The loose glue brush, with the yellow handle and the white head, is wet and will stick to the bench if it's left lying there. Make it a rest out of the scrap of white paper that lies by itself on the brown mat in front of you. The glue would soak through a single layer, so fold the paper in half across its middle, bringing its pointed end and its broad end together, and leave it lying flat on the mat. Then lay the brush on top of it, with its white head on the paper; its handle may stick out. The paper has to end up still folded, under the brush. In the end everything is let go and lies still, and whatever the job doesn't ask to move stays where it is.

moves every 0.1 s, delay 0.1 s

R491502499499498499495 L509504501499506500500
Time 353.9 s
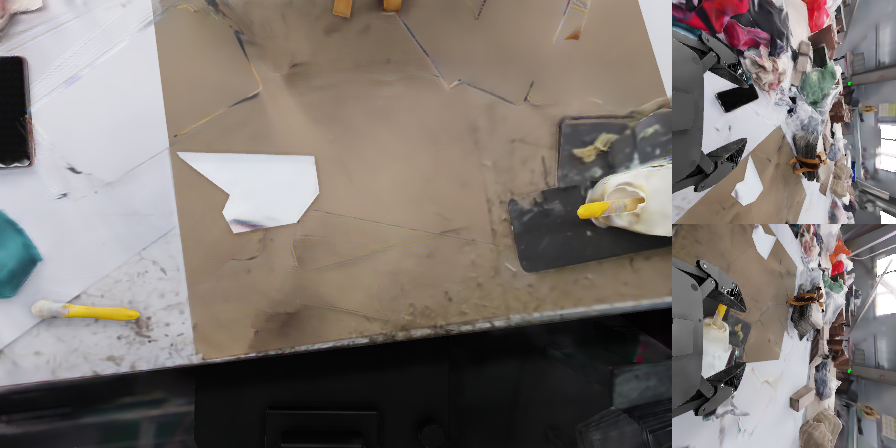C588 R606660270469560574593501538093e571652170 L386660272531558575592501461093e412649162

R481505499498495497495 L517509503498511501500
R464509498496490495486e508495479 L531517505496520502489
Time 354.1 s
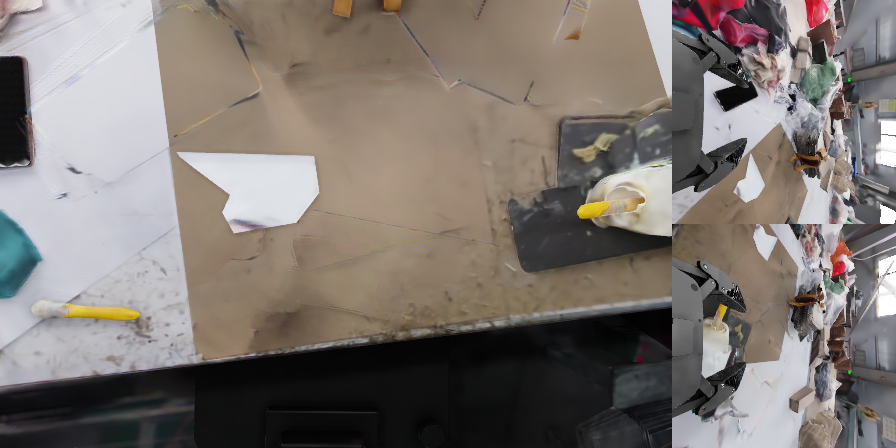C588 R604661270469561573592500539091e571652169 L388661272535559573590501457093e410649162

R453512497495487493488e514493473 L542522506495527503489
R444516494494484490479 L547526506495531504483e466485509
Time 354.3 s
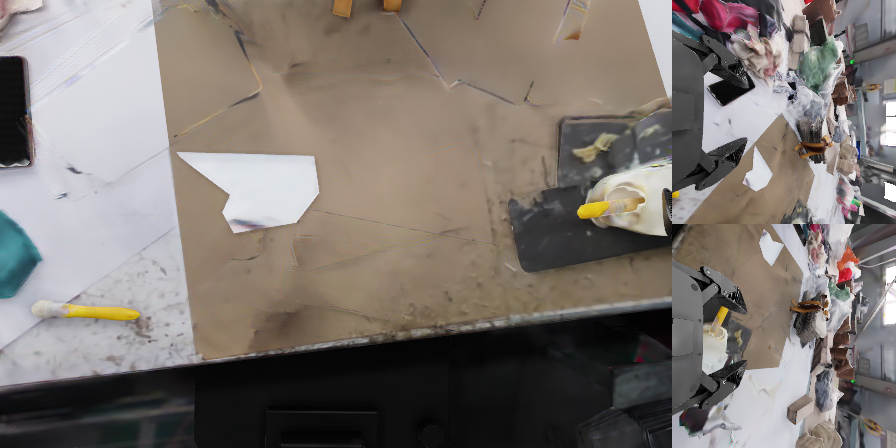C588 R597662270466564569589497546084e572651165 L395664273545561565582501442088e407648163

R439517495495483489484 L549527506495532504488e464483516
R437516496496483489478 L548530505494533505483
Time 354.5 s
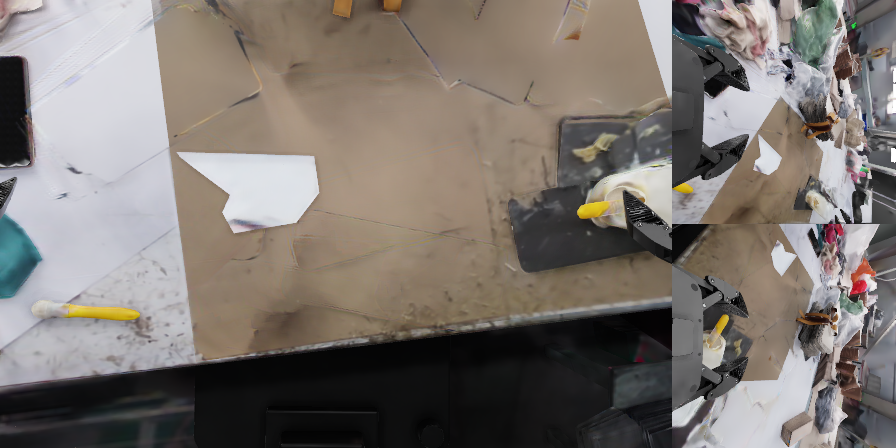C588 R586666269464569563583493556072e574650161 L405669275557564552567502425078e400645165

R437516495497482489484e523489488 L550530507495533505488
R436516495499482489478e527488493 L550532508497533506480
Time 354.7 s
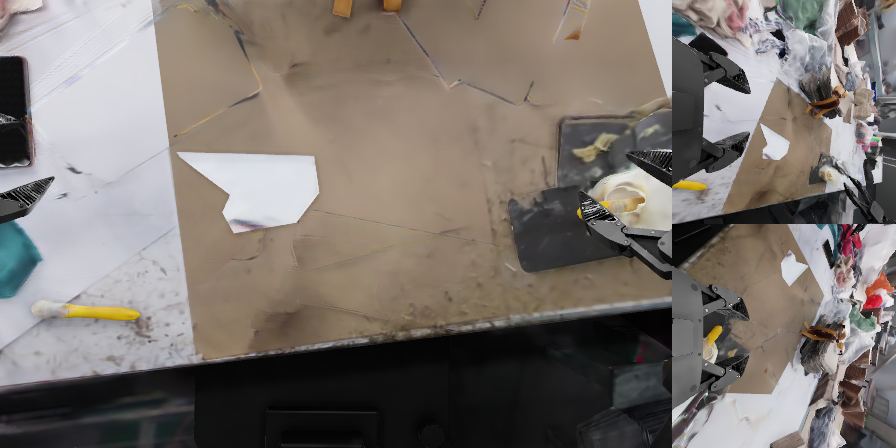C588 R573669269463574557575488565060e576649159 L415675276565568535547501412070e395642171

R436517493499481488484 L552535507497533506486e484486548
R436516493500481488478 L549541507498530506491e493488549
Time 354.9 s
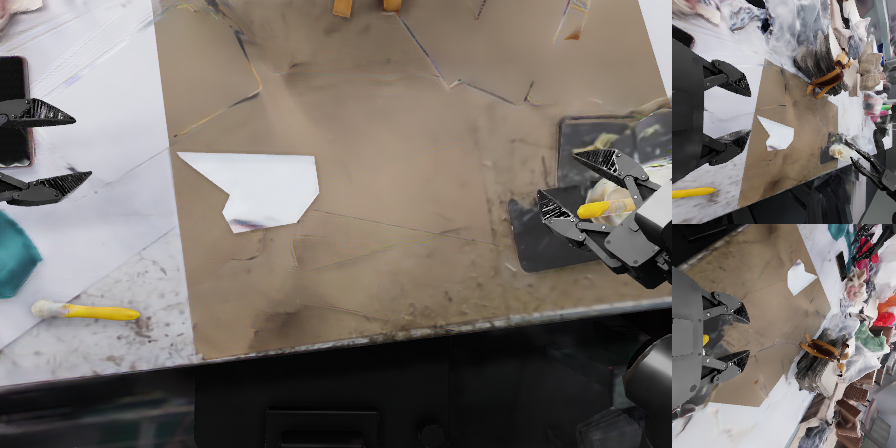C588 R561672268463577551565482574048e581647158 L426681277568571518525501403059e392640180

R436514496502481488485 L544545506498527506500
R436515496503481489478 L537549504498520504500
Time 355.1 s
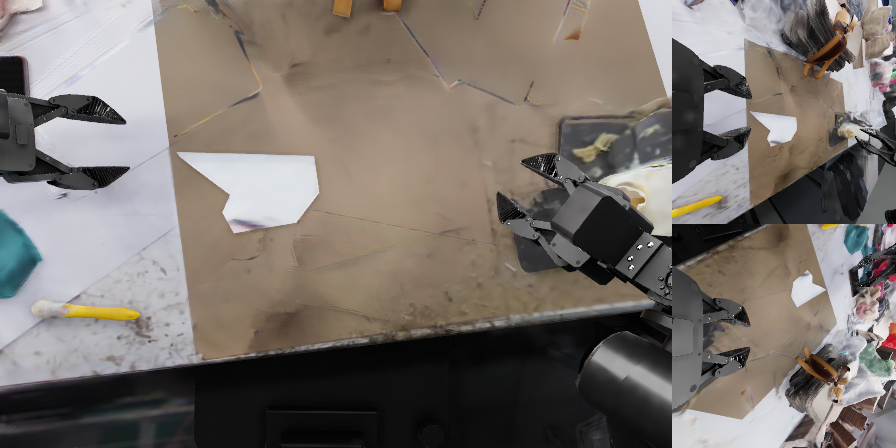C588 R549675268464581547553476581036e584646160 L435689279567574504504501400054e391638189

R436515496504481489484 L533548505499514502500
R438519496505481490479 L524539503499509502500
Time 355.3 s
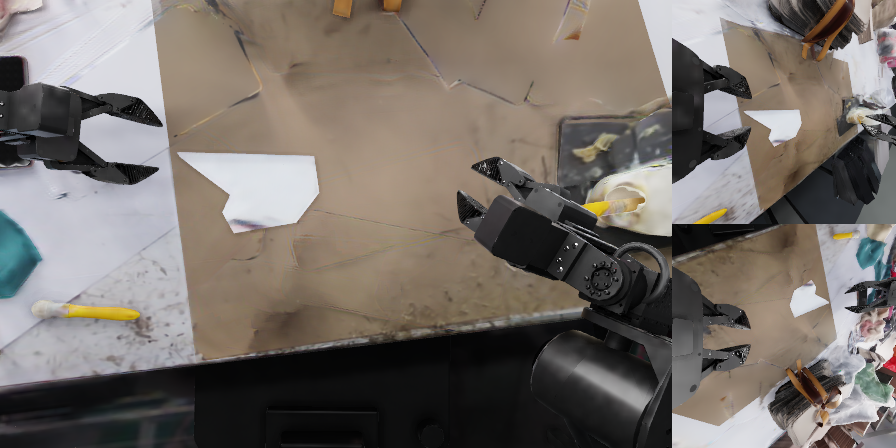C588 R537678267465582545540470587025e585646164 L442699279565576495491501400054e395638197

R438520496505481491485 L518528502499506501500
R441524496505483491484e480510514 L508513502500503500500e503497512
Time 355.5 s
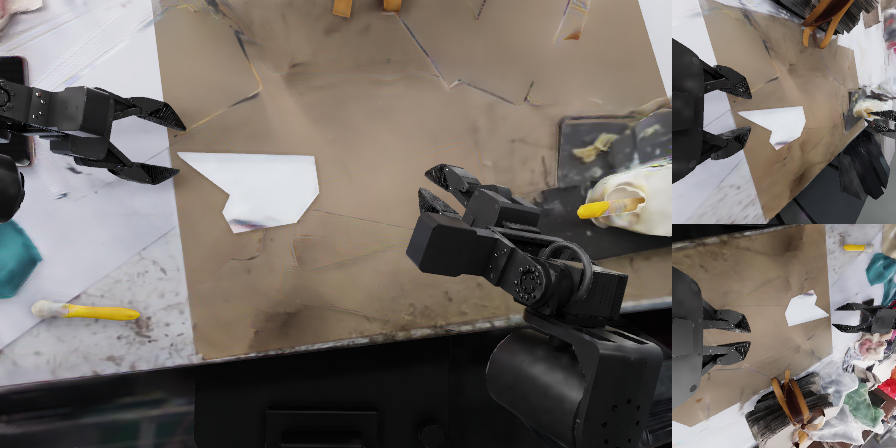C588 R524682267465583543526464590012e583648169 L447706280564576490485500401054e399639202

R441526497506484492492e476510511 L503505500e497496505
R445533495506486494500 L498501500
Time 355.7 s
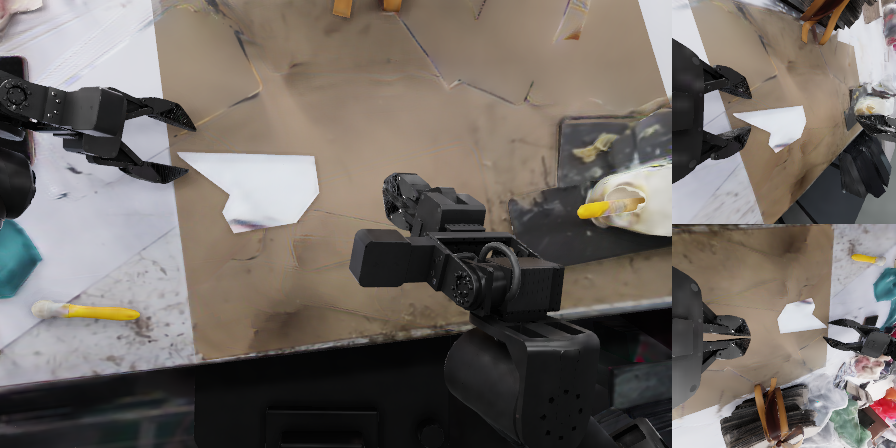C588 R513687266466584543512459590001e579650171 L449708280564576489483500401054e400639204

R449536496505487495500
R454537496504490495500
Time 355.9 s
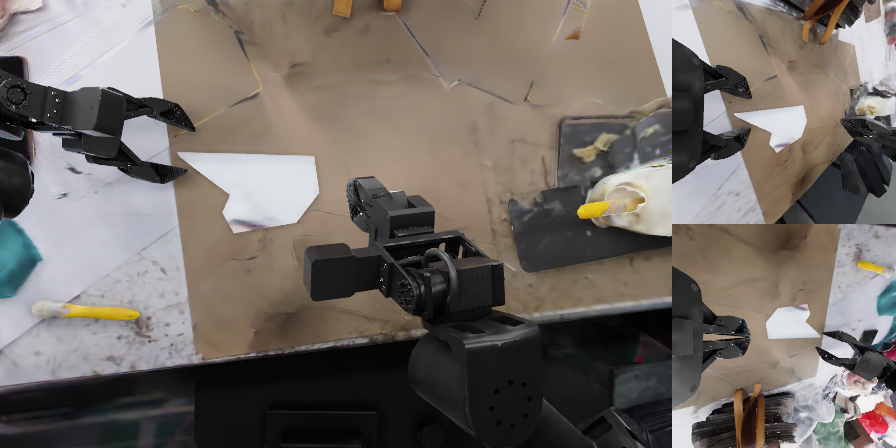C588 R502694266465583543502455589000e575651173 L448708280564576489483500401054e399638204

R458535498504491496500
R468528497503493498500
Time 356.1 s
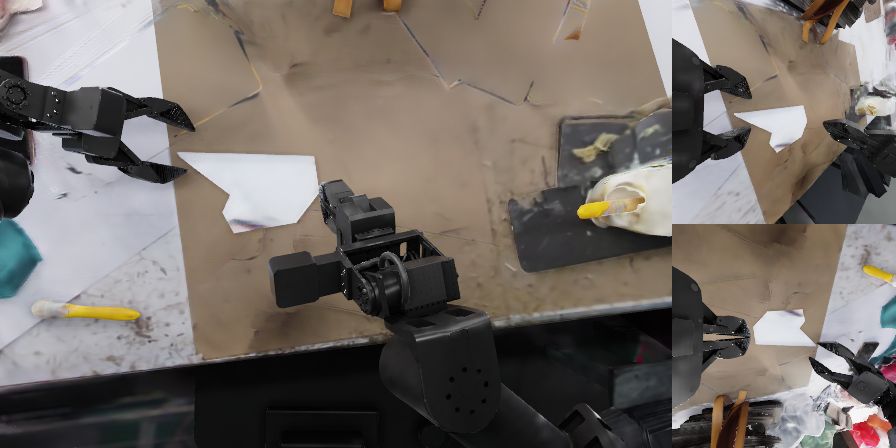C588 R493701265464583543494452587000e570652174 L448708280564576489483500401054e399638204

R479520499502496498500
R490510500
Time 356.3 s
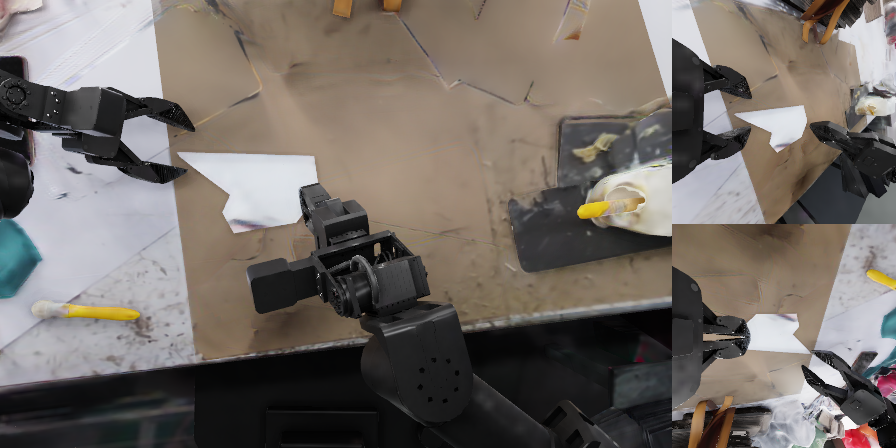C588 R487706265464583543490450586000e568653175 L448709280564576489483500401054e399638204

R496503500e501500505
hold
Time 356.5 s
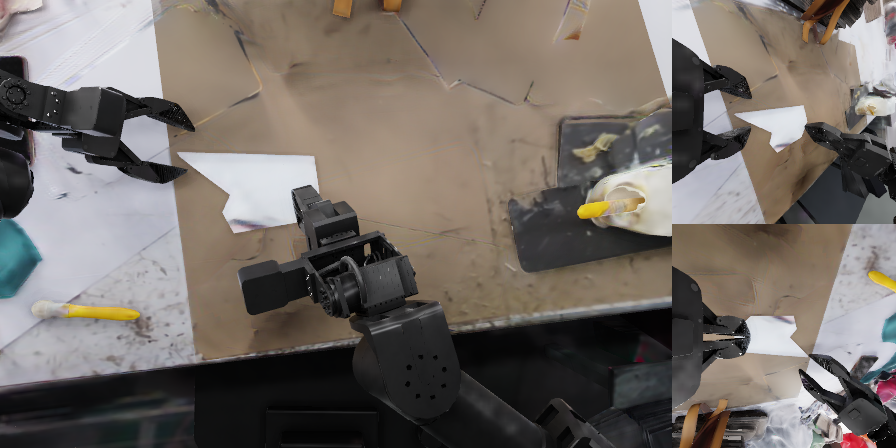C588 R485708265464583543488450586000e566653176 L448709280564576489483500401054e399638204

hold
hold
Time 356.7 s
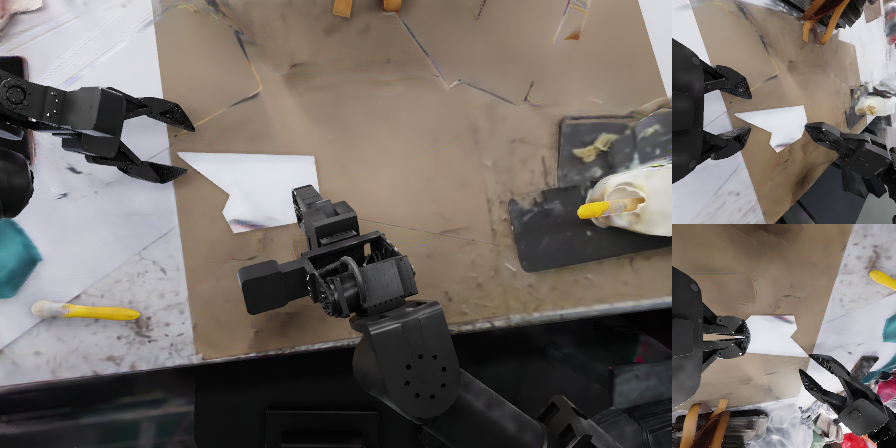C588 R485708265464583543488450586000e567653177 L448709280564576489483500401053e399638204

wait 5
R499500499 L499501499
R499501497 L499502497
R498501496 L499503495
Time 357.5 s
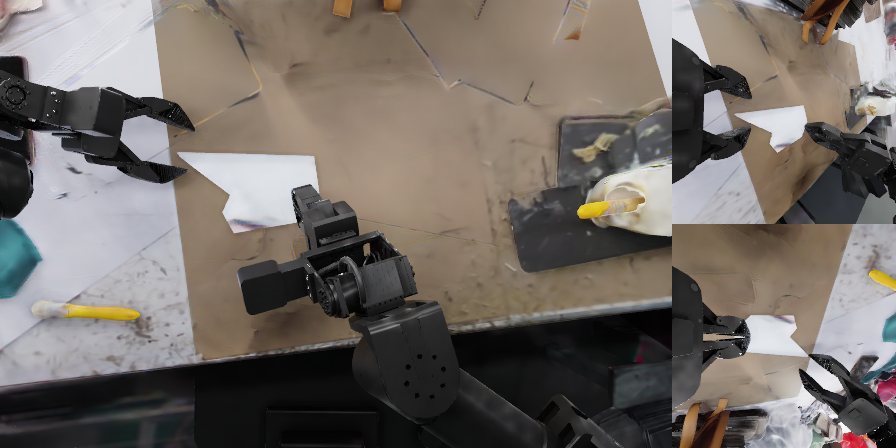C588 R485708265464583543488450586000e567653177 L448709280564576489483500401053e399638204

R498502496 L499503495500501500500
R498502496e504499502 L498502496
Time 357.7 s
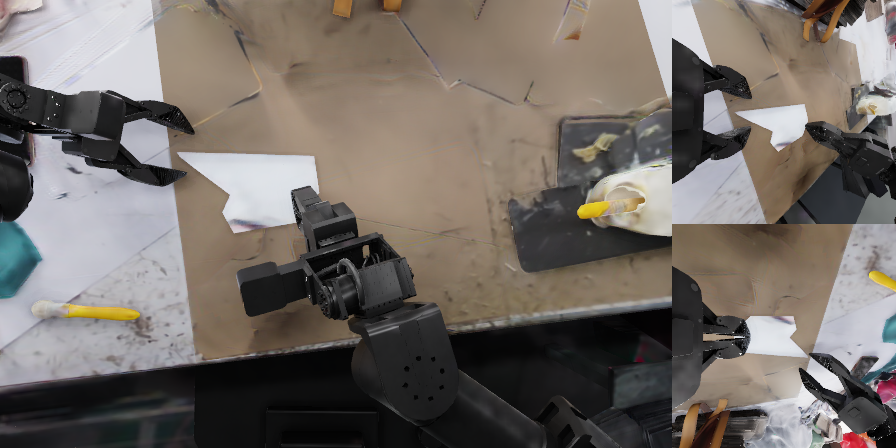C588 R485708264464583543488450586000e567653177 L448709279564576489483500402053e399638203

R498502495e504499503 L498502496
R497501496 L498502495
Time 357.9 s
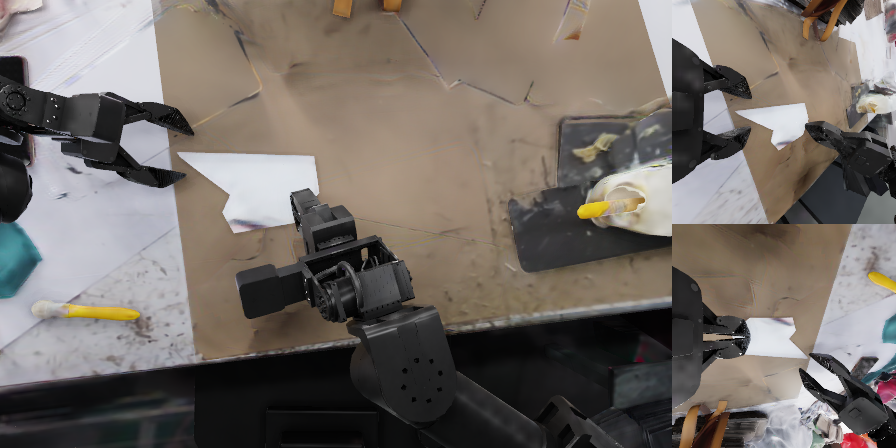C588 R484709263464583543489450586000e567653177 L447710278564576489482500402053e398638203

R497499498 L499501497
L499502500e496496502
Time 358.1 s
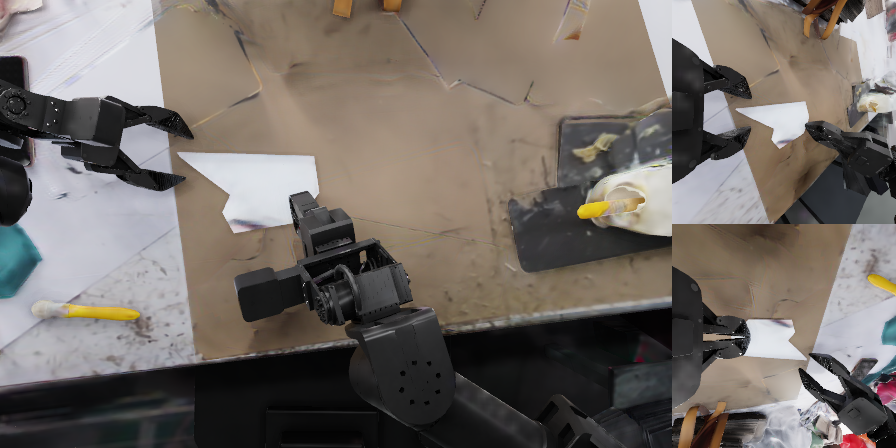C588 R484709262464583543488450586000e568653177 L447710277563576488482500402053e398638202

L500503500e497496503
L499505499
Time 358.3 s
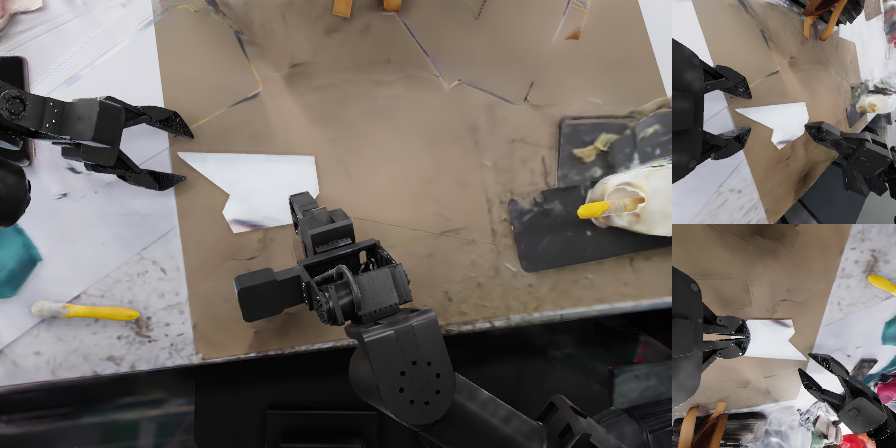C588 R484709262464583543488450586000e568653177 L447710278564576489482501402053e397638202

L500504499
Re505499505 L501504500
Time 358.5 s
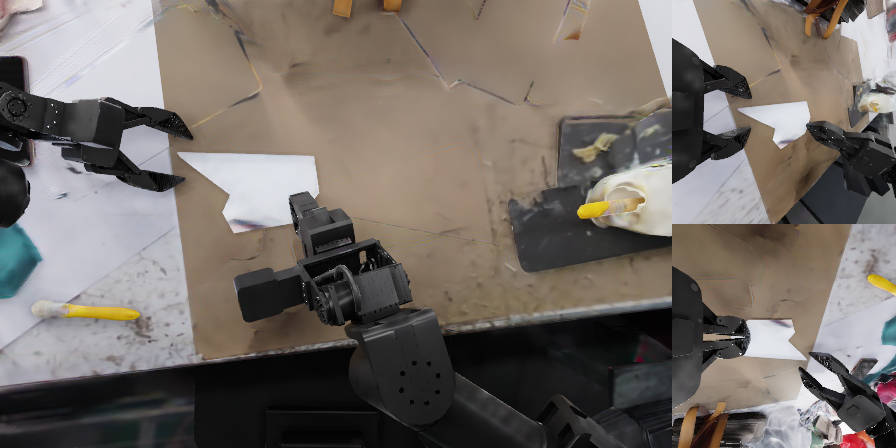C588 R484709262464583543488450586000e568653177 L447711277564576489482500402053e397638203

Re505499506 L502504500
L502505500
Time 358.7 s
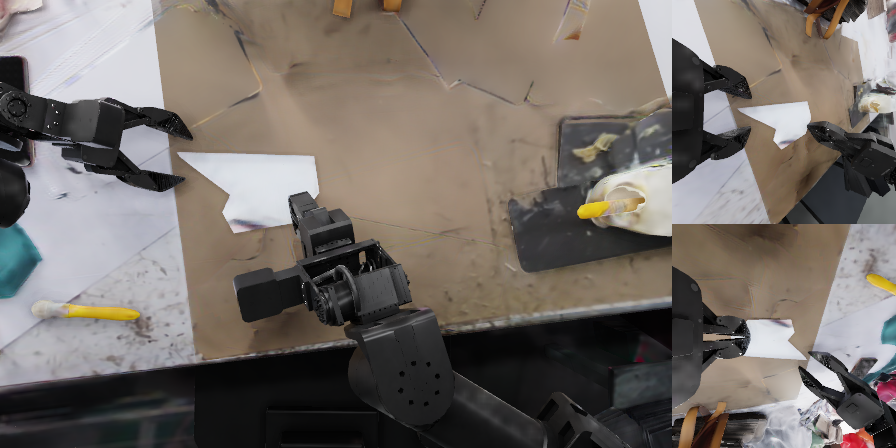C588 R484709262464583543488450586000e568653178 L447712278564576489482500402053e397638203

L501504500
L501504500
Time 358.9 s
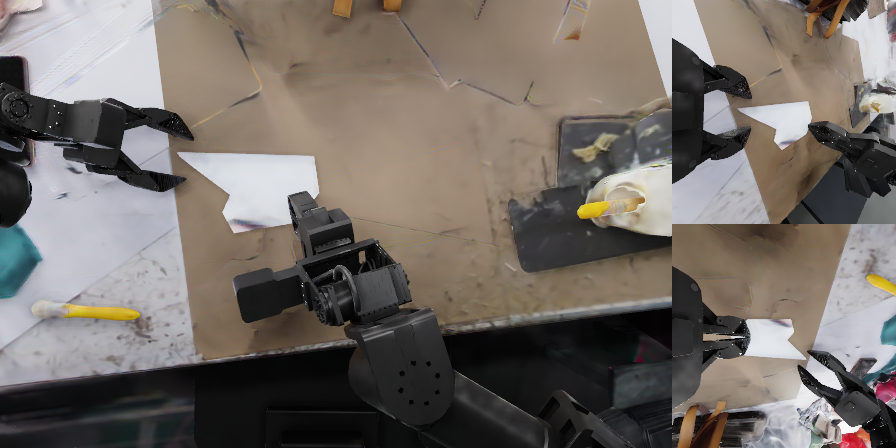C588 R484709263464583543488450586000e569653178 L447713278564576489482500402053e398638203

L501504500
L501505499
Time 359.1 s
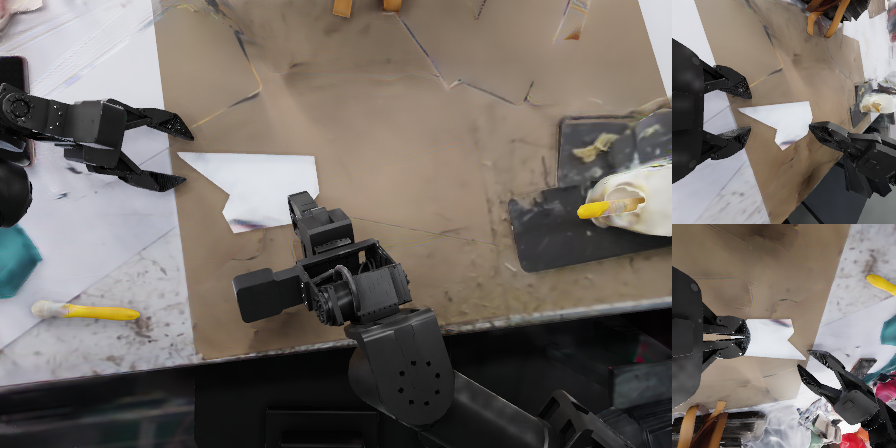C588 R484709262464583543488450586000e569653178 L447713278564576489482500402053e398638203

L501504499
L502504500
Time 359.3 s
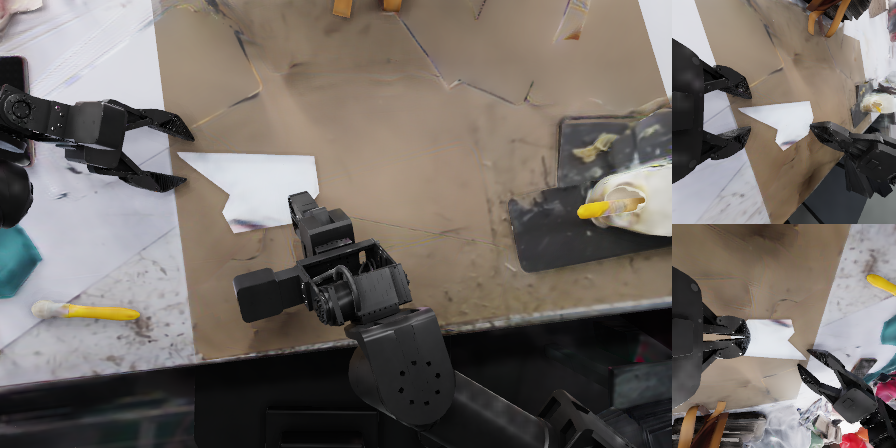C588 R484709262464583543488450586000e569653179 L447714277564576489482500402053e398638204

Re505499505 L502505500
L500500500
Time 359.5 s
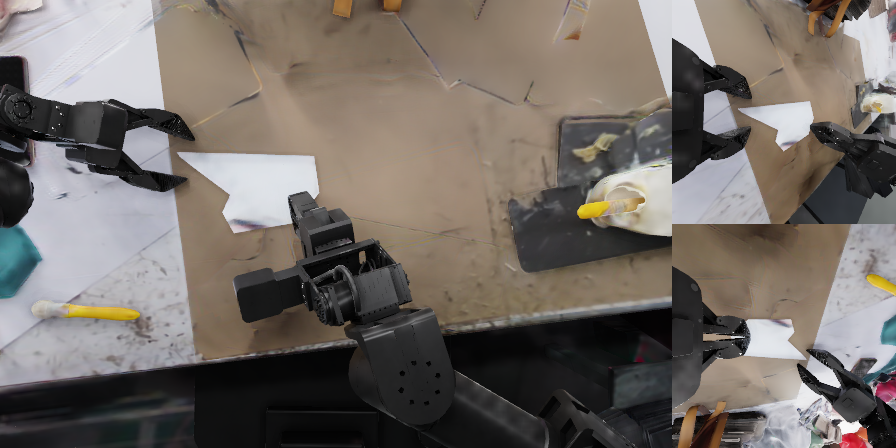C588 R484709262464583543488450586000e569653179 L447714278564576489482501402054e398638204

R500500500 L500500500
hold
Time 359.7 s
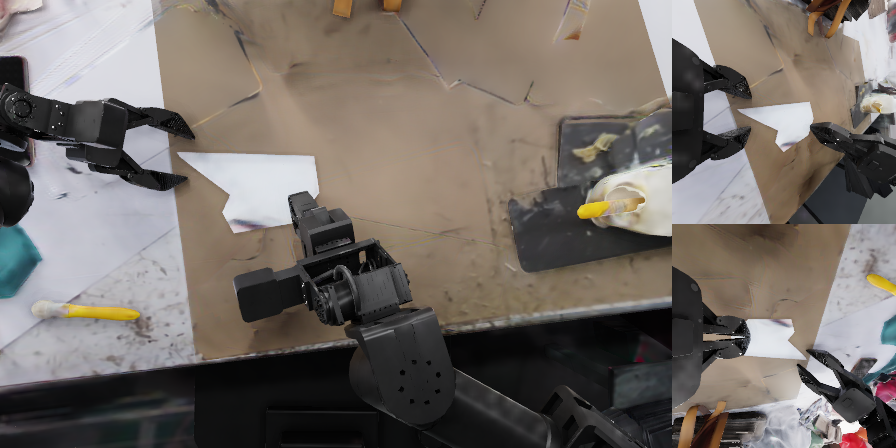C588 R484709263464583543488450586000e569652180 L447714278564576489482501402054e399638204

hold
L500500499500500500460
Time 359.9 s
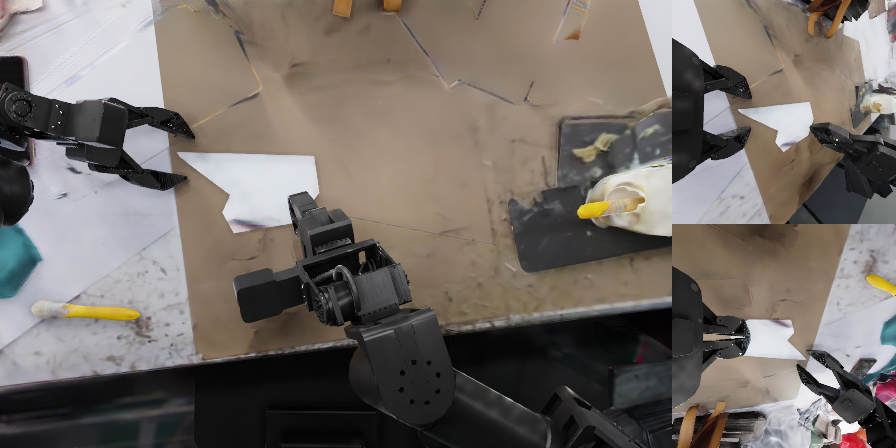C588 R484709262464583543488450586000e570652180 L447714278564576489482501402054e399638204

L500498499500500500460
L500499499500500500460
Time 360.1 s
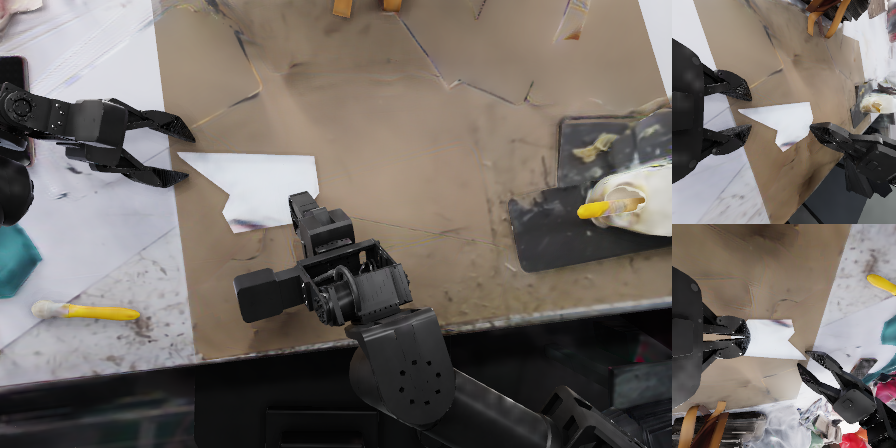C588 R484709262464583543488450586000e570652180 L447714278564576489482501402036e398638204

L499501499500500500474
L499501500500500500476
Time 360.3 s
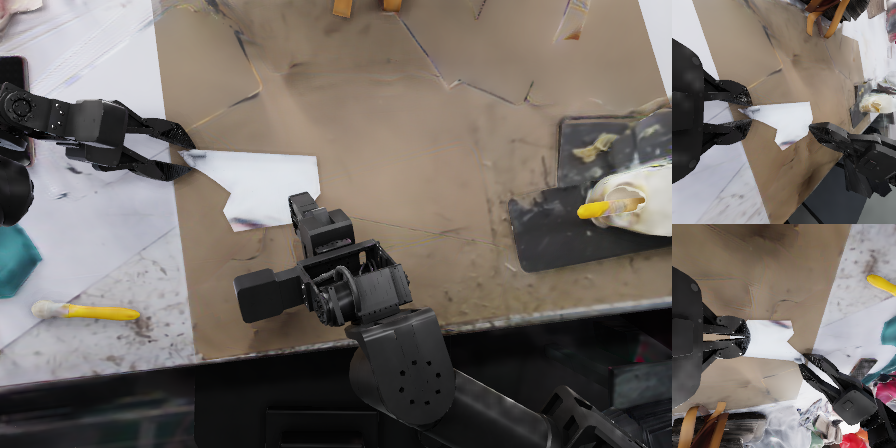C588 R484709262464583543488450586000e570652180 L447714278564576489482501402025e398638204

L499501500500500500476
L499501500500500500476
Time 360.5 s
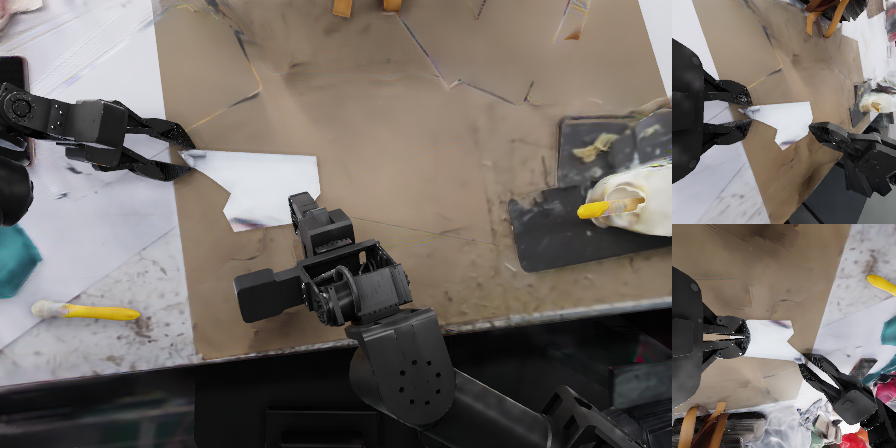C588 R484709262464583543488450586000e570652180 L447714278564576489482501402025e398638204

hold
hold
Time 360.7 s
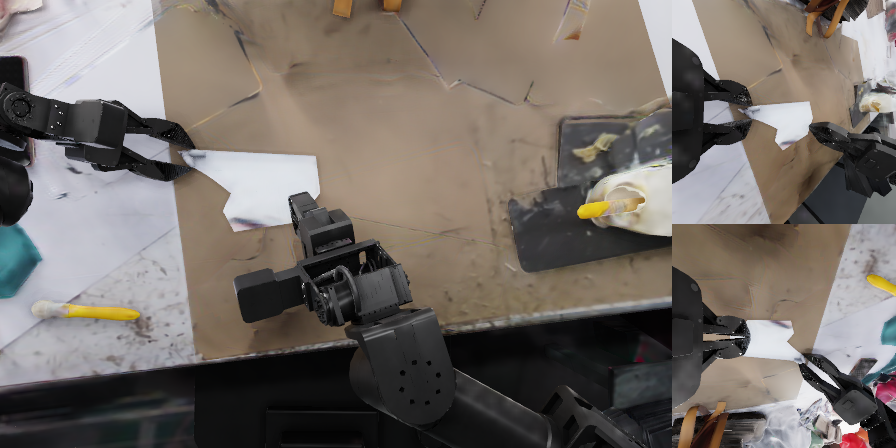C588 R484709262464583543488450586000e570652180 L447714278564576489482501402025e398638204

hold
R500502500
R500504499
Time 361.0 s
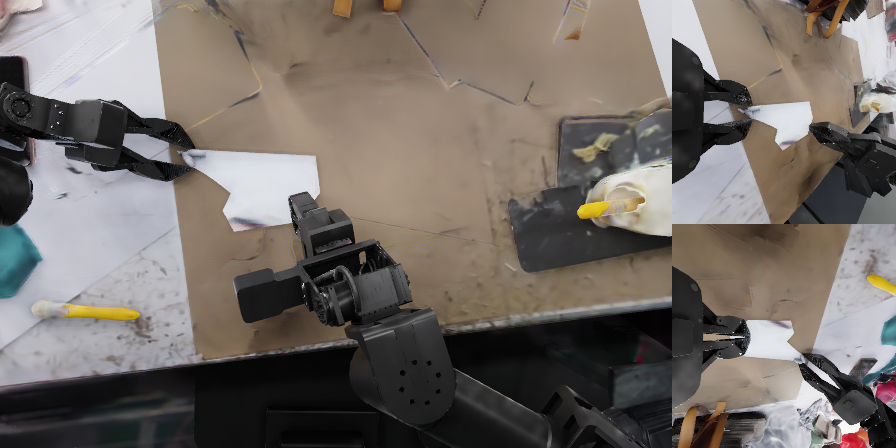C588 R484709262464583543488450586000e570652180 L447714278564576489482501402025e398638204

R501505498499501500500
R501506497
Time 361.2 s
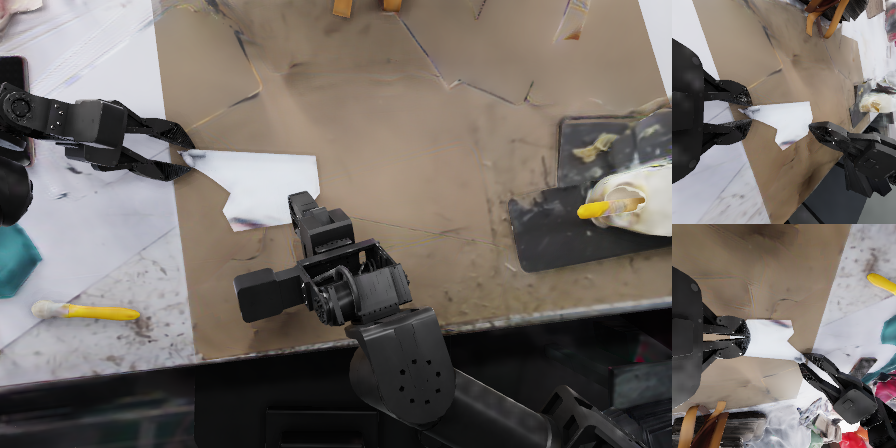C588 R484709263464582544489450586000e570652180 L447714278564576489482501402025e398638204

R500506498
R501506499
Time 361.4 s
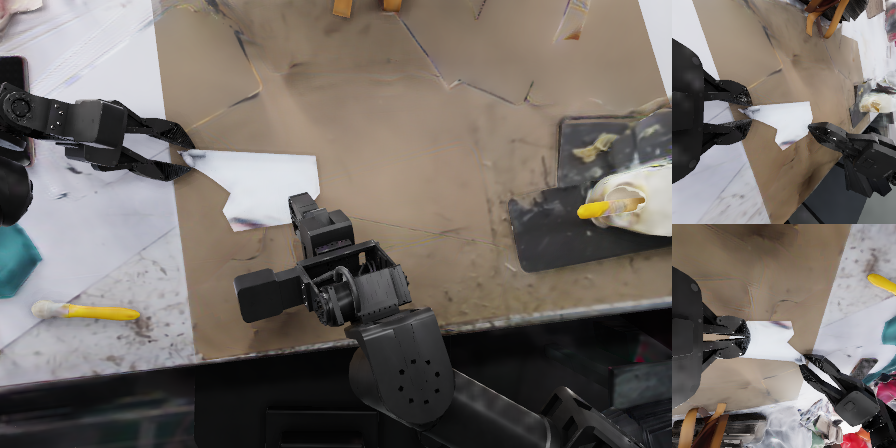C588 R484710262464583543489450586000e570652180 L447714278564576489482501402025e398638204

R501506499
R501506499
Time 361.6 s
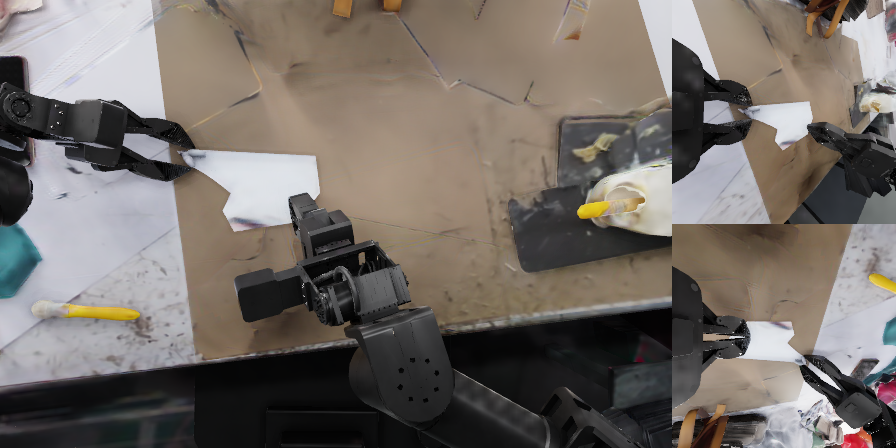C588 R484711262464583543489450586000e569652179 L447714278564576489482501402025e398638204

R501507499
R500506499
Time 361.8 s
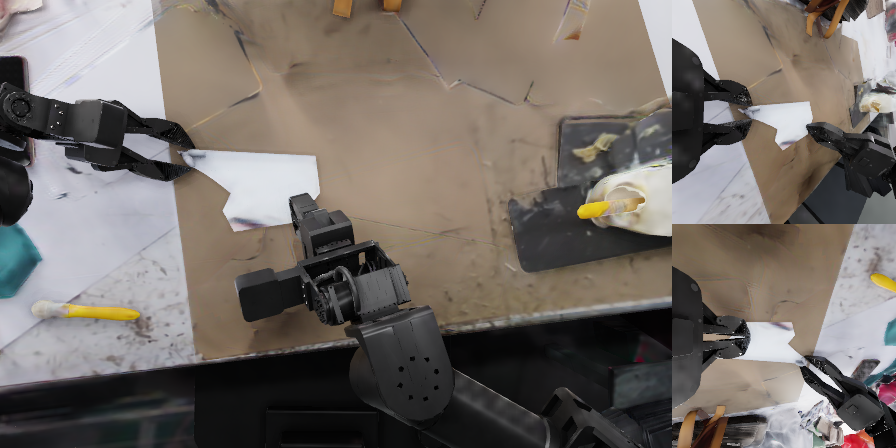C588 R484712262464583544489450586000e569652179 L447714278564576489482501402025e398638204

R500506499e503499503
R500506499e503499504
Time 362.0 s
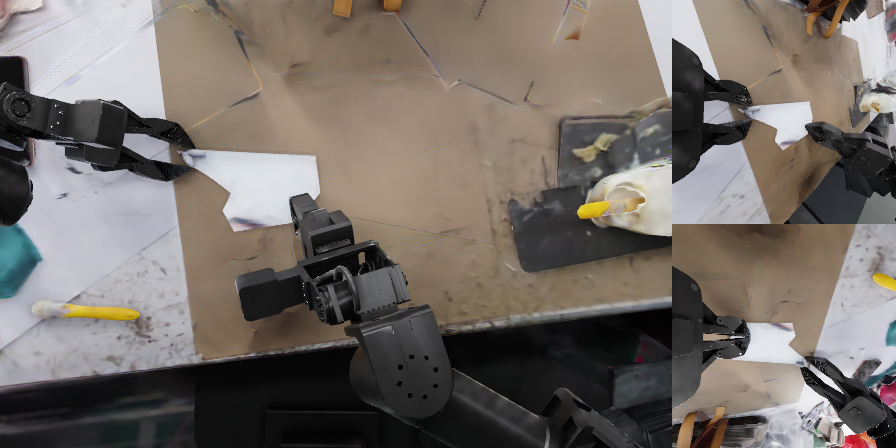C588 R484713262464583544489450586000e569652180 L447714278564576489482501402025e398638204

R501506499
R500500500500500500500
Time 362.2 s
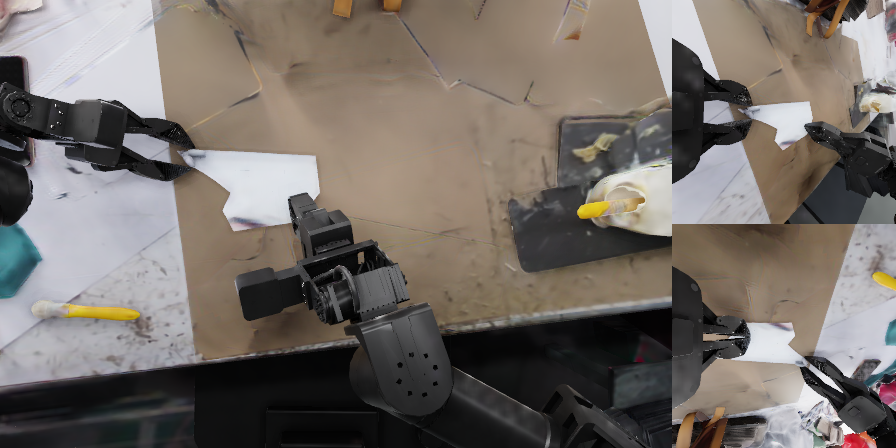C588 R483713262464582544490450586000e570652180 L447714278564576489482501402025e398638204

hold
hold
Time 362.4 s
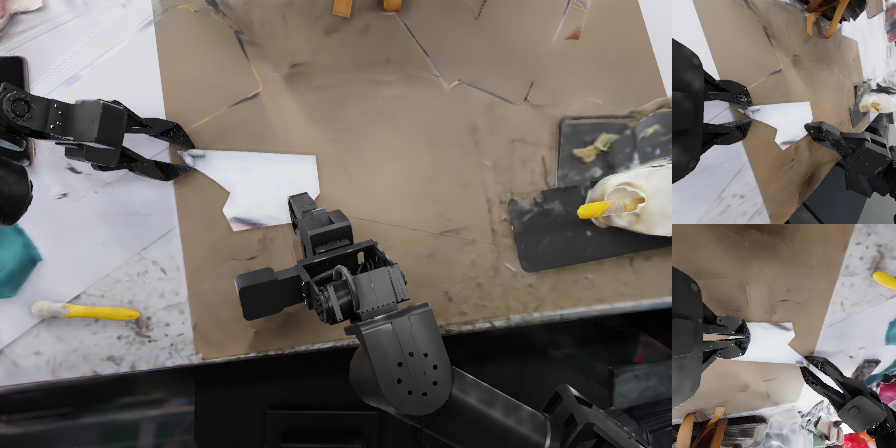C588 R483713262464582544490450586000e570652180 L447714278564576489482501402025e398638204

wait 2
R500501500 L498494500500500506490
L496487500500500512490
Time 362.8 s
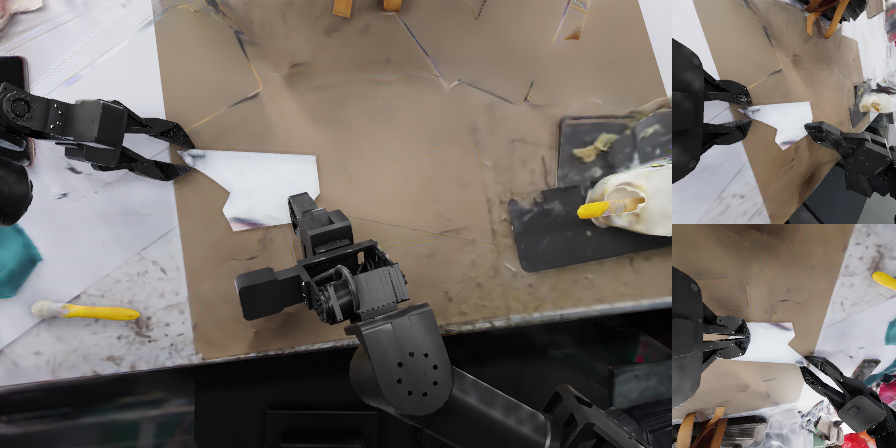C588 R483713262464582544490450586000e570652180 L447714278563577489482500402025e398638204

L501479499501501515490
L506477500502501516490
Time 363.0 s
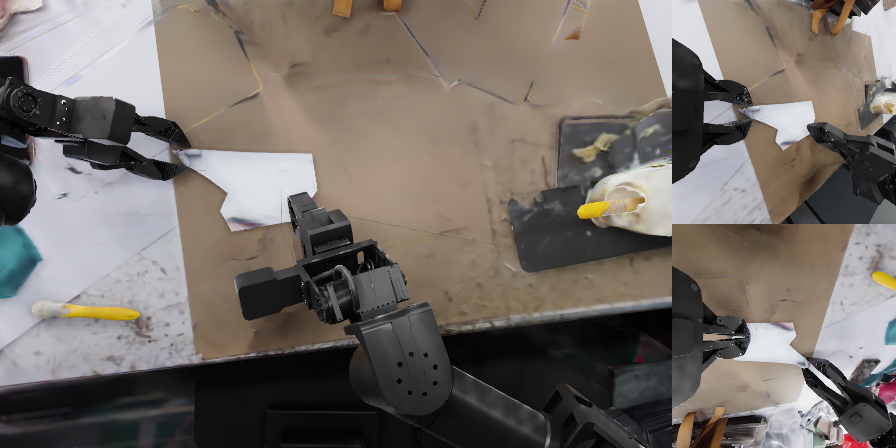C588 R483713263464582544490450586000e570652181 L446711278555583489483498401025e396637202

R501502500 L512477500502502517490
L515478500501502517490
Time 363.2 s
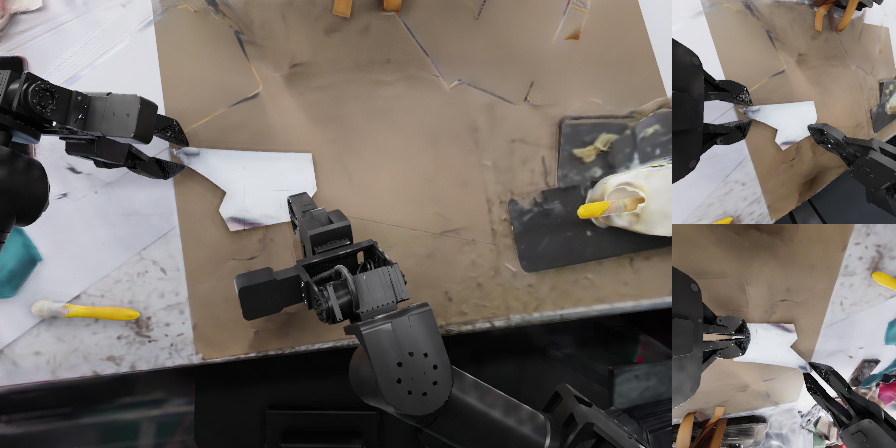C588 R483713262464582544490450586000e570652181 L446707278544589489484496401025e396637202

L521478501501502516490
L525479500501502515490e509492525
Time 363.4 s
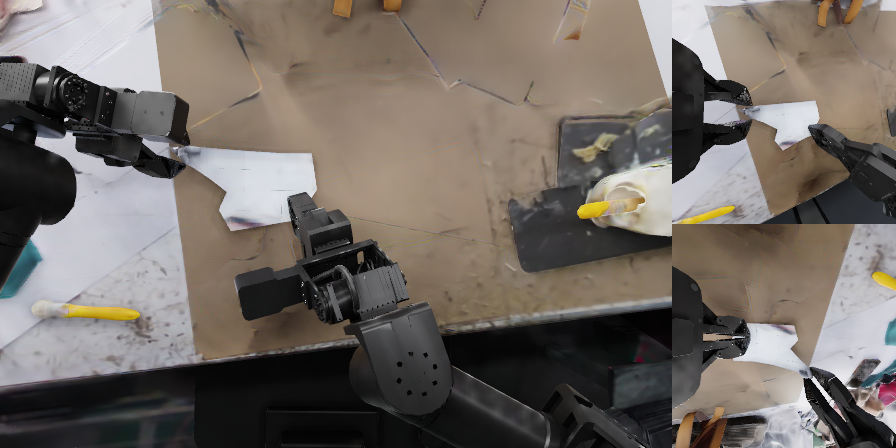C588 R483713262464582544490450586000e570652181 L448703278531595490485494401025e397636205

L530482499501502515490e513490532
L529486498501503517490
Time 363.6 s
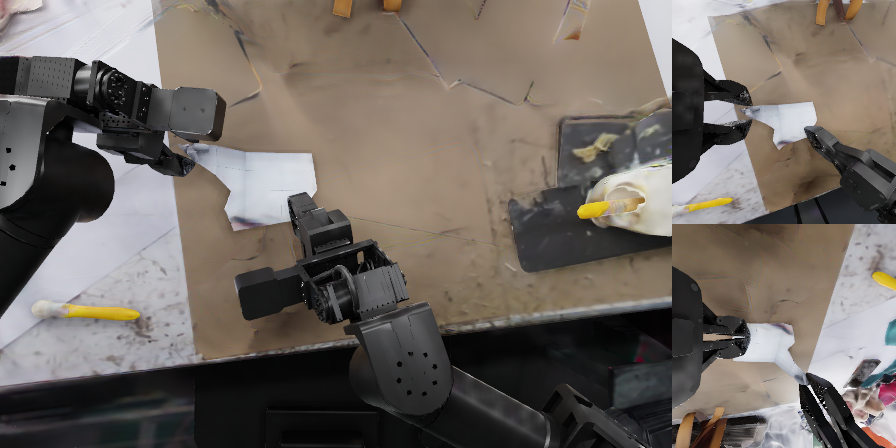C588 R483713262464582544490450586000e570652181 L452699278520597490486493401025e400635210

L535492497500503516490
Re503499505 L540497497500503515490
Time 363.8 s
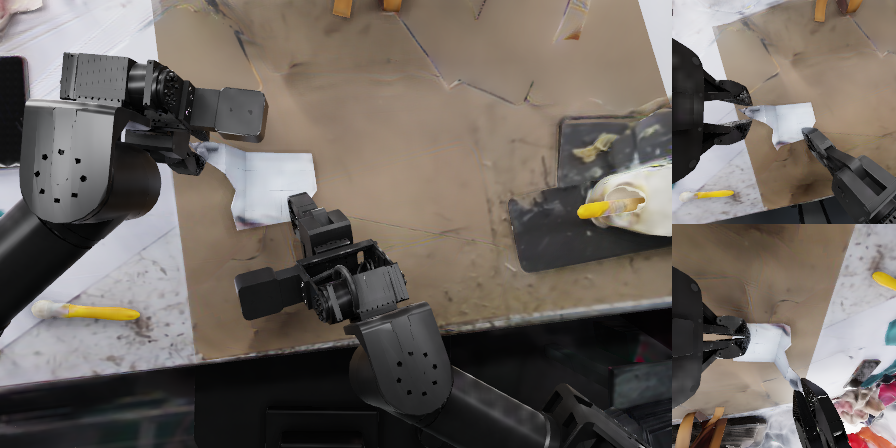C588 R483713262464582544489450586000e570652181 L457697279507599491487492401025e404633217

Re504499505 L538508496499503512490e533483538
L531514496499503511490
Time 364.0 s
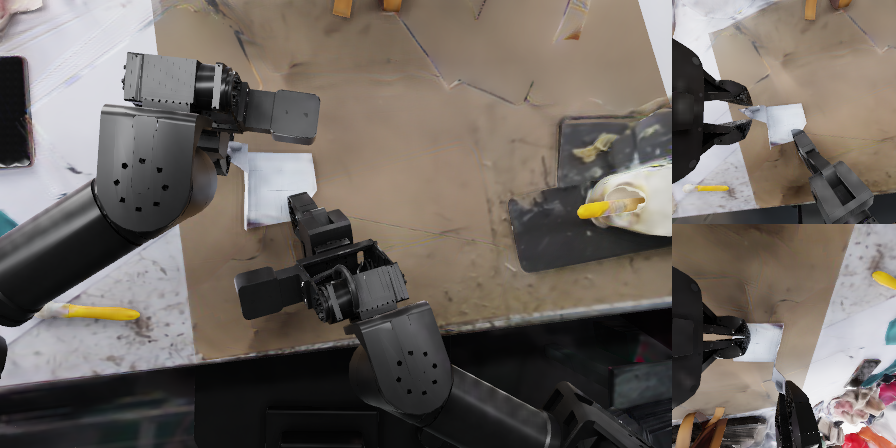C588 R483713263464582544490450586000e570652181 L465696278498600491487491401025e412632224

L521519497500502507490
L517521497500501503490
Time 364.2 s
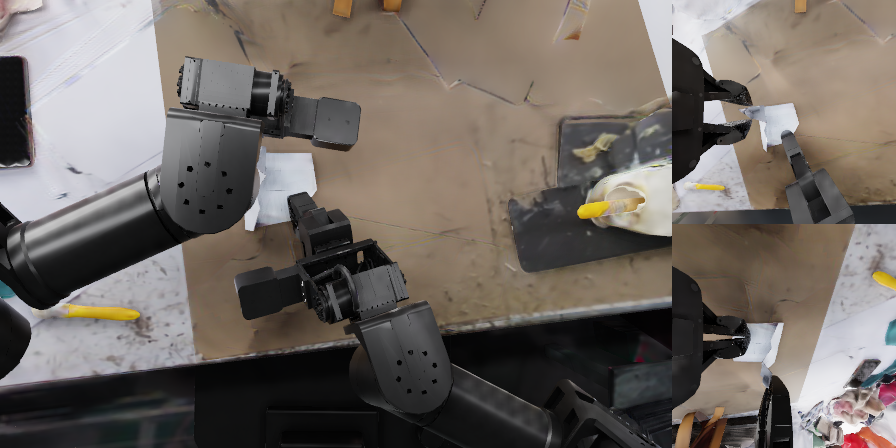C588 R483713263464582544489450586000e570652182 L470699278492599492486491401025e418630229

L508513498e508497506
L503505497e501494506
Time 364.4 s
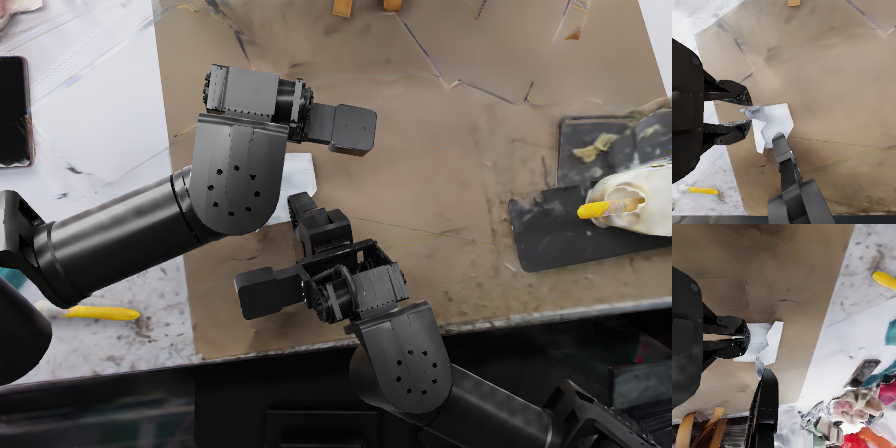C588 R483713263464582544489450586000e570652182 L473703278490599492487490401025e422631229

hold
hold
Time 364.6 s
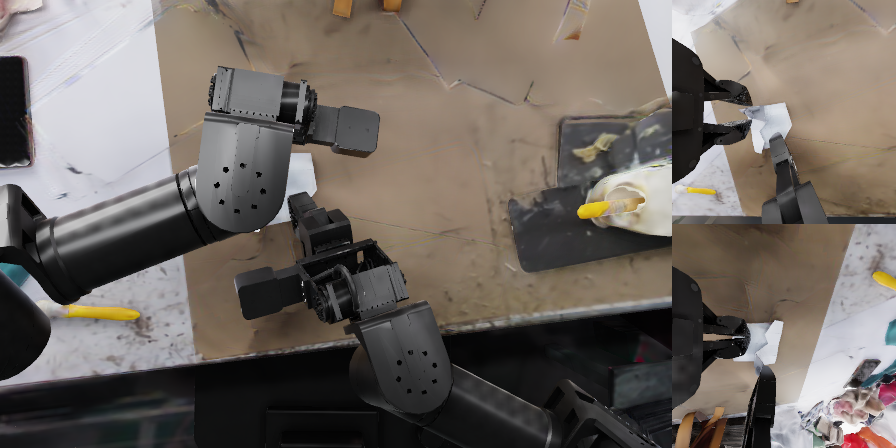C588 R483713263464582544489450586000e570652182 L473704278490599492487490401025e422630230

hold
hold
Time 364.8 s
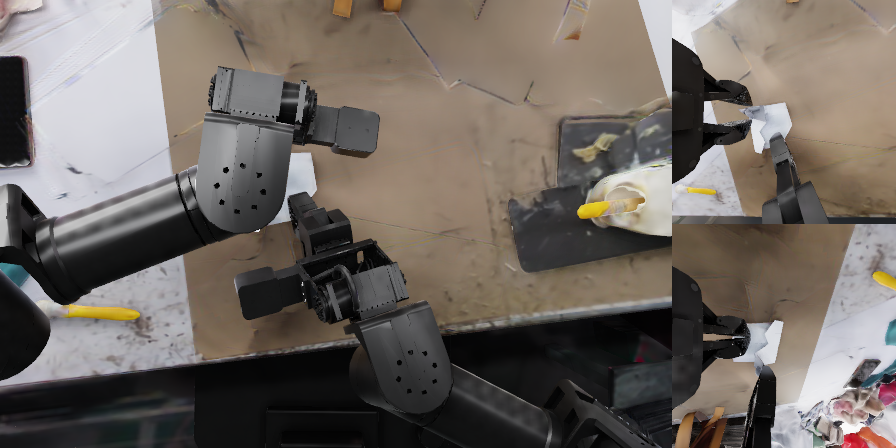C588 R483713263464582544489450586000e570652182 L473704278490599492487490401025e422629230

hold
hold
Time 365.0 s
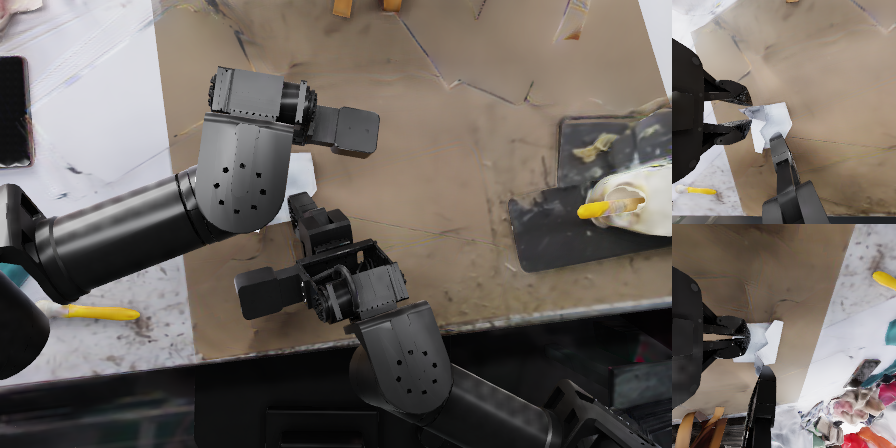C588 R483713263464582544489450586000e570652182 L473704277490599492486490401025e422629230

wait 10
R501497499 L500500500500500500528
R501493499 L500500500500500500528
R506484497499499500514 L501500500500500500525
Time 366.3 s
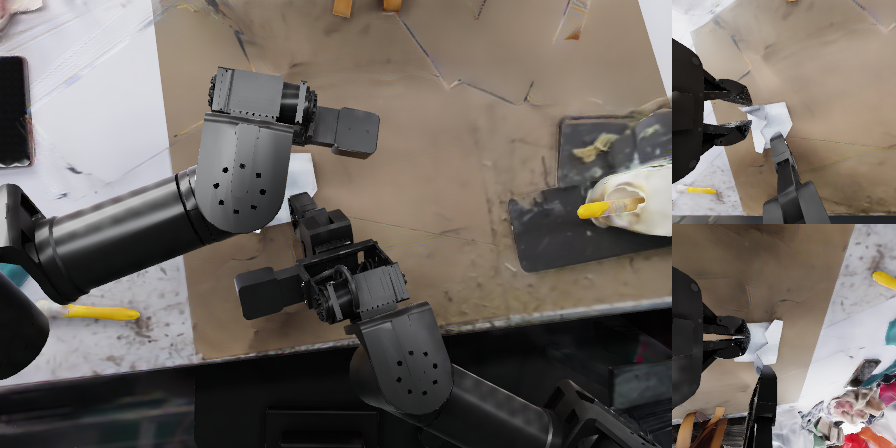C588 R484713262464583544490450586000e571652182 L473704277490599491486490401035e422629230

R509474496498499500513 L501500500500500500511e498488509
R524464500495498499528 L498487499e491481513
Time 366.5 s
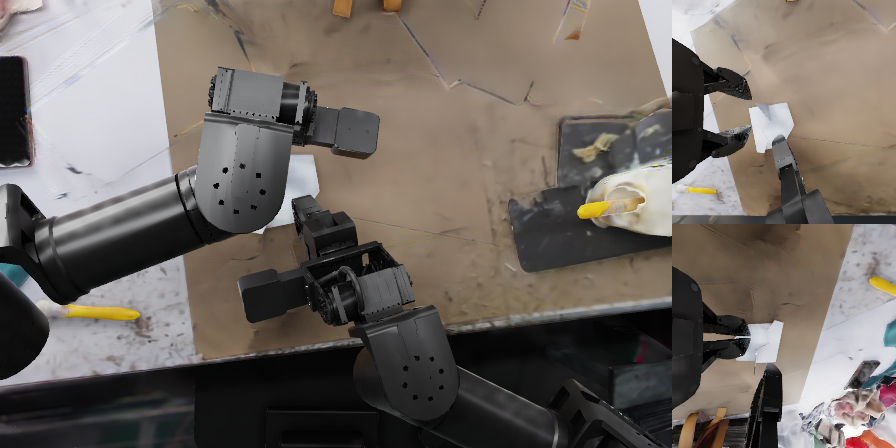C588 R486710261464584541489452587005e573651182 L474704277490599491486489401051e421629231

R537459503493497499521 L493472500
R550460513493498499526 L480471485501499499500
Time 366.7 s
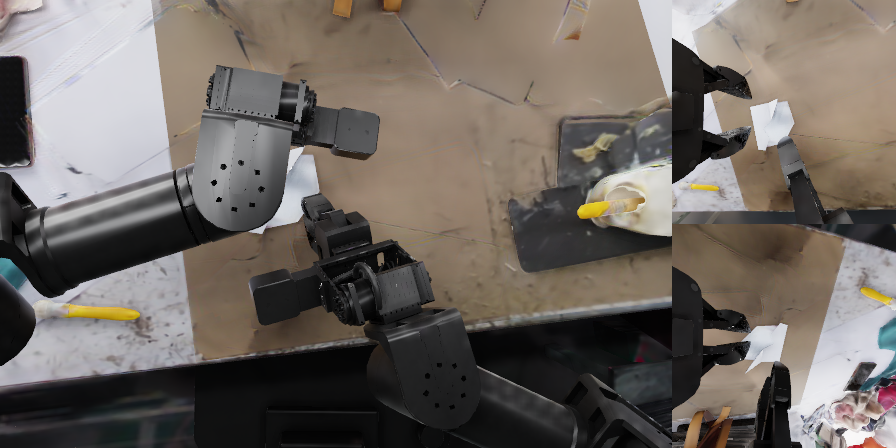C588 R492704259465587535486458590020e578649184 L473701276490599491486489402052e419625233

R554464515492498499517 L467475471502499498500
R557465517492498498523 L455488460502498497500e441482482
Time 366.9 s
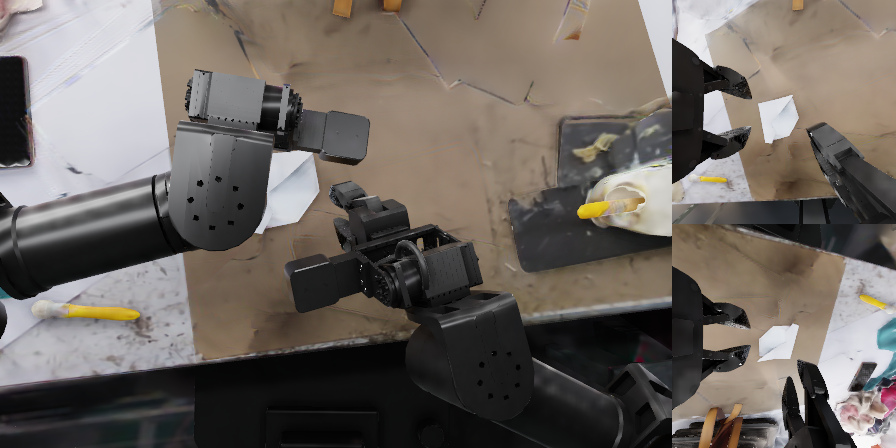C588 R502698260465590528484465592034e586645187 L468694273491599492487491401052e412622232

R557465517492497498516 L452498454501498497500e441483473
R557466517492497498522 L448500452501498499500
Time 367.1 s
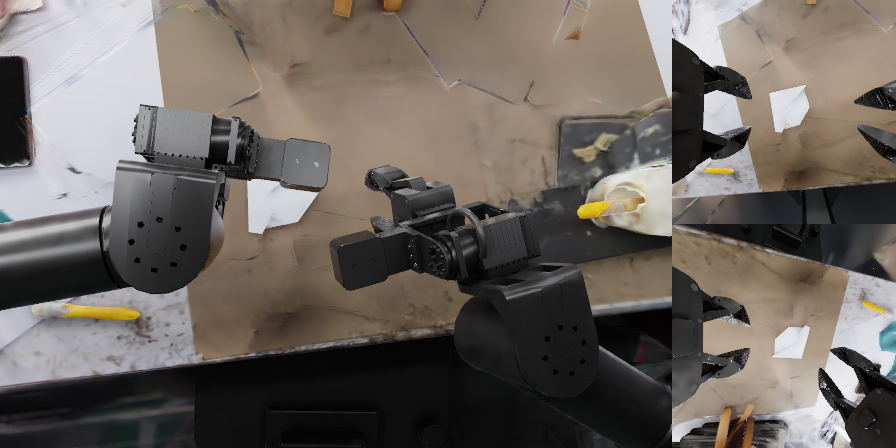C588 R514692262466592519481473594047e594640190 L459692265494600494488493401052e401620228

R558466518492498497516e527473511 L450502451501498498500
R558468517492498497522 L450504450501498497500
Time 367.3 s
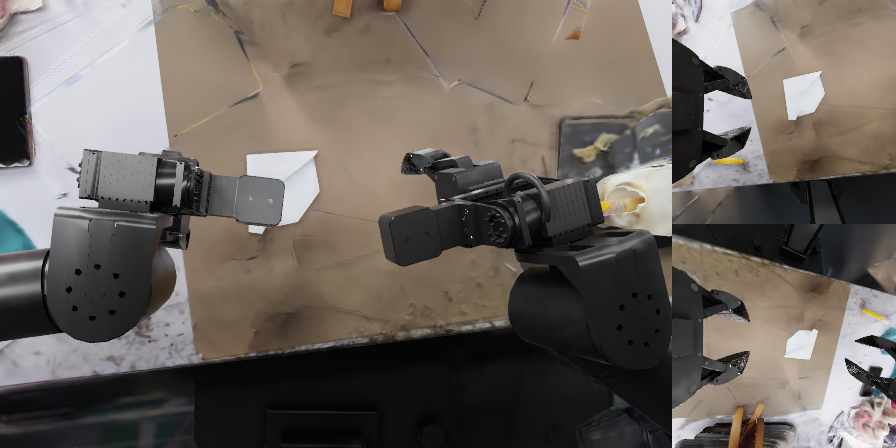C588 R526686264467594511478481596059e600634192 L449692256495600496489495401052e389617220

R558468517492497497516 L449504450500497497500
R555470516492498497520 L449508451500497498500
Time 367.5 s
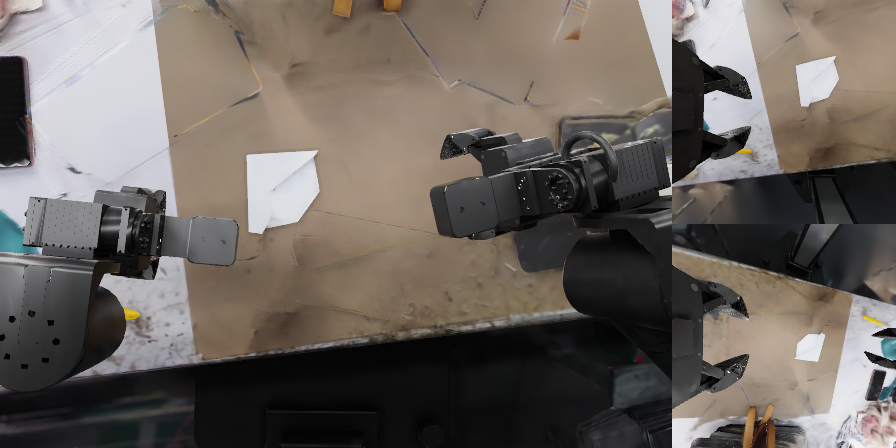C588 R537680266469595503475489596071e605629195 L439693247497600497490497401052e379614208

R551472515493498498514e522465514 L450511452501497498500
R537479511495499499513e519467511 L453520455
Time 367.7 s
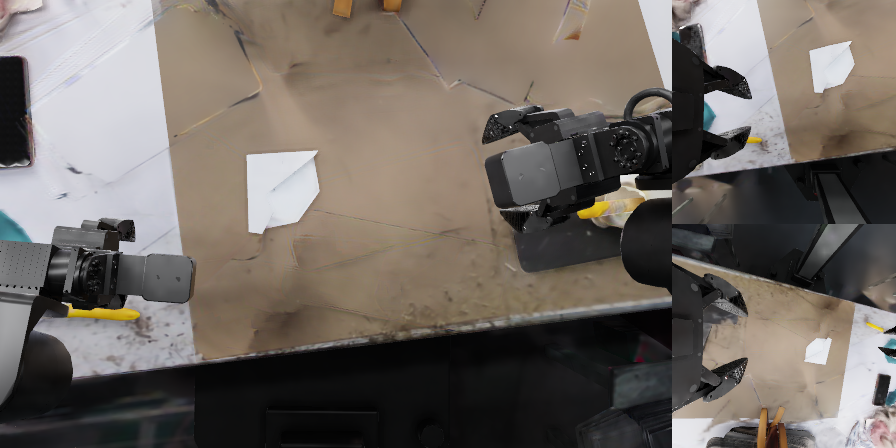C588 R548674268470595496473496596081e609623197 L429695238499600499491499400052e370607196

R528485510497500498508 L456526460500498500500
R511494504 L467524468
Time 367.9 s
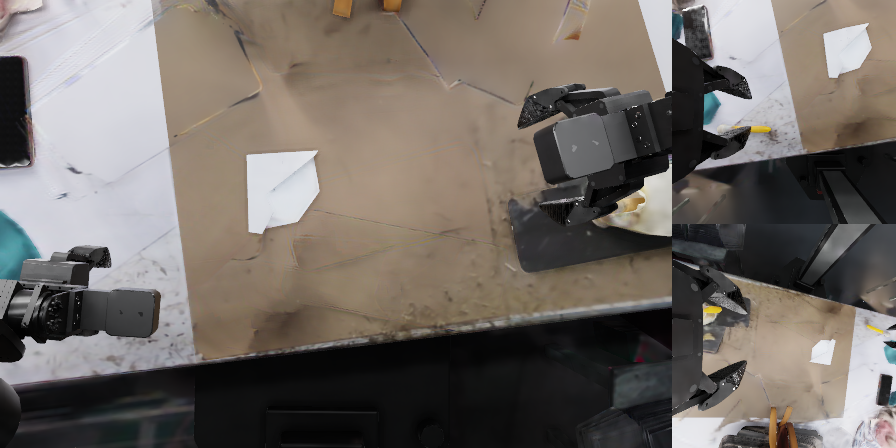C588 R556671270471595493473499596089e612617199 L420699231501600500491500400052e365598187

R502498502 L473519476499497501500
R498499499e506488502 L487511487
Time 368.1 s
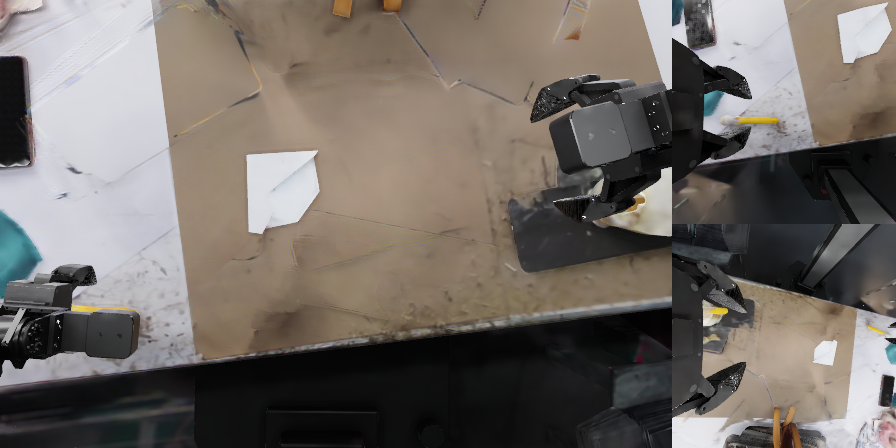C588 R558670271472595492473500596092e613616200 L415704226501600500492501400052e363591184

R498499499e506488502 L493505491
L499502496
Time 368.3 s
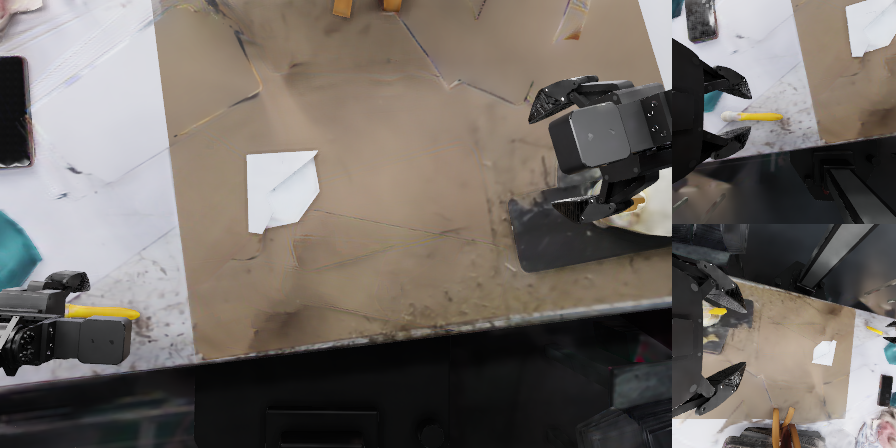C588 R558670271471595491473501596092e614614200 L412705224500600500492500400052e363590183

R497499500 L499502496
L499502496
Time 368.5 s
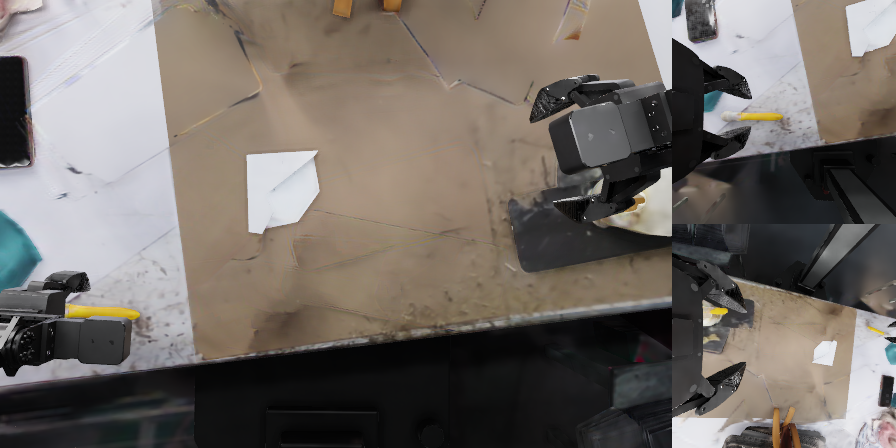C588 R558670271471595491473500596092e614613200 L412705224500600500493500400052e363590183

L499501498
hold
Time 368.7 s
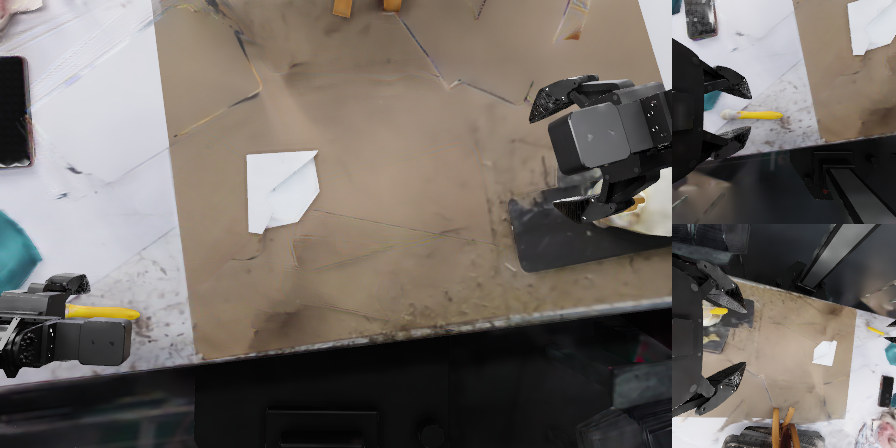C588 R558670271471595491473500596092e614613200 L412706223500600500493500400052e363590183

hold
hold
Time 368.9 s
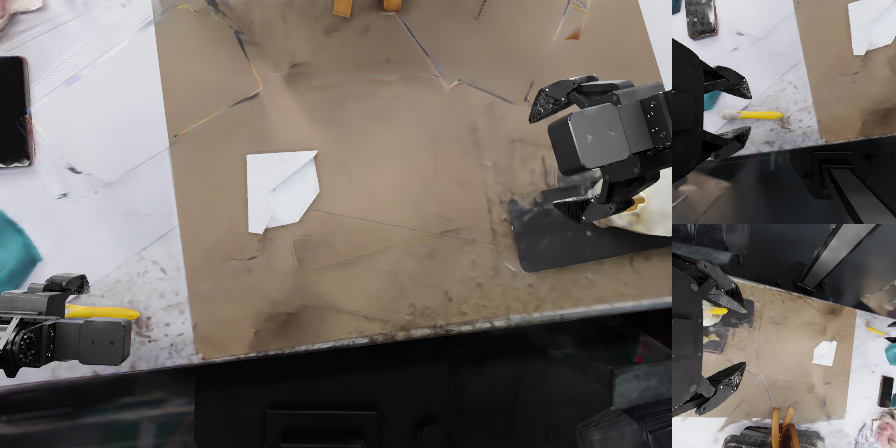C588 R557670271471595492473500596092e614613200 L412706223500600500494500400052e363590183

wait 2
L498508497
L496515494500499500500
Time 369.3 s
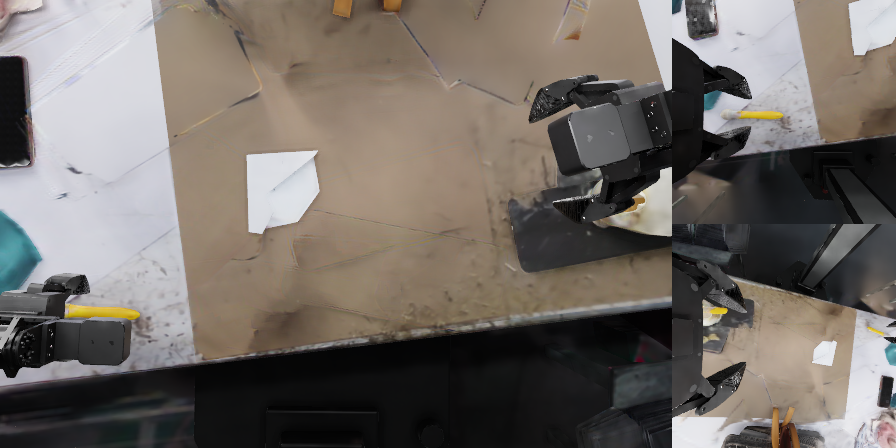C588 R557670271471595492473500596092e614613200 L412706223500600500494500400052e363590183

L498518493
L501516495
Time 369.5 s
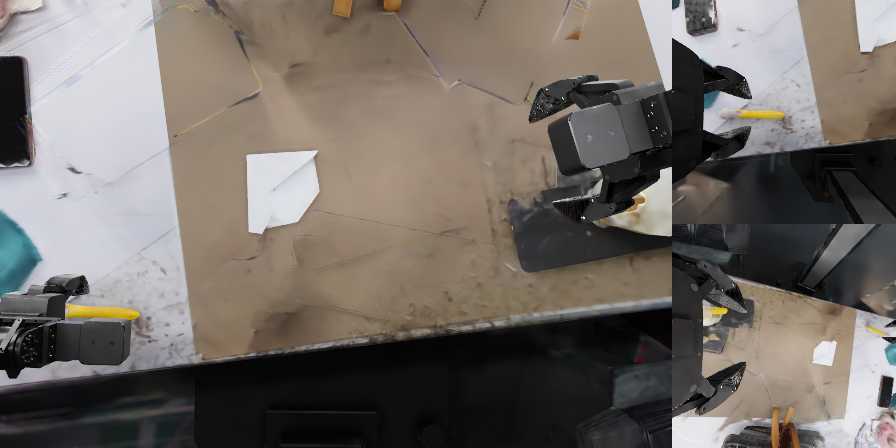C588 R557669271471595492473500596092e614613200 L411709222500600500495500400052e363591183

L502512498
L502509499
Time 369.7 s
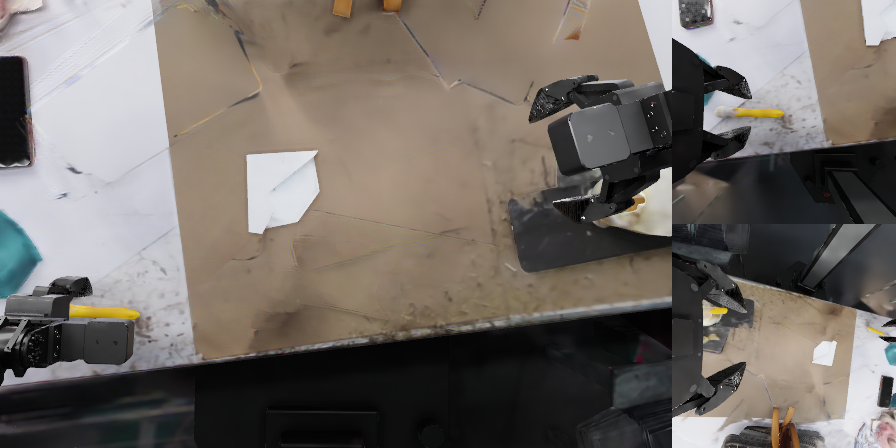C588 R557669271471595492473500596092e614613200 L411712221500600500495500400052e363593183

L501505500500500500460
L501502499500500500460
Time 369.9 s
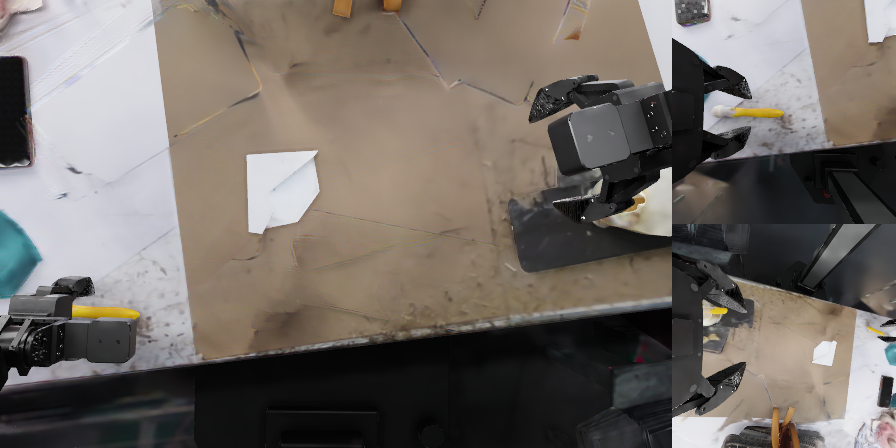C588 R557669271471595492473500596092e614613200 L411714221500600500495500400048e364594183

L501501499500500500460
L501501499500500500475
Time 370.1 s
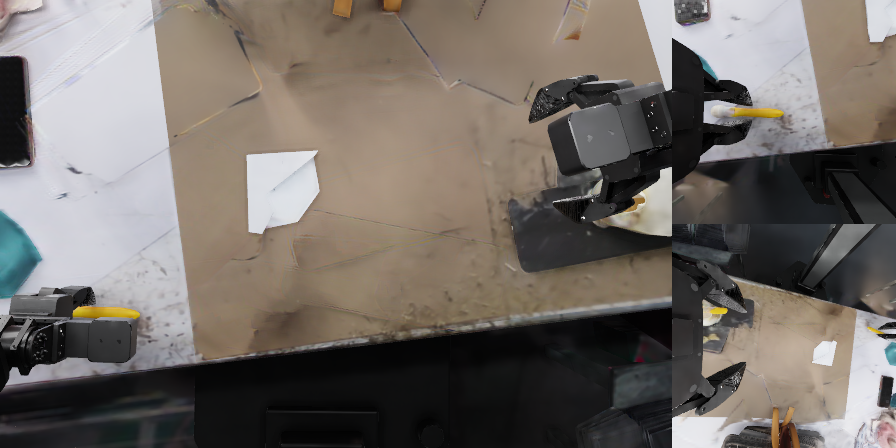C588 R557669271471595492473500596092e614613200 L411714221500600500495500400022e364595184

L501500499500500500482
L502500499500500500482
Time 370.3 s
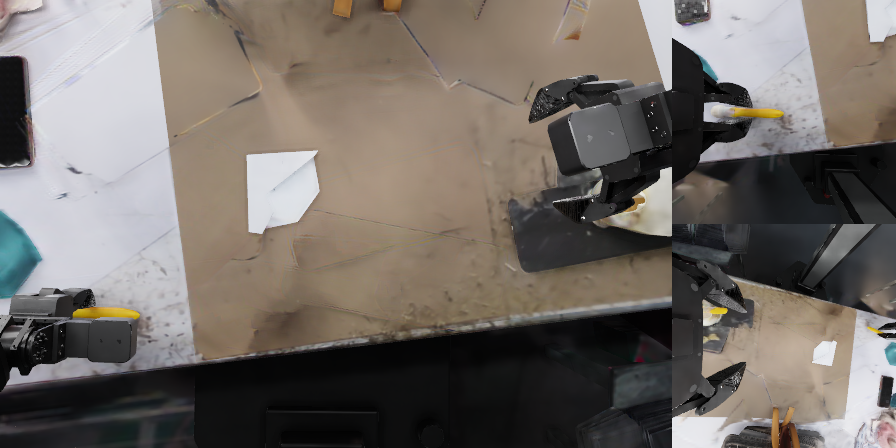C588 R557669271471595492473500596092e614613200 L411714221500600500495500400020e364595184

L502501499500501500482
L501501500
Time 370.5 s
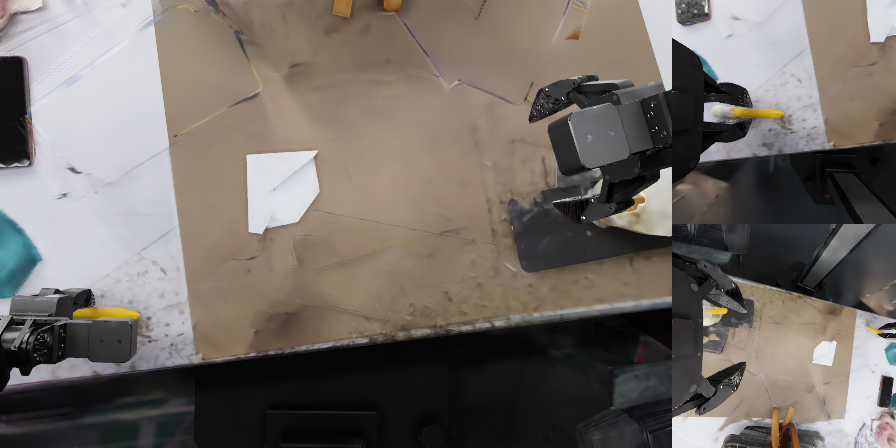C588 R557669271471595492473500596092e614613200 L411714221499600500495500400020e364595184

L501500499
hold
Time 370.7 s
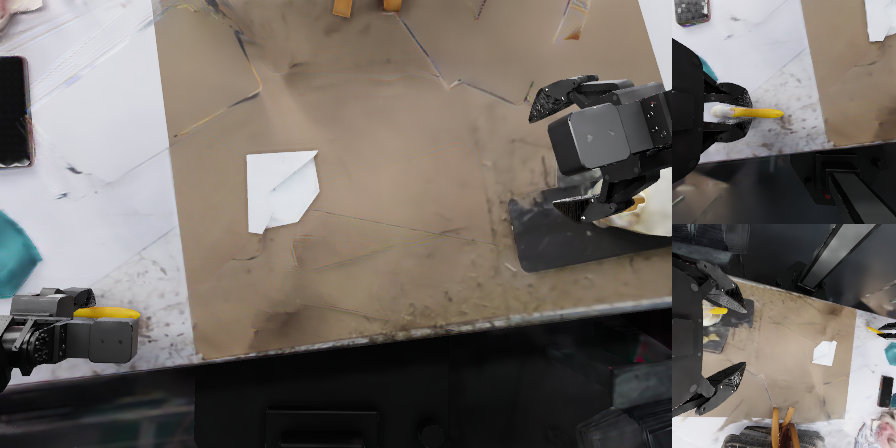C588 R557669271471595492473500596092e614613200 L411714222499600500495500400020e364595184

hold
L504490501500501499490
L507479502500503499490
L519469513500507500490
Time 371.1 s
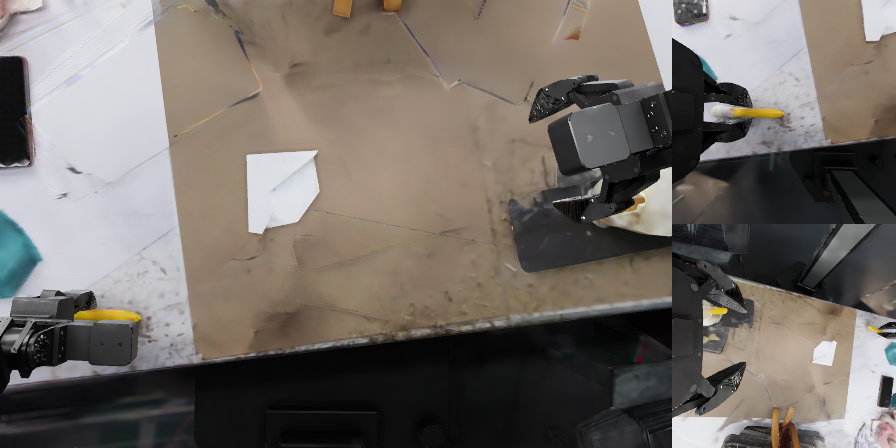C588 R557669271471595492473500596092e614613200 L412712221500600499494499400020e364594184

L530466521501510501490
L548477528502512499490
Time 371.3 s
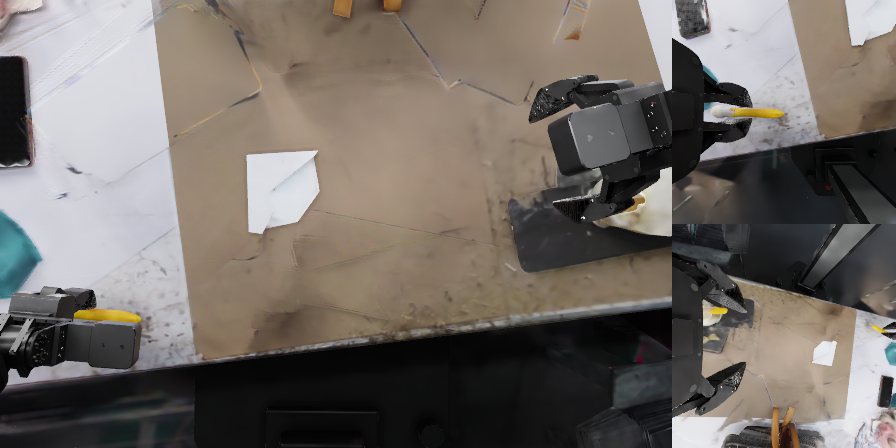C588 R557669271471595492473500596092e614613200 L415705223499600498488498401020e364595184

L556490528501513499490
L560498527501513498490
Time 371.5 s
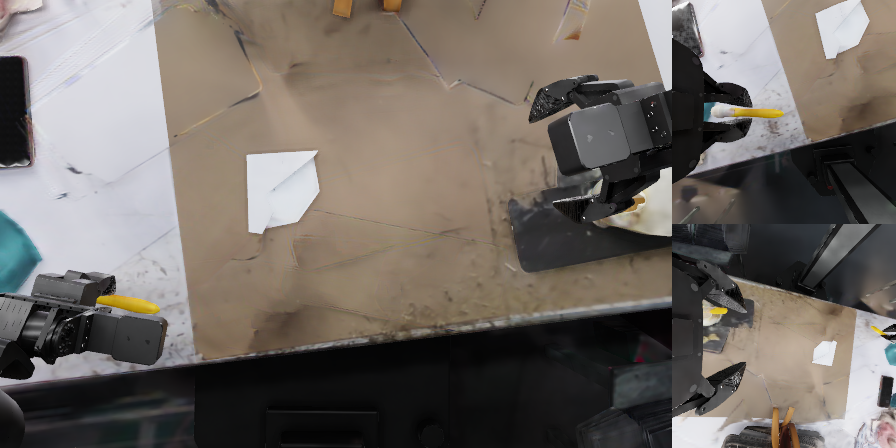C588 R557669271471595492473500596092e614613200 L425701229498600499479499402020e367603188

L559499528501513499490
L557499529500513499490e537544534
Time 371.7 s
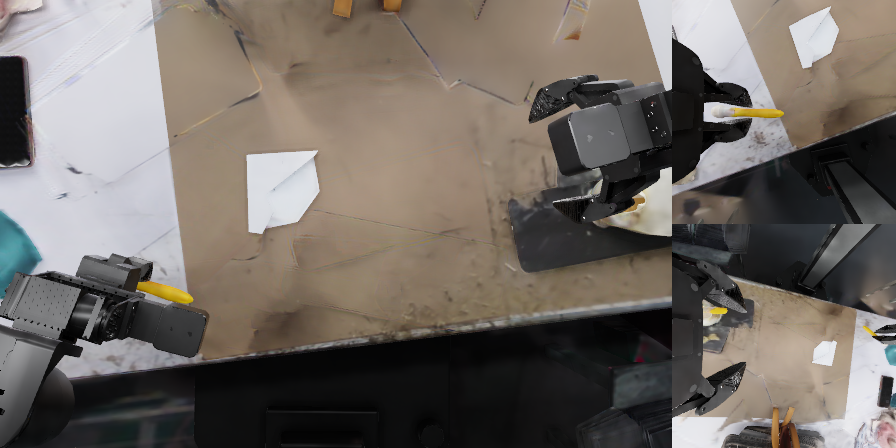C588 R557669271471595492473500596092e614613200 L437701234499600499470499405020e373614194

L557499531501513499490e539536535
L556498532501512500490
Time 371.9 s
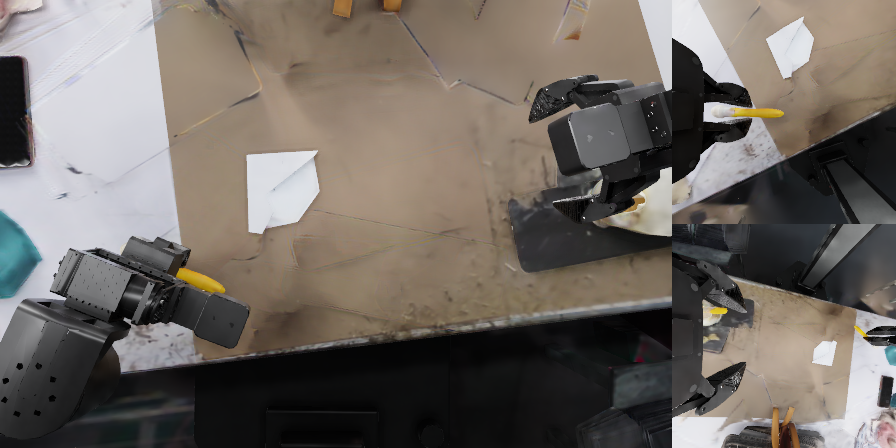C588 R557669271471595492473500596092e614613200 L448701239499600499460499408019e380622201

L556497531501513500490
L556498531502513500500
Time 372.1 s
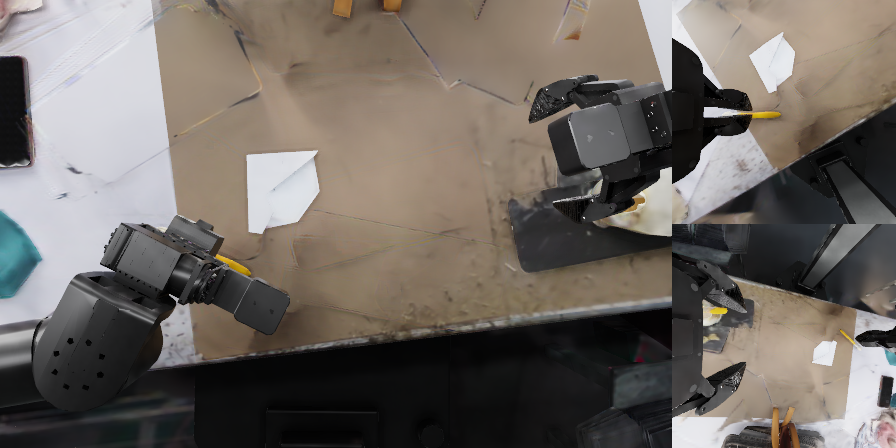C588 R557669271471595492473500596092e614613200 L460701245499600499452499412002e389627208

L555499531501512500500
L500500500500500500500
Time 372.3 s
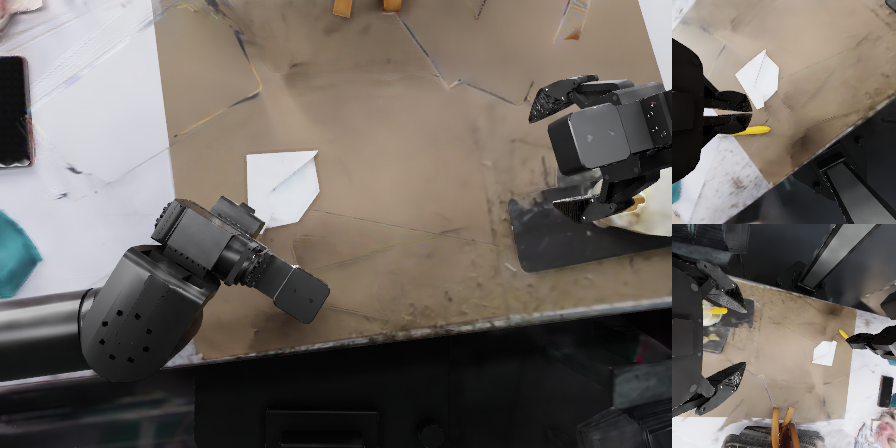C588 R557669271471595492473500596092e614613200 L471701250499600500444499417000e396630214

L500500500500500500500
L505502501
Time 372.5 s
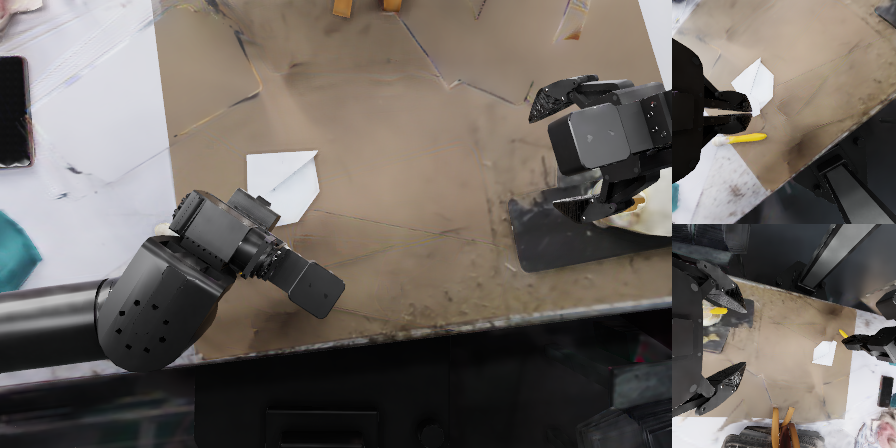C588 R557669271471595492473500596092e614613200 L472701251499600500444500417000e399630216

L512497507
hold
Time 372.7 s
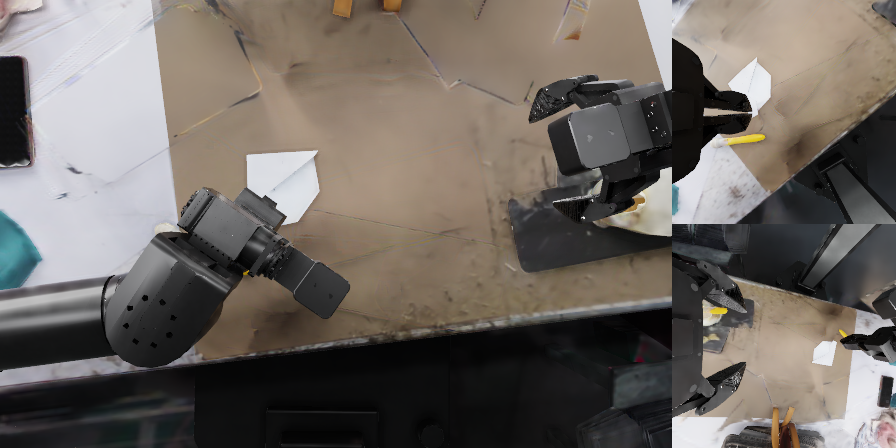C588 R557669271471595492473500596092e614613200 L474701251499600500442499419000e400631217

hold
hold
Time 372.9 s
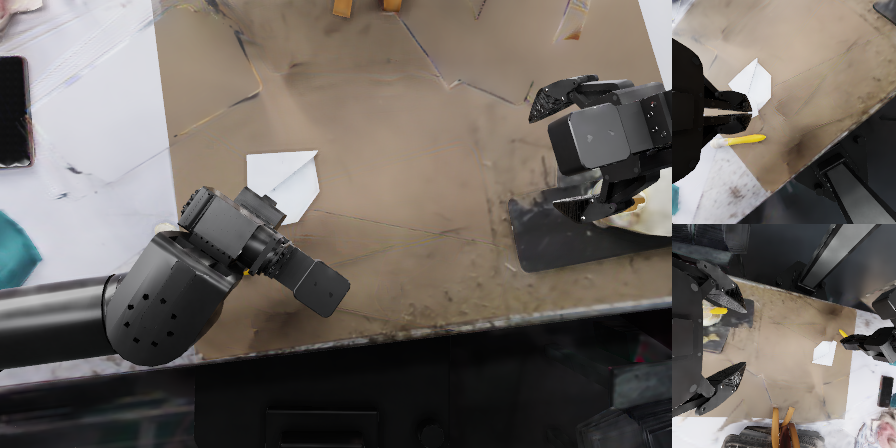C588 R557669271471595492473500596092e614613200 L474701251499600500442499419000e400631217

hold
L492501497500498500514
L484503494500496500510
L474506491500493500523
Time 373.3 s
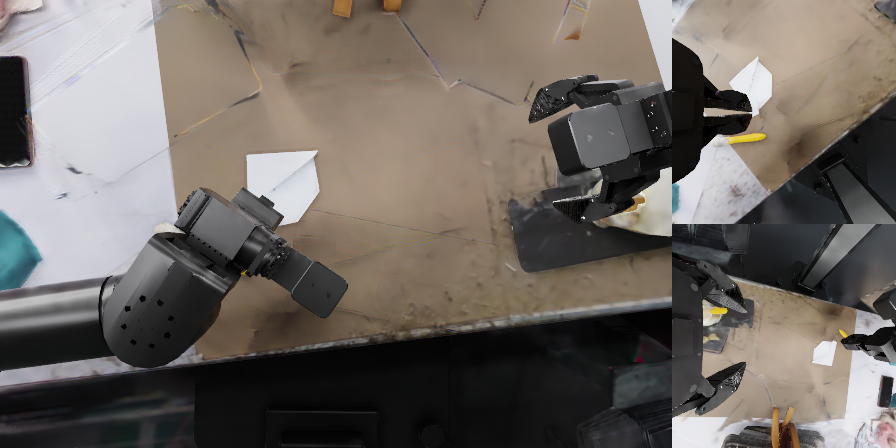C588 R557669271471595492473500596092e614613200 L472702251499600500443499418005e399630216

L469507490501492500517
L466507488501492500526e473487483
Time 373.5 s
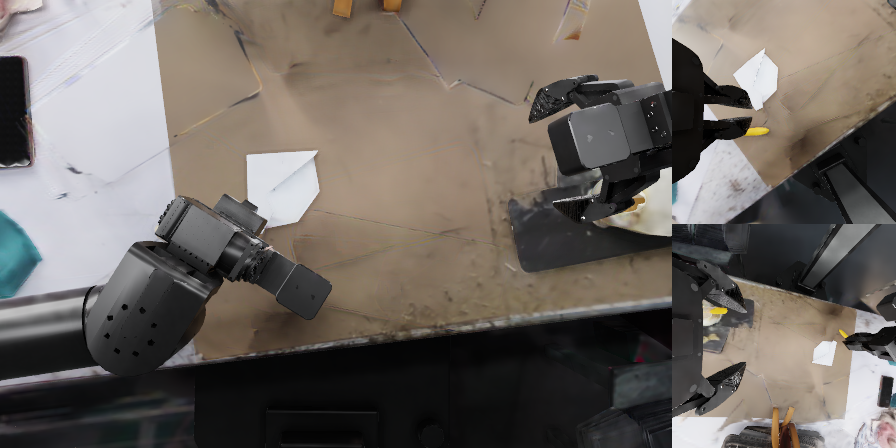C588 R557669271471595492473500596092e614613200 L467703249499600500447499415017e395629213

L467507487500492500519e474486484
L472505489500494500521
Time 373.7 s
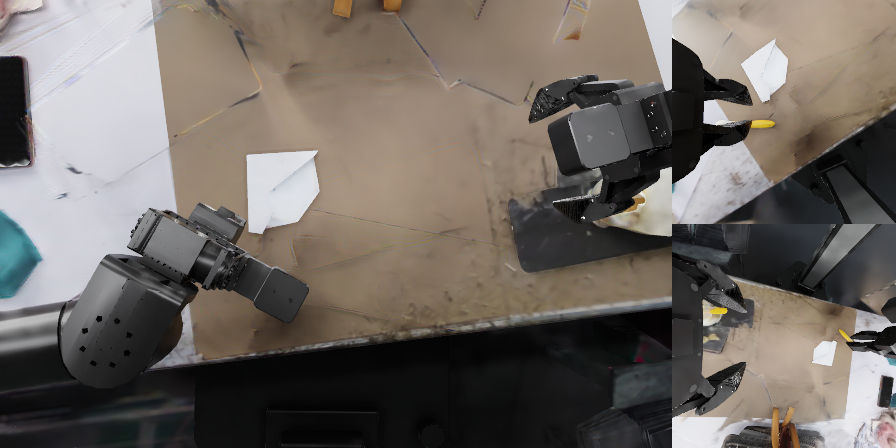C588 R557669271471595492473500596092e614613200 L460704247500600500453500412031e390627210

L478505491500495500513
L488502496500497500508
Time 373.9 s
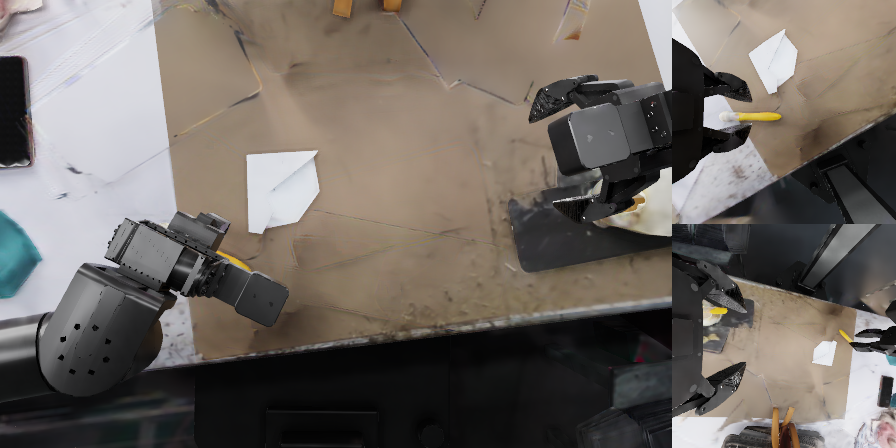C588 R557669271471595492473500596092e614613200 L455706244500600500456500410043e386625207

L496500499
hold
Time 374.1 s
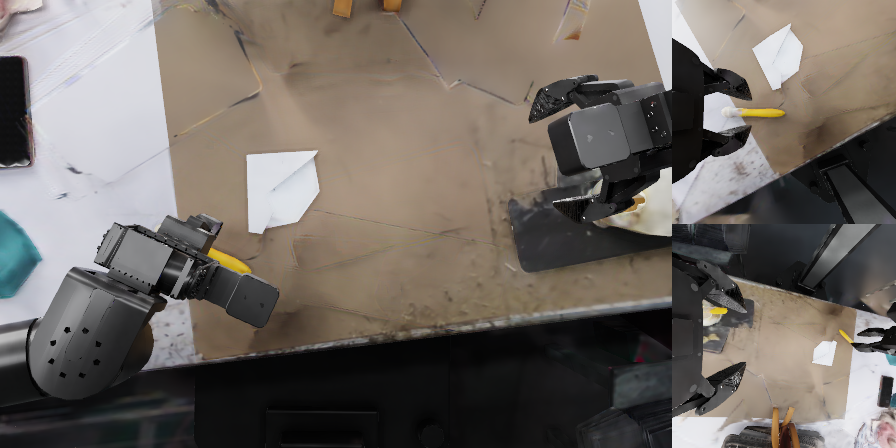C588 R557669271471595492473500596092e614613200 L453706244499600500457500410048e385625205

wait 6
L500506499
L501513498
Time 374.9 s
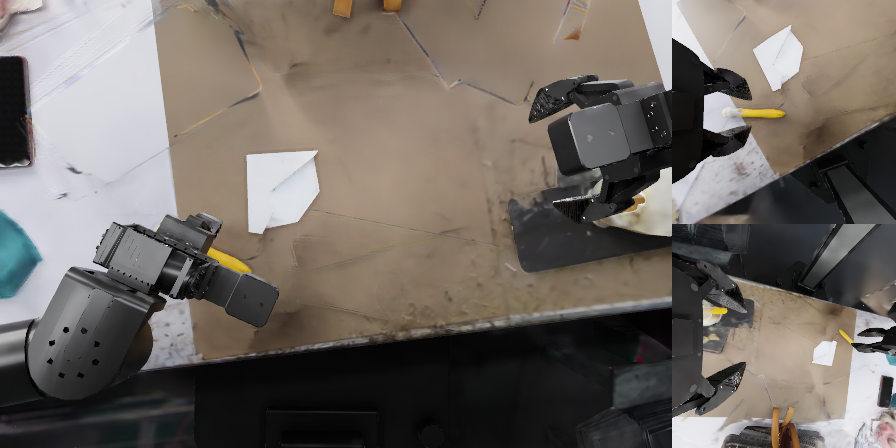C588 R557669271471595492473500596092e614613200 L453706244500600500458500409048e385625205

L501516497
L501516497
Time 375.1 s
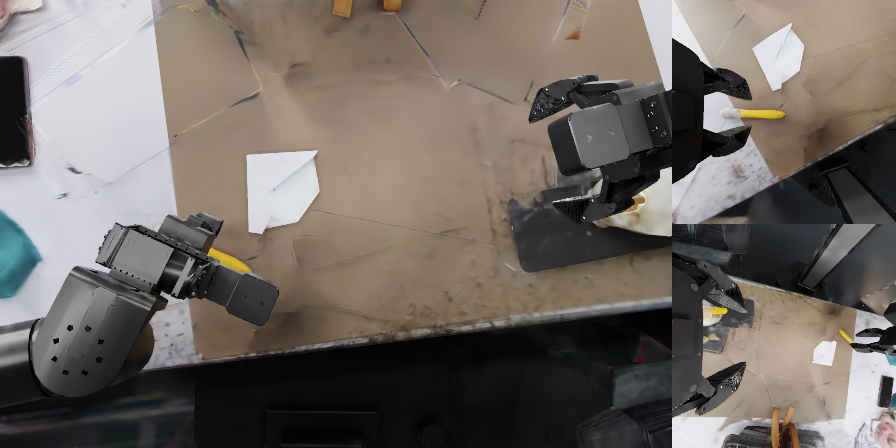C588 R557669271471595492473500596092e614613200 L453709244500600501458501409048e385626205

L500513498
L500510498
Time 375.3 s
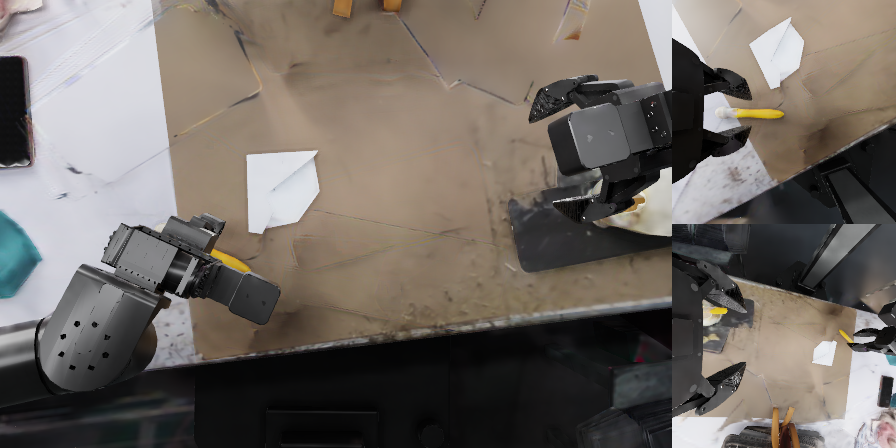C588 R557669271471595492473500596092e614613200 L453711244500600501458501409048e385626204

L501506498499500500460
L501503498499500500460
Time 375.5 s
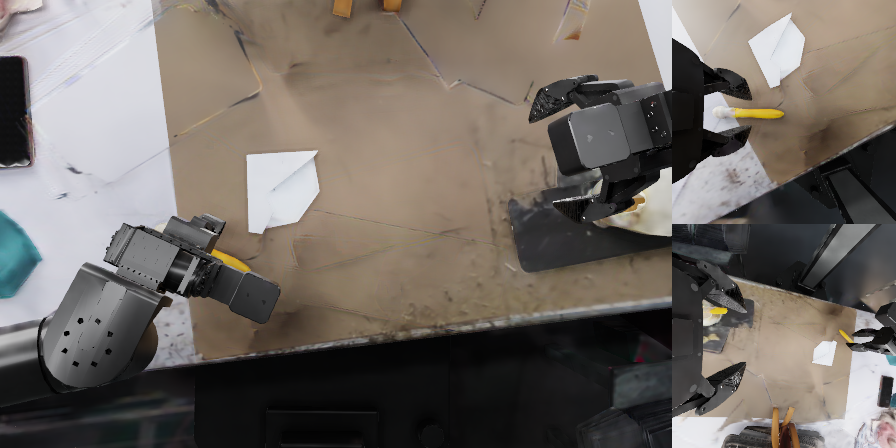C588 R557669271471595492473500596092e614613200 L453713244500600500458500409044e386627204

L501501499500500499461
L501501500500500499480
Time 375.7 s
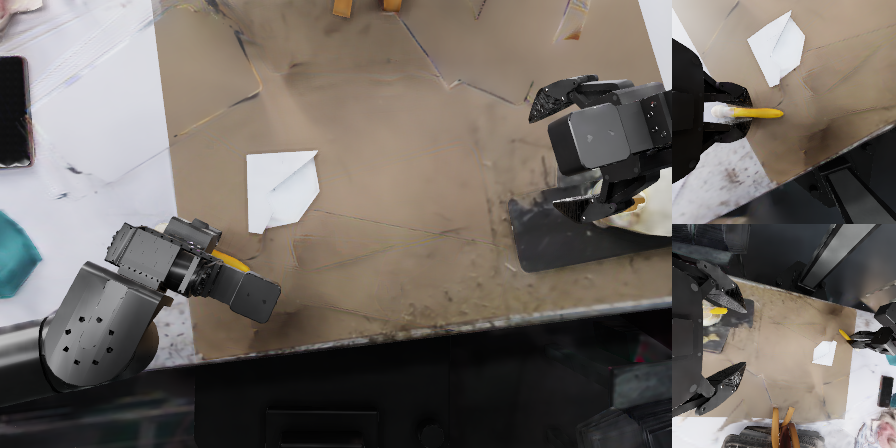C588 R557669271471595492473500596092e614613200 L453713244500600500458500409020e386627204

L501501499500501500482
L501501499500501500482
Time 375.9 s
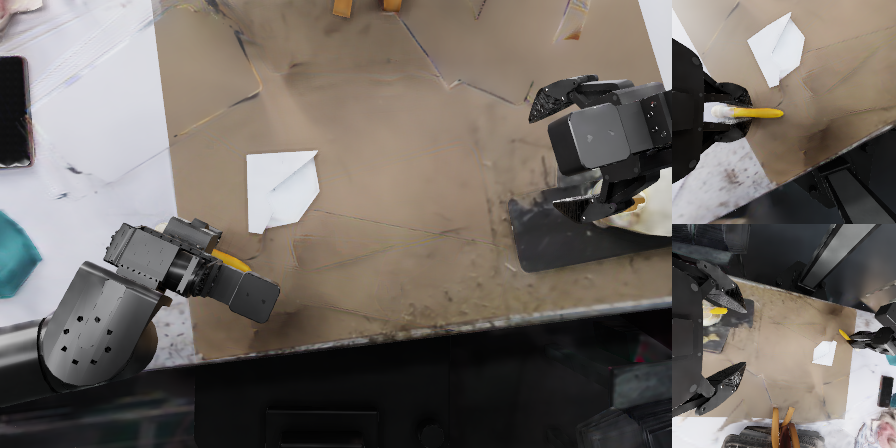C588 R557669271471595492473500596092e614613200 L453713244500600500458500409020e386627204

L501501499500500500482
hold
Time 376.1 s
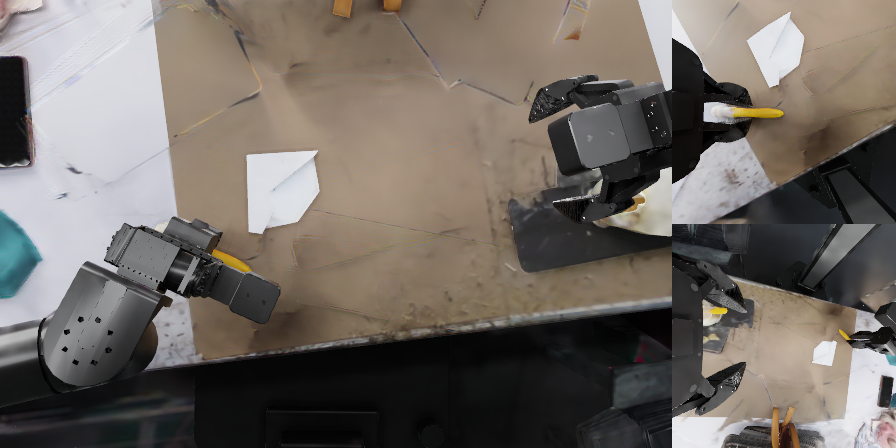C588 R557669271471595492473500596092e614613200 L454713244500600500458500409020e386627204

hold
hold
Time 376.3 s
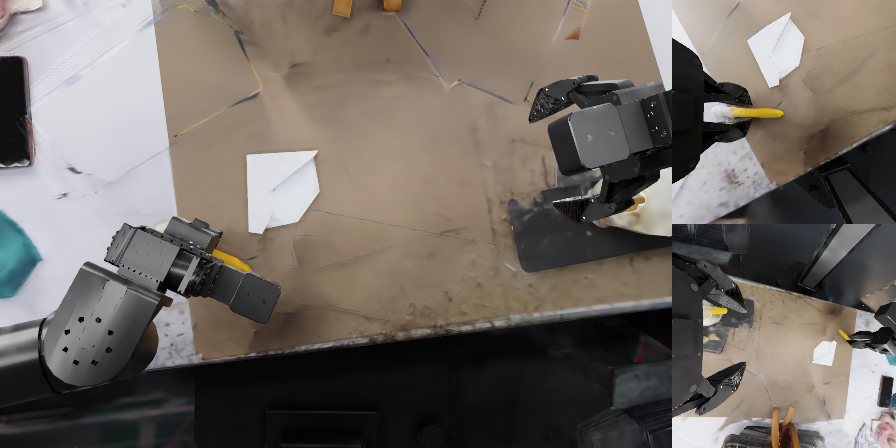C588 R557669271471595492473500596092e614613200 L454713244500600500458500409020e386627204

hold
L502488500500501500490
L504476501500502500490
L521468513501506500490
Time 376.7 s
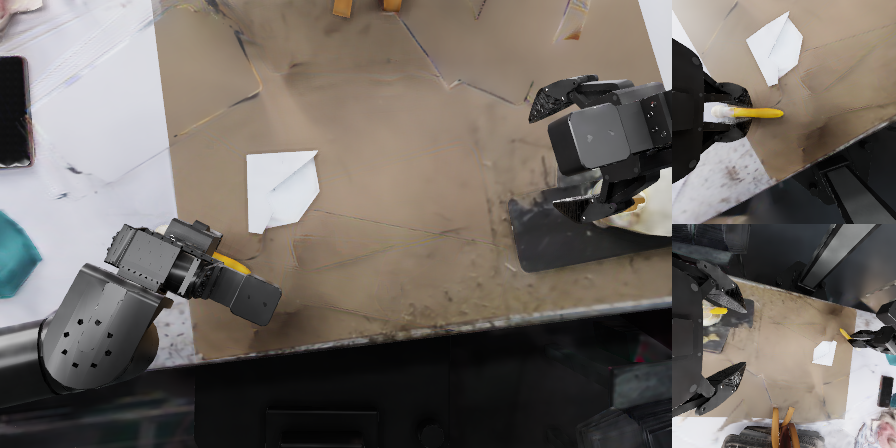C588 R557669271471595492473500596092e614613200 L454711243500600499457499410020e386627205

L535467520501510501490
L553478527502513500490
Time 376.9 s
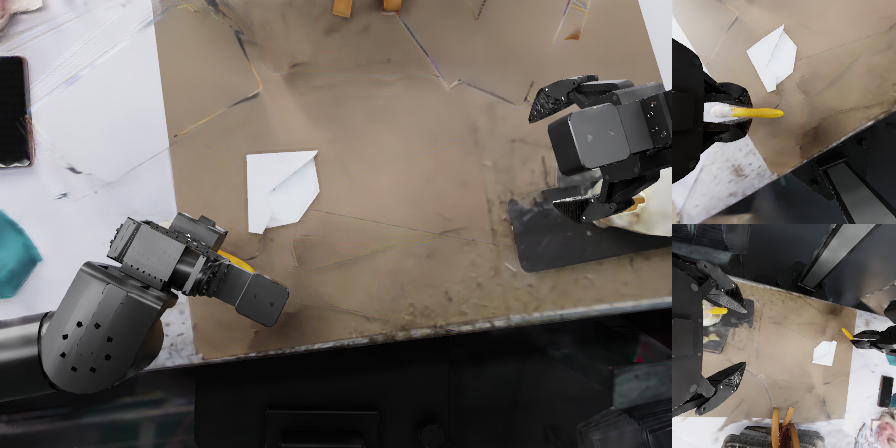C588 R557669271471595492473500596092e614613200 L459704245499600499453498412020e388626209

L559490531502514500490
L558502529501513500490
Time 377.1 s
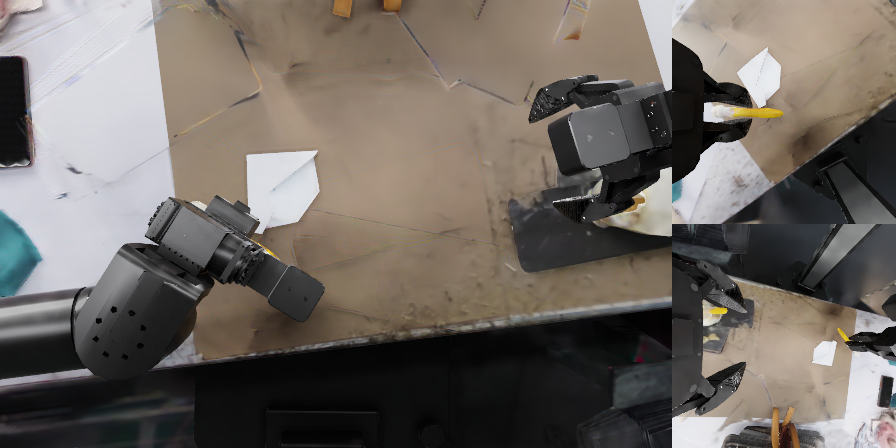C588 R557669271471595492473500596092e614613200 L470701250499600500444499417020e396628216

L554509527501512500490
L534518517501508501490e532500520
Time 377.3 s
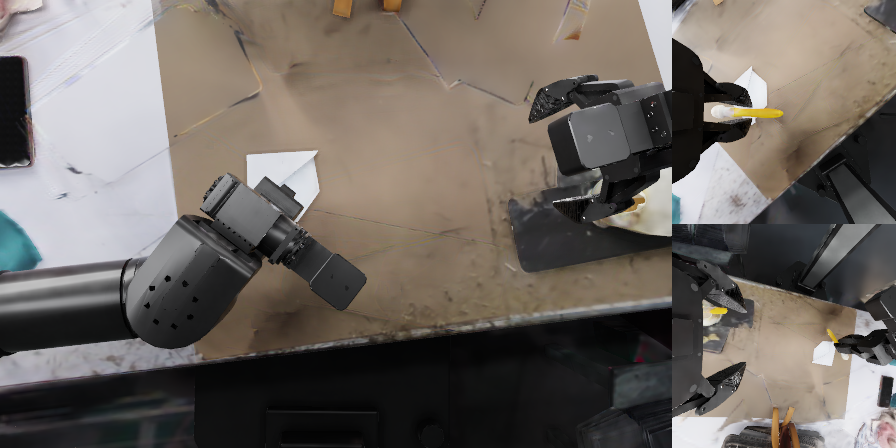C588 R557669271471595492473500596092e614613200 L481702255499600500437499423020e406629223

L517523510501503500490e518499511
L503516504
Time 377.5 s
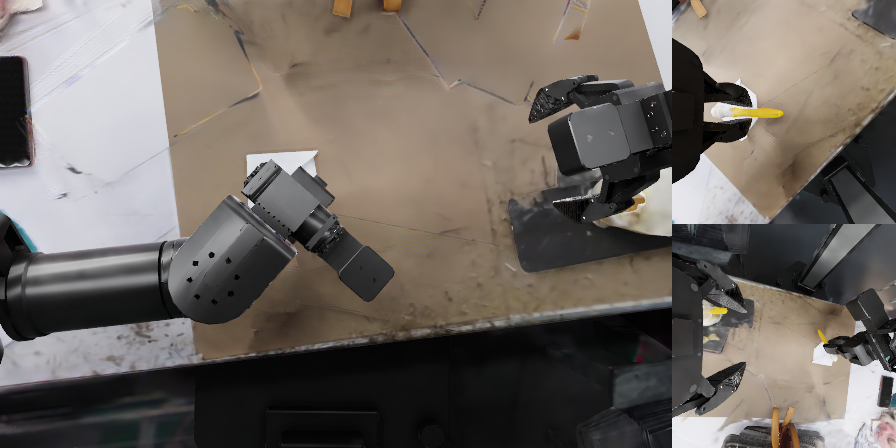C588 R557669271471595492473500596092e614613200 L488706258499600501433500426020e412630226

L500505501
hold
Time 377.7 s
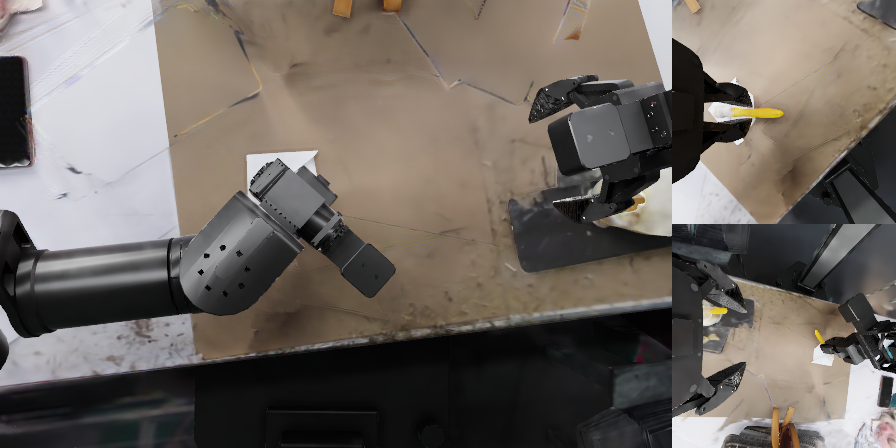C588 R557669271471595492473500596092e614613200 L488709259499600501433500426020e413630227

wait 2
L501501501
L501503501
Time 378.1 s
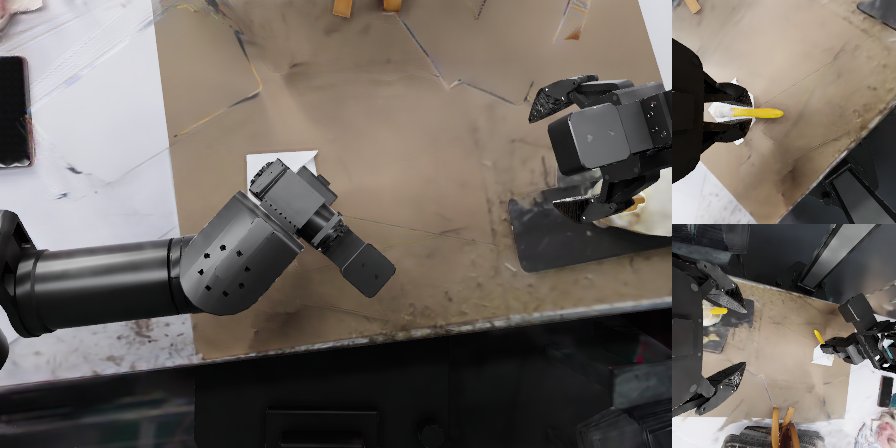C588 R557669271471595492473500596092e614613200 L488709259499600501433500426020e413630227

L500505500
L500505500
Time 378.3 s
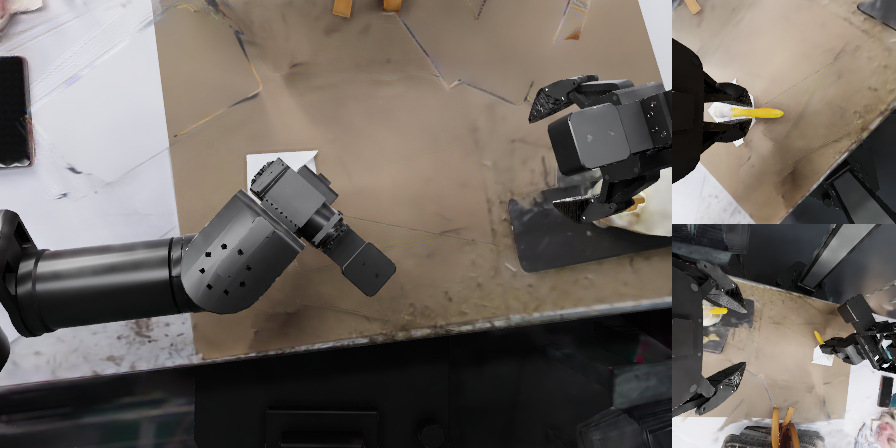C588 R557669271471595492473500596092e614613200 L488709259499600501433500426020e413630227

L500505499
L500505499
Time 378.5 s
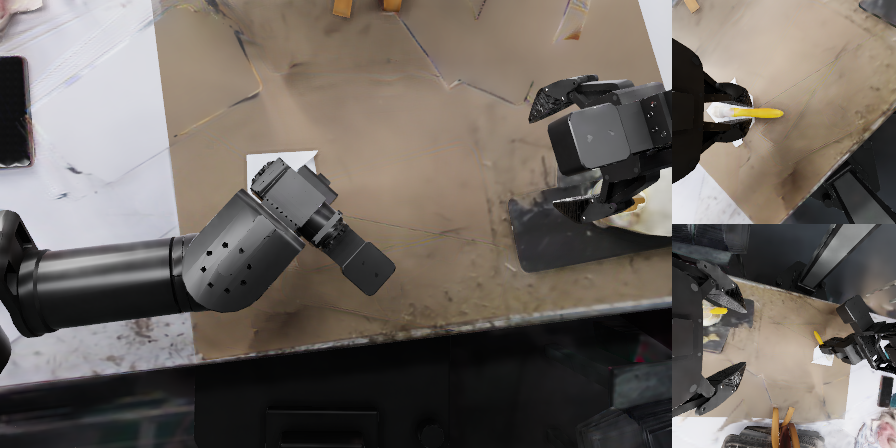C588 R557669271471595492473500596092e614613200 L488710260499600501433500426020e413630226

L500504499e501496504
L500504499e501496505
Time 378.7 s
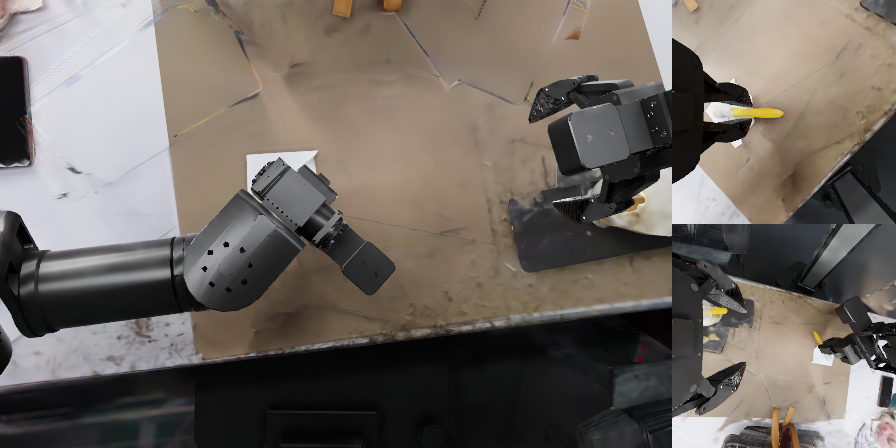C588 R557669271471595492473500596092e614613200 L488711259499600501433500426020e414630227

L499504500
L499504499
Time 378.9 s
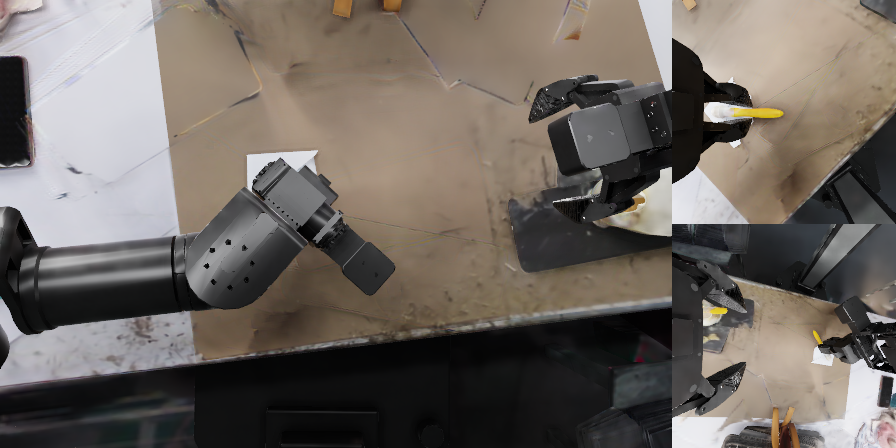C588 R557669271471595492473500596092e614613200 L488712259499600501433500426020e414629227

L500500500
hold
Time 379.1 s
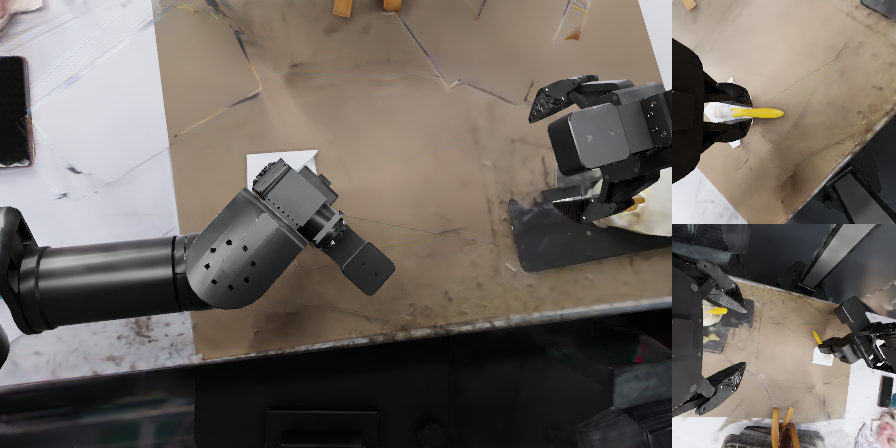C588 R557669271471595492473500596092e614613200 L489712259499600501433500426020e414629227

hold
hold
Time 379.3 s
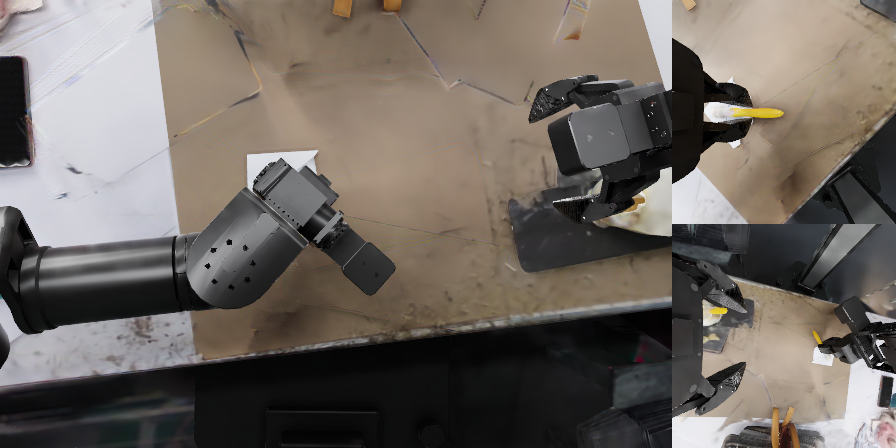C588 R557669271471595492473500596092e614613200 L489712259499600501433500426019e414629228

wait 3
L500499500500500500514
L500498500500500500506
L500496500500500500522
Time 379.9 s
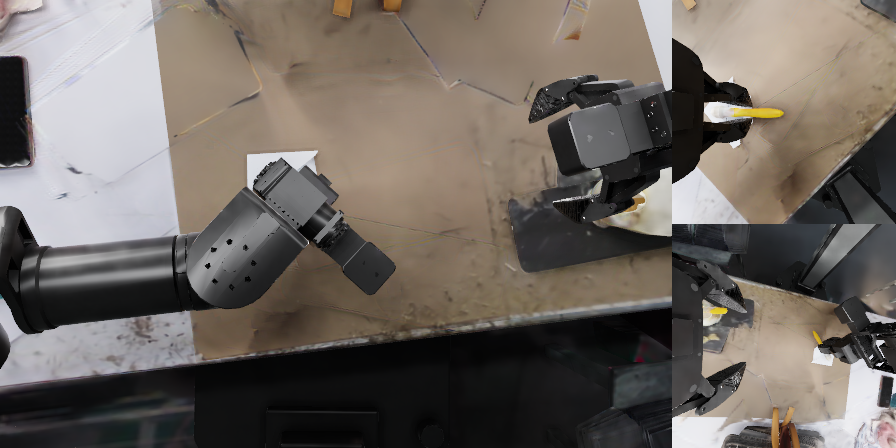C588 R557669271471595492473500596092e614613200 L488712259499600501433500426023e414629228

L500495500500500500517
L500486501501500500520
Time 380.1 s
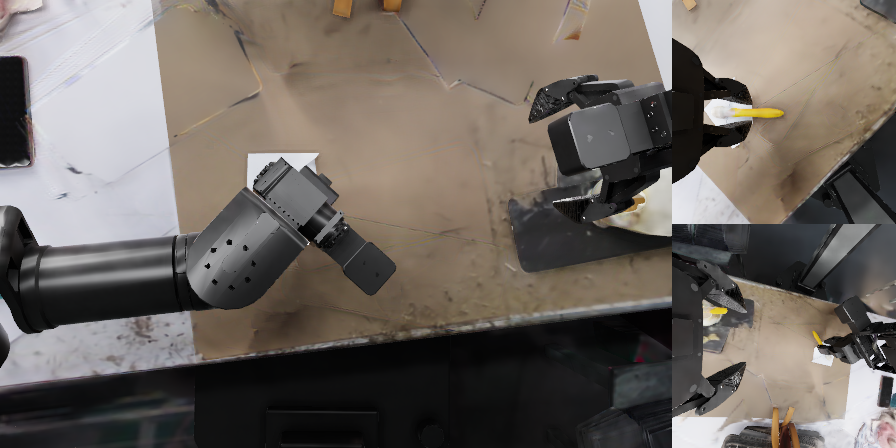C588 R557669271471595492473500596092e614613200 L489711259499600501433500426034e414629228

L500476501501500500512
L487465502501501499521
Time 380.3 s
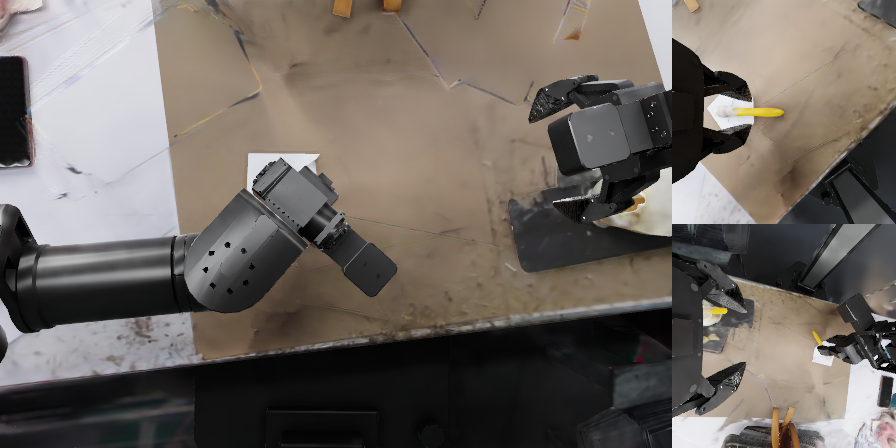C588 R557669271471595492473500596092e614613200 L488708259498600500433499426045e413628228

L474459503501500499516
L458462504501499500524e457471497
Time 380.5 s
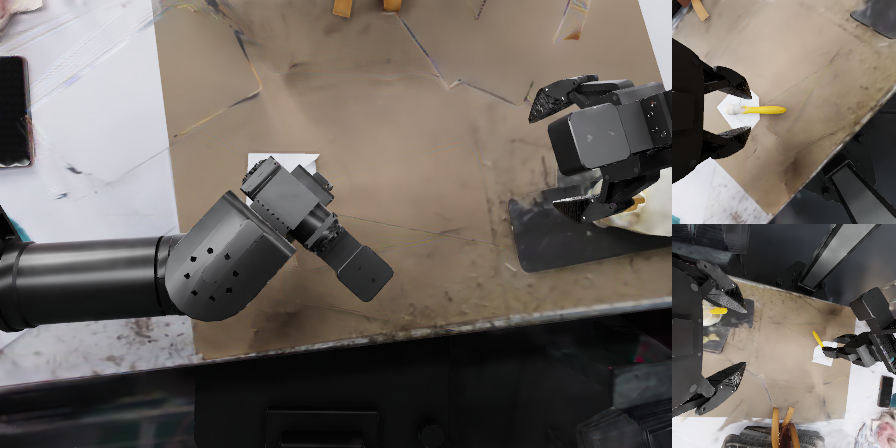C588 R557669271471595492473500596092e614613200 L485701258498600500432499426056e409625229

L451467503501500499517e451468490
L447471504501500500523
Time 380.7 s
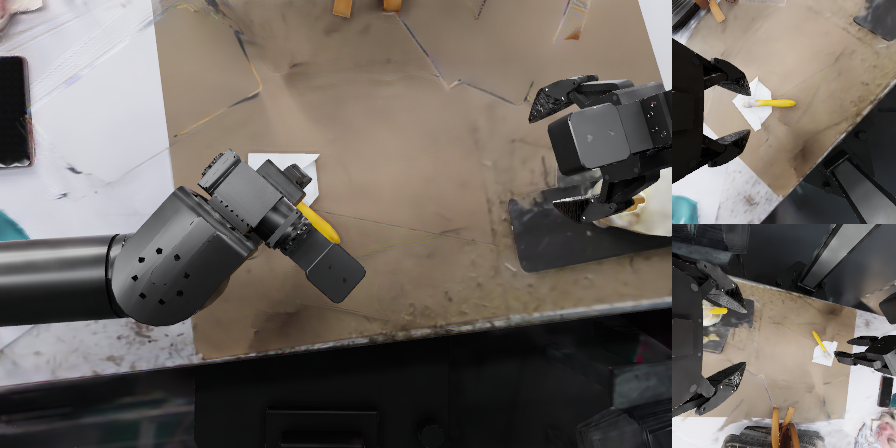C588 R557669271471595492473500596092e614613200 L477694259499600500433499426069e400619228

L451473503501500500516
L464479503502500500515
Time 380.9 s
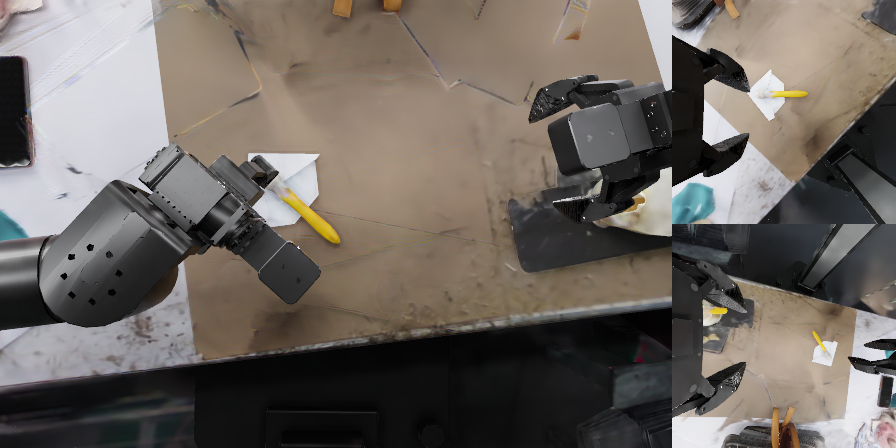C588 R557669271471595492473500596092e614613200 L466688259499600500432499426081e391614224

L474484503502499500509
L488492501
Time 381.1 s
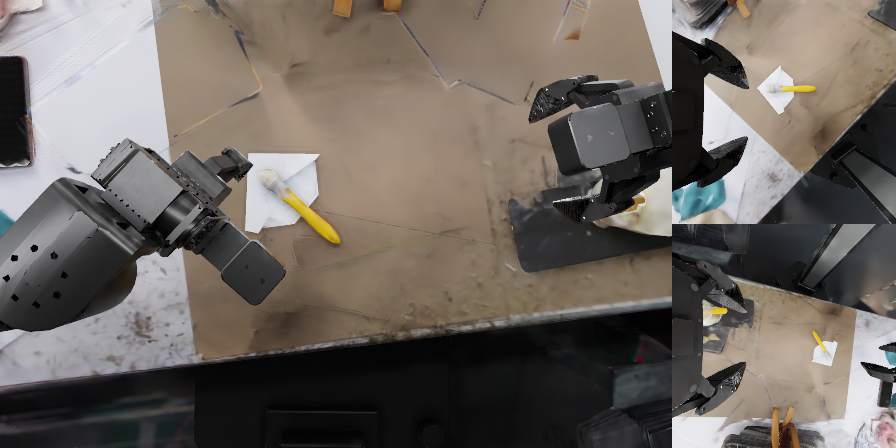C588 R557669271471595492473500596092e614613200 L459685259499600501433500426090e386610221

L496496502
hold
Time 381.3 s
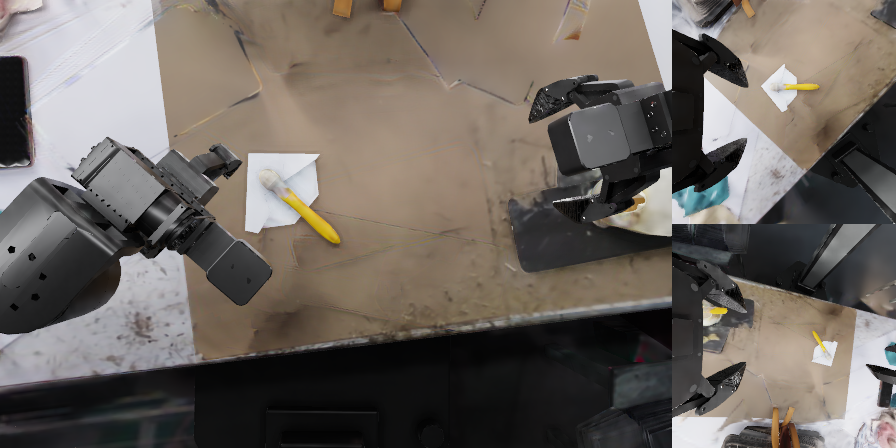C588 R557669271471595492473500596092e614613200 L457684259498600501433500426093e384609220

hold
hold
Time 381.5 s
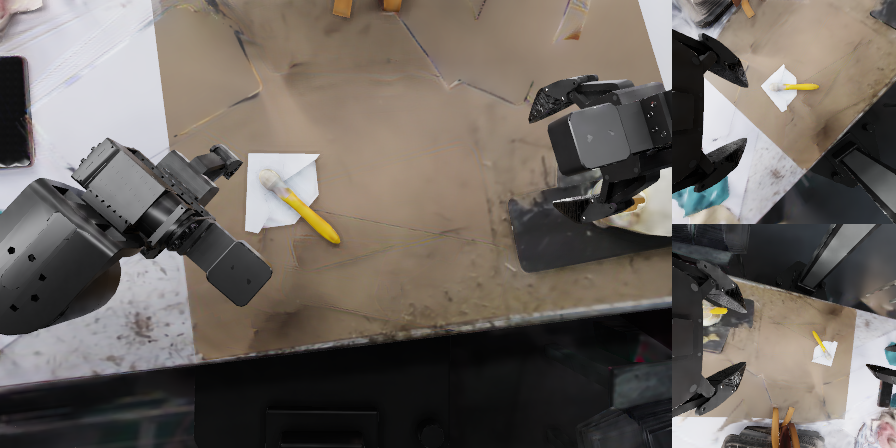C588 R557669271471595492473500596092e614613200 L457684259499600501433500426093e384609220

hold
hold
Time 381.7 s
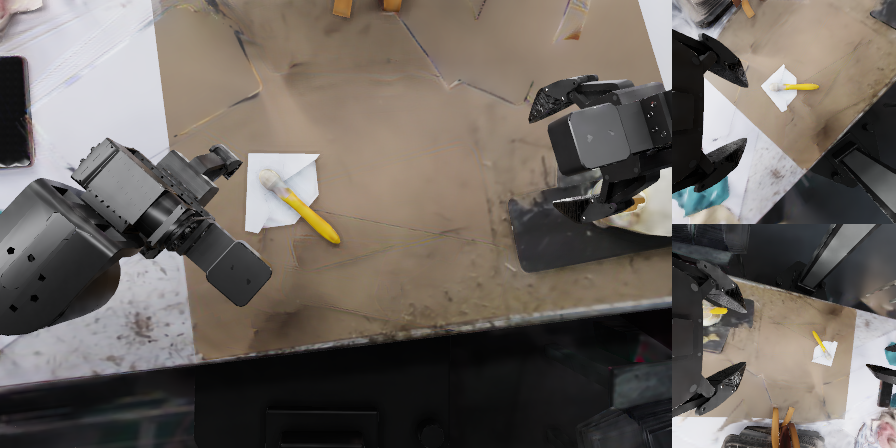C588 R557669271471595492473500596092e614613200 L457683259499600501433500426093e384609220

hold
hold
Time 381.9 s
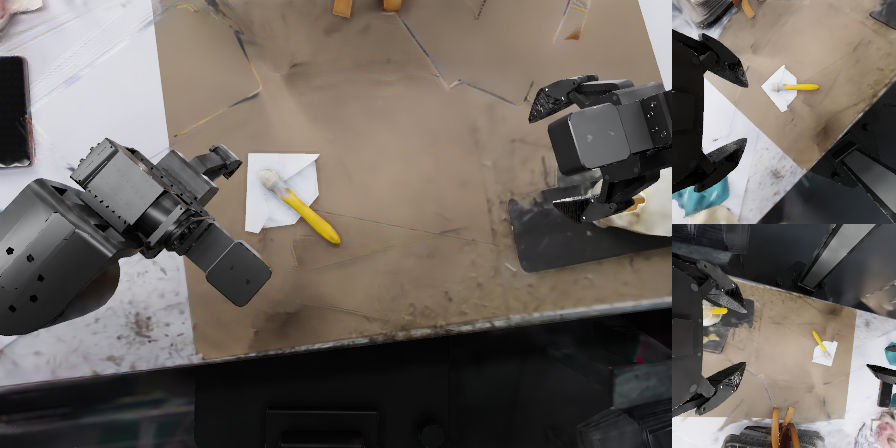C588 R557669271471595492473500596092e614613200 L457683259499600501433500426093e384609220

hold
hold
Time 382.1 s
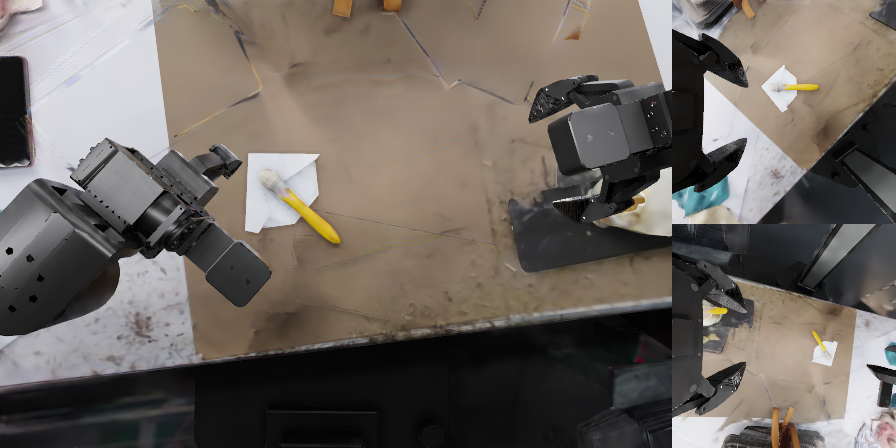C588 R557669271471595492473500596092e614613200 L457683259499600502433500426093e384609220

hold
hold
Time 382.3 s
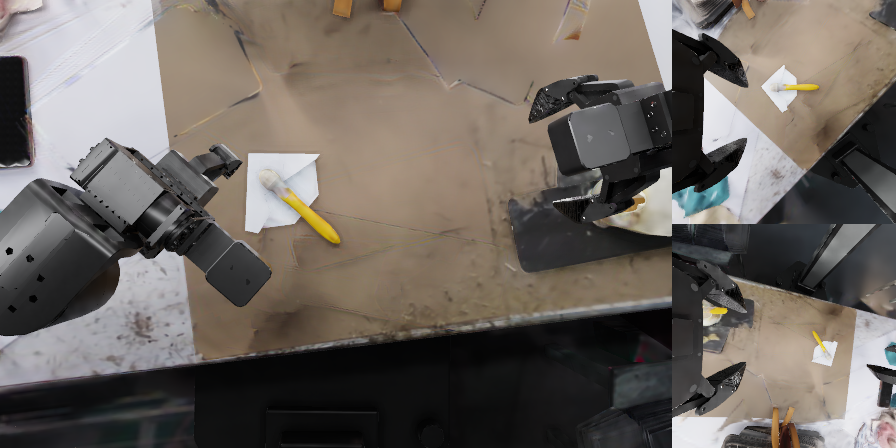C588 R557669271471595492473500596092e614613200 L457683259499600502433500426093e384609220

hold
hold
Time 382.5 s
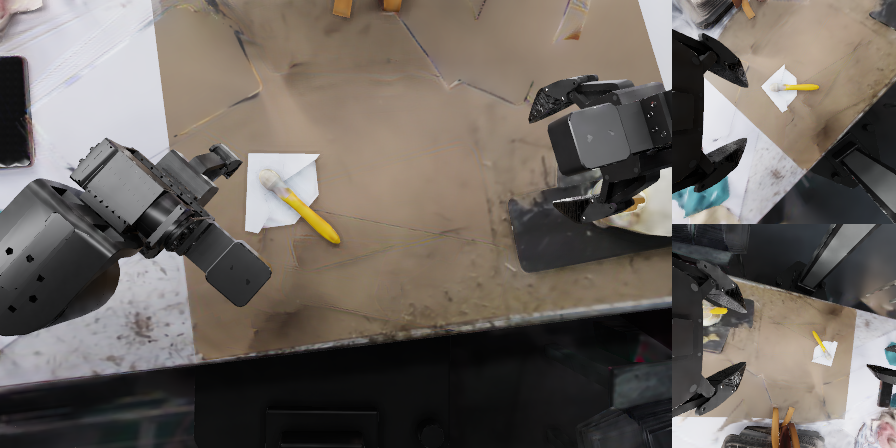C588 R557669271471595492473500596092e614613200 L457683259499600502433500426093e384609220

done
